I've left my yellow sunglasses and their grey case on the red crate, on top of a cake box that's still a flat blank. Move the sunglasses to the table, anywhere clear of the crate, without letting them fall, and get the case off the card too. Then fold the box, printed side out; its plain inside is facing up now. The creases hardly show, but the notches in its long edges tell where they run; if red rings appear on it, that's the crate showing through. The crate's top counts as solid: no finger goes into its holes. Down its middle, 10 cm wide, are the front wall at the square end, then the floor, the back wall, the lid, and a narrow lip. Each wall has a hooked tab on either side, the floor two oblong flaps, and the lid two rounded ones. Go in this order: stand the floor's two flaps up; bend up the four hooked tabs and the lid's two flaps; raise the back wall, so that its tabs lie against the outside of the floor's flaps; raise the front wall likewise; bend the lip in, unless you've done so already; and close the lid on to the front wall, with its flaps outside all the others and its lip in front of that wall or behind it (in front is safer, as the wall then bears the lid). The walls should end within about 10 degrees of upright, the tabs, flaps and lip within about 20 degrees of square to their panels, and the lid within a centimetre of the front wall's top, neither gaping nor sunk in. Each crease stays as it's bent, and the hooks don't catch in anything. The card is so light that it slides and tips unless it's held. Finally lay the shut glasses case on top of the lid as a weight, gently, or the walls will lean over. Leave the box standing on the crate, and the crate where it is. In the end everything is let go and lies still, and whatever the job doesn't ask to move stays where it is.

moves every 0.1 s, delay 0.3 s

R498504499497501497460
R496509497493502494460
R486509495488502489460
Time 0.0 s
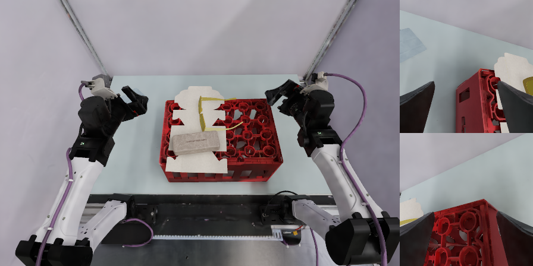C559 R567642376488522597585552499087 L439637368512522597592461498087

R475505493485502485482
R460492492485500482487
R452487489485499480500
R447487488485498480500
R446490488484498481500
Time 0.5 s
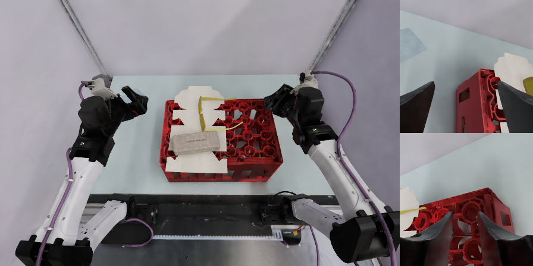C559 R559645374488534593589545496033 L439637368512522597592461498087

R452495489486499482500
R457498490487499483500
R464502489488500484500
R467502490489501484500
R468504489489500484500
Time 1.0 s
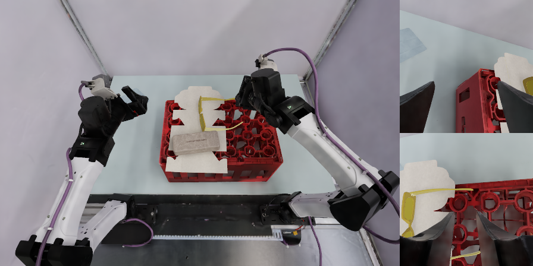C559 R531639372484551585597526503031 L439637368512522597592461498087

R468505488489500484500
R470508487489499483500
R471508486489499483500
R475507488490499485500
R478505490492500487500
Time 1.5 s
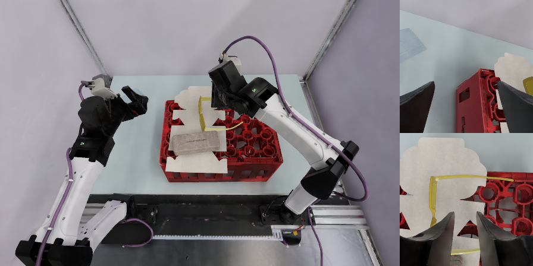C559 R512640369488564576599510508031 L439637368512522597592461498087

R485501495496500492500
R490497500500500496500
R500496499501501497500
R503494499502501498500
R504495499502501498500
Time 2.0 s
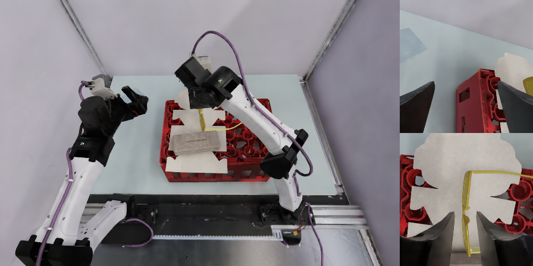C559 R496642368490572569599501513031 L439637368512522597592461498087

R504497499502501498500
R504497499502501498500
R504498499501502498500
R504497499502502498500
R503497499
R502497499
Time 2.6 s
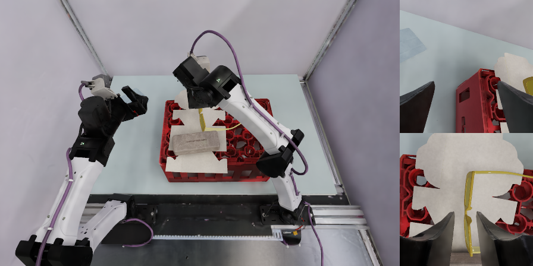C559 R496642368490572569599501514031 L439637368512522597592461498087

R501497500
R501498500
R501498500
hold
hold
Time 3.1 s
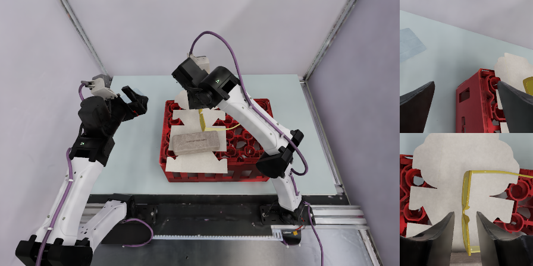C559 R497641368493571570599498513031 L439637368512522597592461498087

R495498503502501504500
R491498507505503507500
R491507506505503507500
R494512504505503506500
R495512501505500506500
R494510502505499507500
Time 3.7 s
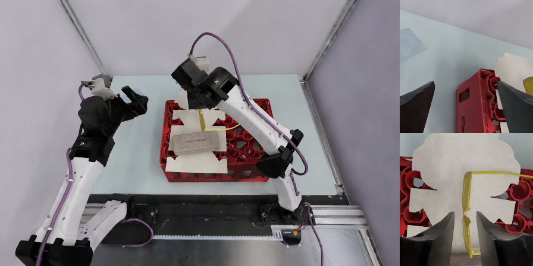C559 R496644369494571570599498511031 L439637368512522597592461498087

R494510502504498507500
R494511502504498506500
R498510500502498503500
R501507497500498501500
R500499497500498502494
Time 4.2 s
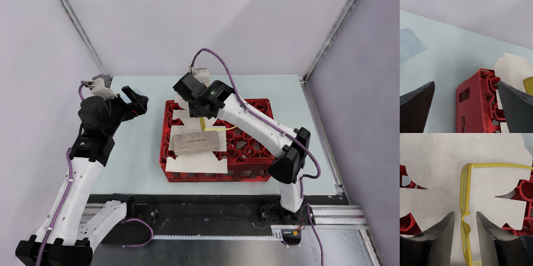C559 R497654368495572570600498509031 L439637368512522597592461498087

R500497498501498502494
R500497497500498502488
R500497497500498502488
R501497497500498501488
R500497497500498501490
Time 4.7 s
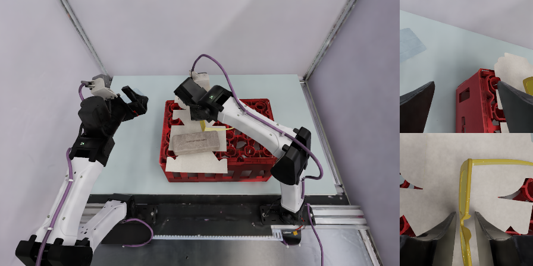C559 R497658368495572570600497509025 L439637368512522597592461498087

R500497497500499501492
R499497498500499502494
R499497499500499501495
R498498499
R498498500
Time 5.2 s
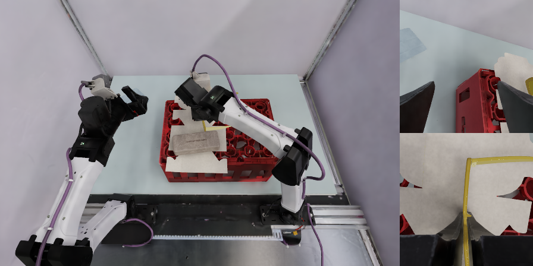C559 R498657367495572570600498509005 L439637368512522597592461498087

R502496498499499499504
R506494495497499496500
R508483493496499495500
R510473493496500494500
R507471496496500495500
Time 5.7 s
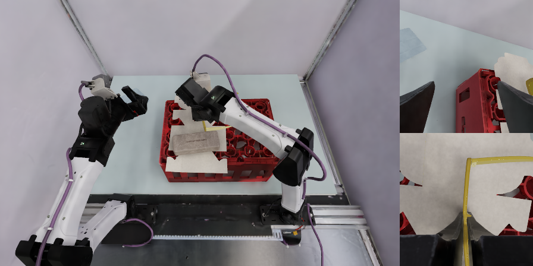C559 R498657367494572569599498510005 L439637368512522597592461498087

R506483497495501493500
R501498501495501493500
R497505504497501496500
R498511504497501496500
R499513503497501496500
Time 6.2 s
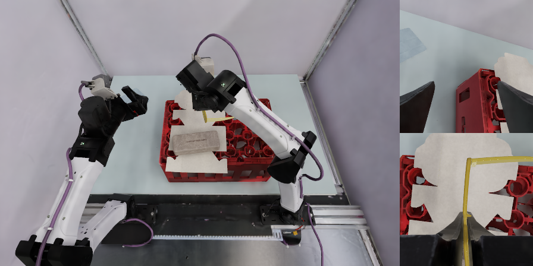C559 R498640366490569571599503511005 L439637368512522597592461498087

R499513503497501496500
R498514503497501496500
R498516503497501495500
R498517503497501495500
R499515503497501496500
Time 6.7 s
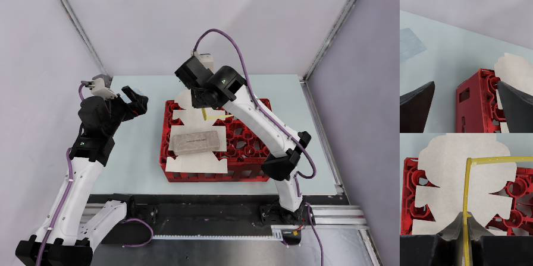C559 R497637366490569572599503511005 L439637368512522597592461498087

R500509502498500497500
R501502501
R502497500
R502497500
R501497501
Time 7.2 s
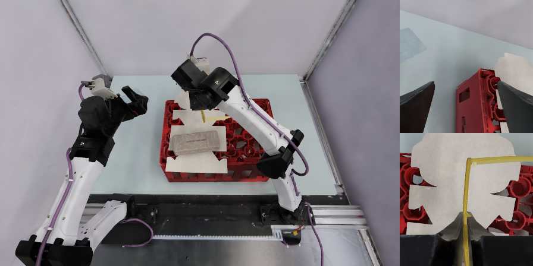C559 R497642367493572569599499511005 L439637368512522597592461498087

R501497500
R501497500
R501497500
R501497500
R501497500
R501497500
R502495504502499503500
R503492508503498505500
R518491511503497507500
R531486515504497509500
R552486516504497509500
R562484517505497510500
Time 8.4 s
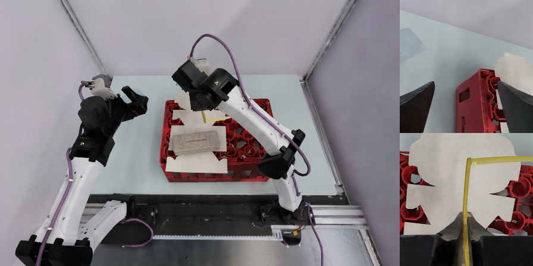C559 R498643367493572569599498512005 L439637368512522597592461498087

R567489516504497509500
R567493516503496508500
R565496517503495507500
R564500517502494507500
R564500516502494507500
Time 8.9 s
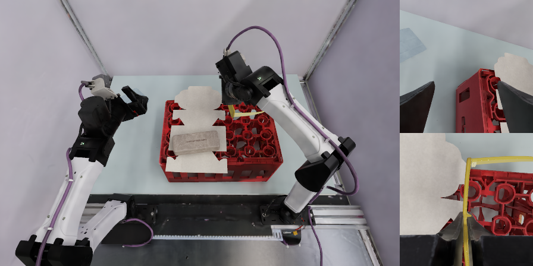C559 R525641372491571569600503509005 L439637368512522597592461498087

R564499516502494507500
R563502512500493507500
R563506509497493507500
R560508514501494506500
R557510521504495506500
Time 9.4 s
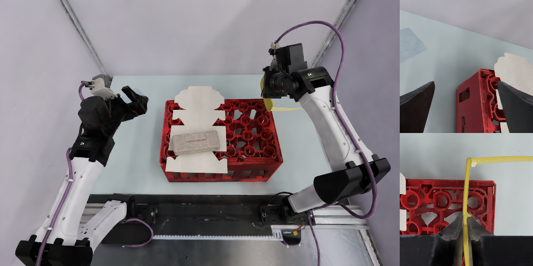C559 R558641378491571570599509503005 L439637368512522597592461498087

R547519524506495505500
R540528527508495503500
R527547525507495502500
R518556525508496502500
R507568523507497502500
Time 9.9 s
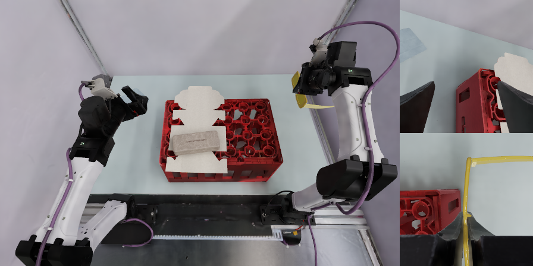C559 R587642381492569572599513499005 L439637368512522597592461498087

R502572522507498501500
R500571521509498501500
R499571520510498500500
R500571518509499501500
R498570515507499501500
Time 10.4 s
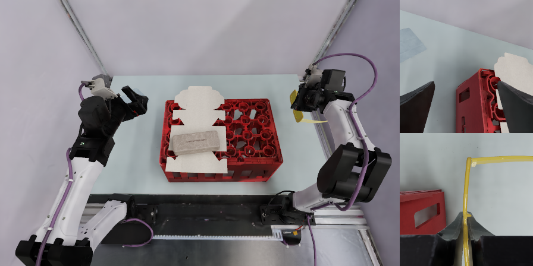C559 R593670383491571570599515498005 L439637368512522597592461498087

R498559512505499502500
R497549508504499502500
R498536508504499502500
R497529506504499502500
R496522503502499502500
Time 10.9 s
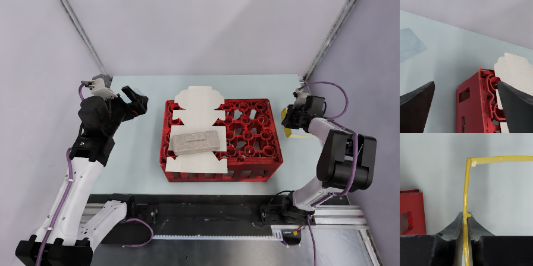C559 R593699383491571570599515498005 L439637368512522597592461498087

R495517499500499503500
R495512499499499503540 L509502494498507503500
R495511499499499503540 L517504488497513507500
R495511499499499503531 L529507481495522512500
R495511499499499503500 L537506476495529515500
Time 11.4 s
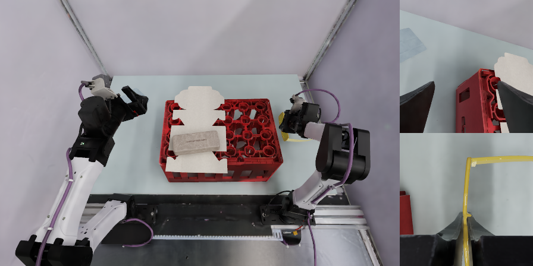C559 R593707383491570570599515498009 L439637368512522597592461498087

R494506495497499504500 L544499471497534516500
R493502491495499504500 L545493469499536517500
R493490489494499504500 L546493468499538517500
R493477488494499505500 L546495468498538518500
R493454491499493502494 L545499468498538518500
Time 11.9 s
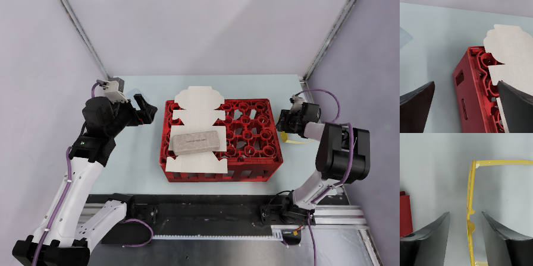C559 R593707383491571570599515498044 L448641362532532589593471477087

R493435493505486499494 L544501467498538518500
R491423489508480496488 L542503466498537517500
R491421482508477494491 L541503466498537517500
R491420477507476493494 L540504465498537516500
R490420475507475492500 L539505465498537516500
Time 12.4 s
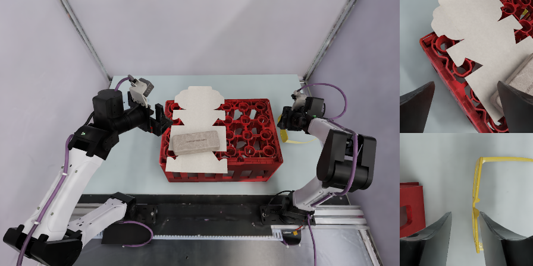C559 R592696380487572568599514503038 L466640352560544567578487439087

R490421474507475492500 L538506465497537516500
R489423474507475493500 L538506464497537516500
R490436478506480495500 L534505468497533514500
R492448483505484496500 L530504471498530511500
R493467489504490498500 L520499482499519506500
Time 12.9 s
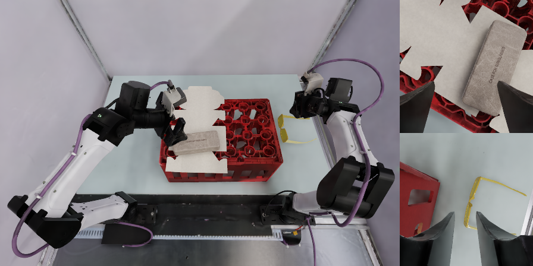C559 R593663377479563574596499528031 L482642341572560535546496412087

R495478495503494499500 L514494492501511502500
R495488497502497501500 L507492496501506500500
R495491497502497501500 L504491497501504499500
R495492498501497502500 L502493497501503499500
R495492498501497502500 L502495496500503499500
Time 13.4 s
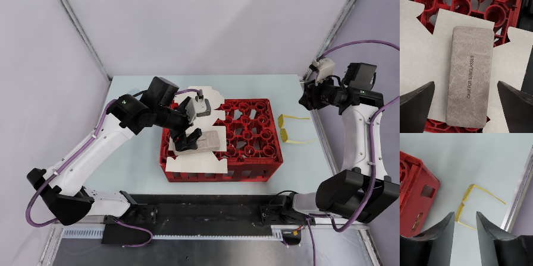C559 R593646374475560576591489539031 L492645335571569515522498403087

R495492498501498502500 L502495496500503499500
R495493498501498502500 L502495496500503499500
R496495498501498502500 L502495496
R496496499 L502496497
R498497499 L501498497
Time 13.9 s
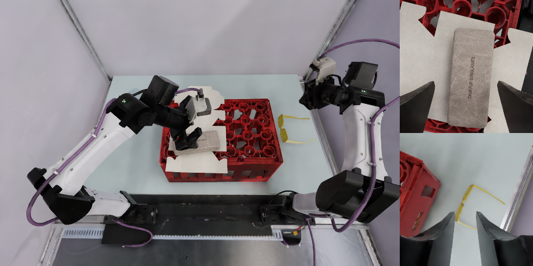C559 R593645374474559576591488540031 L492644336571569515522499402087

R499498499 L501500498
hold
hold
hold
hold
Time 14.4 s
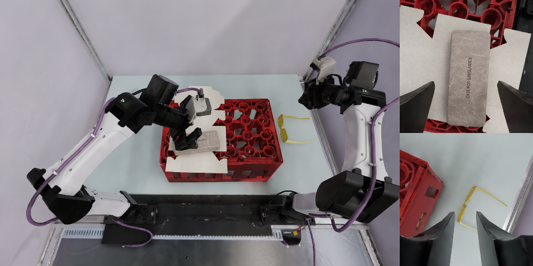C559 R592644374472558576590490541031 L493643335572569513519499402087

hold
hold
hold
hold
hold
L506502500502504498500
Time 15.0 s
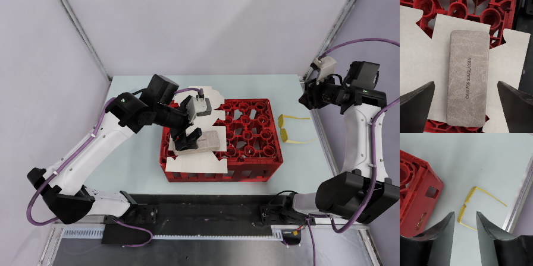C559 R591644374472558576590490541031 L493643335572569513519499402087

L511504500504508496500
L512511501505508496500
L510519502504507497500
L505527503502503499500
L502527505502500499500
L501525504502499499500
L500522503503499498500
L497516500502499499500
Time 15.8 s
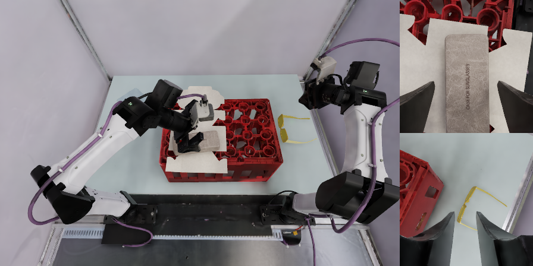C559 R591644374472558576590490541031 L496649334573568509512500401087

L495513497500499500500
L495507498
L496505498
L497503498501499500463
L497503498501499500463
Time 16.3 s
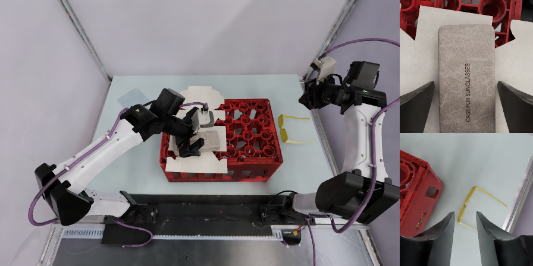C559 R591644374472558576590490541031 L495657334572569508512498401087

L497503498501499500474
L496503499501499500484
L496503499501499500484
L497503500500499501484
L497503499
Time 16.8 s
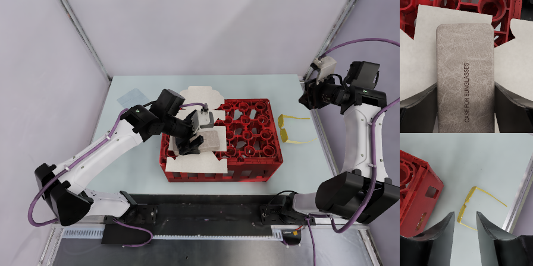C559 R591644374472558576590490541031 L495657334573568508512498401067

L498504499
L498504500
L498504500
L495501497497499503490
L493499494495499505490
L492489492494499505490
L492478491494499505490
L497468496497500502490
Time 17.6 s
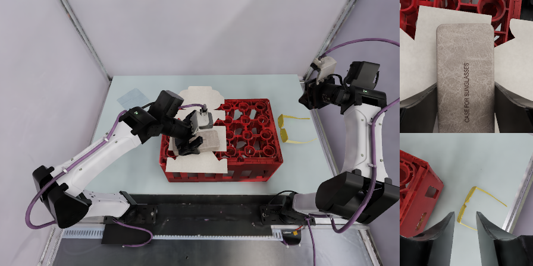C559 R592644374472558576590490541031 L495657334573568509512500401067

L503462501
L507466505503500496490
L509472508504500495490
L508482507503500495490
L507485506503500496490
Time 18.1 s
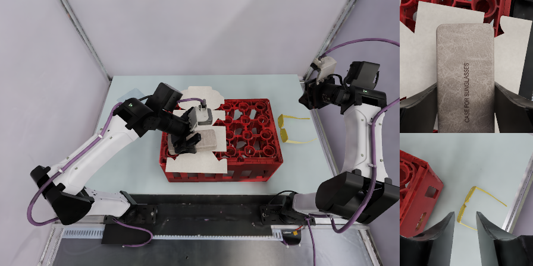C559 R592644374472558576591490541031 L492650332569572507513496401067

L508486506503501496490
L508487506503501496490
L508487506502500496490
L508487505503500496490
L507488504502500496490
L505492503502501497490
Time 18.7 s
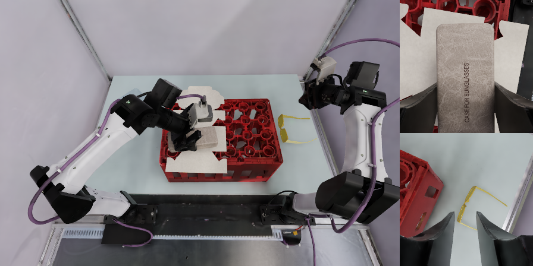C559 R592644374472558576591490541031 L493647332570571508514497401067

L504494503
L504497502
L503498501
L502498500
L502499499
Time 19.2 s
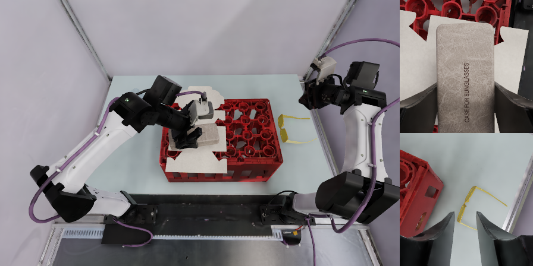C559 R592644374472558576591490541031 L494644334571570509514499401067

L501499499
hold
hold
hold
hold
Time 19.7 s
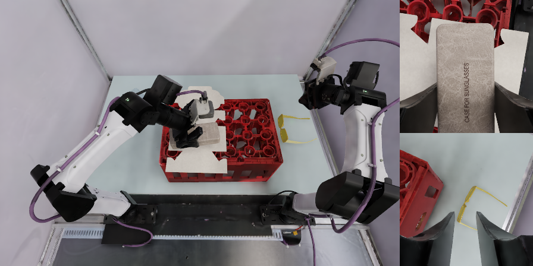C559 R592644374472558576591490541031 L495644334572569509513499401067

hold
L494500507500494500490
L489498514501488499490
L476498524501478499490
L464499532501470500490
L451501535501463501490
L444502537501460501490
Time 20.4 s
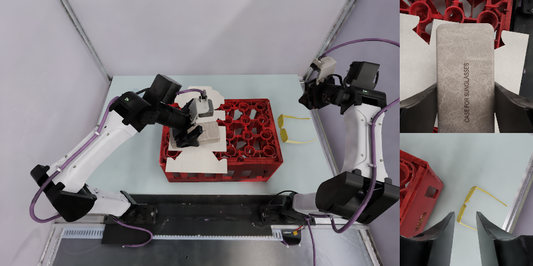C559 R592644374472558576591490541031 L494643336573568511516499401067

L441503538501459501490
L440504539500458501490
L441505540500458501490
L441506540500457502490
L440504540500457501490
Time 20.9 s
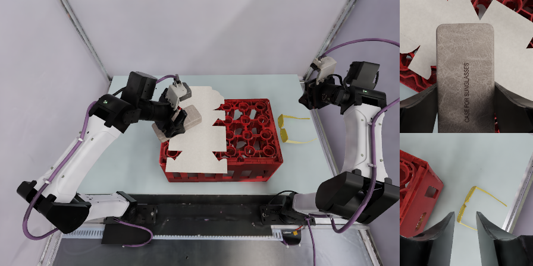C559 R592644374472558576591490541031 L478642348563567540554499416067

L439500539501457501490
L438500539501456501490
L437501539501456501490
L438501540502456501490
L438499540503455501490
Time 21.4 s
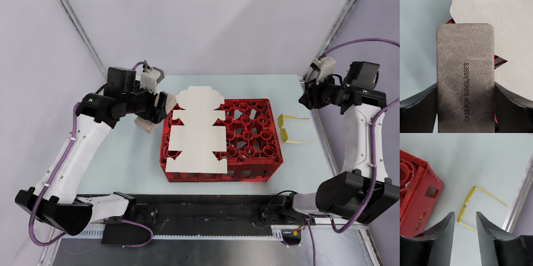C559 R592644374472558576591490541031 L457642361538567564587499450067

L444504536504458501490
L448510533505460501490
L462520530507473501490
L473529527508486501490
L480549521507491502490
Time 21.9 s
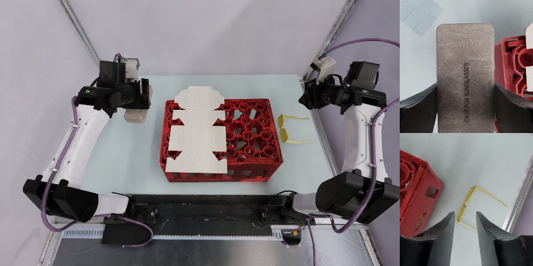C559 R592644374472558576591490541031 L439645374505569573600498494067

L483560517507492502490
L487569514507493502490
L489571513508494502490
L489568513509494502490
L490568514509494502490
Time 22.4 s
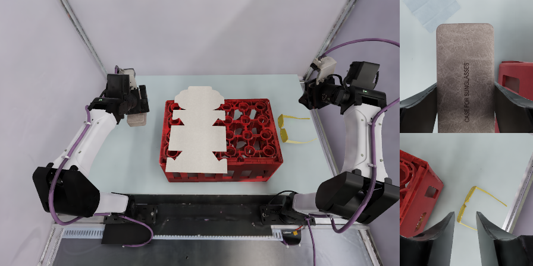C559 R592644374472558576591490541031 L432665380495568573600498509067

L489562509506494502490
L489555504504494502490
L488539503505494502490
L489529503505494502490
L489522503504495502490
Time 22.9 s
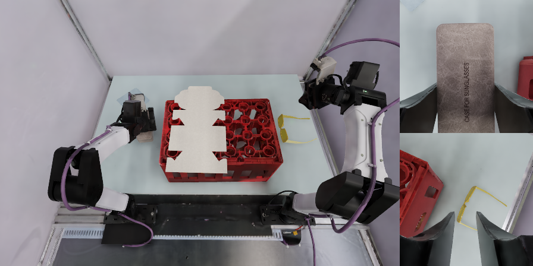C559 R592644374472558576591490541031 L432696379495569572600498509067

L489519502504495502490
L488517497501495503490
L489516492498495503490
L489511492498495503490
L489508493498495503490
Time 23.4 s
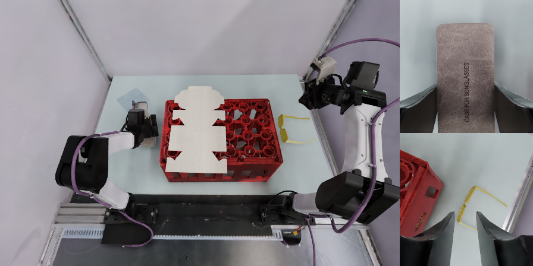C559 R592644374472558576591490541031 L432707379494568573600498509067

L489507494499495503521
L489508494499495503521
L489507494499495503519
L489509492498495503500
L489510491497495503500
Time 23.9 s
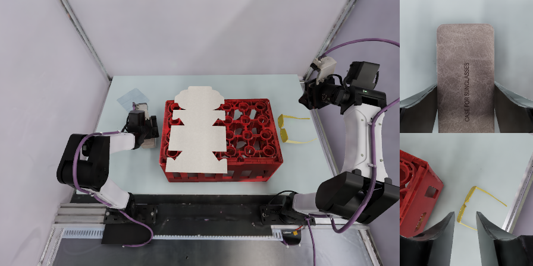C559 R592644374472558576591490541031 L432708379494568573600498510077

L491508492497496502500
L494505495498497501500
L498502498
L499502498
L499502498
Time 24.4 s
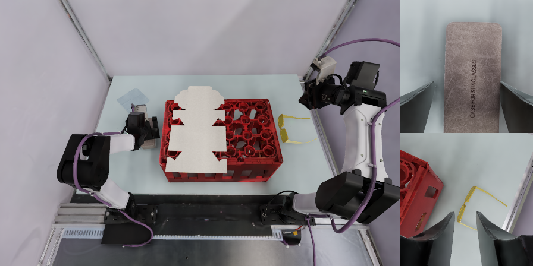C559 R592644374472558576591490541031 L430710378490568573599500513086

L499502498
L500502498
L499501498
L499501498
L499501498
L500501498
L499501498
L500501498
L500501498
L500501498
hold
L500501498
L500501499
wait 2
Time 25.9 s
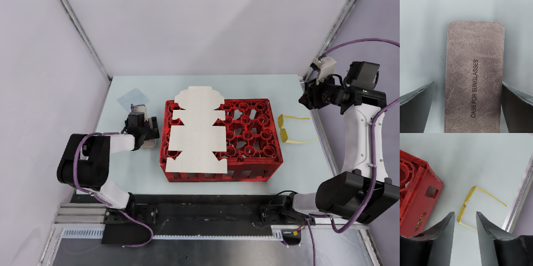C559 R592644374472558576591490541031 L429710378489568572599500514086

hold
L501496497498501500500
L501492494496502501500
L501481493495501501500
L501467496497501500500
L506447506503507497500
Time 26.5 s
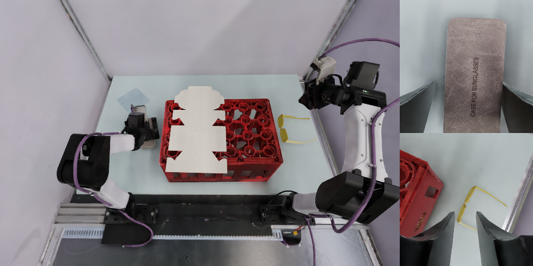C559 R592644374472558576591490541031 L429711376489570570599501515087

L511431516509513493500
L514418522515518489500
L516412523517521487500
L519415524518521483460
L522419526517521481460
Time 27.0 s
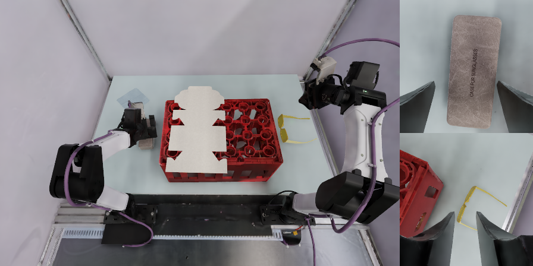C559 R592644374472558576591490541031 L428700374491572568599500512087

L529429526513523474460
L535436525509525469482
L537443528506526466486
L538450530503526464500
L538450533505527464500
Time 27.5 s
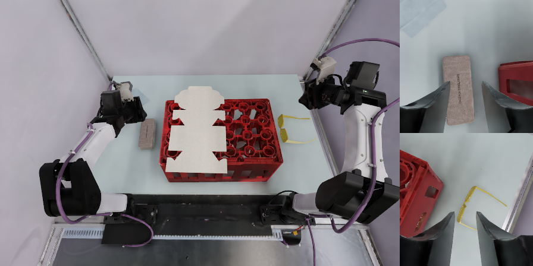C559 R592644374472558576591490541031 L431674383516559579598480495039

L538445536508527464500
L543447532508528465500
L547448528507530466500
L551461518499531469500
L554472509491532472500
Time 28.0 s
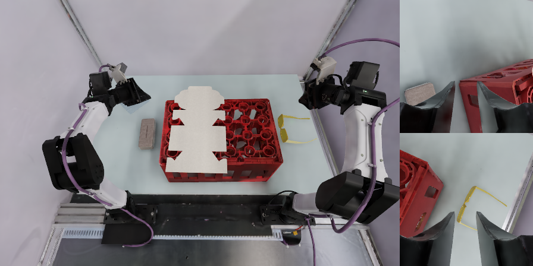C559 R592644374472558576591490541031 L439663397553545572580445475031

L560476505489533475500
L564478502488535477500
L565479501488535477500
L564480500487535477500
L562479500490535478500
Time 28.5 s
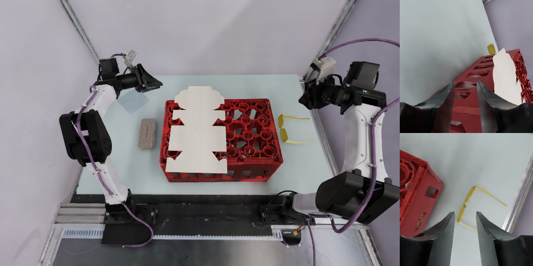C559 R592644374472558576591490541031 L455658409582528550549421464031

L560478501493535479500
L552478499496531482500
L543480497499528486500
L526485495501519491500
L513488496502513494500
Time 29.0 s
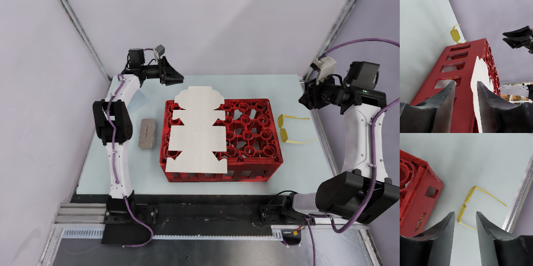C559 R592644374472558576591490541031 L479658416598511516516407466031

L503489493503508497500
L498488493504506497500
L498488493505506498500
L498489493506506498500
L498492492505506499500
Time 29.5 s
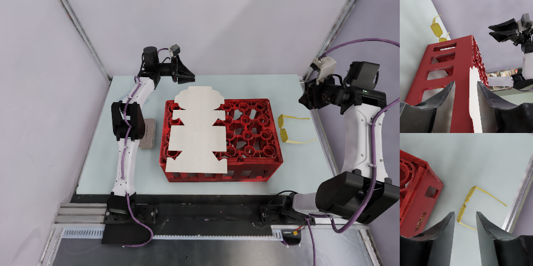C559 R592644374472558576591490541031 L490658418600502502503405470031

L498492492505506499500
L498492494504505499500
L499496496503503499500
L499501498
L500503500
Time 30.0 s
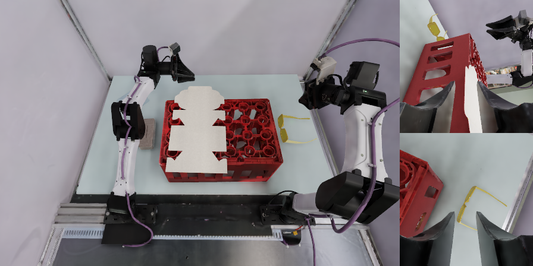C559 R592644374472558576591490541031 L490655417600501499501405468031

L500504501
L500505501
L500505501
L500504501
hold
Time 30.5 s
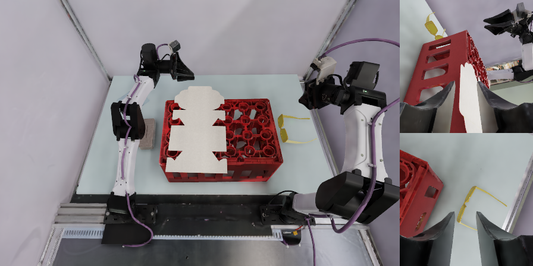C559 R592644374472558576591490541031 L489654416600500496499407464031

hold
hold
L503504499493500501500
L506508498485501501500
L510510496480502501500
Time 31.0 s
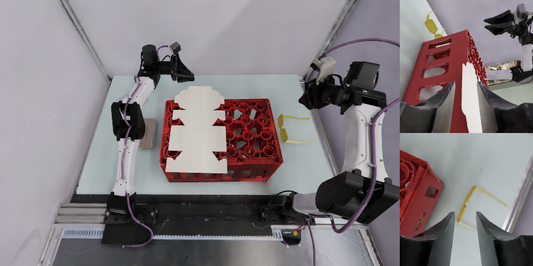C559 R592644374472558576591490541031 L489655416600500496499406466031

L513511495477502501500
L514510493476503502500
L516505490476504502500
L515502489483502501500
L513503489489500500500
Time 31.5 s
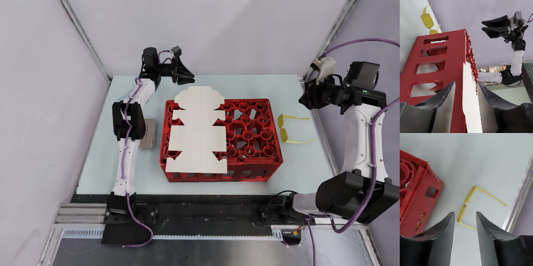C559 R592644374472558576591490541031 L490658415600500496500402483031

L508501486495500500500
L505485484503500499500
L503471481508500499500
L503463479510500498500
L503463482509501498500
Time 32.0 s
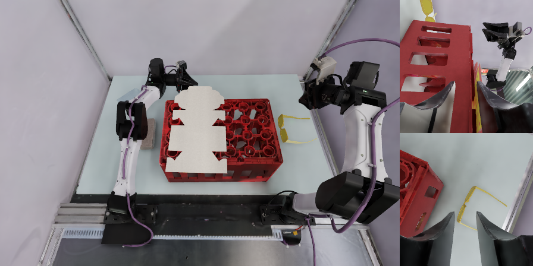C559 R592644374472558576591490541031 L493669412600501494502400508031

L503469486508501499500
L504475491506501499470
L504478492505501500470
L504477493505501499482
L504475493506501499500
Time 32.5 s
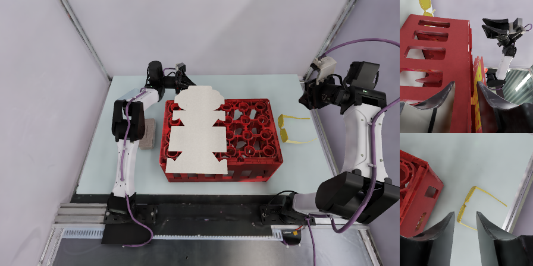C559 R592644374472558576591490541031 L493667407600501494501400508025

L504474493507501499500
L504474494506501499500
L504476494506501499500
L503483496505501499500
L501493498
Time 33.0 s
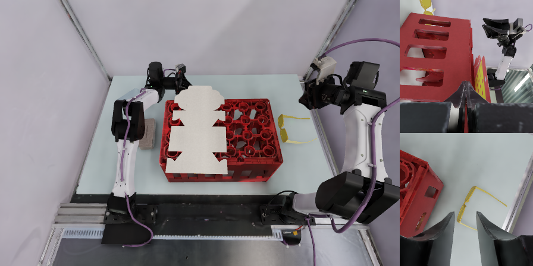C559 R592644374472558576591490541031 L493666407600501494501400508000

L500502501
L494505504503496501500
L488505507507492501500
L479503506513488502500
L471498505519485503500
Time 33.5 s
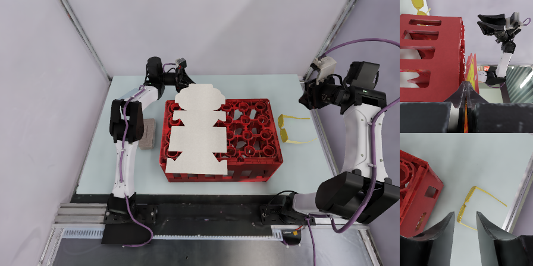C559 R592644374472558576591490541031 L494660405600500493500400502000

L461493504524482504500
L457491504527481505500
L457490503530481505500
L458490504533482505500
L459494503531481506500
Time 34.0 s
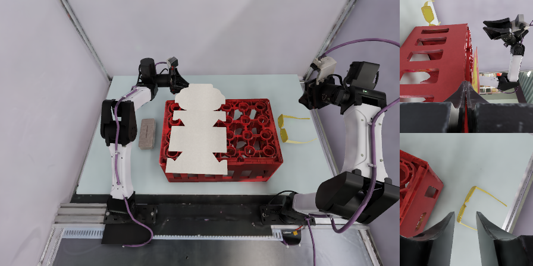C559 R592644374472558576591490541031 L486659405600503506504401486000

L459495503530480507500
L460496501525477508500
L460495500523475509500
L461495498520473510500
L461495497519472510500
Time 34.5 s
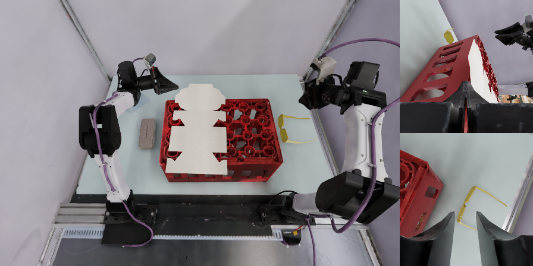C559 R592644374472558576591490541031 L471655402595504529517410459000

L462495495518471510500
L462497494517471510500
L472499500513478508500
L480500506510486505500
L488502511506492503500
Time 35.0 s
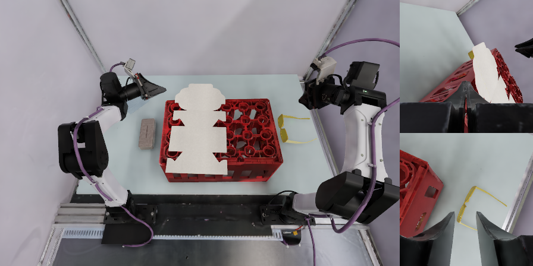C559 R592644374472558576591490541031 L458652396582505557540423450000

L491508510502495502500
L492509508501496501500
L493509507501497501500
L494509506
L496509505
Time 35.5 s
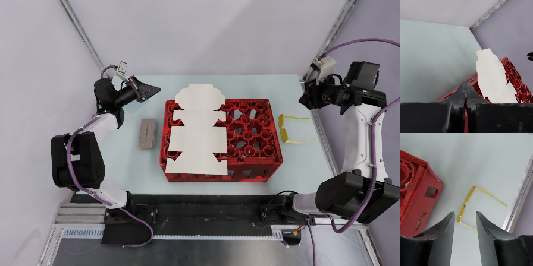C559 R592644374472558576591490541031 L454650395574503568550430449000

L498508504
L500506502
L500503500
hold
hold
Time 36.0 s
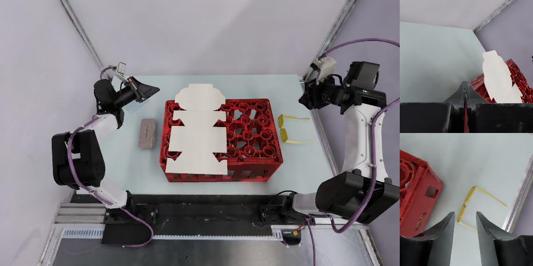C559 R592644374472558576591490541031 L453652396572503569552431449000

L494499491498491498500
L488499482496482496500
L483502471493475496500
L481494467494471497500
L480491467496469498500
L481498468495467498500
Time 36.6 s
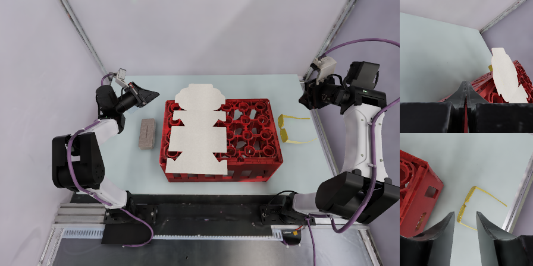C559 R592644374472558576591490541031 L451657393565507575556428458000

R497498502502500498500 L482505468494467498500
R494496504503501496500 L481507468494467498500
R480494505505499493500 L483506469495470499500
R467492505506497490500 L486505469496474499500
R448486501509493488500 L487506470496476499500
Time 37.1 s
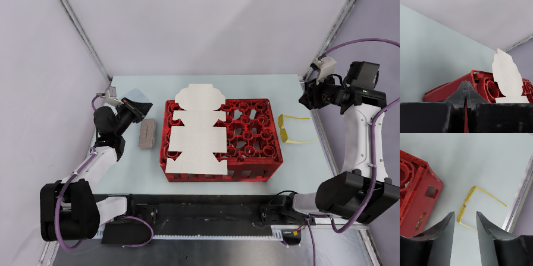C559 R592644374472558576591489541031 L445656378535508593568429481000

R439482499511491487500 L486509471496477499500
R434480493512490488500 L486509471496476499500
R434479490513491489500 L485509472496476499500
R436478484515492491500 L485507471497476499500
R438477480516492493500 L483507470497475499500
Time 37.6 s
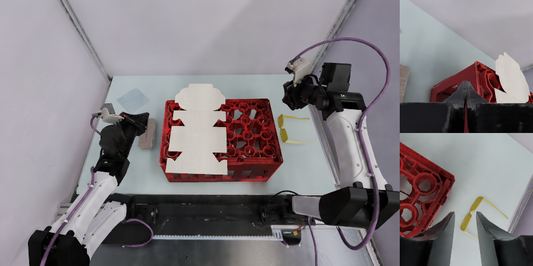C559 R573643374469557576582476551031 L443655366509508599572431498000

R441476474518493496500 L483505469498475499500
R443475471519493498500 L483502469499474499500
R446478465519493501500 L482502469499474499500
R448479462519494503500 L482503469499473500500
R454483458518494506500 L486503473500478500500
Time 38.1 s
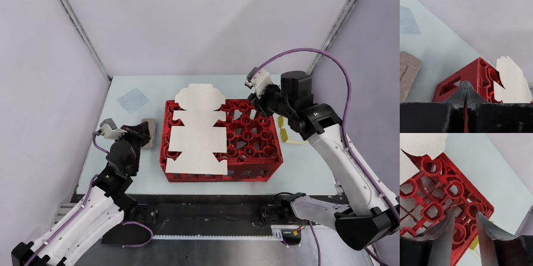C559 R543637365458549576565458563031 L444653355490505599572431511000

R459485456517494509500 L491502477500484500500
R470489462513495509500 L495501486501490497500
R477491467511496508500 L499500492502495495500
R487494480507498505500 L499501496501497498500
R492499487503499502500 L499503497499499501500
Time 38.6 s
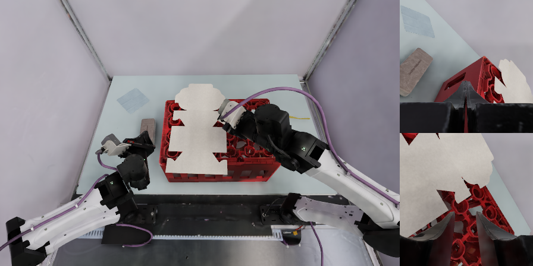C559 R520636345441535573551447567031 L445654344473504596568431522000

R498498497 L500504498
R500496500501502502500 L500504498
R501496500501502502500 L500505498
R501496500501502502500 L500505498
R501496500501502502500 L500504498
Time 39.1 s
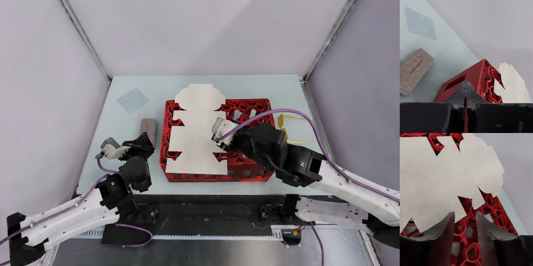C559 R514637337436530570548444568031 L444653343470503595566428523000

R501496500501502502500 L500504499
R500496500 L500502499
R500496500
R500497500
R500498500
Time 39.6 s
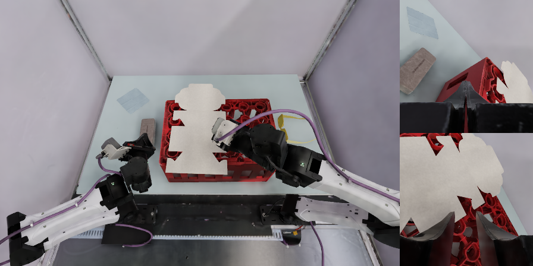C559 R515636337436530571548444567031 L444654343470504595567430524000

L500497500
L500497500
L500497500
L500497500
L500497500
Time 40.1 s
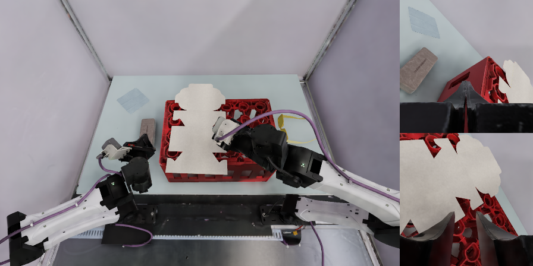C559 R515635337437528572550444566031 L444655343470504595568431525000

L500497500
L500497500
L507496506501507498540
L514495511501514498540
L516490518502520496538
L517488522502524496508
L516489525502526496505
L518489526502528496500
L518486526503528494500
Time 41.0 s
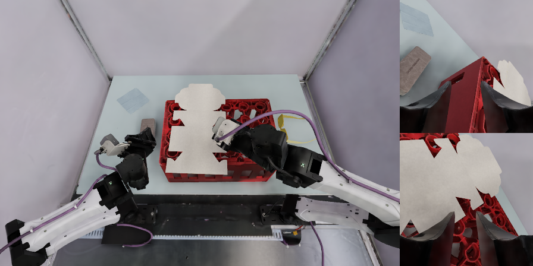C559 R515635337436528572550444566031 L444653346476505597566428520043

L519483525504529493500
L518481525505528493500
L517478524507528493500
L516475524508527493500
L514473523509526494500
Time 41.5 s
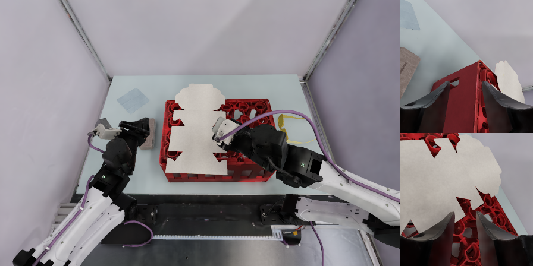C559 R515635337436528572550444566031 L441654357493509599564424512045

L514472523510526494500
L513471522510525494500
L515471523510527494500
L517472524509529494500
L521475528507533492500
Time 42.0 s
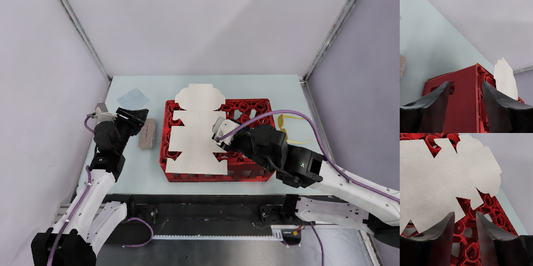C559 R515635337436528572550444566031 L440655369514514598559419503045

L523477531505537491500
L526481534503540490500
L527484535502541489500
L530489532498541487500
L531495528494541486500
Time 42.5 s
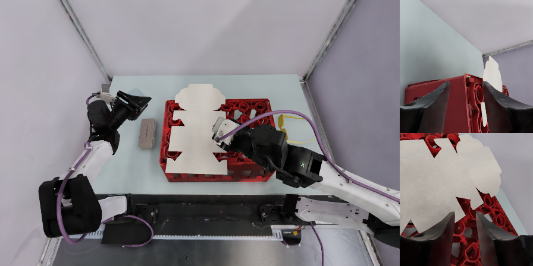C559 R515635337436528572550444566031 L443653384544514589548413490045

L532495523494539487500
L534496519493537489500
L539498511493534491500
L542498506493532493500
L545499499492530494500
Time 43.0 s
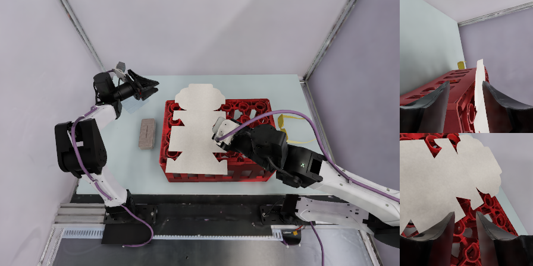C559 R515635337436528572550444566031 L452653403578509562526405482045

L546500496492528495500
L547500493491527495500
L547501492490527496500
L547501493490527496500
L546502493489527496500
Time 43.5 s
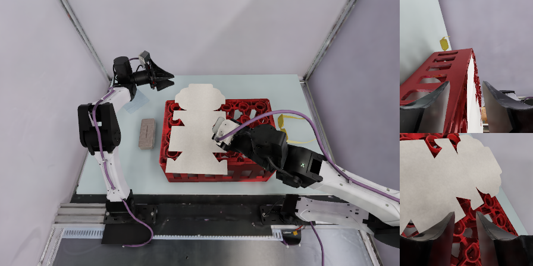C559 R515635337436528572550444566031 L469653411595506532512402482045

L540503493490524496500
L534504494491521497500
L520502497496514498500
L509499500503508499500
L500498498503505499500
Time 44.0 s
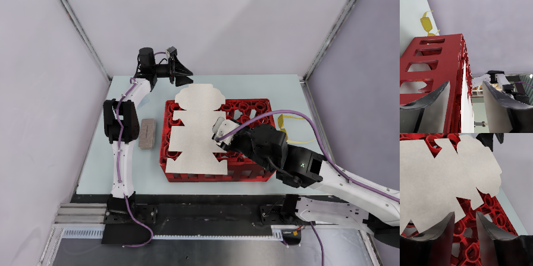C559 R515635337436528572550444566031 L490653412600503503503401488045

L495498497503503499500
L495501496502503499500
L495503496502503499500
L495503496502503500500
L495504496501503500500
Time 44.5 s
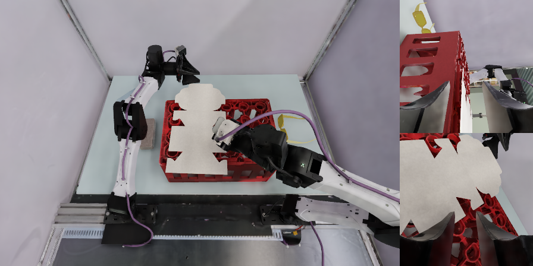C559 R515635337436528572550444566031 L495653413600502496501401488045

L495504497
L496503498
L496502500
L497502501
L498502501
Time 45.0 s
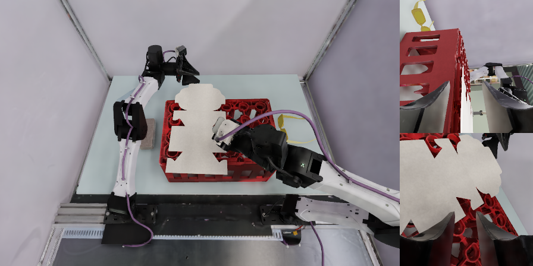C559 R515635337436528572550444566031 L495653412600501494501401487045

hold
hold
hold
hold
hold
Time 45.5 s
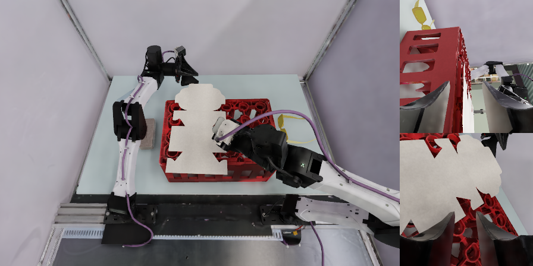C559 R515635337436528572550444566031 L494653412600501494500401487045

L501498500
L501498500
L501498500
hold
L501500494501501500500
L501501489
L501502489
L501499485
L502486483505502499500
L502480481507502499500
L502476484508501498500
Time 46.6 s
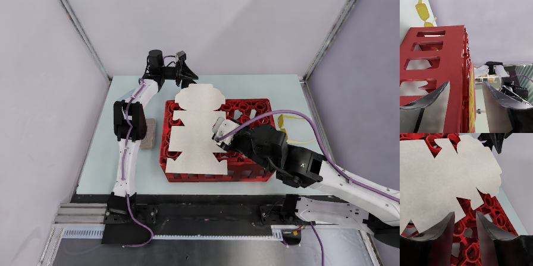C559 R515635337436528572550444566031 L494659411600502494501400492045

L501476484508501498500
L502479483507501499500
L502481484505501499500
L503481485505501499500
L503481485504501499500
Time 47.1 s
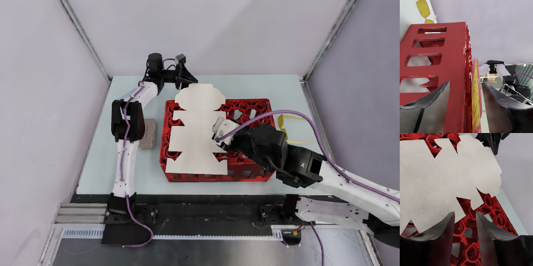C559 R515635337436528572550444566031 L493660408600502494501400491045

L503481488504501499500
L503480489504501499500
L503480490504501499500
L503480490503501499500
L503480490
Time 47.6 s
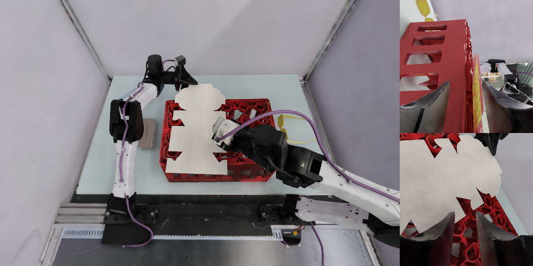C559 R515635337436528572550444566031 L493661407600502493501401490045

L503480490
L503481491503501500500
L502485494
L501494497
L500503501
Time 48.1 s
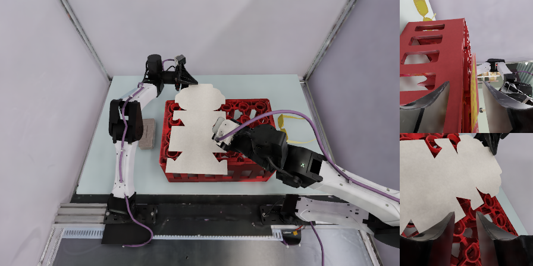C559 R515635337436528572550444566031 L494658405600501493501401488045

L499507502
L499506503
L500505503
L500504503
L500503503
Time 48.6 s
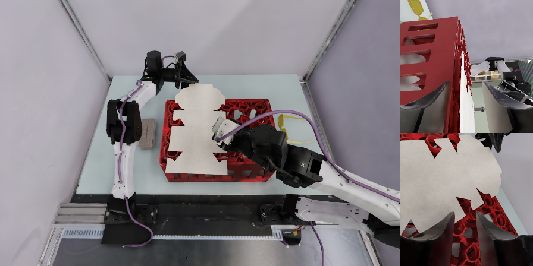C559 R515635337436528572550444566031 L494654403600502492500401486045

L500504502
L500505502
L500506502
L500506502
L501505501
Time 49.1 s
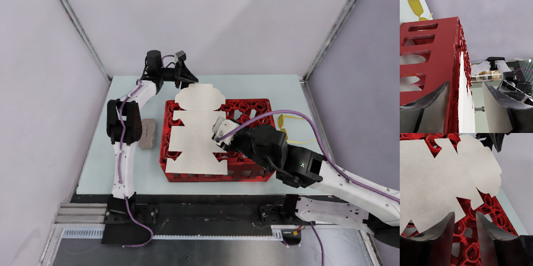C559 R515636337436528572550444566031 L494654403600502492500401485045

L501504501
hold
hold
hold
hold
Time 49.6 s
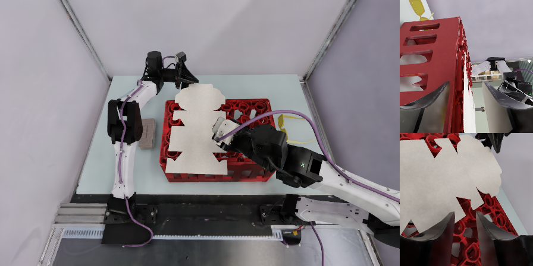C559 R515636337436528572550444566031 L494655404600502492501401486045

hold
L500499500500500499460
L500499500500500499460
L500500500500500500468
L500503499
L500505498
L500503499
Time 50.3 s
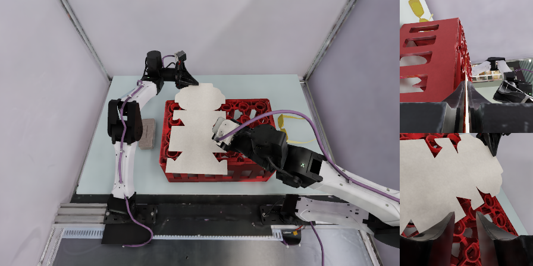C559 R515636337436528572550444566031 L494654404600501492500401484002

L499503499
L499502499
hold
hold
hold
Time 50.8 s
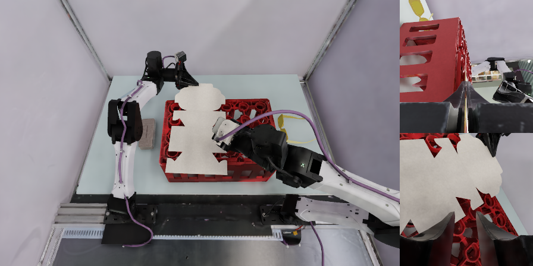C559 R515636337436528572550444566031 L494655404600501492500401486001

hold
hold
L495498503505496499500
L490496506510493499500
L483493506514489499500
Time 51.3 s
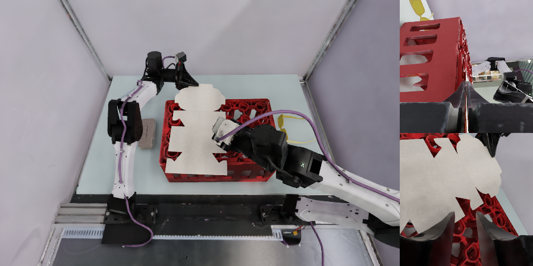C559 R515636337436528572550444566031 L494655404600502492501401486001

L476481506517487499500
L467473505523484500500
L462467504528482501500
L459467502530481503500
L458469501530480503500
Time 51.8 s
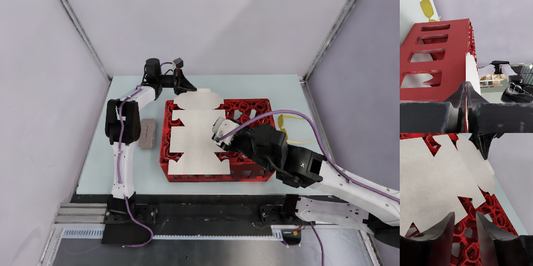C559 R515636337436528572550444566031 L491662404600503499503401486001

L458473500530480504500
L458476499529479505500
L459478499527477506500
L460478498525476508500
L461477496524474508500
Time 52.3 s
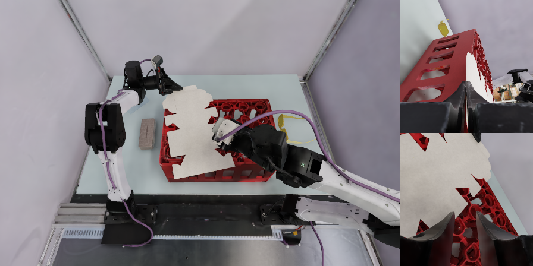C559 R515636337436528572550444566031 L475658402598505521512407465001

L462476495523474509500
L463476493523473509500
L463476493523472510500
L465477490520471509500
L465478489518470508500
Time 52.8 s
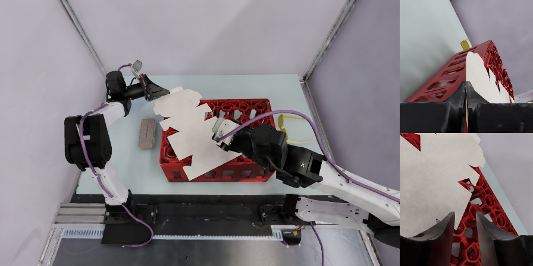C559 R515636337436528572550444566031 L461657396588508547531416455001

L470484484509469504500
L474490480502469501500
L476492477500467500500
L476493476500466499500
L476495474500465500500
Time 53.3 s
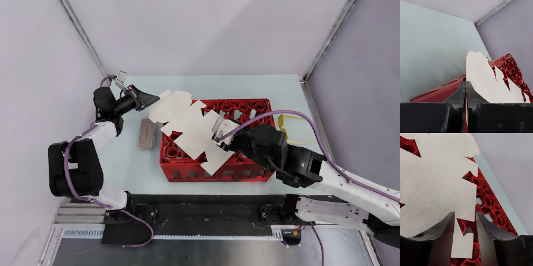C559 R515636337436528572550444566031 L452656387569509572553425460001

L476497473499465500500
L477498473499466500500
L477499474499467499500
L479500476500470499500
L480500478500472498500
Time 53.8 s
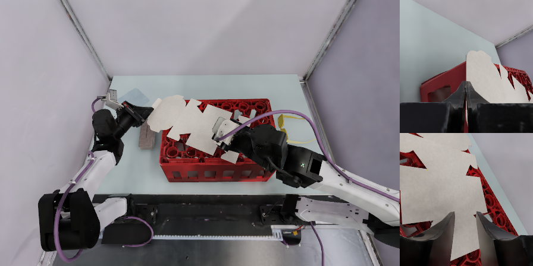C559 R515636337436528572550444566031 L447656373539511591567428480001

L480499480500472498500
L479499481500473498500
L479498481501472499500
L477497481501471499500
L478495479502471498500
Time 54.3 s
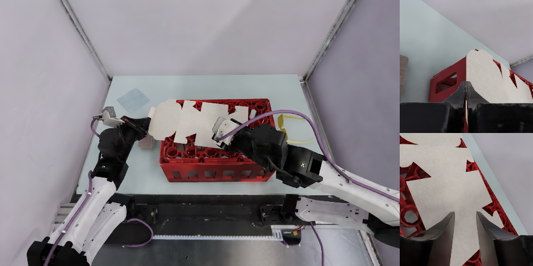C559 R515636337436528572550444566031 L445657362514511598572431497001

L477492479503471497500
L477491478504471496500
L478490478505471496500
L479491477505471496500
L479492476505471496500
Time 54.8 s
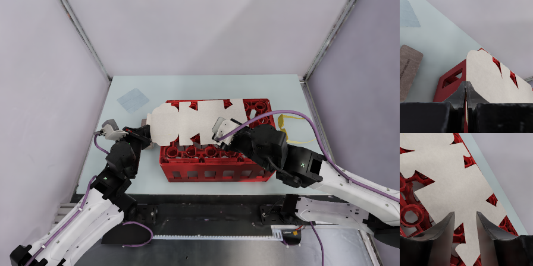C559 R515636337436528572550444566031 L445656353494509599574434511001

L485498481503478496500
L491501486502485497500
L494497494504490494500
L496492498506493491500
L495493500505495493500
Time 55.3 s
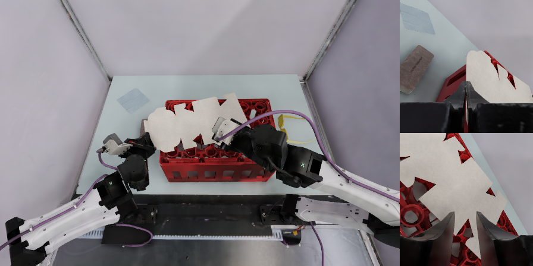C559 R515636337436528572550444566031 L446655344476506597572434521001

L495496500503496495500
L496497500502496497500
L496496500502496497500
L496496500502496497500
L496496500502496497500
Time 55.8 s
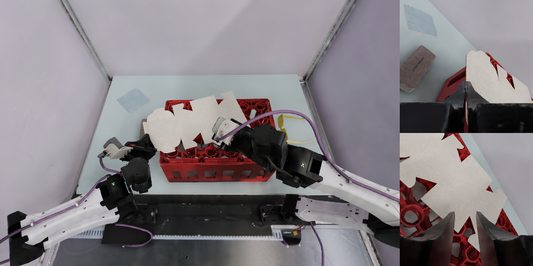C559 R515636337436528572550444566031 L446655343473504596570432523001

L496496500502496497500
L496496500502497497500
L497497500501497497500
L498497500501498497500
L499498500
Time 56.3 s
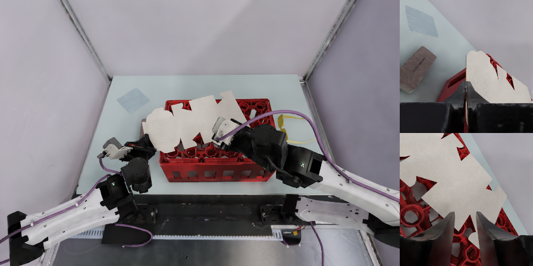C559 R515636337436528572550444566031 L445655343472504596569432523001

L500498500
L500498500
hold
hold
hold
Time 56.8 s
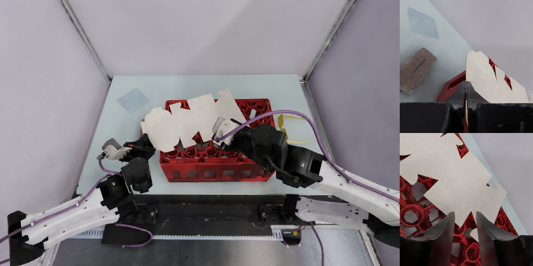C559 R515636337436528572550444566031 L444655343469504595567430524001

L501498500
L501498500
L501498500
L501498500
hold
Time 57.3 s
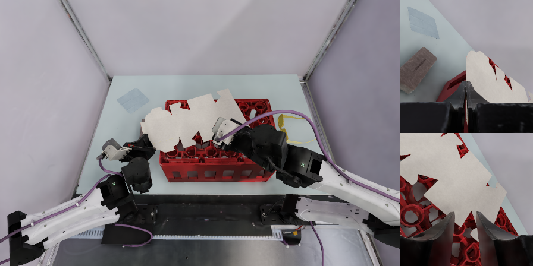C559 R515636337436528572550444566031 L444655343469504595567430524001

hold
hold
hold
hold
L501500500500501500526
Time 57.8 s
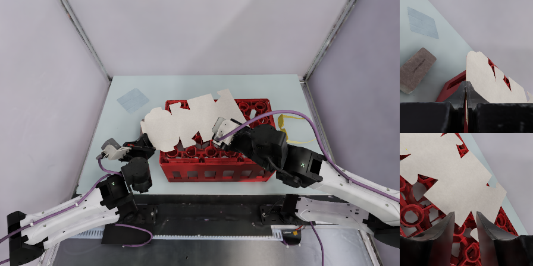C559 R515636337436528572550444566031 L444654343469504595567430524001

L501500500500500500526
L500500500500500500522
hold
hold
hold
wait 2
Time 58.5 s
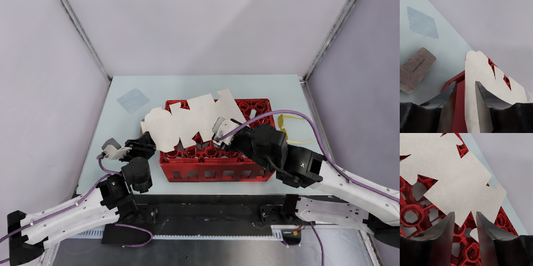C559 R515636337436528572550444566031 L445654343470504595567430524026

hold
L497499499498501503500
L494498498497503506500
L491494497496505506500
L488492497495506507500
L489490501493509507500
L494491505490514507500
R495494503501504503511 L496496511488516509500
R490489506502507505511 L499498513486518509500
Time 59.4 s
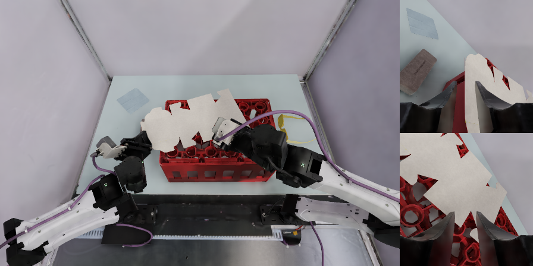C559 R515636337436528572550444566031 L441651342472505596568430523026

R476487508503512506508 L499497513487519508500
R465483510505516507500 L501495513487519507500
R450479507506517508500 L501494513488519506500
R443480506506518508500 L501493512488519506500
R442485505506519504500 L499490512489518505500
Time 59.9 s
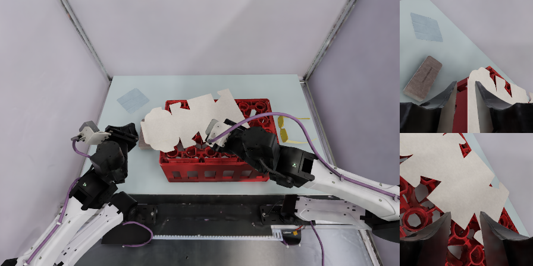C559 R510638337439530573550443565041 L433644346478514596572436526026

R445491504506519500500 L498488510490518505500
R446491504506519500500 L495483510492517505474
R446491503506519500500 L493481509493516506474
R447492504506519500500 L489474507493516509485
R449495503506518499500 L486469505493516511500
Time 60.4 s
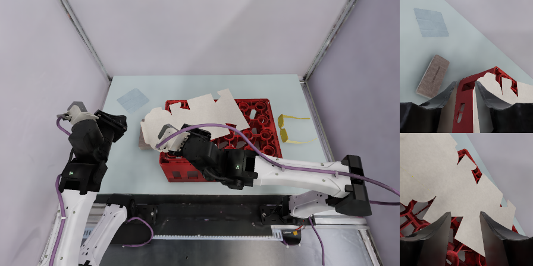C559 R484639336450528582554436555041 L426640352486529595577442529021

R454497504507516499500 L481461503493515513500
R459497505508514500500 L478459501493514514500
R468499507508512502500 L479462501495511512500
R473500508508512504500 L481465500498509511500
R478504509508511503500 L488475502500506508500
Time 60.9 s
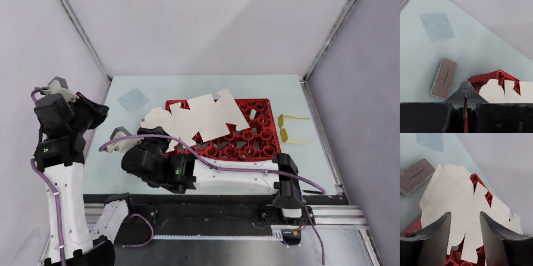C559 R457639336463523590560432542041 L416628356492539592583452527000

R478506509508511504500 L491481504503503506500
R481508508507510503500 L496489503503502504500
R483509507507509502500 L497493502503502503500
R489506504504506502500 L498493502503502503500
R493504502502504502500 L499494502503502503500
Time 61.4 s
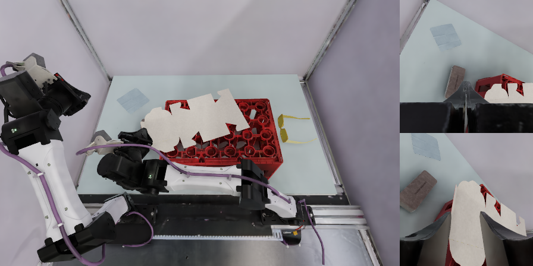C559 R444645338472516595564430531041 L409616357492540591588460525000

R498498501501503502500 L499494503503502503500
R501493500501503503500 L499494503503502503500
R503494500501503502500 L499495502503502502500
R503497500 L499495502502501502500
R503496500 L499495503
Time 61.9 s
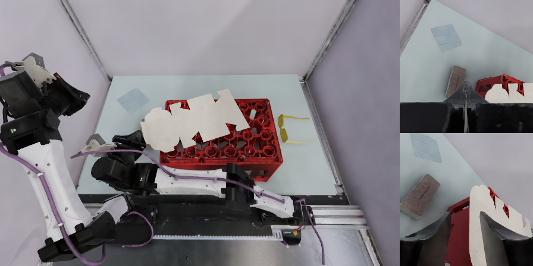C559 R438650340475513596565429527041 L409615357492540591588460525000

R503497500 L499495503
R503497500 L500496502
R502500500 L500498501
hold
hold
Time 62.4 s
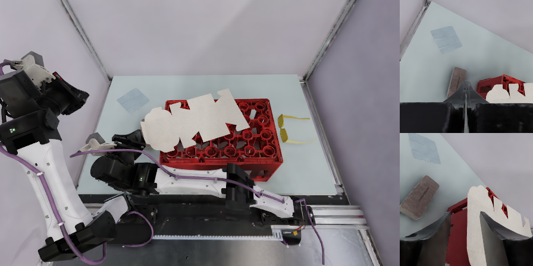C559 R439648340476512596567430525041 L408614357493539592589462523000

hold
hold
hold
hold
R502503504498501500500
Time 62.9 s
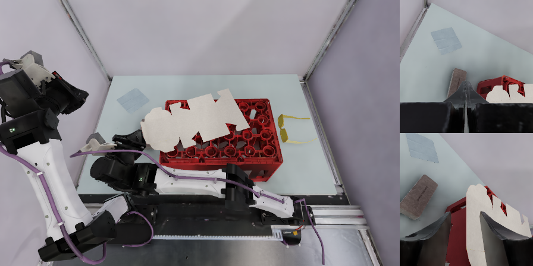C559 R439649340478511597567430524041 L408614358493538592590462523000

R505507508497502499500
R507511511496504499500
R509514514495504498500
R508515513495504498500
R510514515496504497500
R510513515496504497500
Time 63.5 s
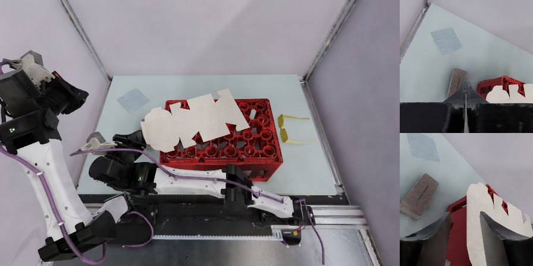C559 R439649340478513597568431525041 L408614358493538592590462523000

R509512513496503498500
R507509511497503498500
R507510511497502498500
R506509511497502498500
R506508510497502498500
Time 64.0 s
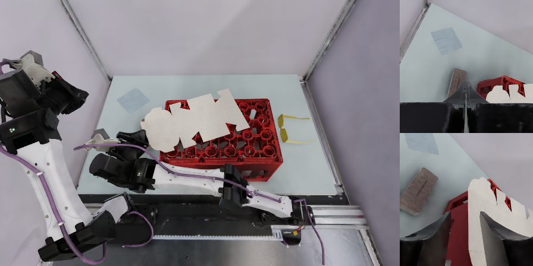C559 R441652342483517597568431524041 L408614358493538592590462523000

R504506510498501499500
R504506508
R504506507
R503501507
R503493507
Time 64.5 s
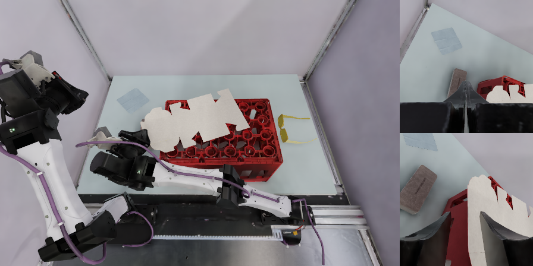C559 R442654344485519597569431524041 L408614357492538592590462523000

R502490506499500503500
R502490504
R502488501
R501492499
R501496498
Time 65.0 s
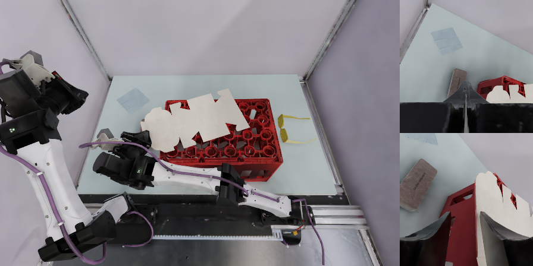C559 R443658345486521597567430525041 L408614357492538592590462523000

R502496498
R501496498
R501496498
R501495499
R500496499
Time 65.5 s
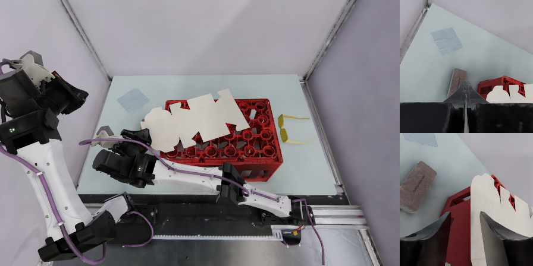C559 R443656346485521597567430525041 L408614357492538592590462523000

R500497500
hold
R500503500
R500505500
R500505500
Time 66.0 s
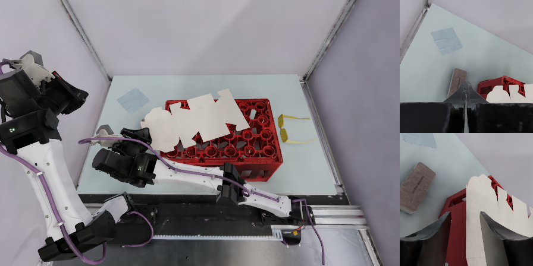C559 R443654346485521597568431525041 L408614357492538592590462523000

R500504501
R500503501
hold
hold
hold
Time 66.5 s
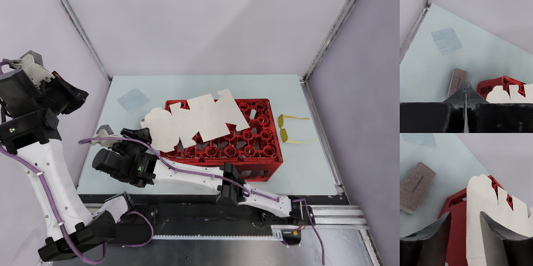C559 R443655346485521597568431525041 L408614357492538592590462523000

hold
hold
hold
hold
hold
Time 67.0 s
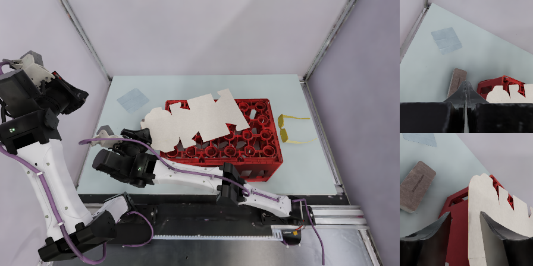C559 R443656346485521597567430525041 L408614357492538592589462523000

R500499500500500500494
R500500500500500500494
R500500499500500500488
R500500500500500500488
R500500500500500500488
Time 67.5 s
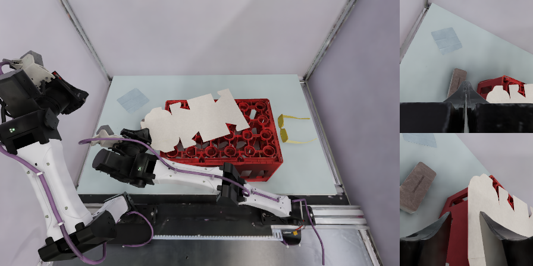C559 R443655346485521597568431525038 L408614357492538592589462523000

R500500500500500500488
R500500500500500500488
R500500500500500500489
R500500500500500500492
R500500500500500500493
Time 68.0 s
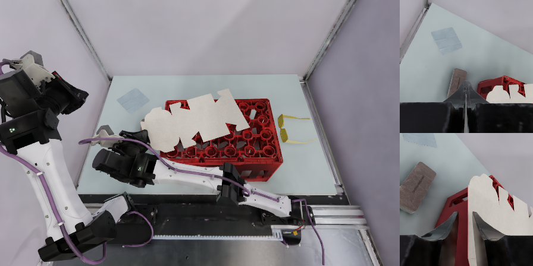C559 R443655346485521597568431525017 L408614357492538592589462523000

R500500500500500500495
hold
hold
hold
hold
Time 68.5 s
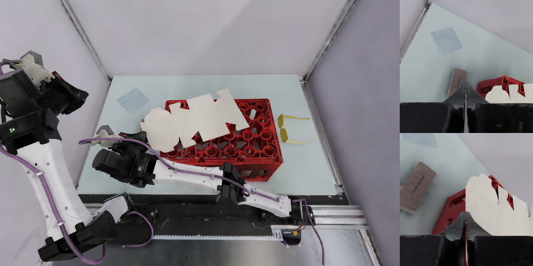C559 R443655346485521597568431525001 L408614357492538592589462523000

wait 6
R495495496501497502500
R490490491501494504500
R494489487501492503500
R497487484501491502500
R499488477501487501500
R497488473502485502500
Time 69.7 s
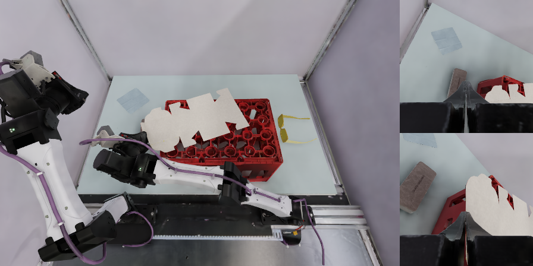C559 R443655346484521597568431526001 L408614357492538592589462523000

R499492469502482502500
R500494467502481502500
R503497466502480501500
R503497465501479501500
R504497465501478501500
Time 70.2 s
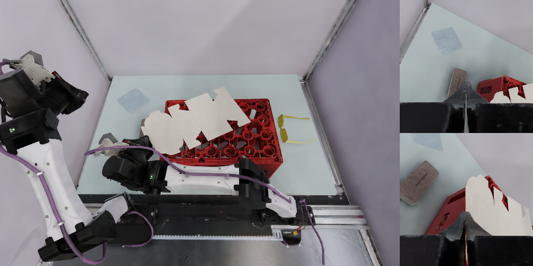C559 R448652338472520594563430534001 L408614357492538592589462523000

R505497464501476501500
R508499463501475501500
R510500463501474501500
R511501463501474501500 L507501505502507503500
R512501463501473501500 L513502509504514507500
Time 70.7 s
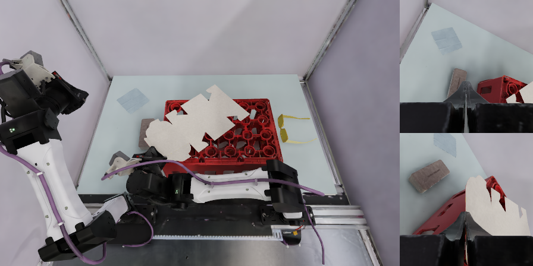C559 R455650326452520585553429546001 L408614357492538592589462523000

R514503464501473501500 L521509513504524511500
R515505464501472500500 L526518517503531515500
R517506469502472500500 L531528517501535516500
R519507472502472499500 L533534518500537516500
R523514474501471496500 L535541514497538515500
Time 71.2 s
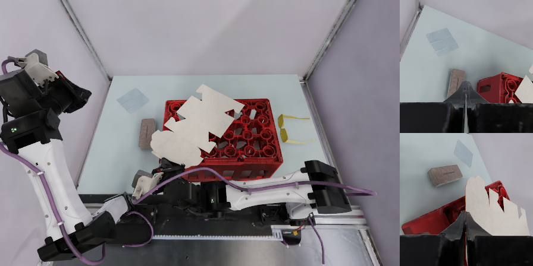C559 R466650315430520569538429559001 L411614359501536593593465513000

R527521475501471492500 L536545510495538514500
R528523475500470492500 L538537512501539513500
R530526477501470491500 L539530513507539512500
R528526478500471492500 L542528510511540507500
R526526479500473493500 L544526508514540504500
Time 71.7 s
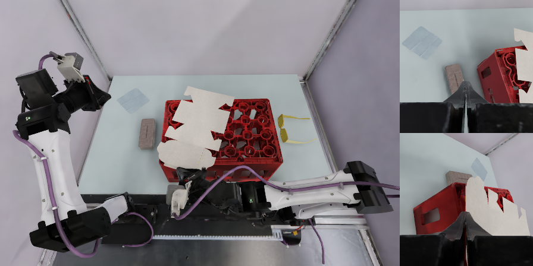C559 R479650306413519545520429568001 L423624364532541586595481474000

R516517485500481497500 L546527503515540501500
R507510492500489501500 L547528499515540499500
R498513494500493500500 L549531492512540497500
R494519496500495498500 L550534486509540495500
R493520496500496496500 L545529486508536495500
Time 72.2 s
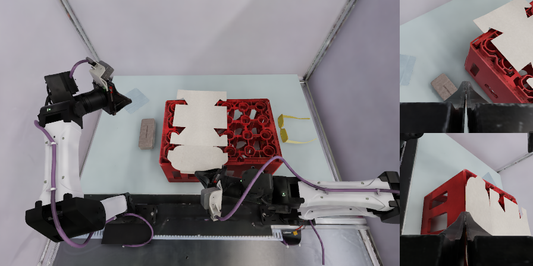C559 R492650303404518524504429570001 L437634366564537568575492434000

R494519497500497496500 L538525488507531494500
R494516498500497496500 L525519492504520495500
R494515498500497496500 L515517495500512496500
R493514498500497496500 L508513494498507497500
R493514498500497496500 L506511495498505497500
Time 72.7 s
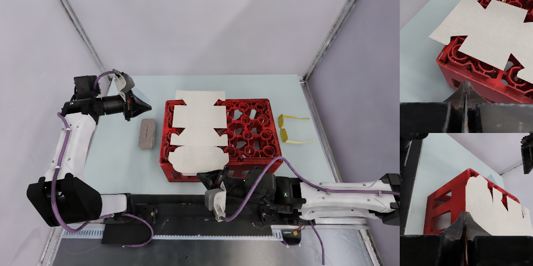C559 R494653302404518521502429571001 L453643365586529541543500410000

R493514498500497496500 L505510494497504497500
R493514498500497496500 L505510494497504497500
R494512498500498497500 L505510494497504497500
R496508498 L505510494497504497500
R498503498 L505509495497504497500
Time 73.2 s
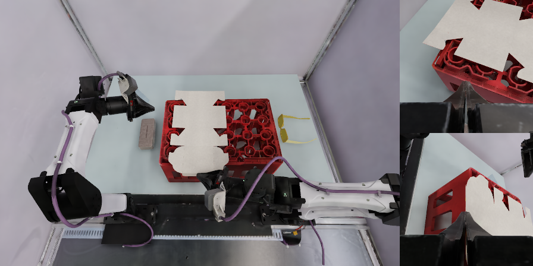C559 R493654302404519520501429571001 L454644365588528538539502408000

L504506496497503497500
L502503497498502498500
L501501497
hold
hold
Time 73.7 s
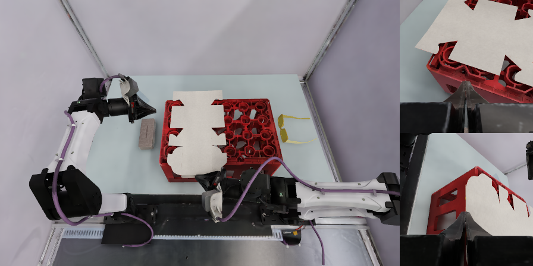C559 R492656302404521519499429571001 L455647364590527534536499407000

hold
hold
hold
hold
R500489500500501508500
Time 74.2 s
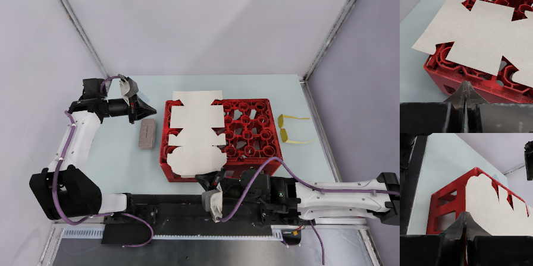C559 R492656302404521519499429571001 L456647363591526533535498406000

R500478500499502516500
R502469498499502524500
R504460496499502530500
R506460495498501532500
R506465496498500531500
R508468498498500530500
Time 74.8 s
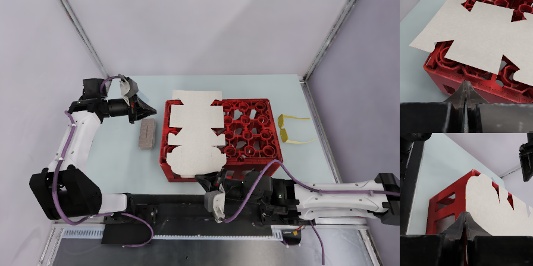C559 R492655302403512519505429570001 L456647363591526533535498406000

R510468499498500530500
R511468500498501531500
R513468501497501531500
R514471501497501529500
R515471501497501528500
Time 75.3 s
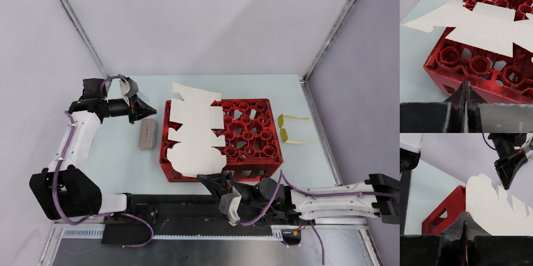C559 R494651301403483519525433570001 L456647363591526533535498406000

R504496499499500509500
R492521497501498490500
R491523497501498480500
R492524497500498475500
R494514499500500476500
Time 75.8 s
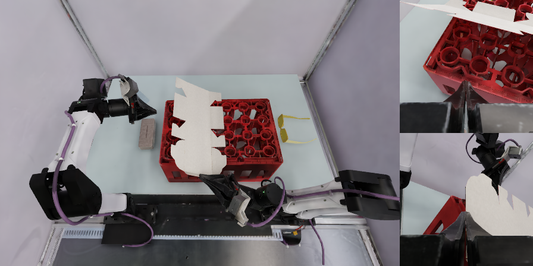C559 R496650301408465519538439570001 L456647363591526533535498406000

R495510501500501476500
R495513501500501473500
R497514501499501473500
R498514500499501472500
R499515501500501472500
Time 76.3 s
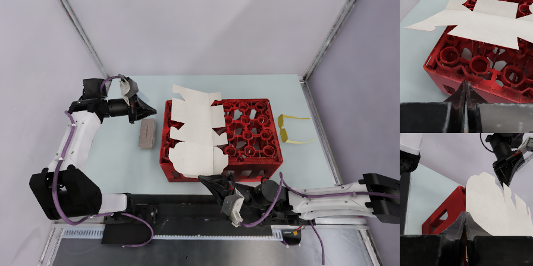C559 R495652300403484518524432570001 L456647363591526533535498406000

R500513501500502472500
R502511501500502473500
R503512501500502471500
R506513501501502469500
R506510501501502467500
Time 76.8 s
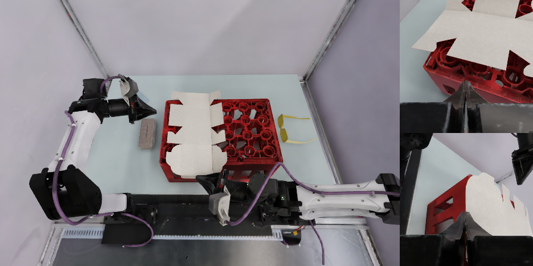C559 R493654301402511519505428570001 L456647363591526533535498406000

R507507500501502466500
R508504501501501466500
R511504500501501466500
R513504500501501465500
R514503499501501464500
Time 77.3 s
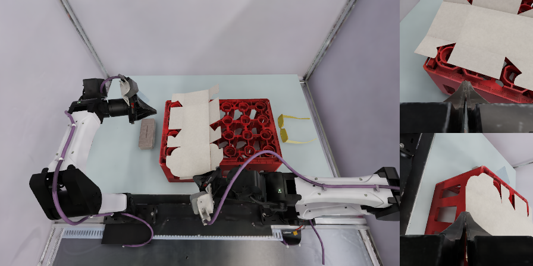C559 R490654301411542519483430570001 L456647363591526533535498406000

R513501499501501468500
R512499499501501471500
R508496499500501481500
R502492498499500490500
R499490498498500502500
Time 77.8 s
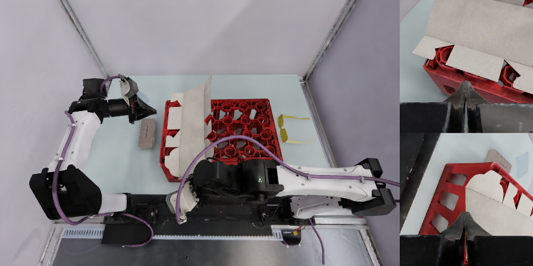C559 R487652301430569520460440570001 L456647363591526533535498406000

R495485497498499511500
R496483498498499520500
R499481499498499526500
R504478499498500531500
R503474499497500533500
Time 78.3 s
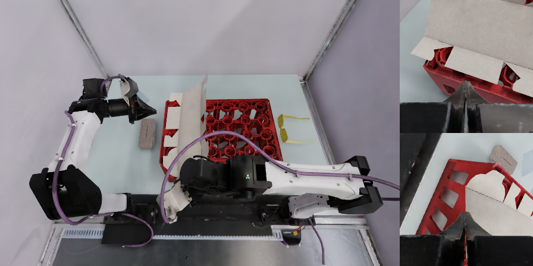C559 R485651301435573519457443570001 L456647363591526533535498406000

R502475501497501534500
R501475502497501535500
R502478502498501533500
R502480502498500531500
R501481502498500529500
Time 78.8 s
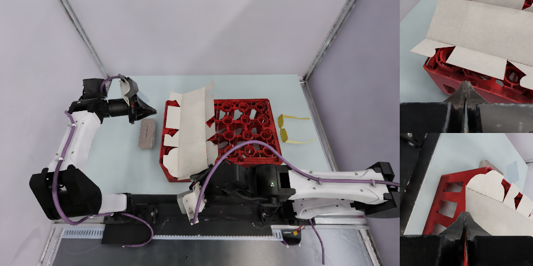C559 R488652300416552518474434570001 L456647363591526533535498406000

R501483503498500527500
R502491503499501519500
R503498503500502512500
R501497502500502508500
R501497502500502506500
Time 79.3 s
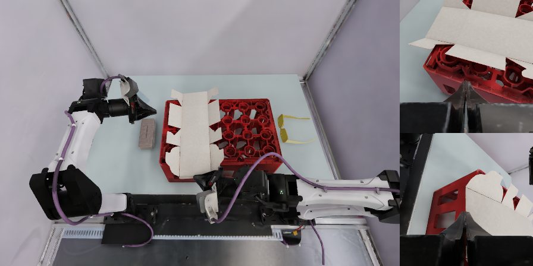C559 R491654301405527517493429570001 L456647363591526533535498406000

R501495502500501504500
R503495503499502502500
R503495503
R503495501
R503495501
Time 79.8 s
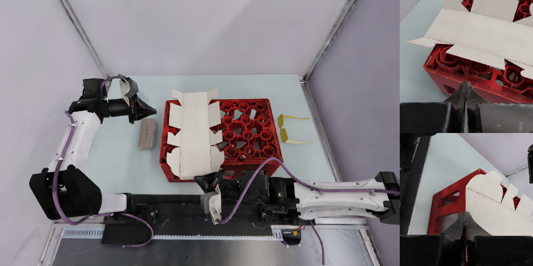C559 R491657301404522518496429570001 L456647363591526533535498406000

R503495502
R503495502
R503495502
R503495502
R502497502
R502499502
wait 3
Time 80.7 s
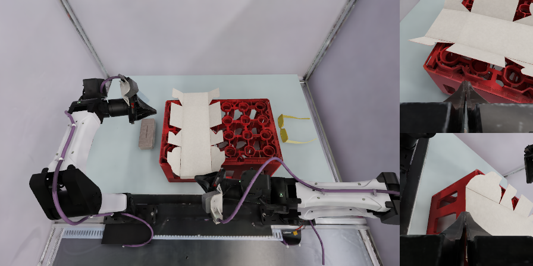C559 R492656301404520518498429570001 L456647363591526533535498406000

hold
R499498500
R499498500
L503502505501498501500
R499498500 L506504509503497502500
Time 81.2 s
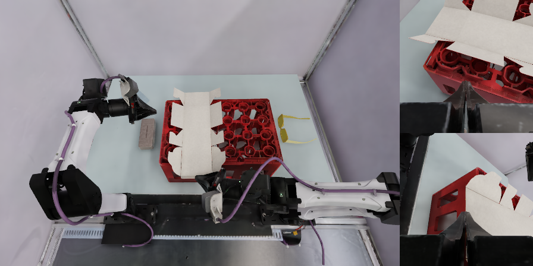C559 R492656301404521519498429571001 L456647363591526533535498406000

R499498500 L512510510503496501500
R499498500 L517514509503496501500
R499498500 L519516506502497500500
R499498500 L518515505502497500500
R499498500 L517510504501497499500
L517505504501497499500
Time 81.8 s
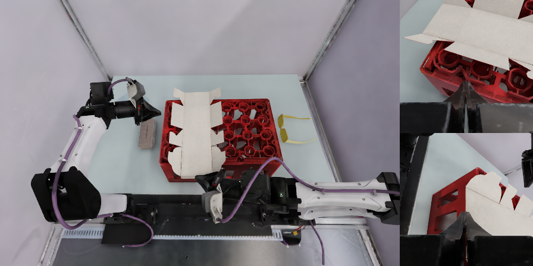C559 R492656301404521519498429571001 L460652364590527534536499407000

L517496505502497499500
L517491505502497499500
L515490502500497500500
L514490499498498500500
L513487502500497500500
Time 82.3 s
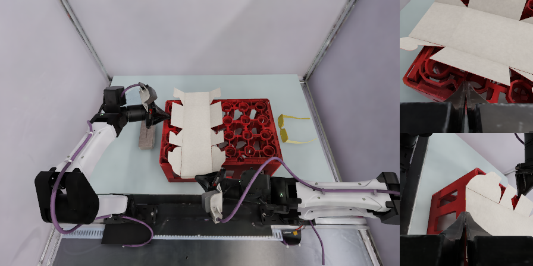C559 R492656301404521519498429571001 L468656364590527534536498407000

L514481506502497499500
L515479508504497499500
L515479509505497499500
L515482508505498499500
L513486508504498499500
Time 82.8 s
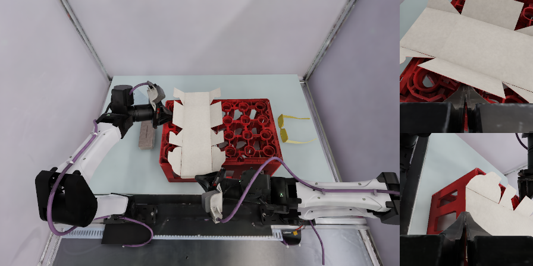C559 R492656302404521519498429571001 L474655363590529533536495407000

L510487505503499499500
L507489502503500499500
L504489503
L502490504503500499500
L501490504503499499500
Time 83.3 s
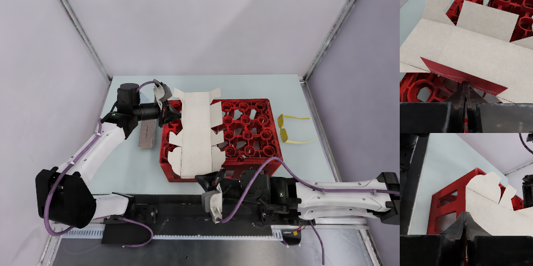C559 R492656302404521519498429571001 L479654363590529533536496407000

L501490505503499499500
L501490505503499499500
L501490505503499499500
L501490504503499499500
L501491504
L501495502
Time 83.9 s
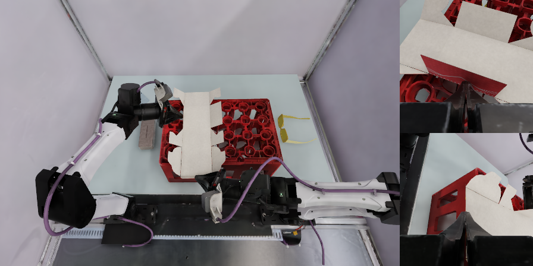C559 R492656302404521519498429571001 L480653363590529533535496407000

L500498501
hold
hold
hold
R500500500501500500526 L494499495500503500500
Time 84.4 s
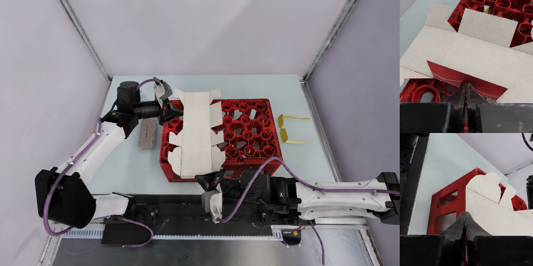C559 R492656302404521519498429571001 L480651364590527534536498407000

R500500500501500500526 L489498491499505500500
R500500500501500500520 L482498488498507500500
L475498486497509500500
R503499498499502499500 L475494482496511500500
R505498497498504497500 L479490477496514499500
R509494493495504495500 L486487473495516498500
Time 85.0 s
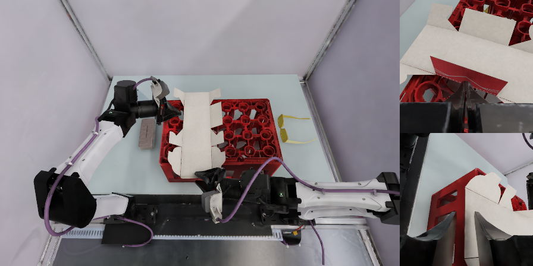C559 R492656302404521519498429571026 L477650364590527533535497406000

R513493488492503493500 L491488471494517498500
R521491488483500490500 L497491466495516498500
R529491489476497487500 L502492461498514499500
R534485497471498490494 L505496454502510500500
R538483501469498492494 L507495450507506502500
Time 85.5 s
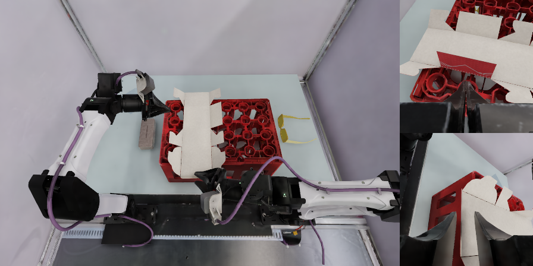C559 R492651300405523520498431572026 L469641360593528524525501403000

R539495503468497495488 L512495434510505502500
R538504501467496497489 L515502424509504503500
R537511501467495499490 L515509430508503504530
R535509500467494501493 L513512442507501504530
R531506504469495503495 L510515460506498504525
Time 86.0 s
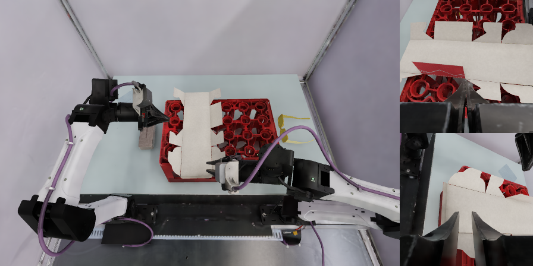C559 R503638306405527517502453588015 L472636343594528518515512402000

R528504508471496504495 L509518473507496505500
R520505522482497505500 L508518482508493506500
R513507538491499505500 L509517486510492507500
R508510547493502505500 L509517489511490507500
R504508552495504506504 L508517492511488507500
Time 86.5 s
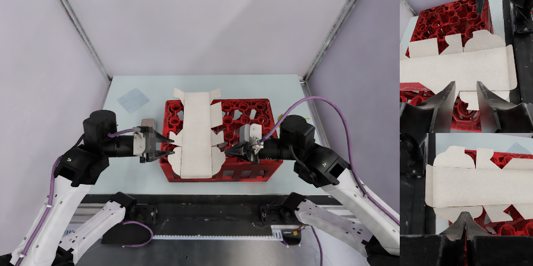C559 R516638318405527517512481597000 L478635318595526517508532406030

R503510554495505505500 L509517495513487505500
R503512556495505505500 L511518498514486505500
R505515560495508503500 L517522501518487503500
R507515563496511502500 L523524503522487502500
R505512552496509502500 L523531503521489502500
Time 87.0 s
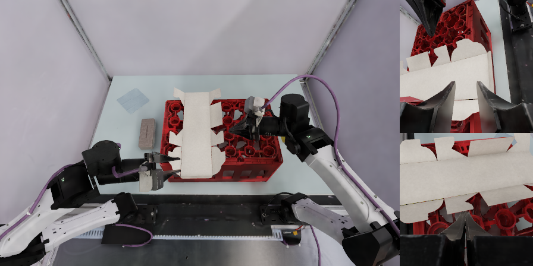C559 R521644341406525525523491597000 L483636304595526518503549413030

R505511543496508502500 L520533501519492502500
R503510522496504501500 L513528501513495503500
R500509507495500500500 L507525500507497504500
R499505498496499500500 L504515502504497503500
R499503496496499500500 L503512503503498503500
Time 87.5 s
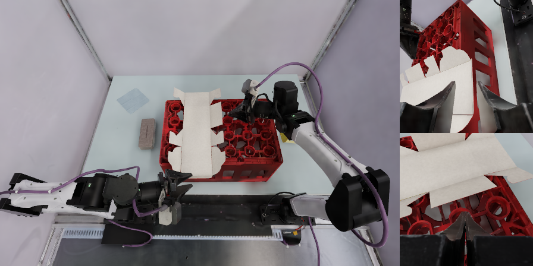C559 R523651363409526534534497594000 L491647296594526522499565424030

R499504495496499500500 L503512504503498503500
R500504495496499500500 L503513504503498504500
R500504495496499500500 L503513503503499504500
R499504495496499500500 L502513503503499504500
R499504495496499500500 L502511503502499503500
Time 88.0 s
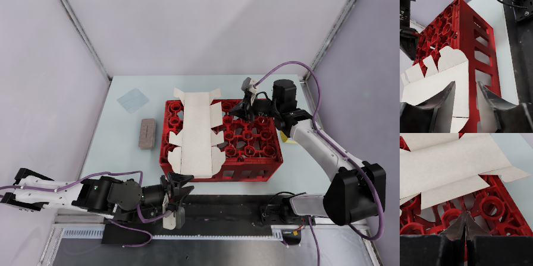C559 R523652365410526534535497594000 L491648296594526524500568426030

R500504495496499500500 L501507502
R500504495496499500500 L500502501
R499502496
R499501497
hold
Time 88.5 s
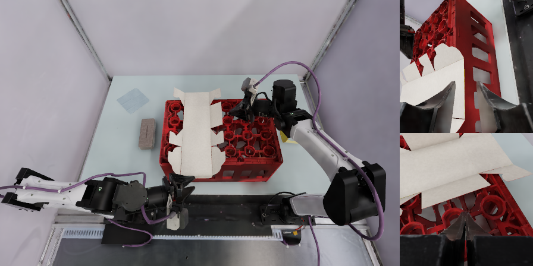C559 R523653365410527534535499594000 L492652296593528525499569427030

hold
hold
hold
hold
L503500500501502499500
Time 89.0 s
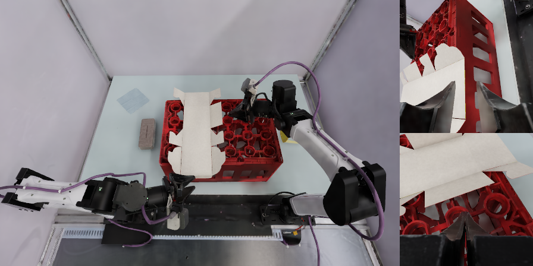C559 R523653364409527533534501594000 L492652296593528525499569428030

L505499500501504498500
L506502504501504498500
L506503507500504498500
L506506508500503499500
L505507507499503499500
L503506505498502500500
L499506505498500501500
L500503501
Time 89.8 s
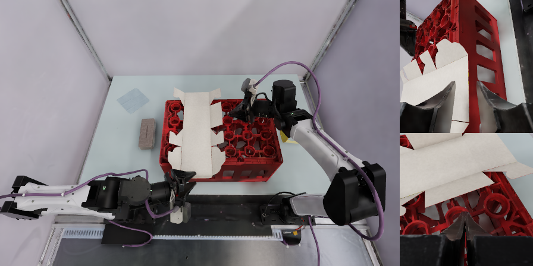C559 R523653364409527533534501594000 L493654301592528527500570429030

L500502499
R498503504502501500500 L501502498498502501471
R495506506 L500502498498502501471
R491510507 L500502498499502501482
R489513506501502501500 L500501497
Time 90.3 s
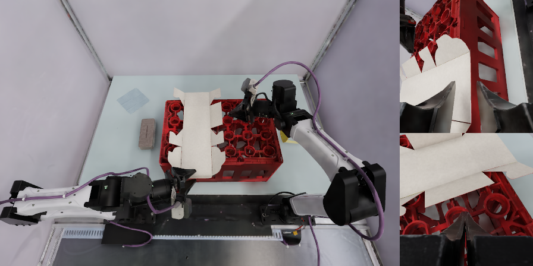C559 R523653364409527533534501594000 L493656303592528528501569428024

R484510504 L500502497
R482508503 L500502498
R483509499497503498500 L500501499
R486512495494503497500
R488506496495503497500
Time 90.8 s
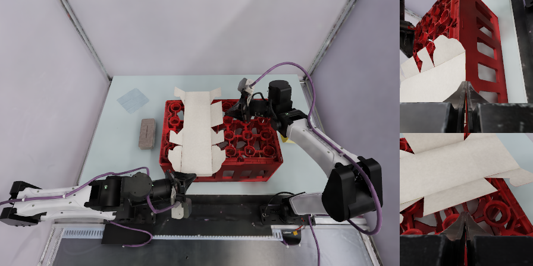C559 R520654365409525532533500594000 L493656303592528527500569428001

R489501499496503497500
R488495501497503498500
R487492502498504498500
R485489504502504500500
R483487507505503501500
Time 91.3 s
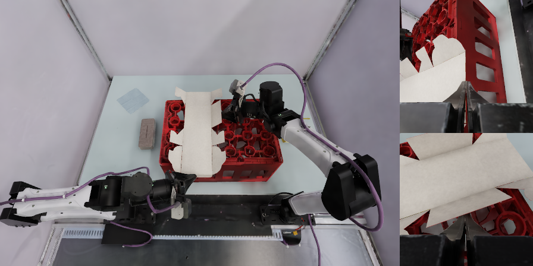C559 R513654364409528531533503594000 L493656303592529526499569427001

R484491507504503501500
R484492508504503501500
R489497503503502500500
R494501499502500499500
R498501500
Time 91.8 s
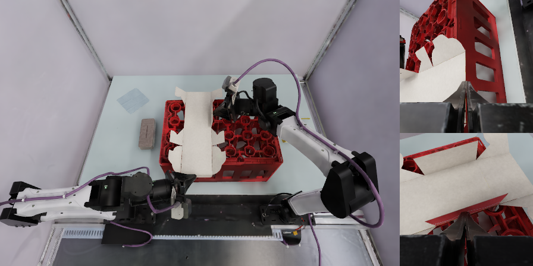C559 R507651364409527531533502594000 L493657303592529526499569427001

hold
hold
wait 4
R506503497500500499500
R512505494499498498500
R524505494499497499500
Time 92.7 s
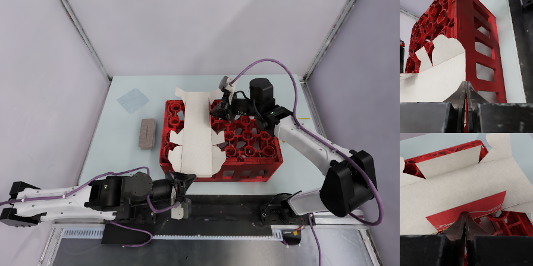C559 R505651364409527531532502595000 L493656303592529526499569427001

R534504493498497499500
R543500503
R545498509499497501500
R537496532501503502500
R529492554504508503500
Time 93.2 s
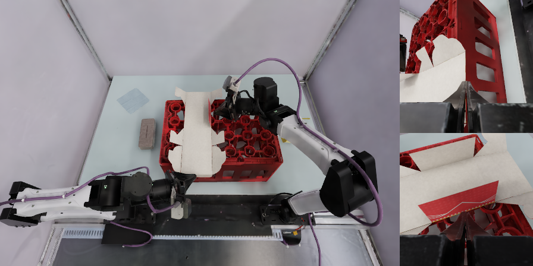C559 R511652365409528531533500595000 L493656303592529526499569427001

R516500562503509502500
R509507561501508502500
R501508548501506502500
R496506539502504502500
R493504526502503502500
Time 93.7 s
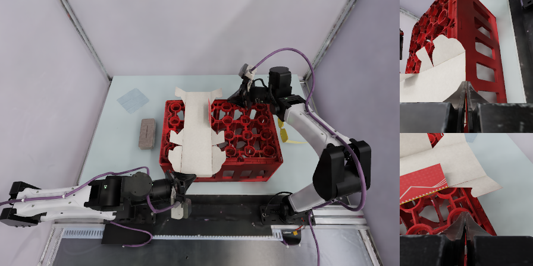C559 R523652382412527539540499592000 L493656303592529526499569427001

R490502519501503502500
R487500512500503502500
R482498507
R483497501497501501500
R486498496493501500500
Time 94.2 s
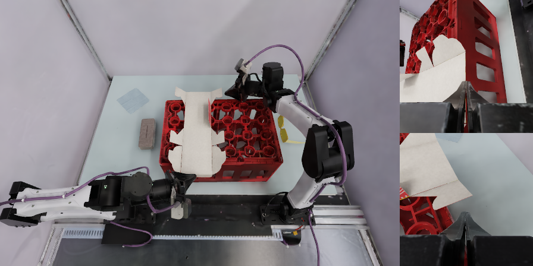C559 R522658394414527543544499590000 L493656303592529526499569427001

R488494498493501500500
R489494498493502500500
R488494499494502500500
R487495499494502500500
R485491502498502501500
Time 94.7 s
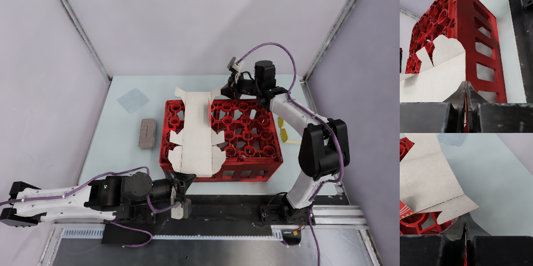C559 R515656395413527542543499590000 L493656303592529526499569427001

R484487505502501502500
R489493501501500502500
R494497499499499501500
hold
hold
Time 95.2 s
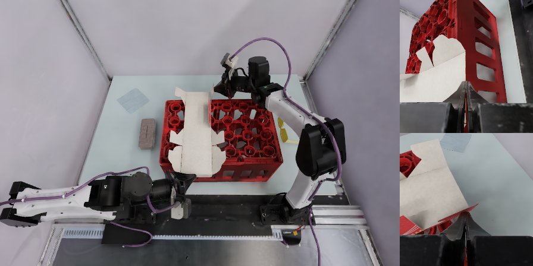C559 R509652395413527542543499590000 L493656303592529526499569427001

hold
hold
hold
hold
R500502498
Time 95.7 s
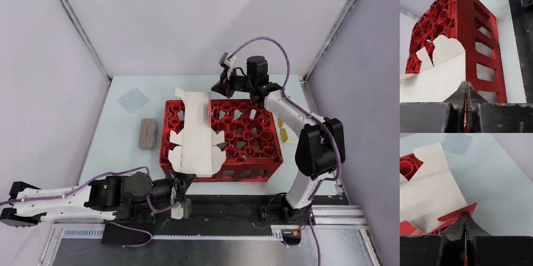C559 R508651395413527542543498590000 L493656303592529526499569427001

R500501499
R500501499
hold
hold
hold
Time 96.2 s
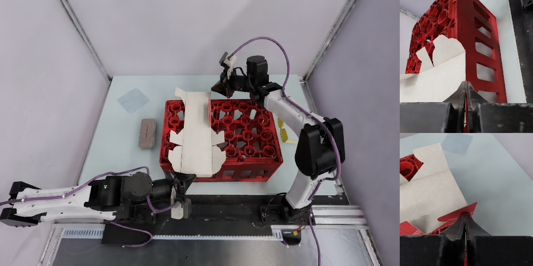C559 R508651395413527542543500590000 L493656303592529526499569427001

hold
R507502496499498500500
R513504492498497499500
R524503488498496499500
R535500486499497499500
R542498476
R543493465503498500500
R530486454506500501500
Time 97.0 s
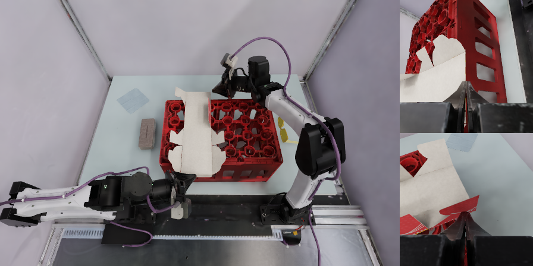C559 R510653394412528538540504591000 L493656303592529526499569427001

R518482449508502501500
R509492438504501500500
R505501430500500499500
R503507428
R503510427498500498500
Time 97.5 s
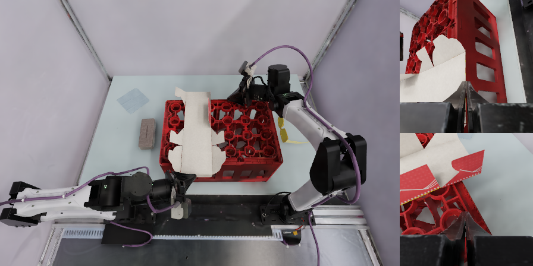C559 R524653381413529539542505590000 L493656303592529526499569427001

R504511432498501498500
R505512435498501498500
R502509452502502500500
R499506466505503501500
R495509481504504501500
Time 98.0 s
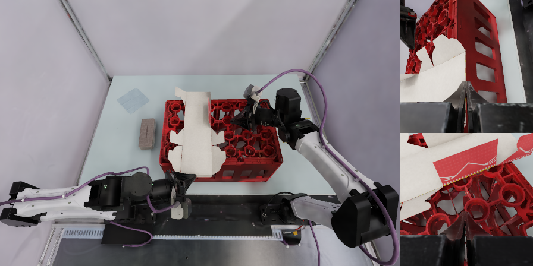C559 R524652353411528536539504592000 L493656303592529526499569427001

R491511491503505500500
R487508499503505500500
R485504504503505501500
R487505503500505499500
R489511501496505497500
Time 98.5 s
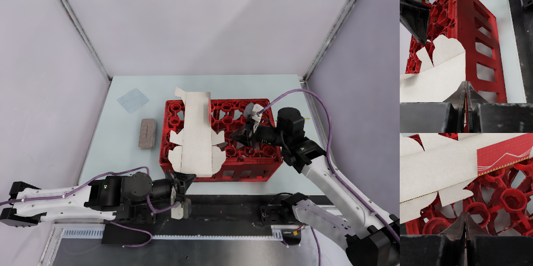C559 R521654339410526535537502593000 L493656303592529526499569427001

R490507501496505496500
R490498503498505497500
R488487506502505499500
R486480509504504502500
R485480509506504503500
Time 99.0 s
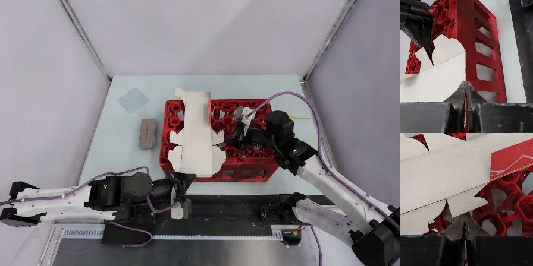C559 R515656337411529534537504593000 L493656303592529526499569427001

R485481510506504504500
R489487506506502502500
R493492503505501501500
R497494503504501501500
R499494504504501501500
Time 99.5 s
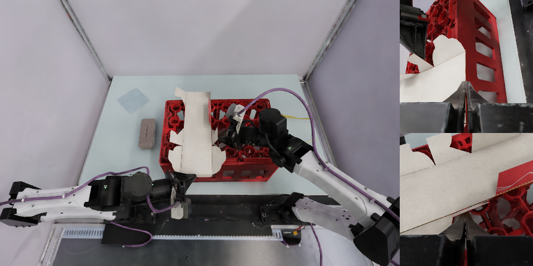C559 R509652337411529534537504593000 L493656303592529526499569427001

R499494505504502501500
R499494505504502501500
R500494505505502501500
R500494505505502501500
R499494505504502501500
R499494504504501501500
R500496502503501501500
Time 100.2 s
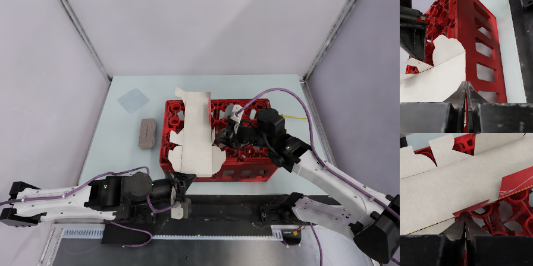C559 R508652337410529534536504593000 L493656303592529526499569427001

R500497501
hold
hold
hold
hold
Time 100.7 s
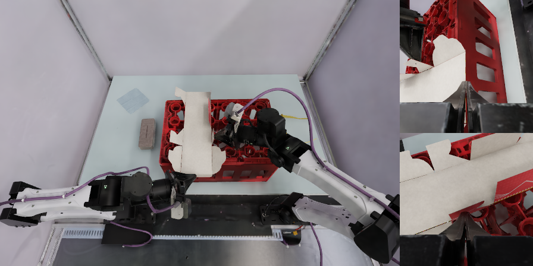C559 R508651338411527536538501593000 L493656303592529526499569427001

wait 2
R507504495499497498500
R513508491498495497500
R525510487496495496500
R535513482494495496500
R538516470493490497500
R536521459493484498500
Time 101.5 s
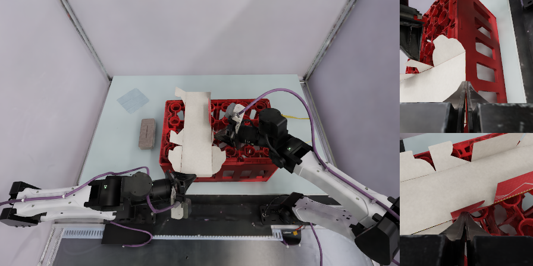C559 R509649338410526535536499593000 L493656303592529526499569427001

R525526454493480498500
R515528453493478499500
R503525466494485499500
R496522479495494500500
R490520488495499500500
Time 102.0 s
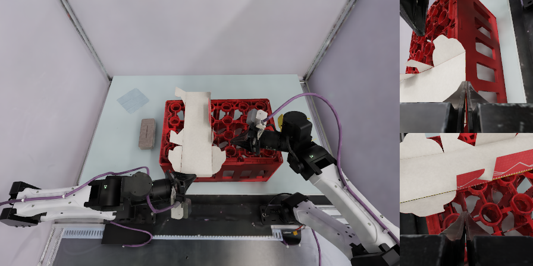C559 R523649331408525529529496596000 L493656303592529526499569427001

R485518493494500500500
R483510498494501500500
R483503501494502500500
R486504501492502498500
R489505500490503496500
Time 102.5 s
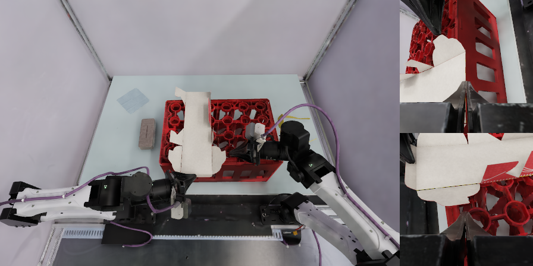C559 R520653323405524520519495598000 L493656303592529526499569427001

R488495503494503498500
R485484506497503501500
R484484506498502501500
R484487506498502501500
R489495502497501499500
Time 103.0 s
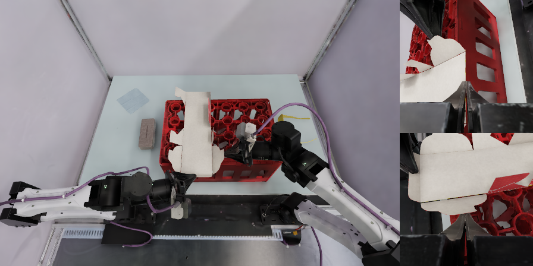C559 R514653322405526519519498598000 L493656303592529526499569427001

R493502498496499498500
R497504498496499498500
R498504500496500498500
R499504500496500498500
R499504500496500498500
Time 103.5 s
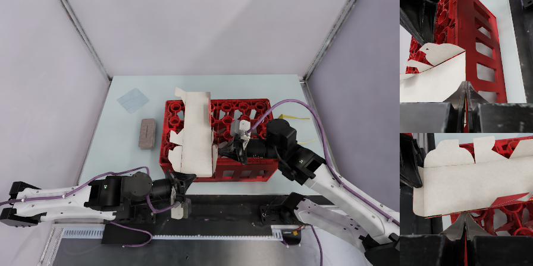C559 R510649322405525518518497598000 L493656303592529526499569427001

R499504500496500498500
R499504500496500498500
R499504500496500499500
R500503499496500499500
R500502499
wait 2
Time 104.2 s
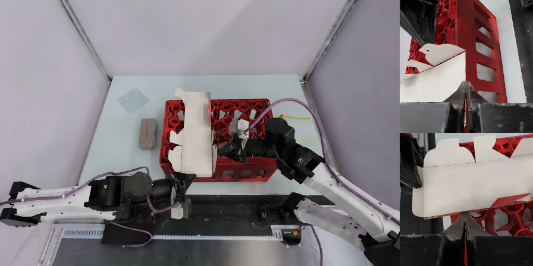C559 R510650322405526518518498598000 L493656303592529526499569427001

hold
hold
hold
L500501500500500500526
L500501500500500500526
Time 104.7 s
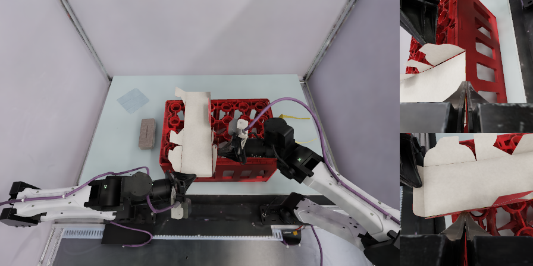C559 R510650322405527517518501598000 L493656303592529526499569427001

L500501499500500500522
hold
hold
hold
hold
hold
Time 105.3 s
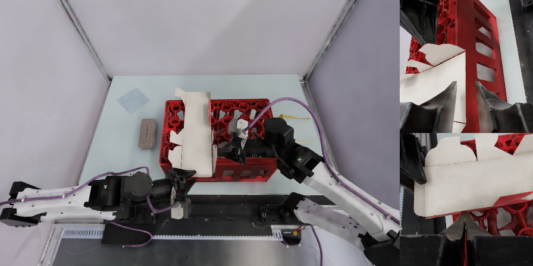C559 R510650321405527517517501598000 L493656303592529526499569427026

hold
L497501499499497502500
L494501499498494504500
L492494492495498504500
L490486487491501503500
R506499495500498499500 L486481486486506503500
R512499491499495498500 L483481485482511503500
R519493486498496497500 L480484490480512504475
R525486482497498497500 L478486494479513504475
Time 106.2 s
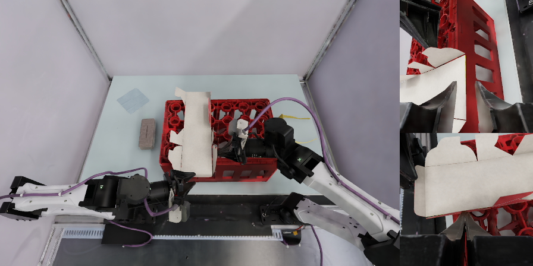C559 R510650321405527516517501598000 L492652300592530525499567426026

R520478482505502496530 L477488496478511502484
R515475485512504495530 L477490496476509500500
R499480490522505494524 L478495493478510498500
R486485495530504493500 L480500490479511498500
R477493493534502491500 L481504491479511498500
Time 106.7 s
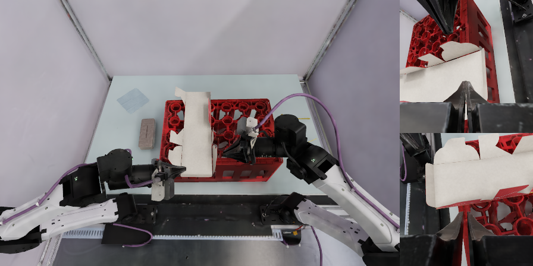C559 R515644318405528516517500599017 L485641305593530519500552415000

R474492493537502492500 L481504492479510497500
R472494493537502494500 L481504494479509496500
R471497493537502496500 L482504494479508495500
R470501495533504501500 L484504493479507493500
R469506496529505505500 L485504494480505492500
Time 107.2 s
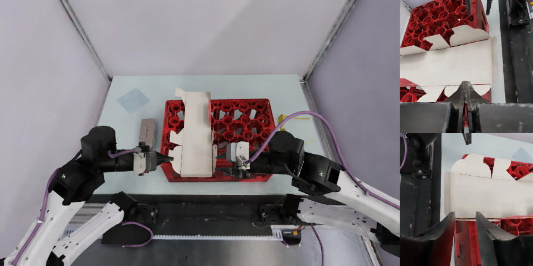C559 R507640306406530515505468595030 L475639312594530517507534406000

R475519497523505504500 L486512496481503492500
R481524498518505503500 L486519499483501491500
R490521499511504501500 L488523500485499491500
R496517500506502500500 L490524500486497491500
R500509502503503500500 L495519495488498493500
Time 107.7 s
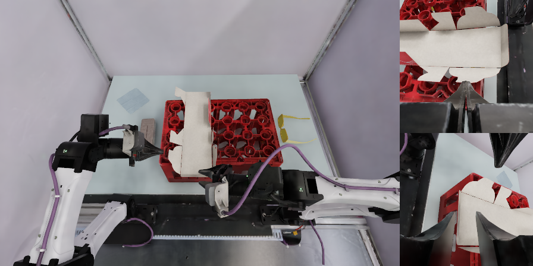C559 R495644298405527517497439579030 L467643320594530516512514402000

R501507503502503501500 L499511492491499494500
R501507503502503500500 L502503490492500494500
R501507503502502500500 L503501490492500494500
R502507503502502500500 L503501489492501494500
R502507503502502500500 L504500489492501494500
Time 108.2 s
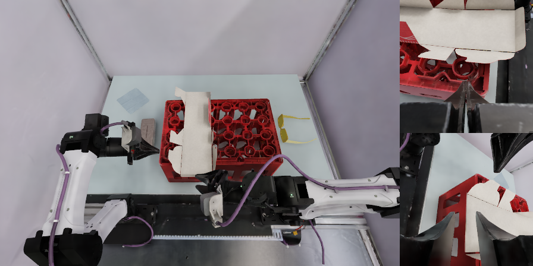C559 R493648296405526518497435576030 L462651324593531518517506402000

R502506503 L504500489492501494500
R501502502 L504500489491500493500
R500498502 L504500489492500494500
R500498501 L503499491493500495500
L502498493496501496500
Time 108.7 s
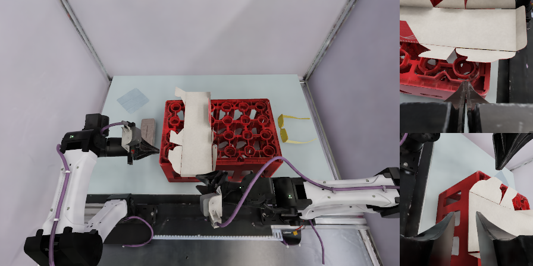C559 R493650297406527520497434575030 L462652324594530517516506402000

L501498496497500498500
L501499498
hold
hold
R499500501501499501500
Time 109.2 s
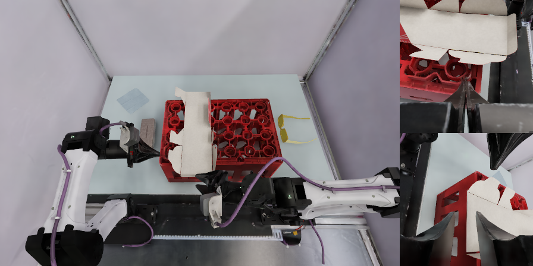C559 R493650297406525521499433575030 L462651322595527516517498401000

R497500502502497502500
R496503506503498502500
R495505508503498502500
R496507511502499502500
R496509511
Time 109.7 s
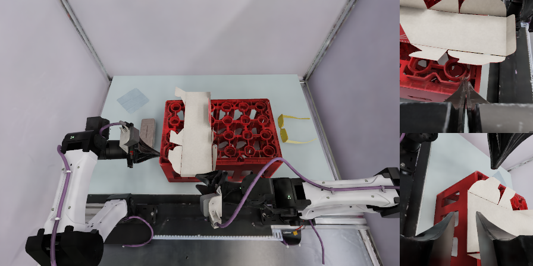C559 R493651297405525521498432574030 L463651321595526516517497401000

R498509509500500500500
R500509506499501498500
R500506503
R499505502
R499505501499500498494 L500505505501499501500
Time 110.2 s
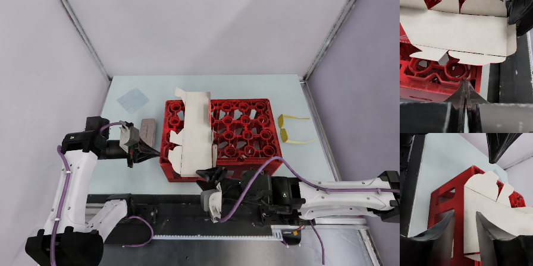C559 R493654302405523523500431572030 L463651322595526516517498401000

R499505501499500498494 L501510509502498503500
R499505501499499498488 L506511511501497502500
R499505501499499498488 L509509512501496502500
R499505501499500498488 L513504512501496501500
R499505500499500498491 L514500512501495501500
R499503499499499499493 L514493511501495501500
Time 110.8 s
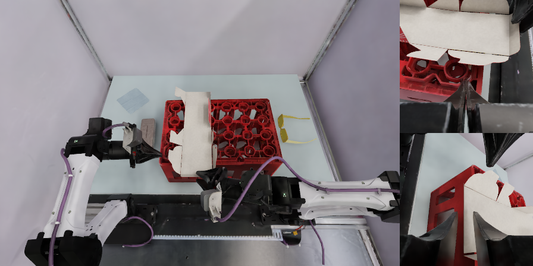C559 R493654302406523523501431572019 L464654322595527515517498401000

R500501499499499499495 L514488510502495500500
L513484512502494500500
L513484513502494500500
L512488513501494500500
L512491513500494501500
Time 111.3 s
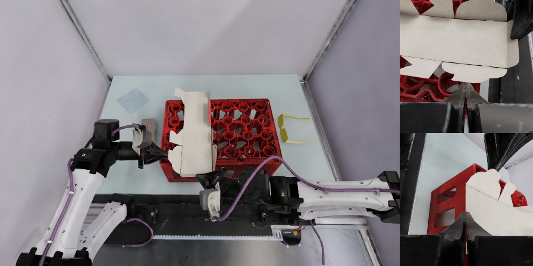C559 R493655302406525523499431572001 L471653321595526515515499401000

R500498500 L509495509500496501500
R500498500 L506498504500498501500
R500497500 L502499506
R499497500 L500499507502498501500
R499497500 L499499508503497501500
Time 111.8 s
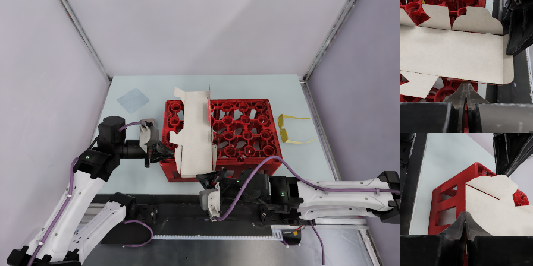C559 R493656302406526522498431573001 L476650321595527513515497401000

R499497500 L499499508503497501500
R499497500 L499499508503497501500
R500497500 L499499508503497501500
R500497500 L499498508503498501500
R499497500 L500498506
R499497500 L500498504
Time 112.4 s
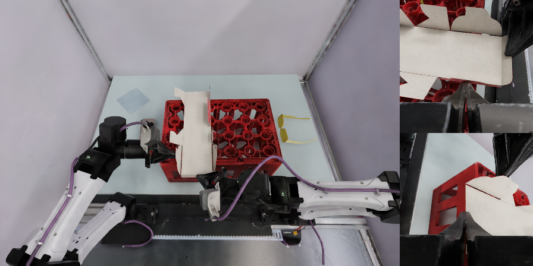C559 R493656302406526522498432573001 L477651321595527514515496401000

R500497500 L500497502
L500497501
L500497500
L501497500
L500497500
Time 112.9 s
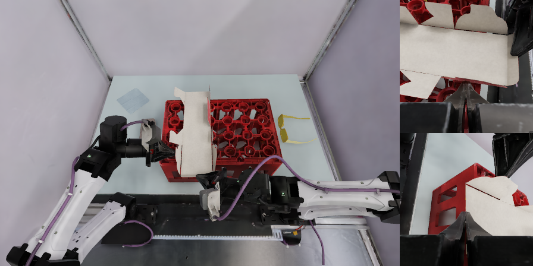C559 R493655302406526522499432573001 L476651322595528515517497401000

L500497500
L500497500
L500497500
L500498500
L500499499
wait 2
L495501494498502499500
L491501488497505499500
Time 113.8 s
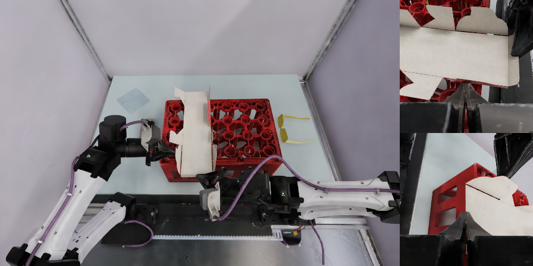C559 R493655302406526522499432573001 L477650322595528516517499401000

L485500488497506499500
L481499488497506498500
L480501493497505498500
L481503495497504497500
L484504498496504497500
L486502500497503497500
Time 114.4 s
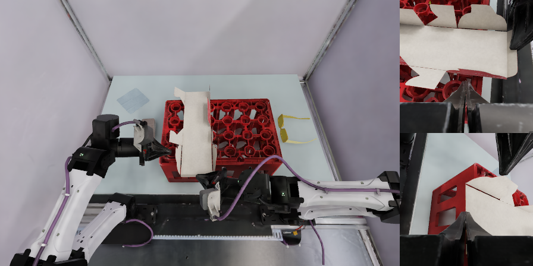C559 R493655302406526522499432573001 L471648323595527516516502401000

L487503510497498498500
L487504518498492499500
L491503521498489498500
L495503523498487498500
L497507521496485498500
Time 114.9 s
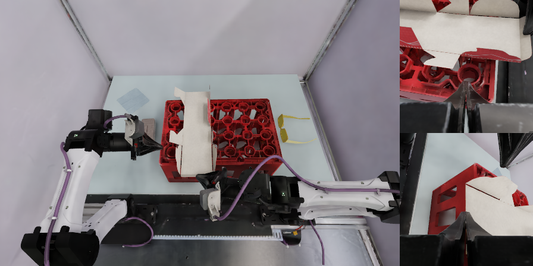C559 R493655302406525522499432573001 L464650328594529518518501402000

L498509521495483497500
L501513520495486497500
L504517520494490497500
L508517517494493498500
L510517515494494498500
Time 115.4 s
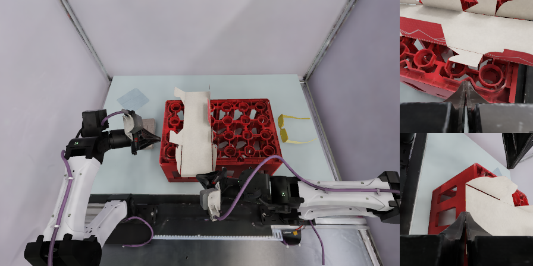C559 R493655302406525522499432573001 L462650336591527533532505406000

L514514510494494498500
L515512507494494498500
L516506504495495498500
L515501503495496499500
L513498502495496499500
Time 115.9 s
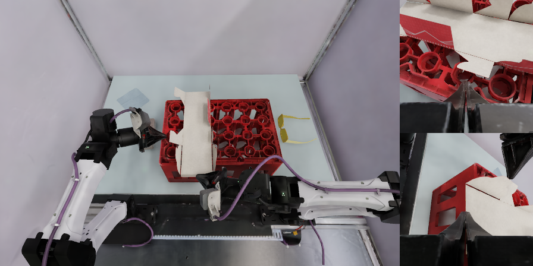C559 R493655302406525522499432573001 L466653340589526536537503407000

L512496503495496499500
L512493504496495499500
L513489506497495499500
L514491505498496499500
L513495506498496499500
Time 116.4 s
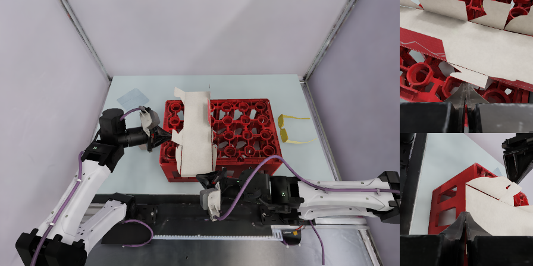C559 R493655302406526522499432573001 L473653340589527536537501407000

L509500502497498499500
L506502499497499499500
L502502499497499499500
L501502500
hold
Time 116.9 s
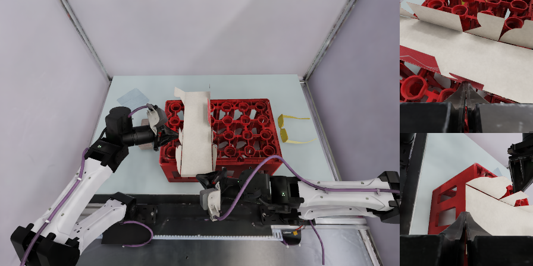C559 R493655302406526522499432573001 L478650339590527535536501407000

L501502500
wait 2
L500502501
L500502501
L500502501
L500503500
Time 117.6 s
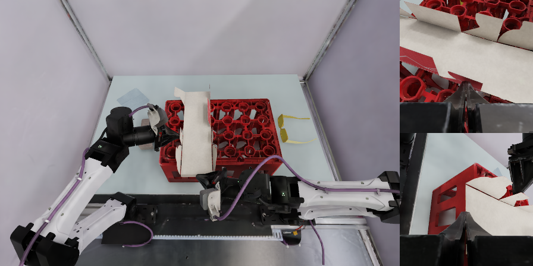C559 R493655302406526522499432573001 L479650339590527535536499407000

L500503500
L500503499
L499503499
L495504494499503501500
L490504490499505501500
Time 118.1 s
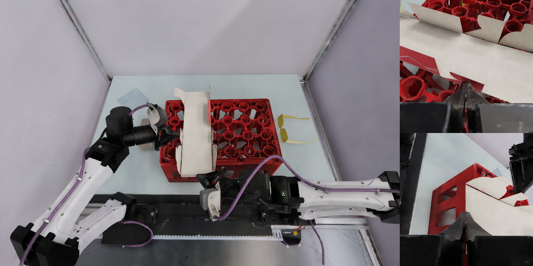C559 R493655302406526522499432573001 L479650339589527536538498407000

L481505490498508501500
L472506491499509501500
L467502505500507500500
L468496516502506499500
L475488540505502499500
L482485557508498499500
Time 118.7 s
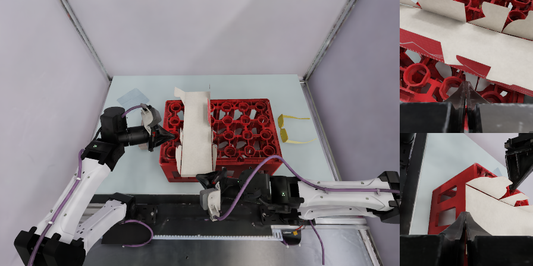C559 R493655302406526522499432573001 L472653340589529535538497407000

L493487564507499499500
L498488567507499499500
L499488568506499499500
L499489568505499499500
L499490566504498499500
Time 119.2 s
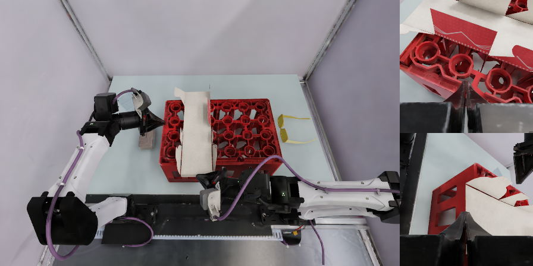C559 R493655302406526522499432573001 L463654358588529538541496409000

L499492565503498499500
L501495556503498499500
L503496548503499500500
L506501534502499500500
L508504524
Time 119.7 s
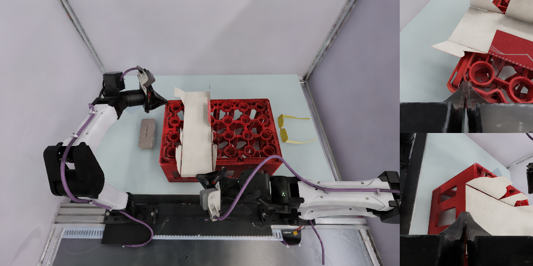C559 R493655302406526522499432573001 L463655384587528540543498410000

L513502514501499499500
L515498510
L517492507
L518490506501499499500
L516494502497499500500
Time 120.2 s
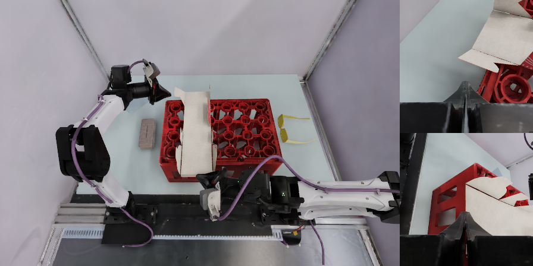C559 R493655302406526522499432573001 L466658394587528542544498410000

L515496498494499500500
L513493500495499500500
L513489501496499500500
L514484506500499500500
L514482509504499499500
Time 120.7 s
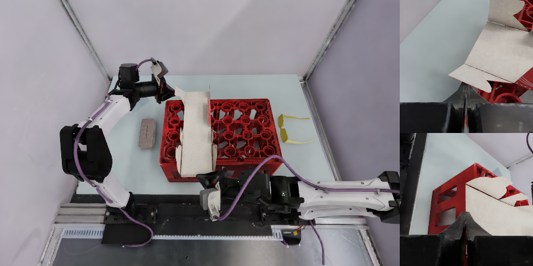C559 R493655302406526522499432573001 L473657394587528541544497410000

L510488505503501500500
L506494502501502500500
L502495502
L501495502
L501495502
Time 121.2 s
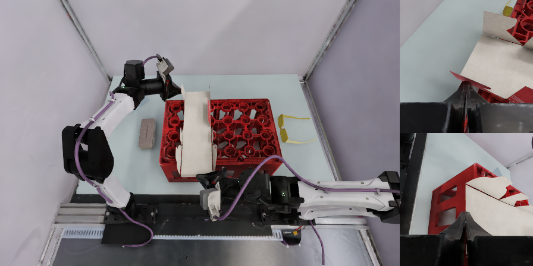C559 R493655302406526522499432573001 L478654394587528541543497410000

L501495502
L501496502
L501496501
hold
hold
hold
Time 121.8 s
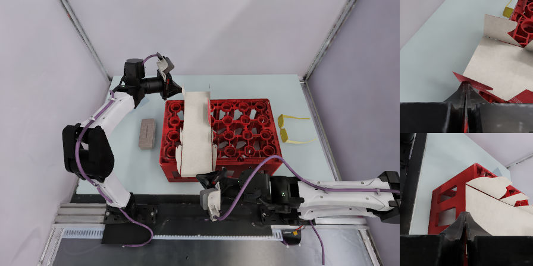C559 R493655302406526522499432573001 L478653395587528541543498410000

hold
hold
hold
hold
L494497497501502500500
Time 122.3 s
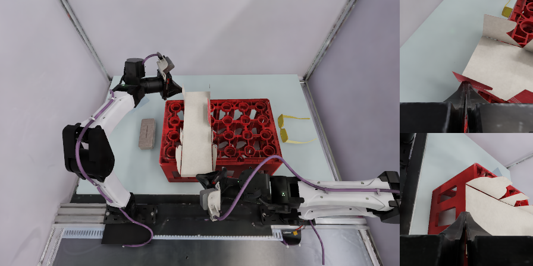C559 R493655302406526522499432573001 L478653395587528540543497410000

L489495493500504500500
L483489486499506499500
L476484482499507498500
L477475473499508497500
L481466463499510496500
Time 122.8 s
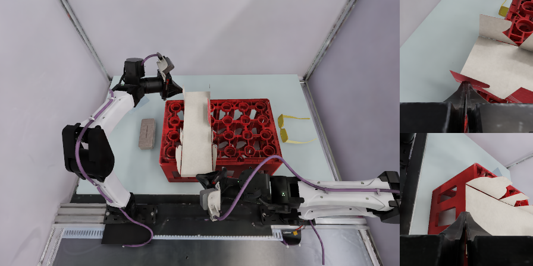C559 R493655302406526522499432573001 L478652394588528537540497408000

L495463457501511496500
L505462455504512496500
L515469459505509496500
L521477466506506497500
L527488465504506497500
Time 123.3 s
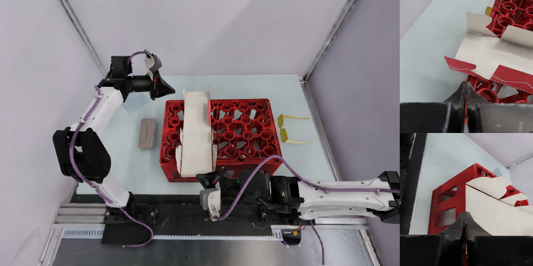C559 R493655302406525522499432573001 L471645387592526529531494405000

L530497463501506498500
L526501466499505498500
L523503469499504498500
L513503476498502499500
L507504481498501499500
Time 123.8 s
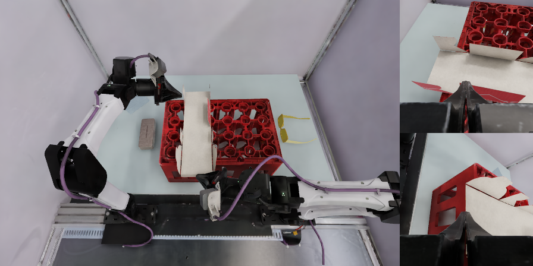C559 R493655302406525522499432573001 L481639374596521519520500402000

L501502489
L499503493
L498502495
L498501495
L498501495
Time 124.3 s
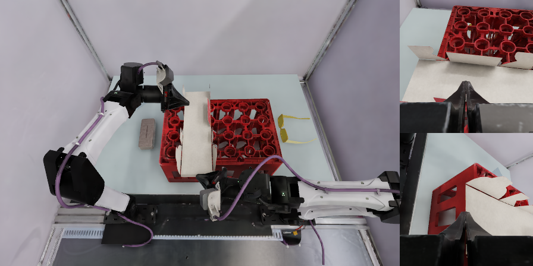C559 R493655302406525522499432573001 L486640367597520513514499401000

L498501495
L498501496
L499500498
hold
hold
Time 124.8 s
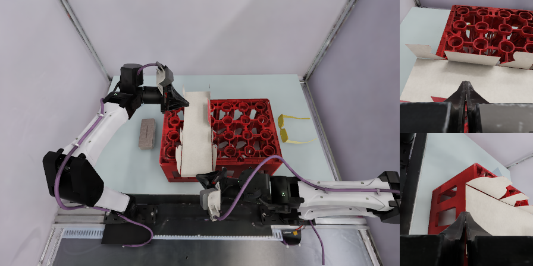C559 R493655302406525522499432573001 L486640366597520513514498401000

L499502502
L499502501
hold
hold
hold
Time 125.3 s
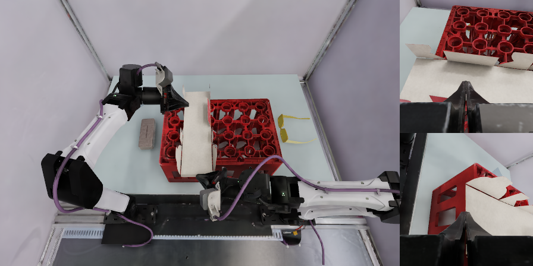C559 R493655302406525522499432573001 L486640365597520514515498401000

hold
L500504500
L501507501
L501510501
L501509502
L501508502
L501507503
L501505503
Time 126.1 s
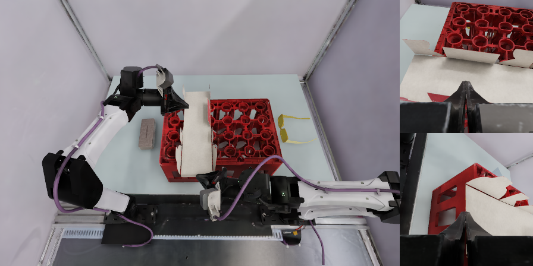C559 R493655302406525522499432573001 L486642365597520514515497401000

L501503503
L501502502
L501502502
L501502502
hold
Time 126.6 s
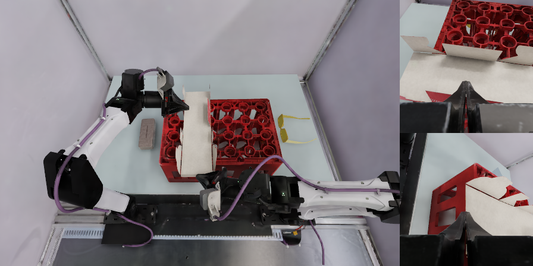C559 R493655302406525522499432573001 L486645365597520515516498401000

hold
hold
hold
hold
hold
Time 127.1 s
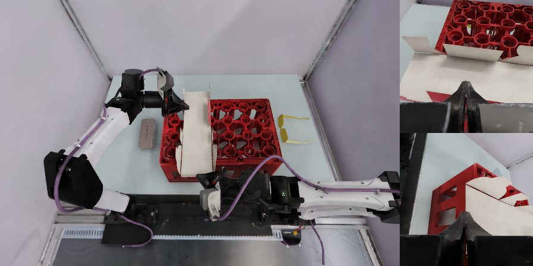C559 R493655302406525522499432573001 L486645366597520515516498401000

L500502500
L500502500
L500502500
hold
R500504497493499498500
R501508494486497497500
R501505493477497496500
R501500492470497496500
R501493493466497496500
R501491494463497496500
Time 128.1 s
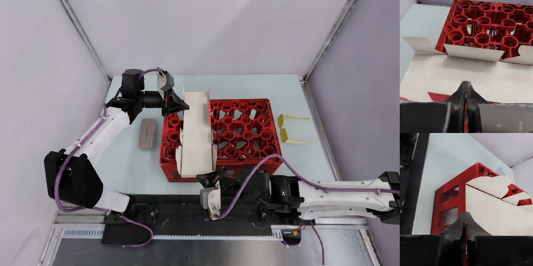C559 R493656302406527521498435576001 L486645366597520515516498401000

R501490494461497496500
R502490494460497496500
R502489494460496496500
R502488495460496496500
R502487497460496496500
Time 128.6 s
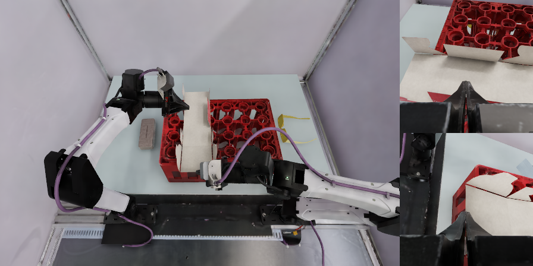C559 R493648305406532511499466594001 L486645366597520515516498401000

R502486497460496496500
R502485499460496496500
R502484499460496497500
R502484501459496497500
R502484502459496497500
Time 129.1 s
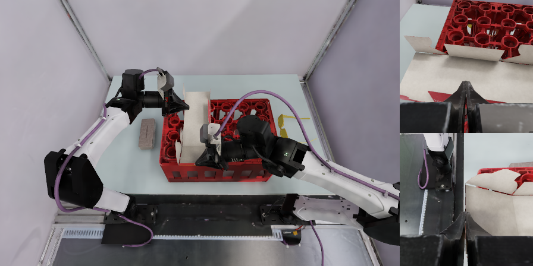C559 R493640309406533498500506600001 L486645366597520515516498401000

R502483505459496497500
R503483507460496497500
R502482509461496498500
R502480511461496499500
R501479514464496501500
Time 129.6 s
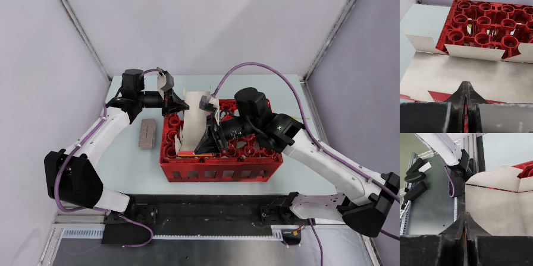C559 R493632316405529486501546589001 L486645366597520515516498401000

R501478517466495502500
R501479519467495502500
R501479522468495501500
R501480521469495501500
R501481521471495501500
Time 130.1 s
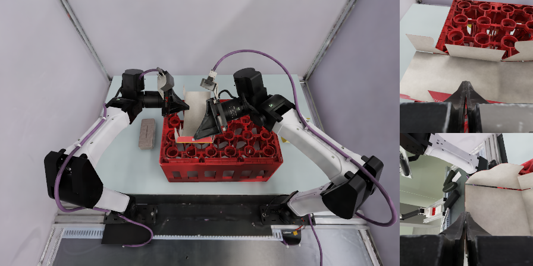C559 R492626325405521477501577564001 L486645366597520515516498401000

R502483521472495501500
R502484522473495501500
R503487521474495500500
R503491520476495500500
R503491519479496500500
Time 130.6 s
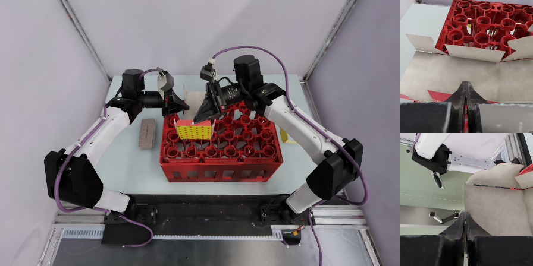C559 R492621336405511472501594535001 L486645366597520515516498401000

R503492519480496500500
R503496517481496499500
R503501516482496499500
R501506513486498498500
R498509509489499498500
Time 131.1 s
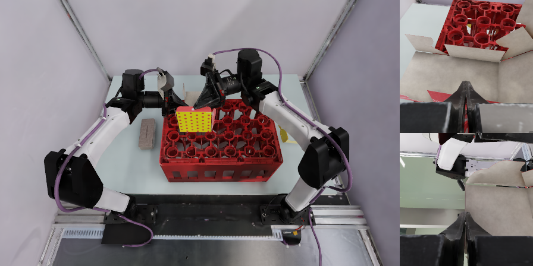C559 R492617345405502469499599510001 L486645366597520515515498401000

R498508505493500498500
R498509504494500498500
R498510504494500498500
R498510504495500497500
R498511504495500497500
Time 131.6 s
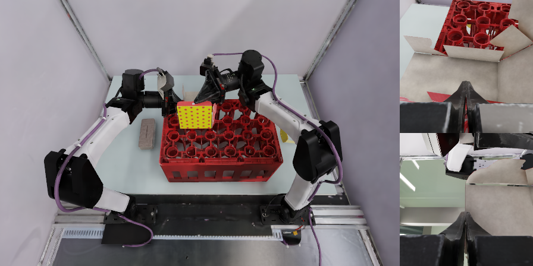C559 R493616348406499467498600500001 L486645365597520515515498401000

R498511504495500497500
R499510504496500498500
R499508503496500498500
R499506502497500499500
R500504501
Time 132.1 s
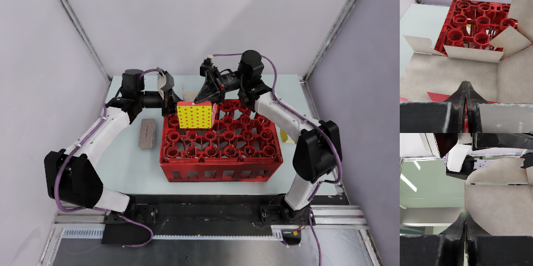C559 R493617349406499467499600498001 L486645365597520515515498401000

R500503500
hold
hold
hold
hold
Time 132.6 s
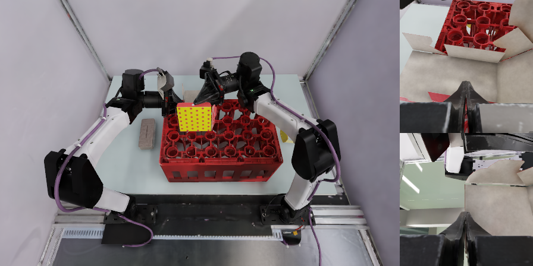C559 R492619349406499467501600495001 L486645365597520515515498401000

hold
hold
hold
hold
R500500500500500500525
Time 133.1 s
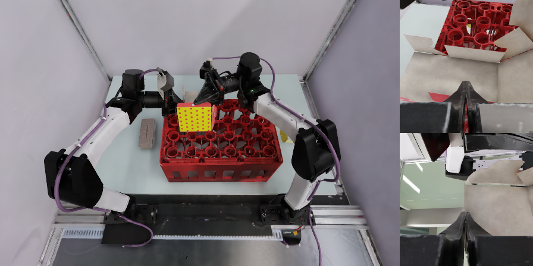C559 R492619349406499467501600495001 L486645366597520515515498401000

R500500500500500500525
R500500500500500500519
hold
hold
hold
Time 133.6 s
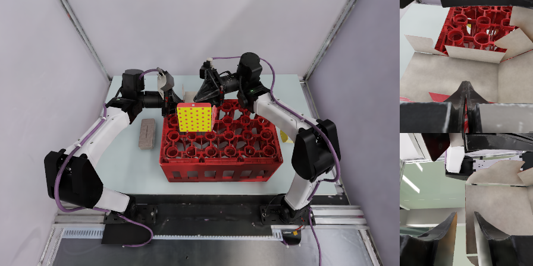C559 R492619349406499467500600495025 L486645366597520515515498401000

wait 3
R500500508499503499500
R501500515497507499500
R503500522496509499500
R504499527497512499500
R507499525499512498500 L500497498498500501500
R510497521502512498500 L499494496495500502500
R516497514505511496500 L498485497494500501500
R522497509508510495500 L498476498493501500500
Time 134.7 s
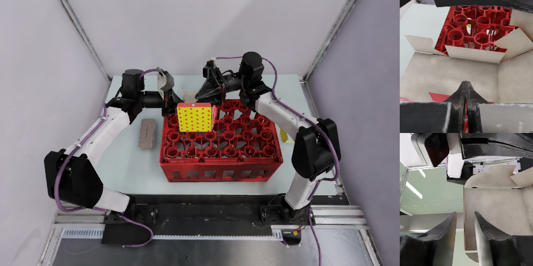C559 R494620354404499473501600492025 L486645366597520515515498401000

R527492503511510494500 L494473508490500498500
R532486496513510494500 L491474515485499497500
R533482490516509494500 L483481529478497496500
R532482487517508494500 L477486537473496496500
R529490483522506492500 L475489542470496495500
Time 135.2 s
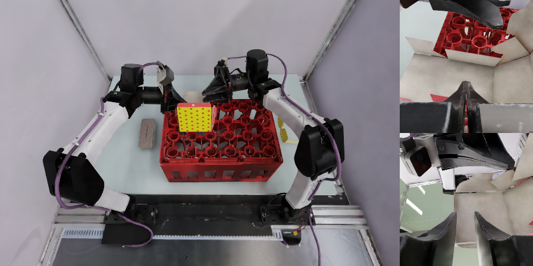C559 R500625361401506486507599491025 L486640366597522514516491402000

R527498480526503489500 L474489542468496495500
R524499477533502487500 L480490538469496493500
R522495475538500486500 L484490534471496492500
R520495472541499485500 L493493528473497490500
R519495471542498484500 L500492528476497489500
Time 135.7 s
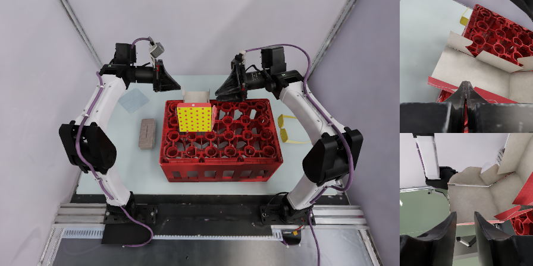C559 R511625361402517498517598509025 L477638387596524517525464410000

R518494476545499485500 L504496524475498488500
R515491482549500486500 L506498523474498488500
R512492486547503487494 L508501523474498489500
R508495487544505487494 L510504522475498490500
R501496489540509489488 L513503518485497492500
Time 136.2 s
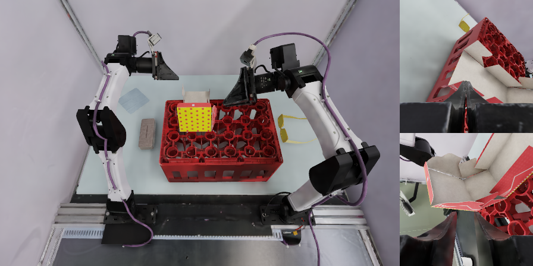C559 R517626354406533510533581549025 L475642401596522517527434430000

R497495492538513491489 L516501515494496495500
R494497494539514492490 L520499506501498497500
R493496496542515492493 L522497501504499498500
R493494497542516492495 L516493495504501498500
R493493498542518493500 L509488492504502498500
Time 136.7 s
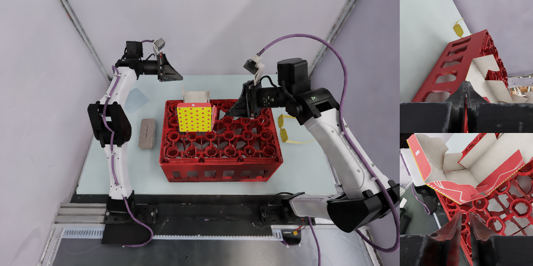C559 R518629346413539531547548574010 L478651409597519517525415453000

R494490499541519495500 L502478494506501498500
R496488500540520496500 L499474495508501498500
R497485501540521497500 L499474495507501498500
R497482501539521498500 L499473495508501498500
R491485499534519500500 L499472495508501498500
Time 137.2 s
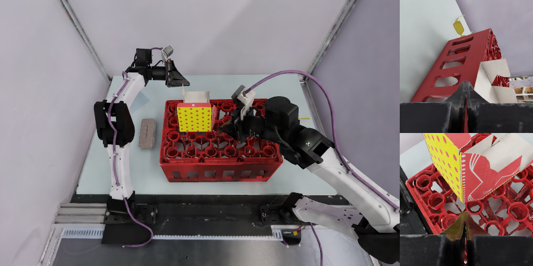C559 R512636337421532553558508581000 L484657408597520515524413457000

R486488499529516501500 L499473495507501498500
R476487501520512506500 L499474495507501498500
R467488503512508508500 L499482497505501499500
R461489508507506509500 L499492498
R458490510505504508500
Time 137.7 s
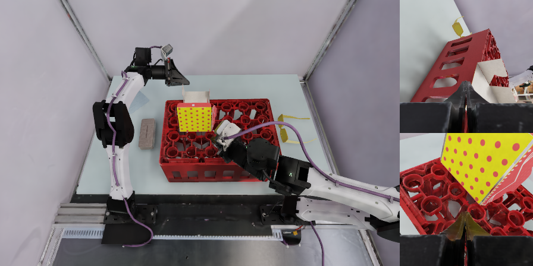C559 R504642330429517569564474572000 L484654408597519516524414454000

R460488510504503507500 L500504501
R463482509504502508500 L500504501
R474478505504501507500 L500504501
R483481502503500505500 L499504502
R491480501503500505500 L500504502
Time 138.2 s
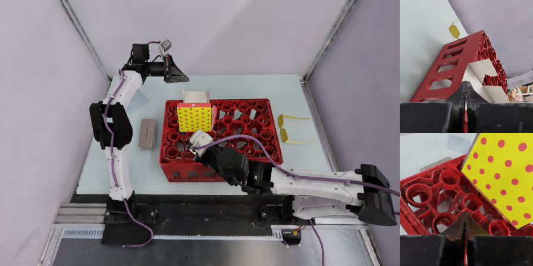C559 R489650332433516572566469569000 L484650407597517516523416451000

R494478500503500505500 L500506502
R494477500503500506500 L500508502
R494477500503500506500 L500508502
R494477500503500506500 L500508502
R495477500503500506500 L500506502
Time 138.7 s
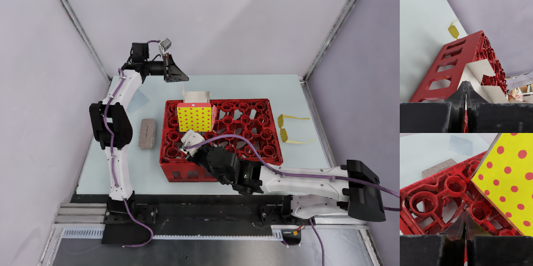C559 R485652334433517572566469568000 L484648407597517516523416450000

R495479500503500505500 L499503501
R497486499502500503500
R500493499
R501499500
hold
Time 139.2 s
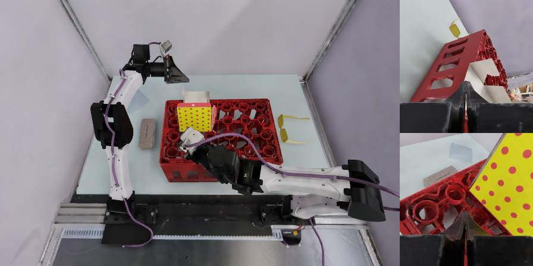C559 R484647334432512572567470568000 L484651407597518515523416451000

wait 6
R496498502501499502500 L499497499502499499500
R492494504502497503500 L498496498504499499500
R489496508502497503500 L497497495504499499500
R486500510501497502500 L496495491503499499500
R486504513501497501500 L496490487503499499500
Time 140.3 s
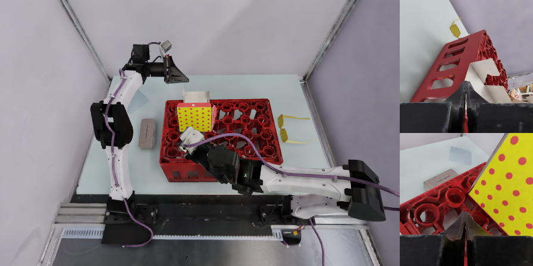C559 R483645334432511572567470568000 L484651408597517516523416451000

R488504515501497501500 L496485485504499499500
R493507515500497498500 L498485486503499499500
R496511515498497495500 L499488488501500500500
R497506515498497496500 L500490492
R497504515498497496500 L500492493
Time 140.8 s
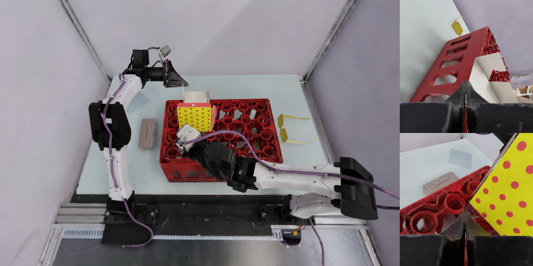C559 R481647337431510572567469568000 L483655405597518516523415452000

R497504516498497496500 L500492494
R497502516499497497500 L500491494
R496501517499497499500 L500491495
R496499516500498500500 L501491494
R497500513499499500500 L500491495
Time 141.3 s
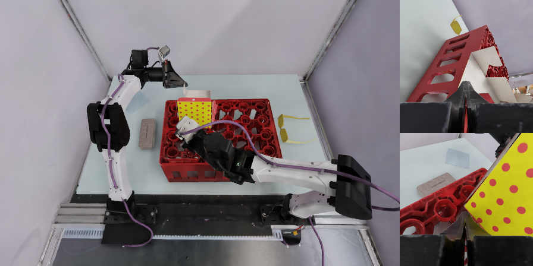C559 R480646343431511572566469568000 L482654404597518516523415452000

R499500509499500501500 L500492495
R499501506 L500496497
R499502504 L501502498
R499502504 L501506500
R498502503 L501506500
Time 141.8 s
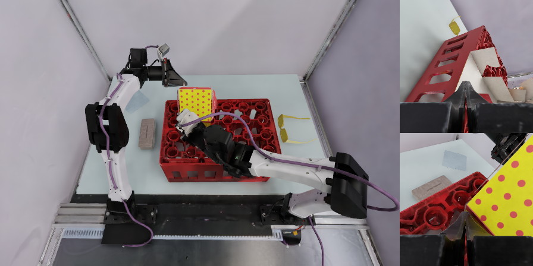C559 R480645348432511572567469568000 L482651403597517516523416451000

R498502503 L501503501
R498502503 L501502501
R498502503 L501502501
R498502502 L501502501
L501502501
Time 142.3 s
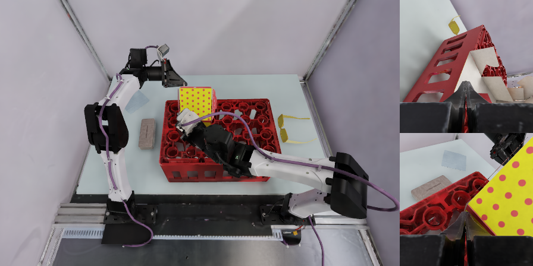C559 R481645348432511572567469568000 L482651402597517516523416451000

L501502501
R499498500 L501502501
R500498500 L501502501
L500502501
L500502502
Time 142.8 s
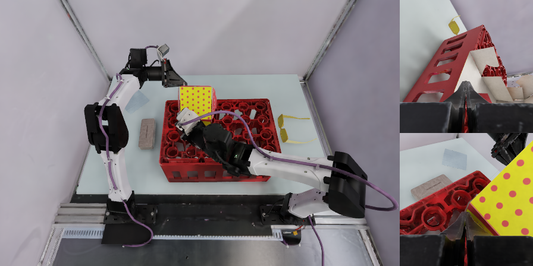C559 R480646349431512572566470568000 L482651402597517516523416451000

L500502502
R499498501 L500502501
R497497503501498501500 L500502501
R499498503501499500500 L500502501
R501501503500501500500 L500502501
R502502501 L500502501
L500502501
L500502501
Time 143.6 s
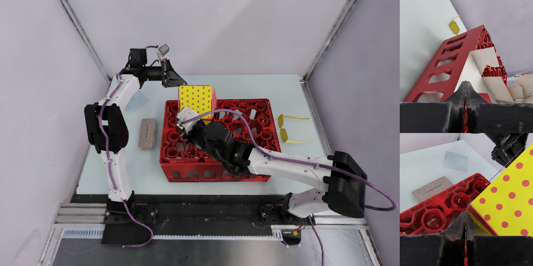C559 R480645350430511571566471569000 L482651402597517516523416451000

L500502501
L500502501
L500502501
hold
hold
R501502501
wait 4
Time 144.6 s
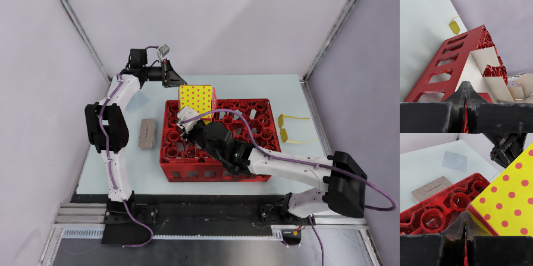C559 R480645350431511572567471569000 L482652403597517516523416451000

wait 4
R499501500501499500500
R498502501501499502500
R498506501
R498510500
R500515499
R500517499
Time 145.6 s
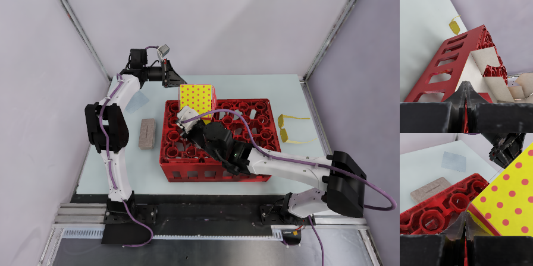C559 R480645350431510572567471568000 L482652403597517516523416451000

R502515499499499498500 L500497496498499500500
R502514499499499497500 L500496492496499500500
R502510498499499497500 L500492489496499500500
R502509498499499497500 L499488486496499500500
R502509498499499497500 L499483483497499500500
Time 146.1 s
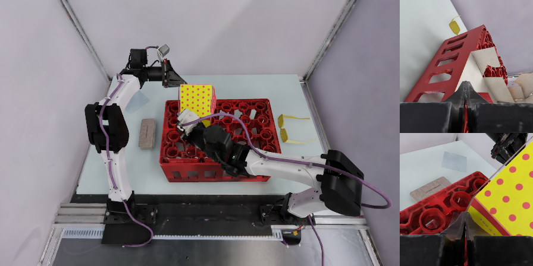C559 R479649351431509572568471568000 L482652403597517516523416452000

R502509498499499497500 L499476481
R502509499499499497500 L498473478
R502509499499499497500 L498473476
R502509499 L499476475
R502508499 L499479476
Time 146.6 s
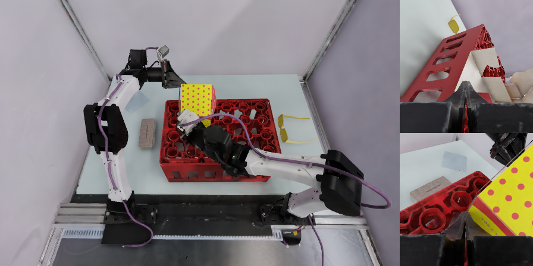C559 R479649351431509572568471568000 L482651401597518517524415454000

R502505499 L500481476498500500500
R501502500 L500482476499500500500
L500483476
L500484475
L501487479500500500500
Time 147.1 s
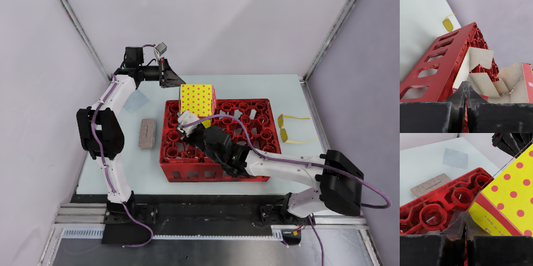C559 R480651350431511572567471569000 L481644396597518517524415453000

L500489484500500500500
L501492488
R501498501 L500494491
R501498500 L500494491
R501497500 L501494491
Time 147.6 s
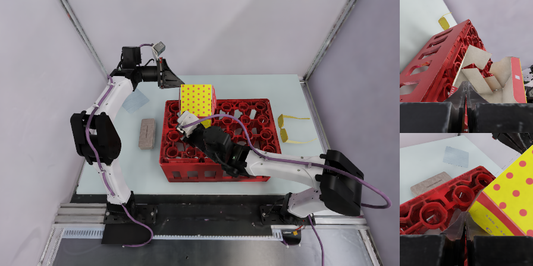C559 R480651350431512571566470569000 L481641391597517517523416451000

R501497500 L501494491
R500498500 L501494491
R500498500 L500494491
R500498500 L500496494
R500498500 L500498497
R500498500
R500498500
R500498500
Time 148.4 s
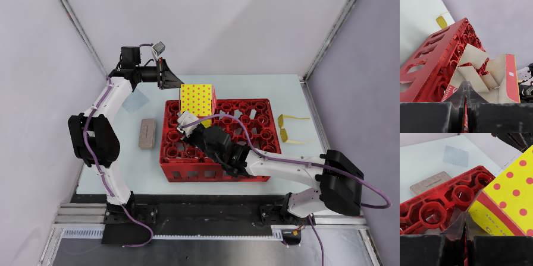C559 R480652350431512571566470569000 L481639389597517517523416451000

R500498500
R500498500 L497499501499501500500
R500498500 L495497500497503499500
R500498500 L493491505497504499500
R500498500 L493487511498505499500
R500498500 L490492524501504498500
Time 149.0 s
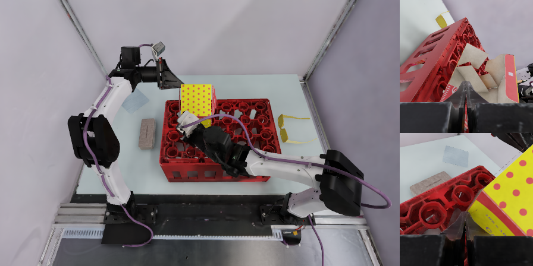C559 R480652350431512571566470569000 L481639388597517517523415453000

R500498500 L487504531501503498500
L490521537502502499500
L495530541504500499500
L501533532505500500500
L505531523507500500500
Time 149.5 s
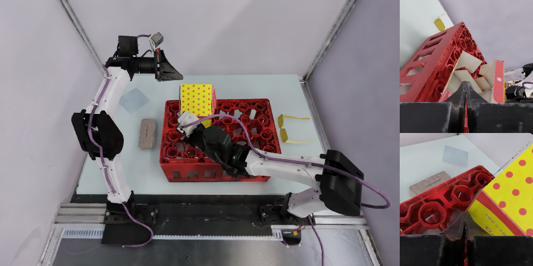C559 R480652350431512571566470569000 L480634394597518515523415452000

R500498500 L509526511507499499500
R500498500 L512528503505499499500
L515521494503499499500
L516503489507500499500
L510490488509501499500
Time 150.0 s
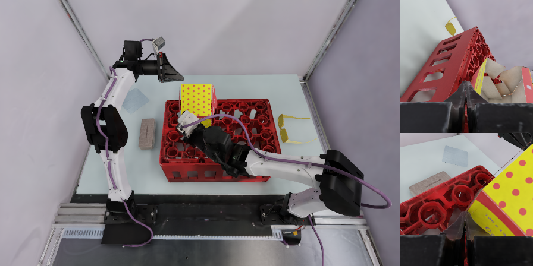C559 R480652350431512571566470569000 L480646402597518516524415453000

L504487490508502498500
L500489496506501498500
L499495499504501499500
L499497501503501499500
L499495501504501499500
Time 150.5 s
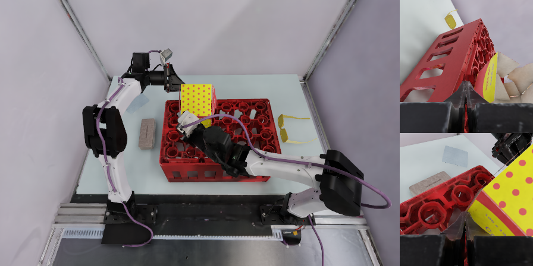C559 R480652350431512571566470569000 L485652396597519515523414454000

L499495501504501499500
L499495502504501499500
L499495501504501499500
L500495501504501499500
L500496501503501499500
L499496501503501499500
L499497500
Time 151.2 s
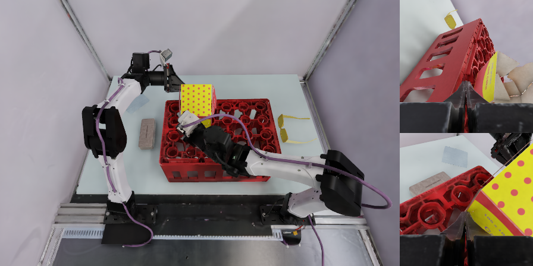C559 R480651350431512572566470569000 L485652396597518515523415453000

L499497500
hold
hold
hold
hold
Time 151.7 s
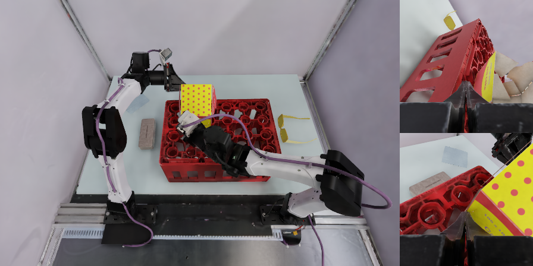C559 R480651350431512572566470569000 L485651396597517514522415451000

L499498496499501500500
L499498491
L499495487
L498493484498502500500
L499494485502501501500
L500498487506500502500
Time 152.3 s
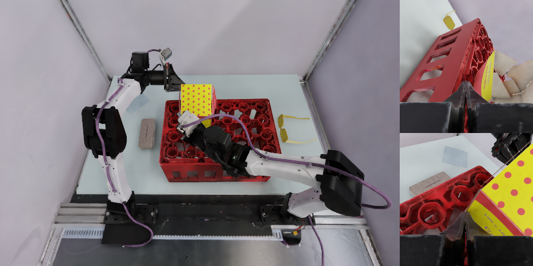C559 R480651350431512572566470569000 L485651396598517514521416450000

L500502488508500503500
L501503488509500503500
L501504491505500502500
L501508491499500502500
L502510495496500502500
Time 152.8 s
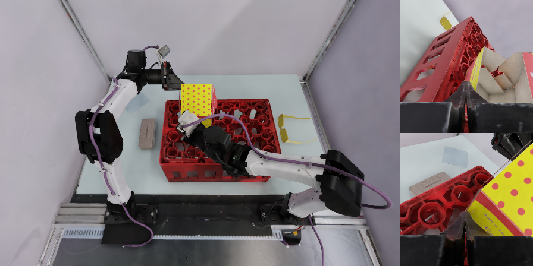C559 R480651350431512572566470569000 L484645391598515514521421442000

L502512497495499502500
L502512497494499501500
L502512497494499501500
L502512497494499501500
L502511497495499501500
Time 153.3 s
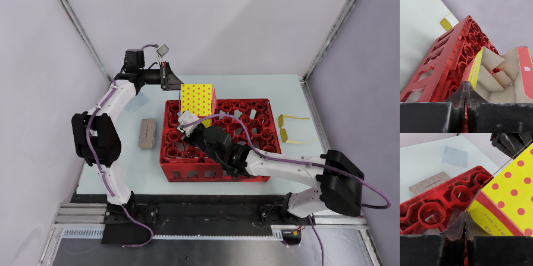C559 R480651350431512572566470569000 L484643389598515514521425437000

L502508498496499501500
L502505499497499501500
L501502500
L501501501
hold
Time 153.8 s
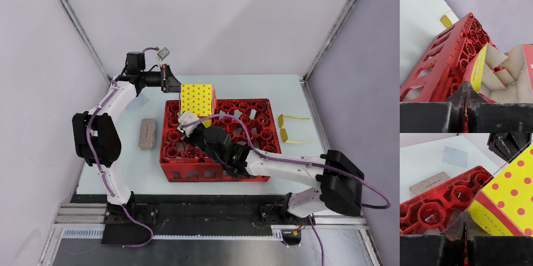C559 R480651350431512572566470569000 L484646389598516514521423440000

hold
hold
hold
hold
hold
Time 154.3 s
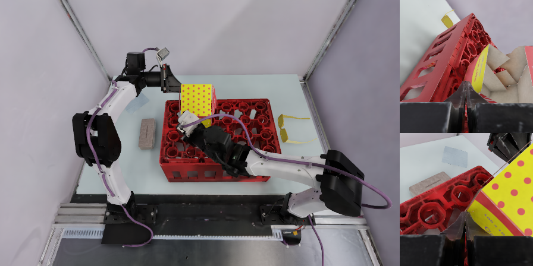C559 R480651350431512572566470569000 L484646389597517515522423441000

hold
L500501495502502501500
L500502490505503502500
L501500488511503502500
L501497489518503502500
L500497490519502502500
L500496493520502502500
L499499495513502501500
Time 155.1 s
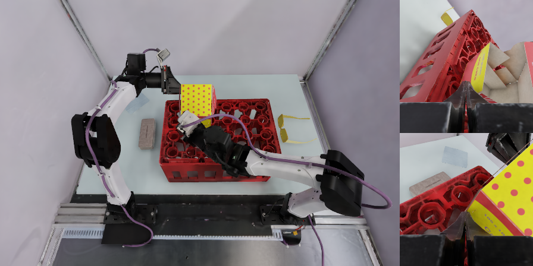C559 R480651350431512572566470569000 L484647386597518514522424438000

L498501496507501500500
L499503499503501500500
L499504500
L499502502503501500500
L499502502503501500500
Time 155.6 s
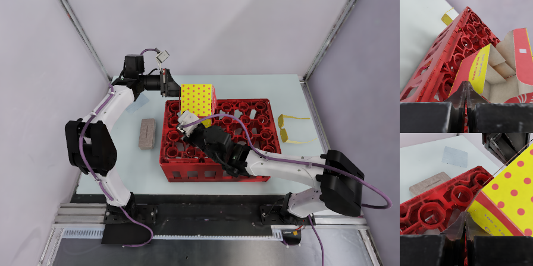C559 R480651350431512572566470569000 L484645382597518514522433429000

L499502502503501500500
L499502502503501500500
L499502502
L500502502
hold
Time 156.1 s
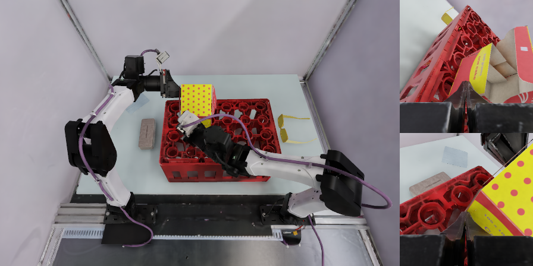C559 R480651350431512572566470569000 L484645382597518514522433429000

hold
hold
R502503496499501499500 L500502504498501499500
R505507492498503498500 L499502507497501499500
R505503486498503498500 L498502513
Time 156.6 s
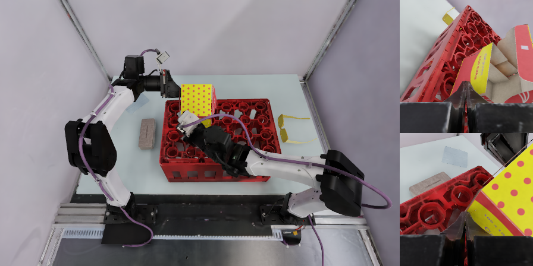C559 R480651350431512572566470569000 L484645382597518514522435427000

R505499482497503499500 L497501518
R506497477494501496500 L484505518498498504500
R508497477491499493500 L472509517499495508500
R512486482489499492500 L456508512499493511500
R514476486488499493500 L446507508500492512500
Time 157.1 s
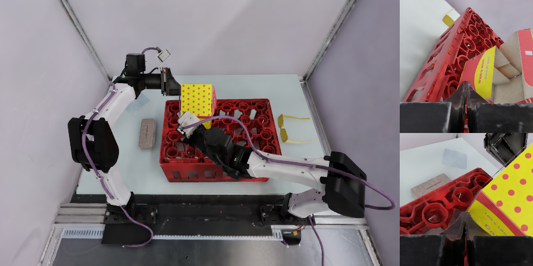C559 R481649347432510572567471568000 L484645385598517513521435427000

R512476492486495493500 L441508508501487514540
R510484496483491492500 L440510508503484516540
R512495508481488490500 L442511511505476518540
R515502517480487488500 L443504513510471519540
R514506524481486488500 L445501504512467521540
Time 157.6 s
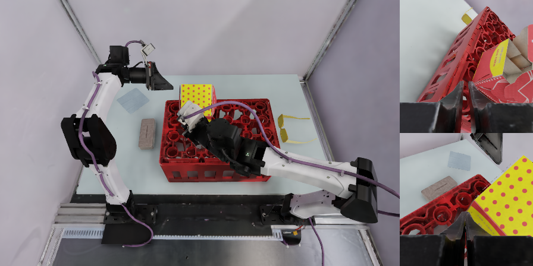C559 R483633343429515569565476572000 L467644391594526523535441427023

R511512528481486488500 L446499500514465521531
R506516530484489489500 L448504499513463521510
R504514531487492491500 L449509501512462521500
R500514526491494493500 L450514504512461520500
R498514522493495494500 L450516506513460520500
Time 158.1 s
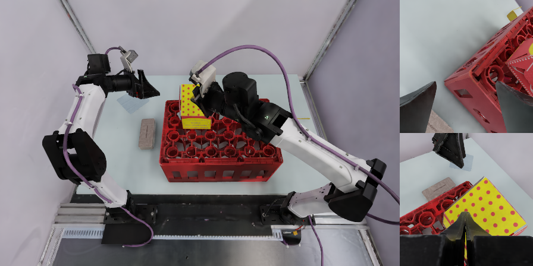C559 R490620357425525561559484579000 L449649389574542553567460438084

R497513515494497496500 L456527501507461517500
R496511512496499497500 L461535498502463514500
R495513506496500497500 L467547499497463510500
R496515503496500497500 L469558501495462508500
R496517503495500497500 L475564501494463507500
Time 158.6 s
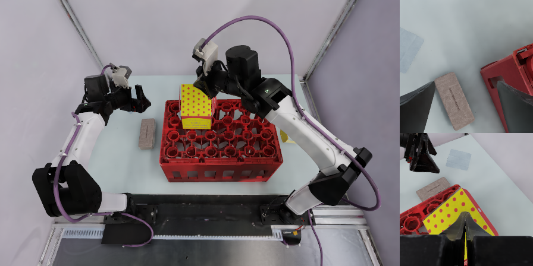C559 R492617368424529558556487582000 L435659384536551578593485466086

R496518503495500496500 L480565501494464507500
R496518502495500496500 L486559501494470506500
R496518503495500496500 L490552499495476505500
R497517502496500496500 L492532498497483504500
R499512500497500497500 L493518499499489502500
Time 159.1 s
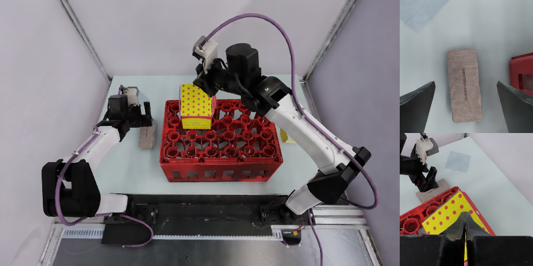C559 R492616369423528558556486581000 L431685379504565576600496499086

R500505499 L493506502501492501500
L493503503502493501500
L494504502502494501500
L494504502501494500500
L494504502501494500500
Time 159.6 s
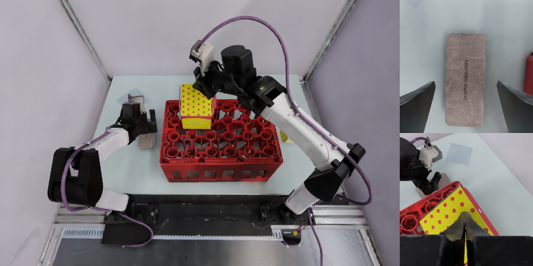C559 R491621370425534556556488582000 L431695377494570571600500509086

L494504502501494500500
L495504501501495500500
L496503501501496500500
L498501501
hold
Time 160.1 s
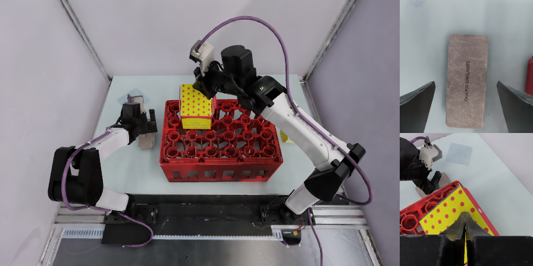C559 R491621370425534556556488582000 L430696378492569571599501511086

hold
hold
hold
hold
R500502499 L501503499500506500500
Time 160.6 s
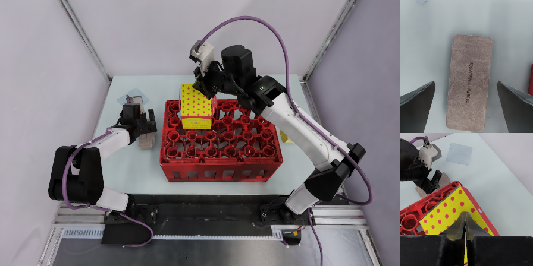C559 R491621370425534556556488582000 L429696378489569572599501515086

R500505499 L502506499500512500500
R500515498 L503515499500512500500
R501523497 L503521500500510501500
R501518497 L503517501500507501500
R500512497502500503500 L504516502501506501500
R499506498503500504500 L504511504502505500500
R499507497503500503500 L503511504503504500500
R499507497503500503500 L503512503502504500500
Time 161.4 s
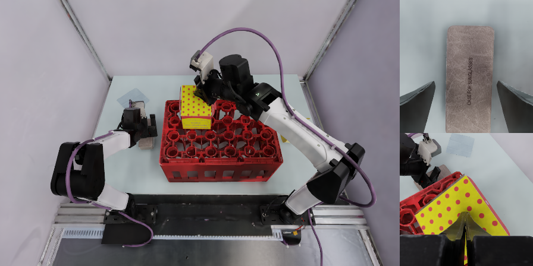C559 R492629369425537555556489582000 L429703377494570571600501508086

R498505497503500503500 L503509503502504501500
R499505496502500503500 L503506503502504501500
R498503496502500503500 L503505503502503501500
R498503496502500502500 L503506502501503501500
R498504496 L503507502501503501500
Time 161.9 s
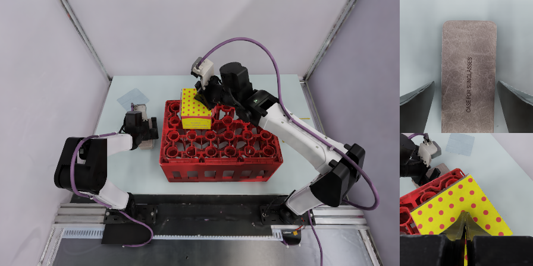C559 R492634369425536556556488582000 L430709377494570571600500507086

R498503496 L503506501500503500500
R499502496 L503504500501503500500
R499499496 L503501501501503500500
R499498496 L502500501501503500500
R499498496 L502500501500503501500
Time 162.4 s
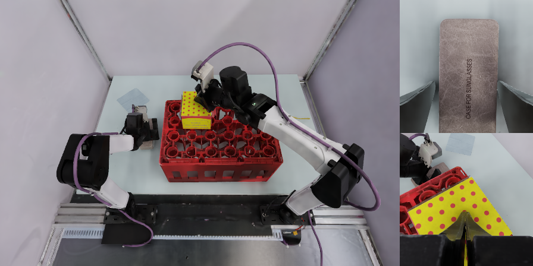C559 R492637369425535556556488582000 L430711377494569572600500507086

R500499496 L502500500500503501500
R500498496 L502500500500503501500
R500498498
hold
hold
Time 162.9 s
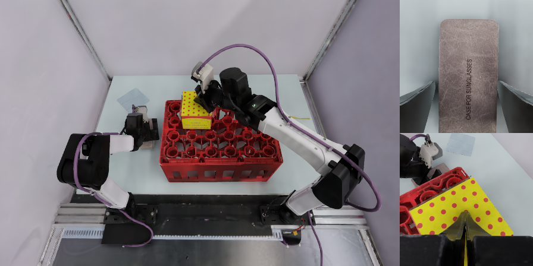C559 R491637368425534556556488582000 L430711377495569572600501507086

R500502500
R500502500
R500502500
hold
hold
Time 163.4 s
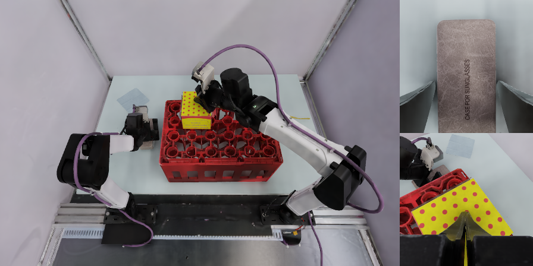C559 R491636368424533557556488582000 L430711378496569573600501505086

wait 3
R501502499498499499500 L500500500500500500464
R502502498496498497500 L500500500500500500464
R502496499496498497500 L500500500500500500474
R503488501496498497500 L500500500500500500484
R503476501498498499500 L500500500500499500484
R504475500499497500500 L499500500500499500484
R513482497500494502500 L499497496498500500490
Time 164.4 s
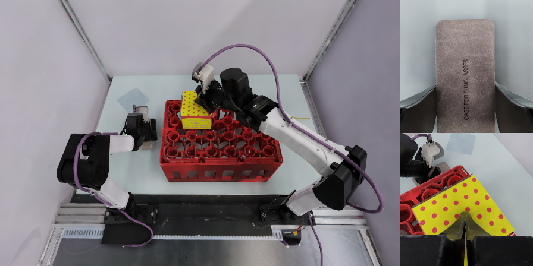C559 R492636367425535556556488582000 L430711378496569573600501504067

R521488495500491504500 L500494493496500500490
R539498485497489504500 L499485491494500500490
R552503473494487504500 L499476489493500501490
R557502467494486505500 L499465494496500500490
R556501465494485505500 L500456502501500500490
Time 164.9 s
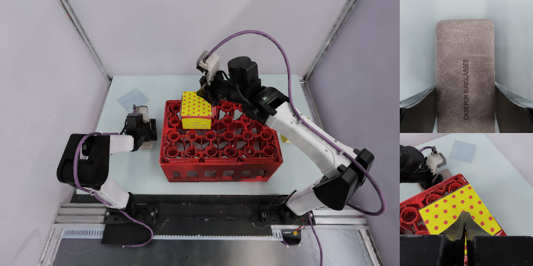C559 R496627367422532554554491584000 L430711377496569572600501504067

R547503471495487504500 L501458510505500499490
R539507477495489503500 L501464514507500499490
R524506487496493502500 L501475512506499499490
R515504495497496502500 L501480510505500500490
R505503497498497501500 L501481510505500500490
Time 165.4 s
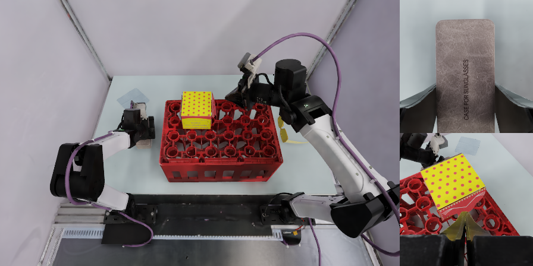C559 R519625360416527548549498587000 L430703375496572569600501504067

R502504497498497500500 L501480510505500499490
R500505497498497500500 L501480510505500499490
R501504497498497500500 L501480510505500499490
R501504497498497500500 L501481510505499500490
R501504498 L501486507504500500490
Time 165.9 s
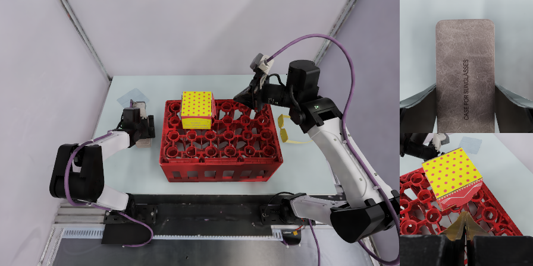C559 R524625359415526546547500588000 L430702375496572569600501504067

R501505498 L500493503
R501505499
R500505499 L500502499
R500504500 L500502499
R500504501
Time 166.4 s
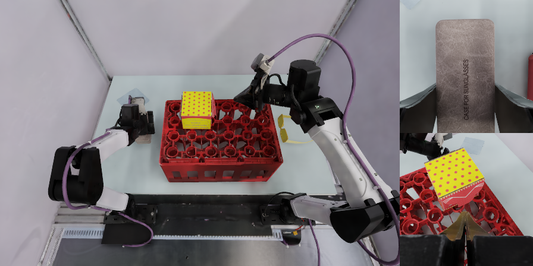C559 R525625358414525544546500589000 L430697378496569573600501504067

R500503502
R500502502
R500502502
R500502502
R500502502
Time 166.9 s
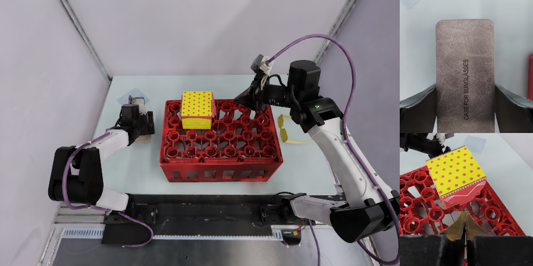C559 R525625358414526543545501589000 L430697378496569572600501504067

R500501502
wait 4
L501498496498502500490
L503494492496504500490
L503481486493505500490
L503465484493505500490
L504442486495506500490
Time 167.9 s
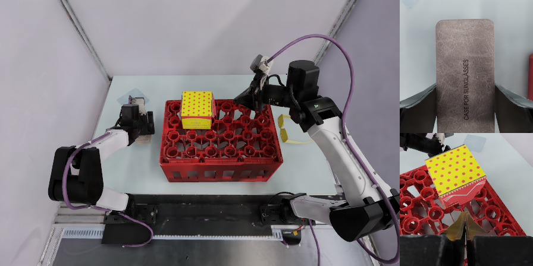C559 R525626358414527543545501589000 L430698377496570572600501504067

L504431485496506500490
L504429483495507500490
L503432480493507500490
L505437478491508501490
L507438478491508501490
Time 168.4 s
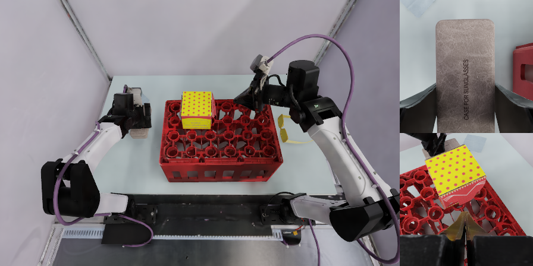C559 R525626358414527543545501589000 L431678376500570571600501499067

L508442480492504501490
L509449482492500501490
L520463485491502501490
L528472486491504501490
L540482487493507501490
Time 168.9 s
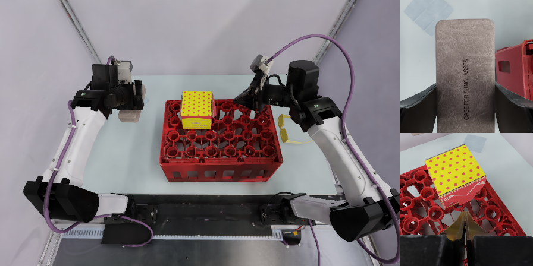C559 R525626358414527543545501589000 L434645374505568573600501493067

L548487489495508501490
L558494492497509500490
L565497495498510500490
L569503494497510500490
L570507492496510501490
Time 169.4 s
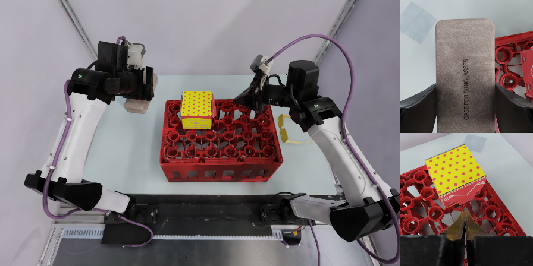C559 R525626358414527543545501589000 L450630371514568572598501479067

L569508492497510501490
L567508492497510501490
L556505499501507499490
L547501506505504496490
L526506506503502498490
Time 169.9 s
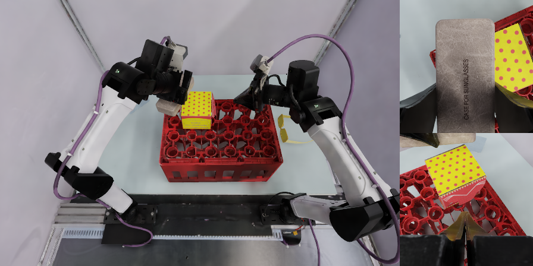C559 R525626358414527543545501589000 L480629367530569566591501458067

L511509506501500499490
L503512506
L501513505498499502490
L501509505
L501508505
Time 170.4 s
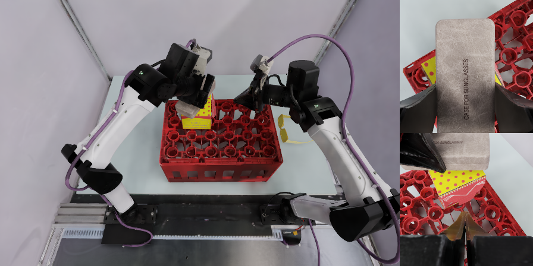C559 R525626358414527543545501589000 L495630365537567564586500449067

L501508505
L501508505
L501507504
L501507504
L501506504
L500503503
L499500502
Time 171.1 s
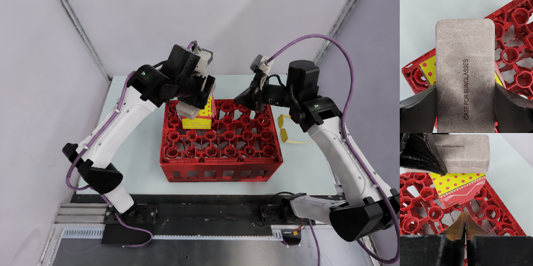C559 R525626358414527543545501589000 L495632365537568563586501449067

L498499501
L498499500
hold
L499498499
L499497499
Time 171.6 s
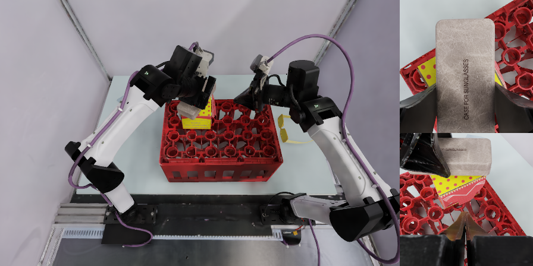C559 R525626358414527543545501589000 L495633366536569563586501450067

L499497499
L499497499
L500497499
L500497499
L499500499
L499503499
L500507499
L499503498
L499500498
L499497498502500497490
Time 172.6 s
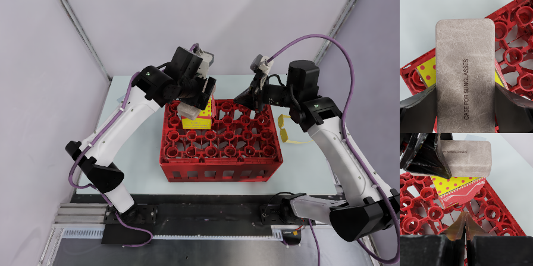C559 R525626358414527543545501589000 L495635366535570562587501450067

L499499498
L499499498
L499498498
L499498498
L499498497
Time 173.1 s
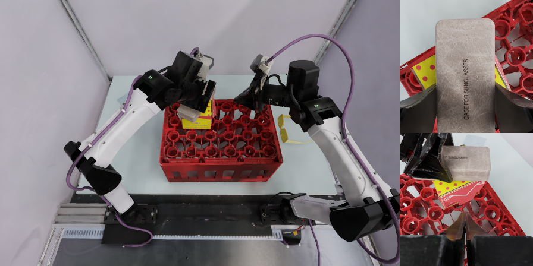C559 R525626358414526543545501589000 L495638367535570563587501451067

L499498497
L499498497
L499498497
L499498497
L499498498
hold
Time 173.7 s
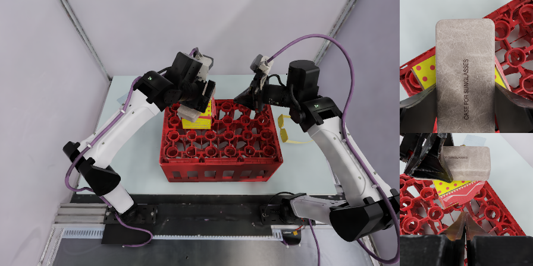C559 R525626358414526543545501589000 L495638367535569563587501451067

hold
hold
hold
hold
L501501501
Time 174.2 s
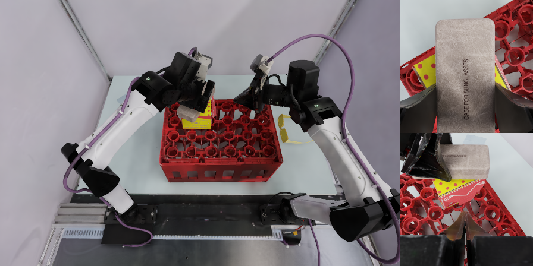C559 R525626358414526543545501589000 L495637366535569564587501451067

L502501502501500500490
L502501502
L502501502
L501500501501500500514
L501500500
L501500499500501500505
L500501498499501501493
L500503499499501501494
L500503499
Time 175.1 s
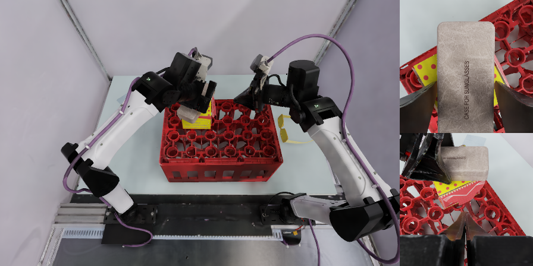C559 R525626358414526543545501589000 L495637366536568564587500451079

L500503499
L500503500
L500503500499500502514
L500503500499500501514
L500503499499500501511
L500503499
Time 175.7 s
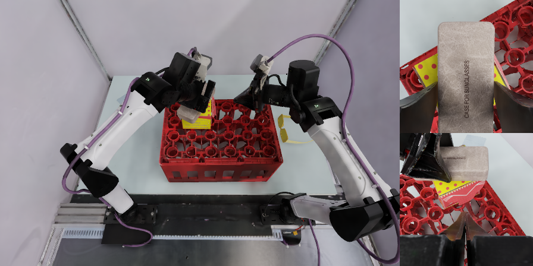C559 R525626358414526543545501589000 L495637366536568564587500451074

L500503499
L500503499
L496499496499500502500
L493495493500499503500
L492487491502499502500
L493478490504499500500
R498503502503498500500 L495469493508499497500
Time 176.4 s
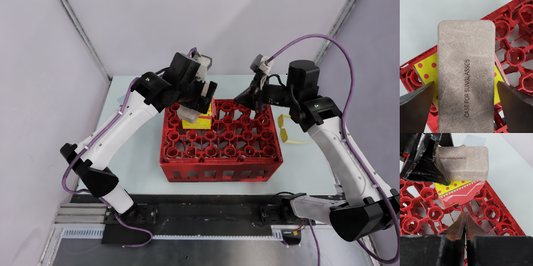C559 R525626358414526543545501589000 L494637366535569563587501451086

R497505505505496501500 L498461495511499493500
R495516508506494501500 L493458487515498490500
R493529509505491501500 L489455481517496487500
R489544508502489500500 L482461470518496487500
R486550508500488499500 L476468464518496488500
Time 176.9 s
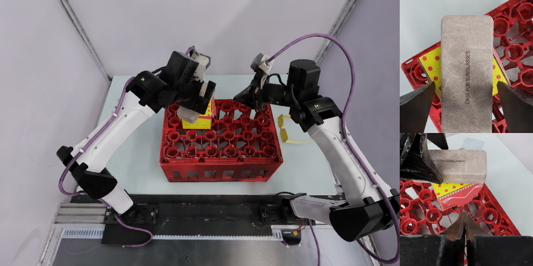C559 R524625359413524544545498590000 L493633363535567565587502451086

R484548510497492499500 L478479467515497491500
R484544511495497499500 L482486473512498493500
R483534509495498500500 L491493484507499496500
R480528505496497500500 L496502492503500499500
R484523499496496499500 L501505499
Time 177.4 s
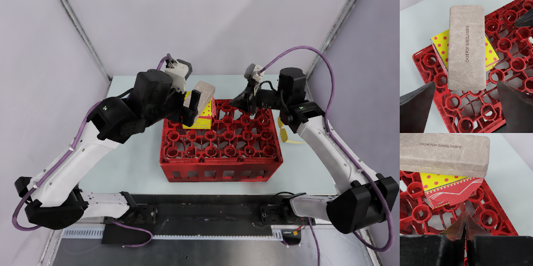C559 R522637364411524538538496592000 L484622349542550576587501451086

R489522494495496498500 L502506501
R494520493494497498500 L502503502
R496519493494497498500 L502501502
R496519493494497498500 L502500502
R496519493494498498500 L502499502
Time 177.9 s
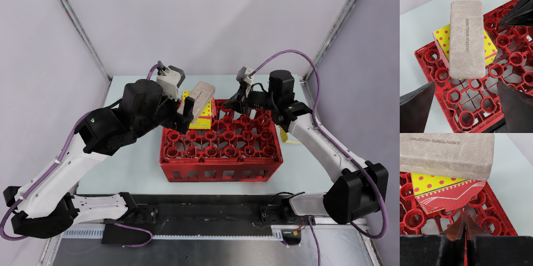C559 R517642366409523535535497593000 L482622345544547577587501450086

R496519493494498498500 L502499502
R496519493494497498500 L501497501
R496518494495498498500 L501498501
R498514495496498499500
R499509496497499499500
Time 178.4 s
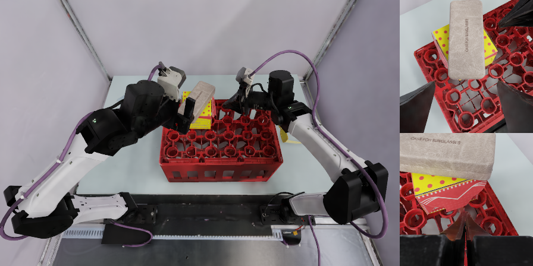C559 R517643366409524535535497594000 L482622345544547577587501450086

R500502498
hold
hold
R499498499
R499497500
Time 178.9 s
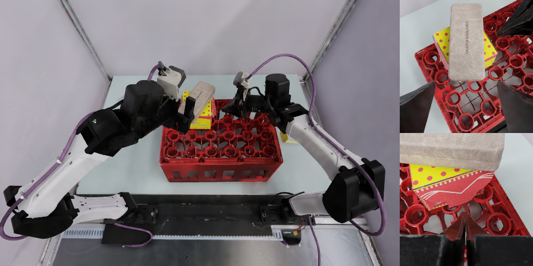C559 R517647365409527533534501594000 L482621345543545578587501451086

R499497500
R500497500
R500497500
R500497500
R500498501
R496495504502501501500
R492493507502503502500
R487493507502503502500
R485493509503504502500
R486494509502504501500
R488495509502504501500
R490494510502504501500
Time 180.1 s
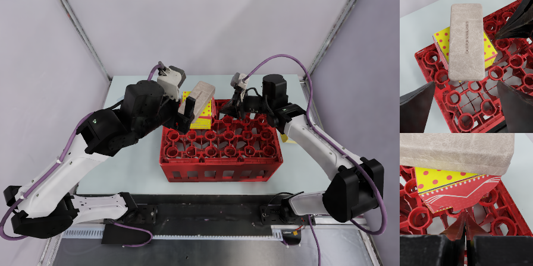C559 R514647364409527531532501595000 L482622345543545578587501451086

R491492510503505502500
R494492507503503502500
R497493504503502501500
R499494505502502501500
R500494505502502501500
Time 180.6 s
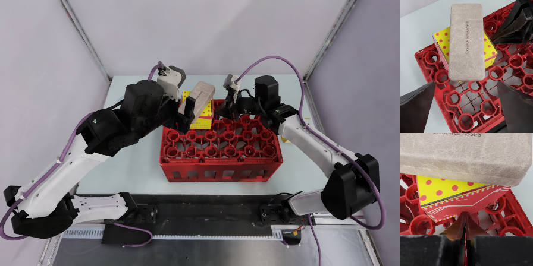C559 R509649363409528530532502595000 L482622345543545578587501451086

R500494505502502501500
R500494505502502501500
R500494505502502501500
R500494505502502501500
R500495505502502501500
R500494505502502501500
R500495505
R500496503
R500498502
hold
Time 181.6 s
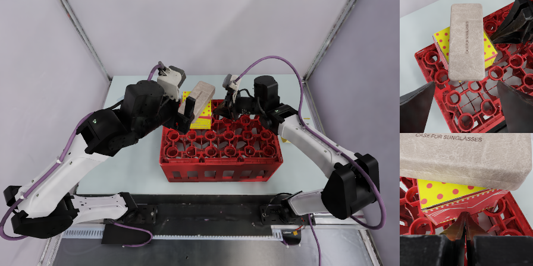C559 R508648364409527531532501595000 L482622345543545578587501451086

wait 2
R503502496500498500500
R506503492500495500500
R509500492503493502500
R511496491505491504500
R511496486504490507500
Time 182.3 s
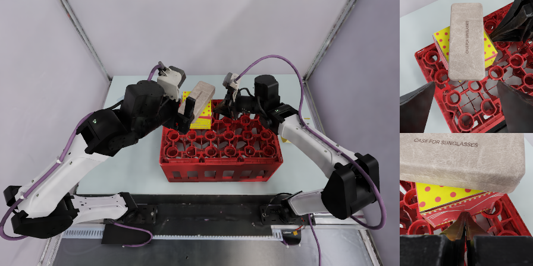C559 R508647364409526532533500594000 L482622345543546578587501451086

R509498480503488509500
R505502474502485510500
R503502473502484510500
R498503475502485509500
R494505476501485508500
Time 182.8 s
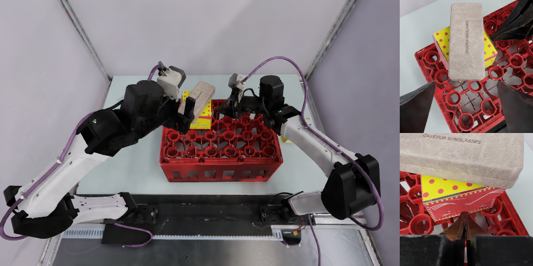C559 R510647363405520525526500597000 L482622345543546578587501451086

R496506482500490505500
R500510489498495502500
R502512493497497500500
R503514494496498499500
R503514493496498499500
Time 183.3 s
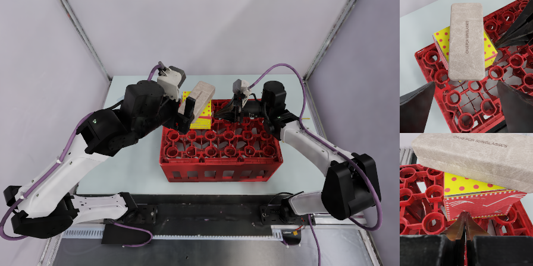C559 R509646358401510513513498599000 L482622345543546578587501451086

R503515493496498498500
R503515494495498498500
R503515493495498498500
R503514494495499498500
R502512495496499499500
R501506497
R500502499
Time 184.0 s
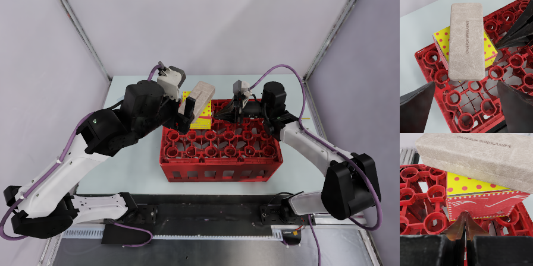C559 R509647357401509512512498599000 L482622345543546578587501451086

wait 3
R497499501
R494500501
R495500501
R494500502
R493498502
R492498502
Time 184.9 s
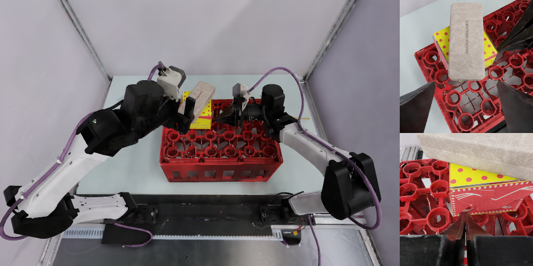C559 R509650356401511510511502599000 L482622345543546578587501451086

R492498504
R494497504
R496496505
R497495505502502501500
R497494504502502501500
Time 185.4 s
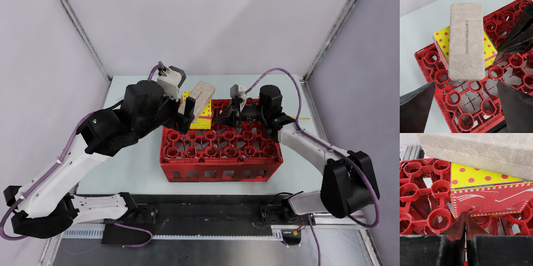C559 R508651355401511509509503600000 L482622345543546578587501451086

R497494504502502501500
R497495504
R498495503
R499496502
R499497501
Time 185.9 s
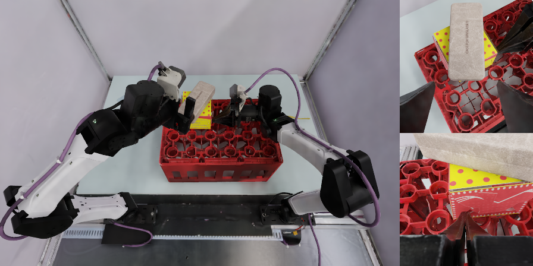C559 R507651356401511510510502599000 L482622345543546578587501451086

R499497501
R499498500
R500498500
R500498500
R500498500
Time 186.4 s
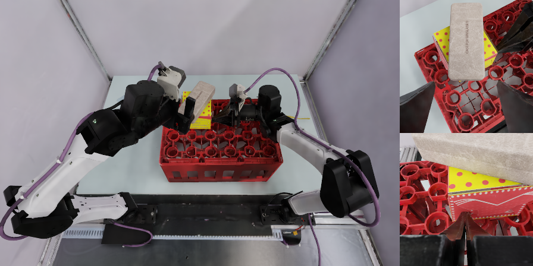C559 R507651356401511511511501599000 L482622345543546578587501451086

R500498501
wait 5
R505503496499499499500
R510505493499497499500
R516505492498497499500
R521505490498497499500
R527501492498499497540
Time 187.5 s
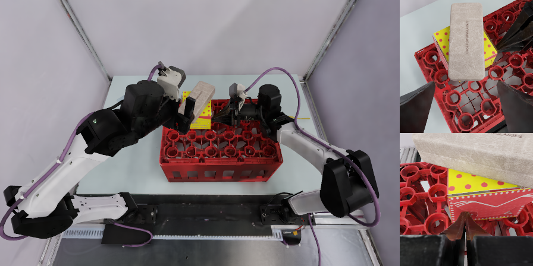C559 R507650356401510511511501599000 L482622345543546578587501451086

R529497491497501496540
R533491491497505493540
R535486493497509490522
R533480493498509491517
R531479493499509491508
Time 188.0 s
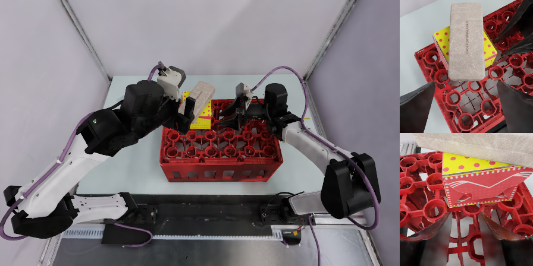C559 R514651357402514513513504599040 L482622345543546578587501451086

R521485493499505495500
R513489494499502498500
R507496493
R505497493
R504497494
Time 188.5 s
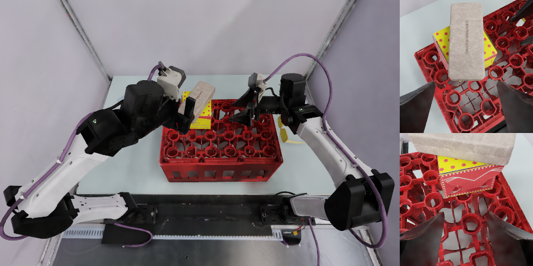C559 R524642358405521522523500597060 L482622345543546578587501451086

R504496494
R504496494
R504496494
R503496494
R502496494
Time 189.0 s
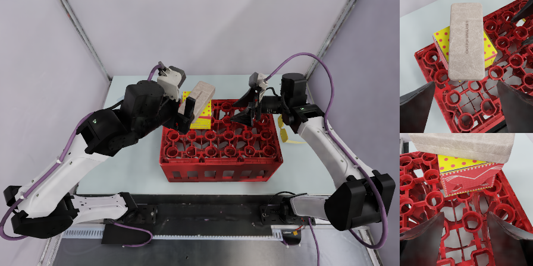C559 R524642358405522523523502597060 L482622345543546578587501451086

R500497496
R500499497
hold
hold
hold
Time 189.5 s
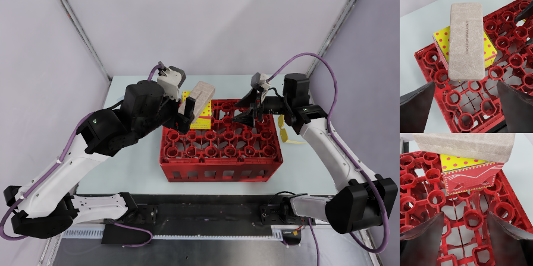C559 R525641357405521523524501597060 L482622345543546578587501451086

hold
hold
hold
hold
hold
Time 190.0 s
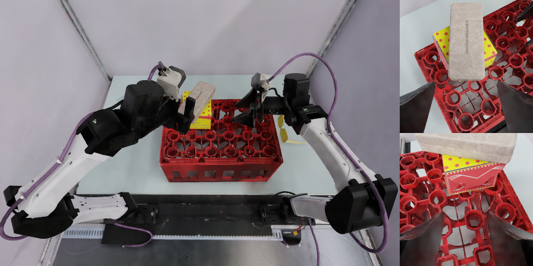C559 R525641356405521522523501597060 L482622345543546578587501451086

hold
hold
hold
hold
hold
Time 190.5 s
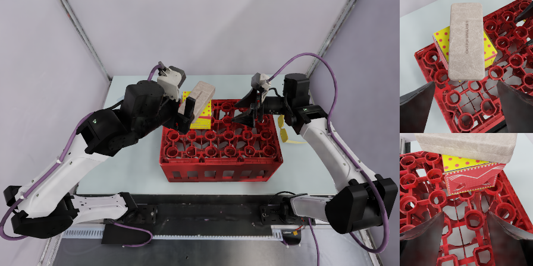C559 R525641356405521522523501597060 L482622345543546578587501451086

hold
hold
hold
hold
hold
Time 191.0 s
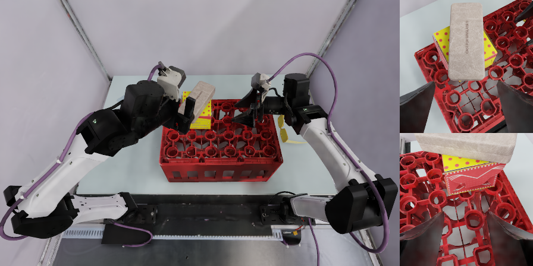C559 R525641356405521522523501597060 L482622345543546578587501451086

done
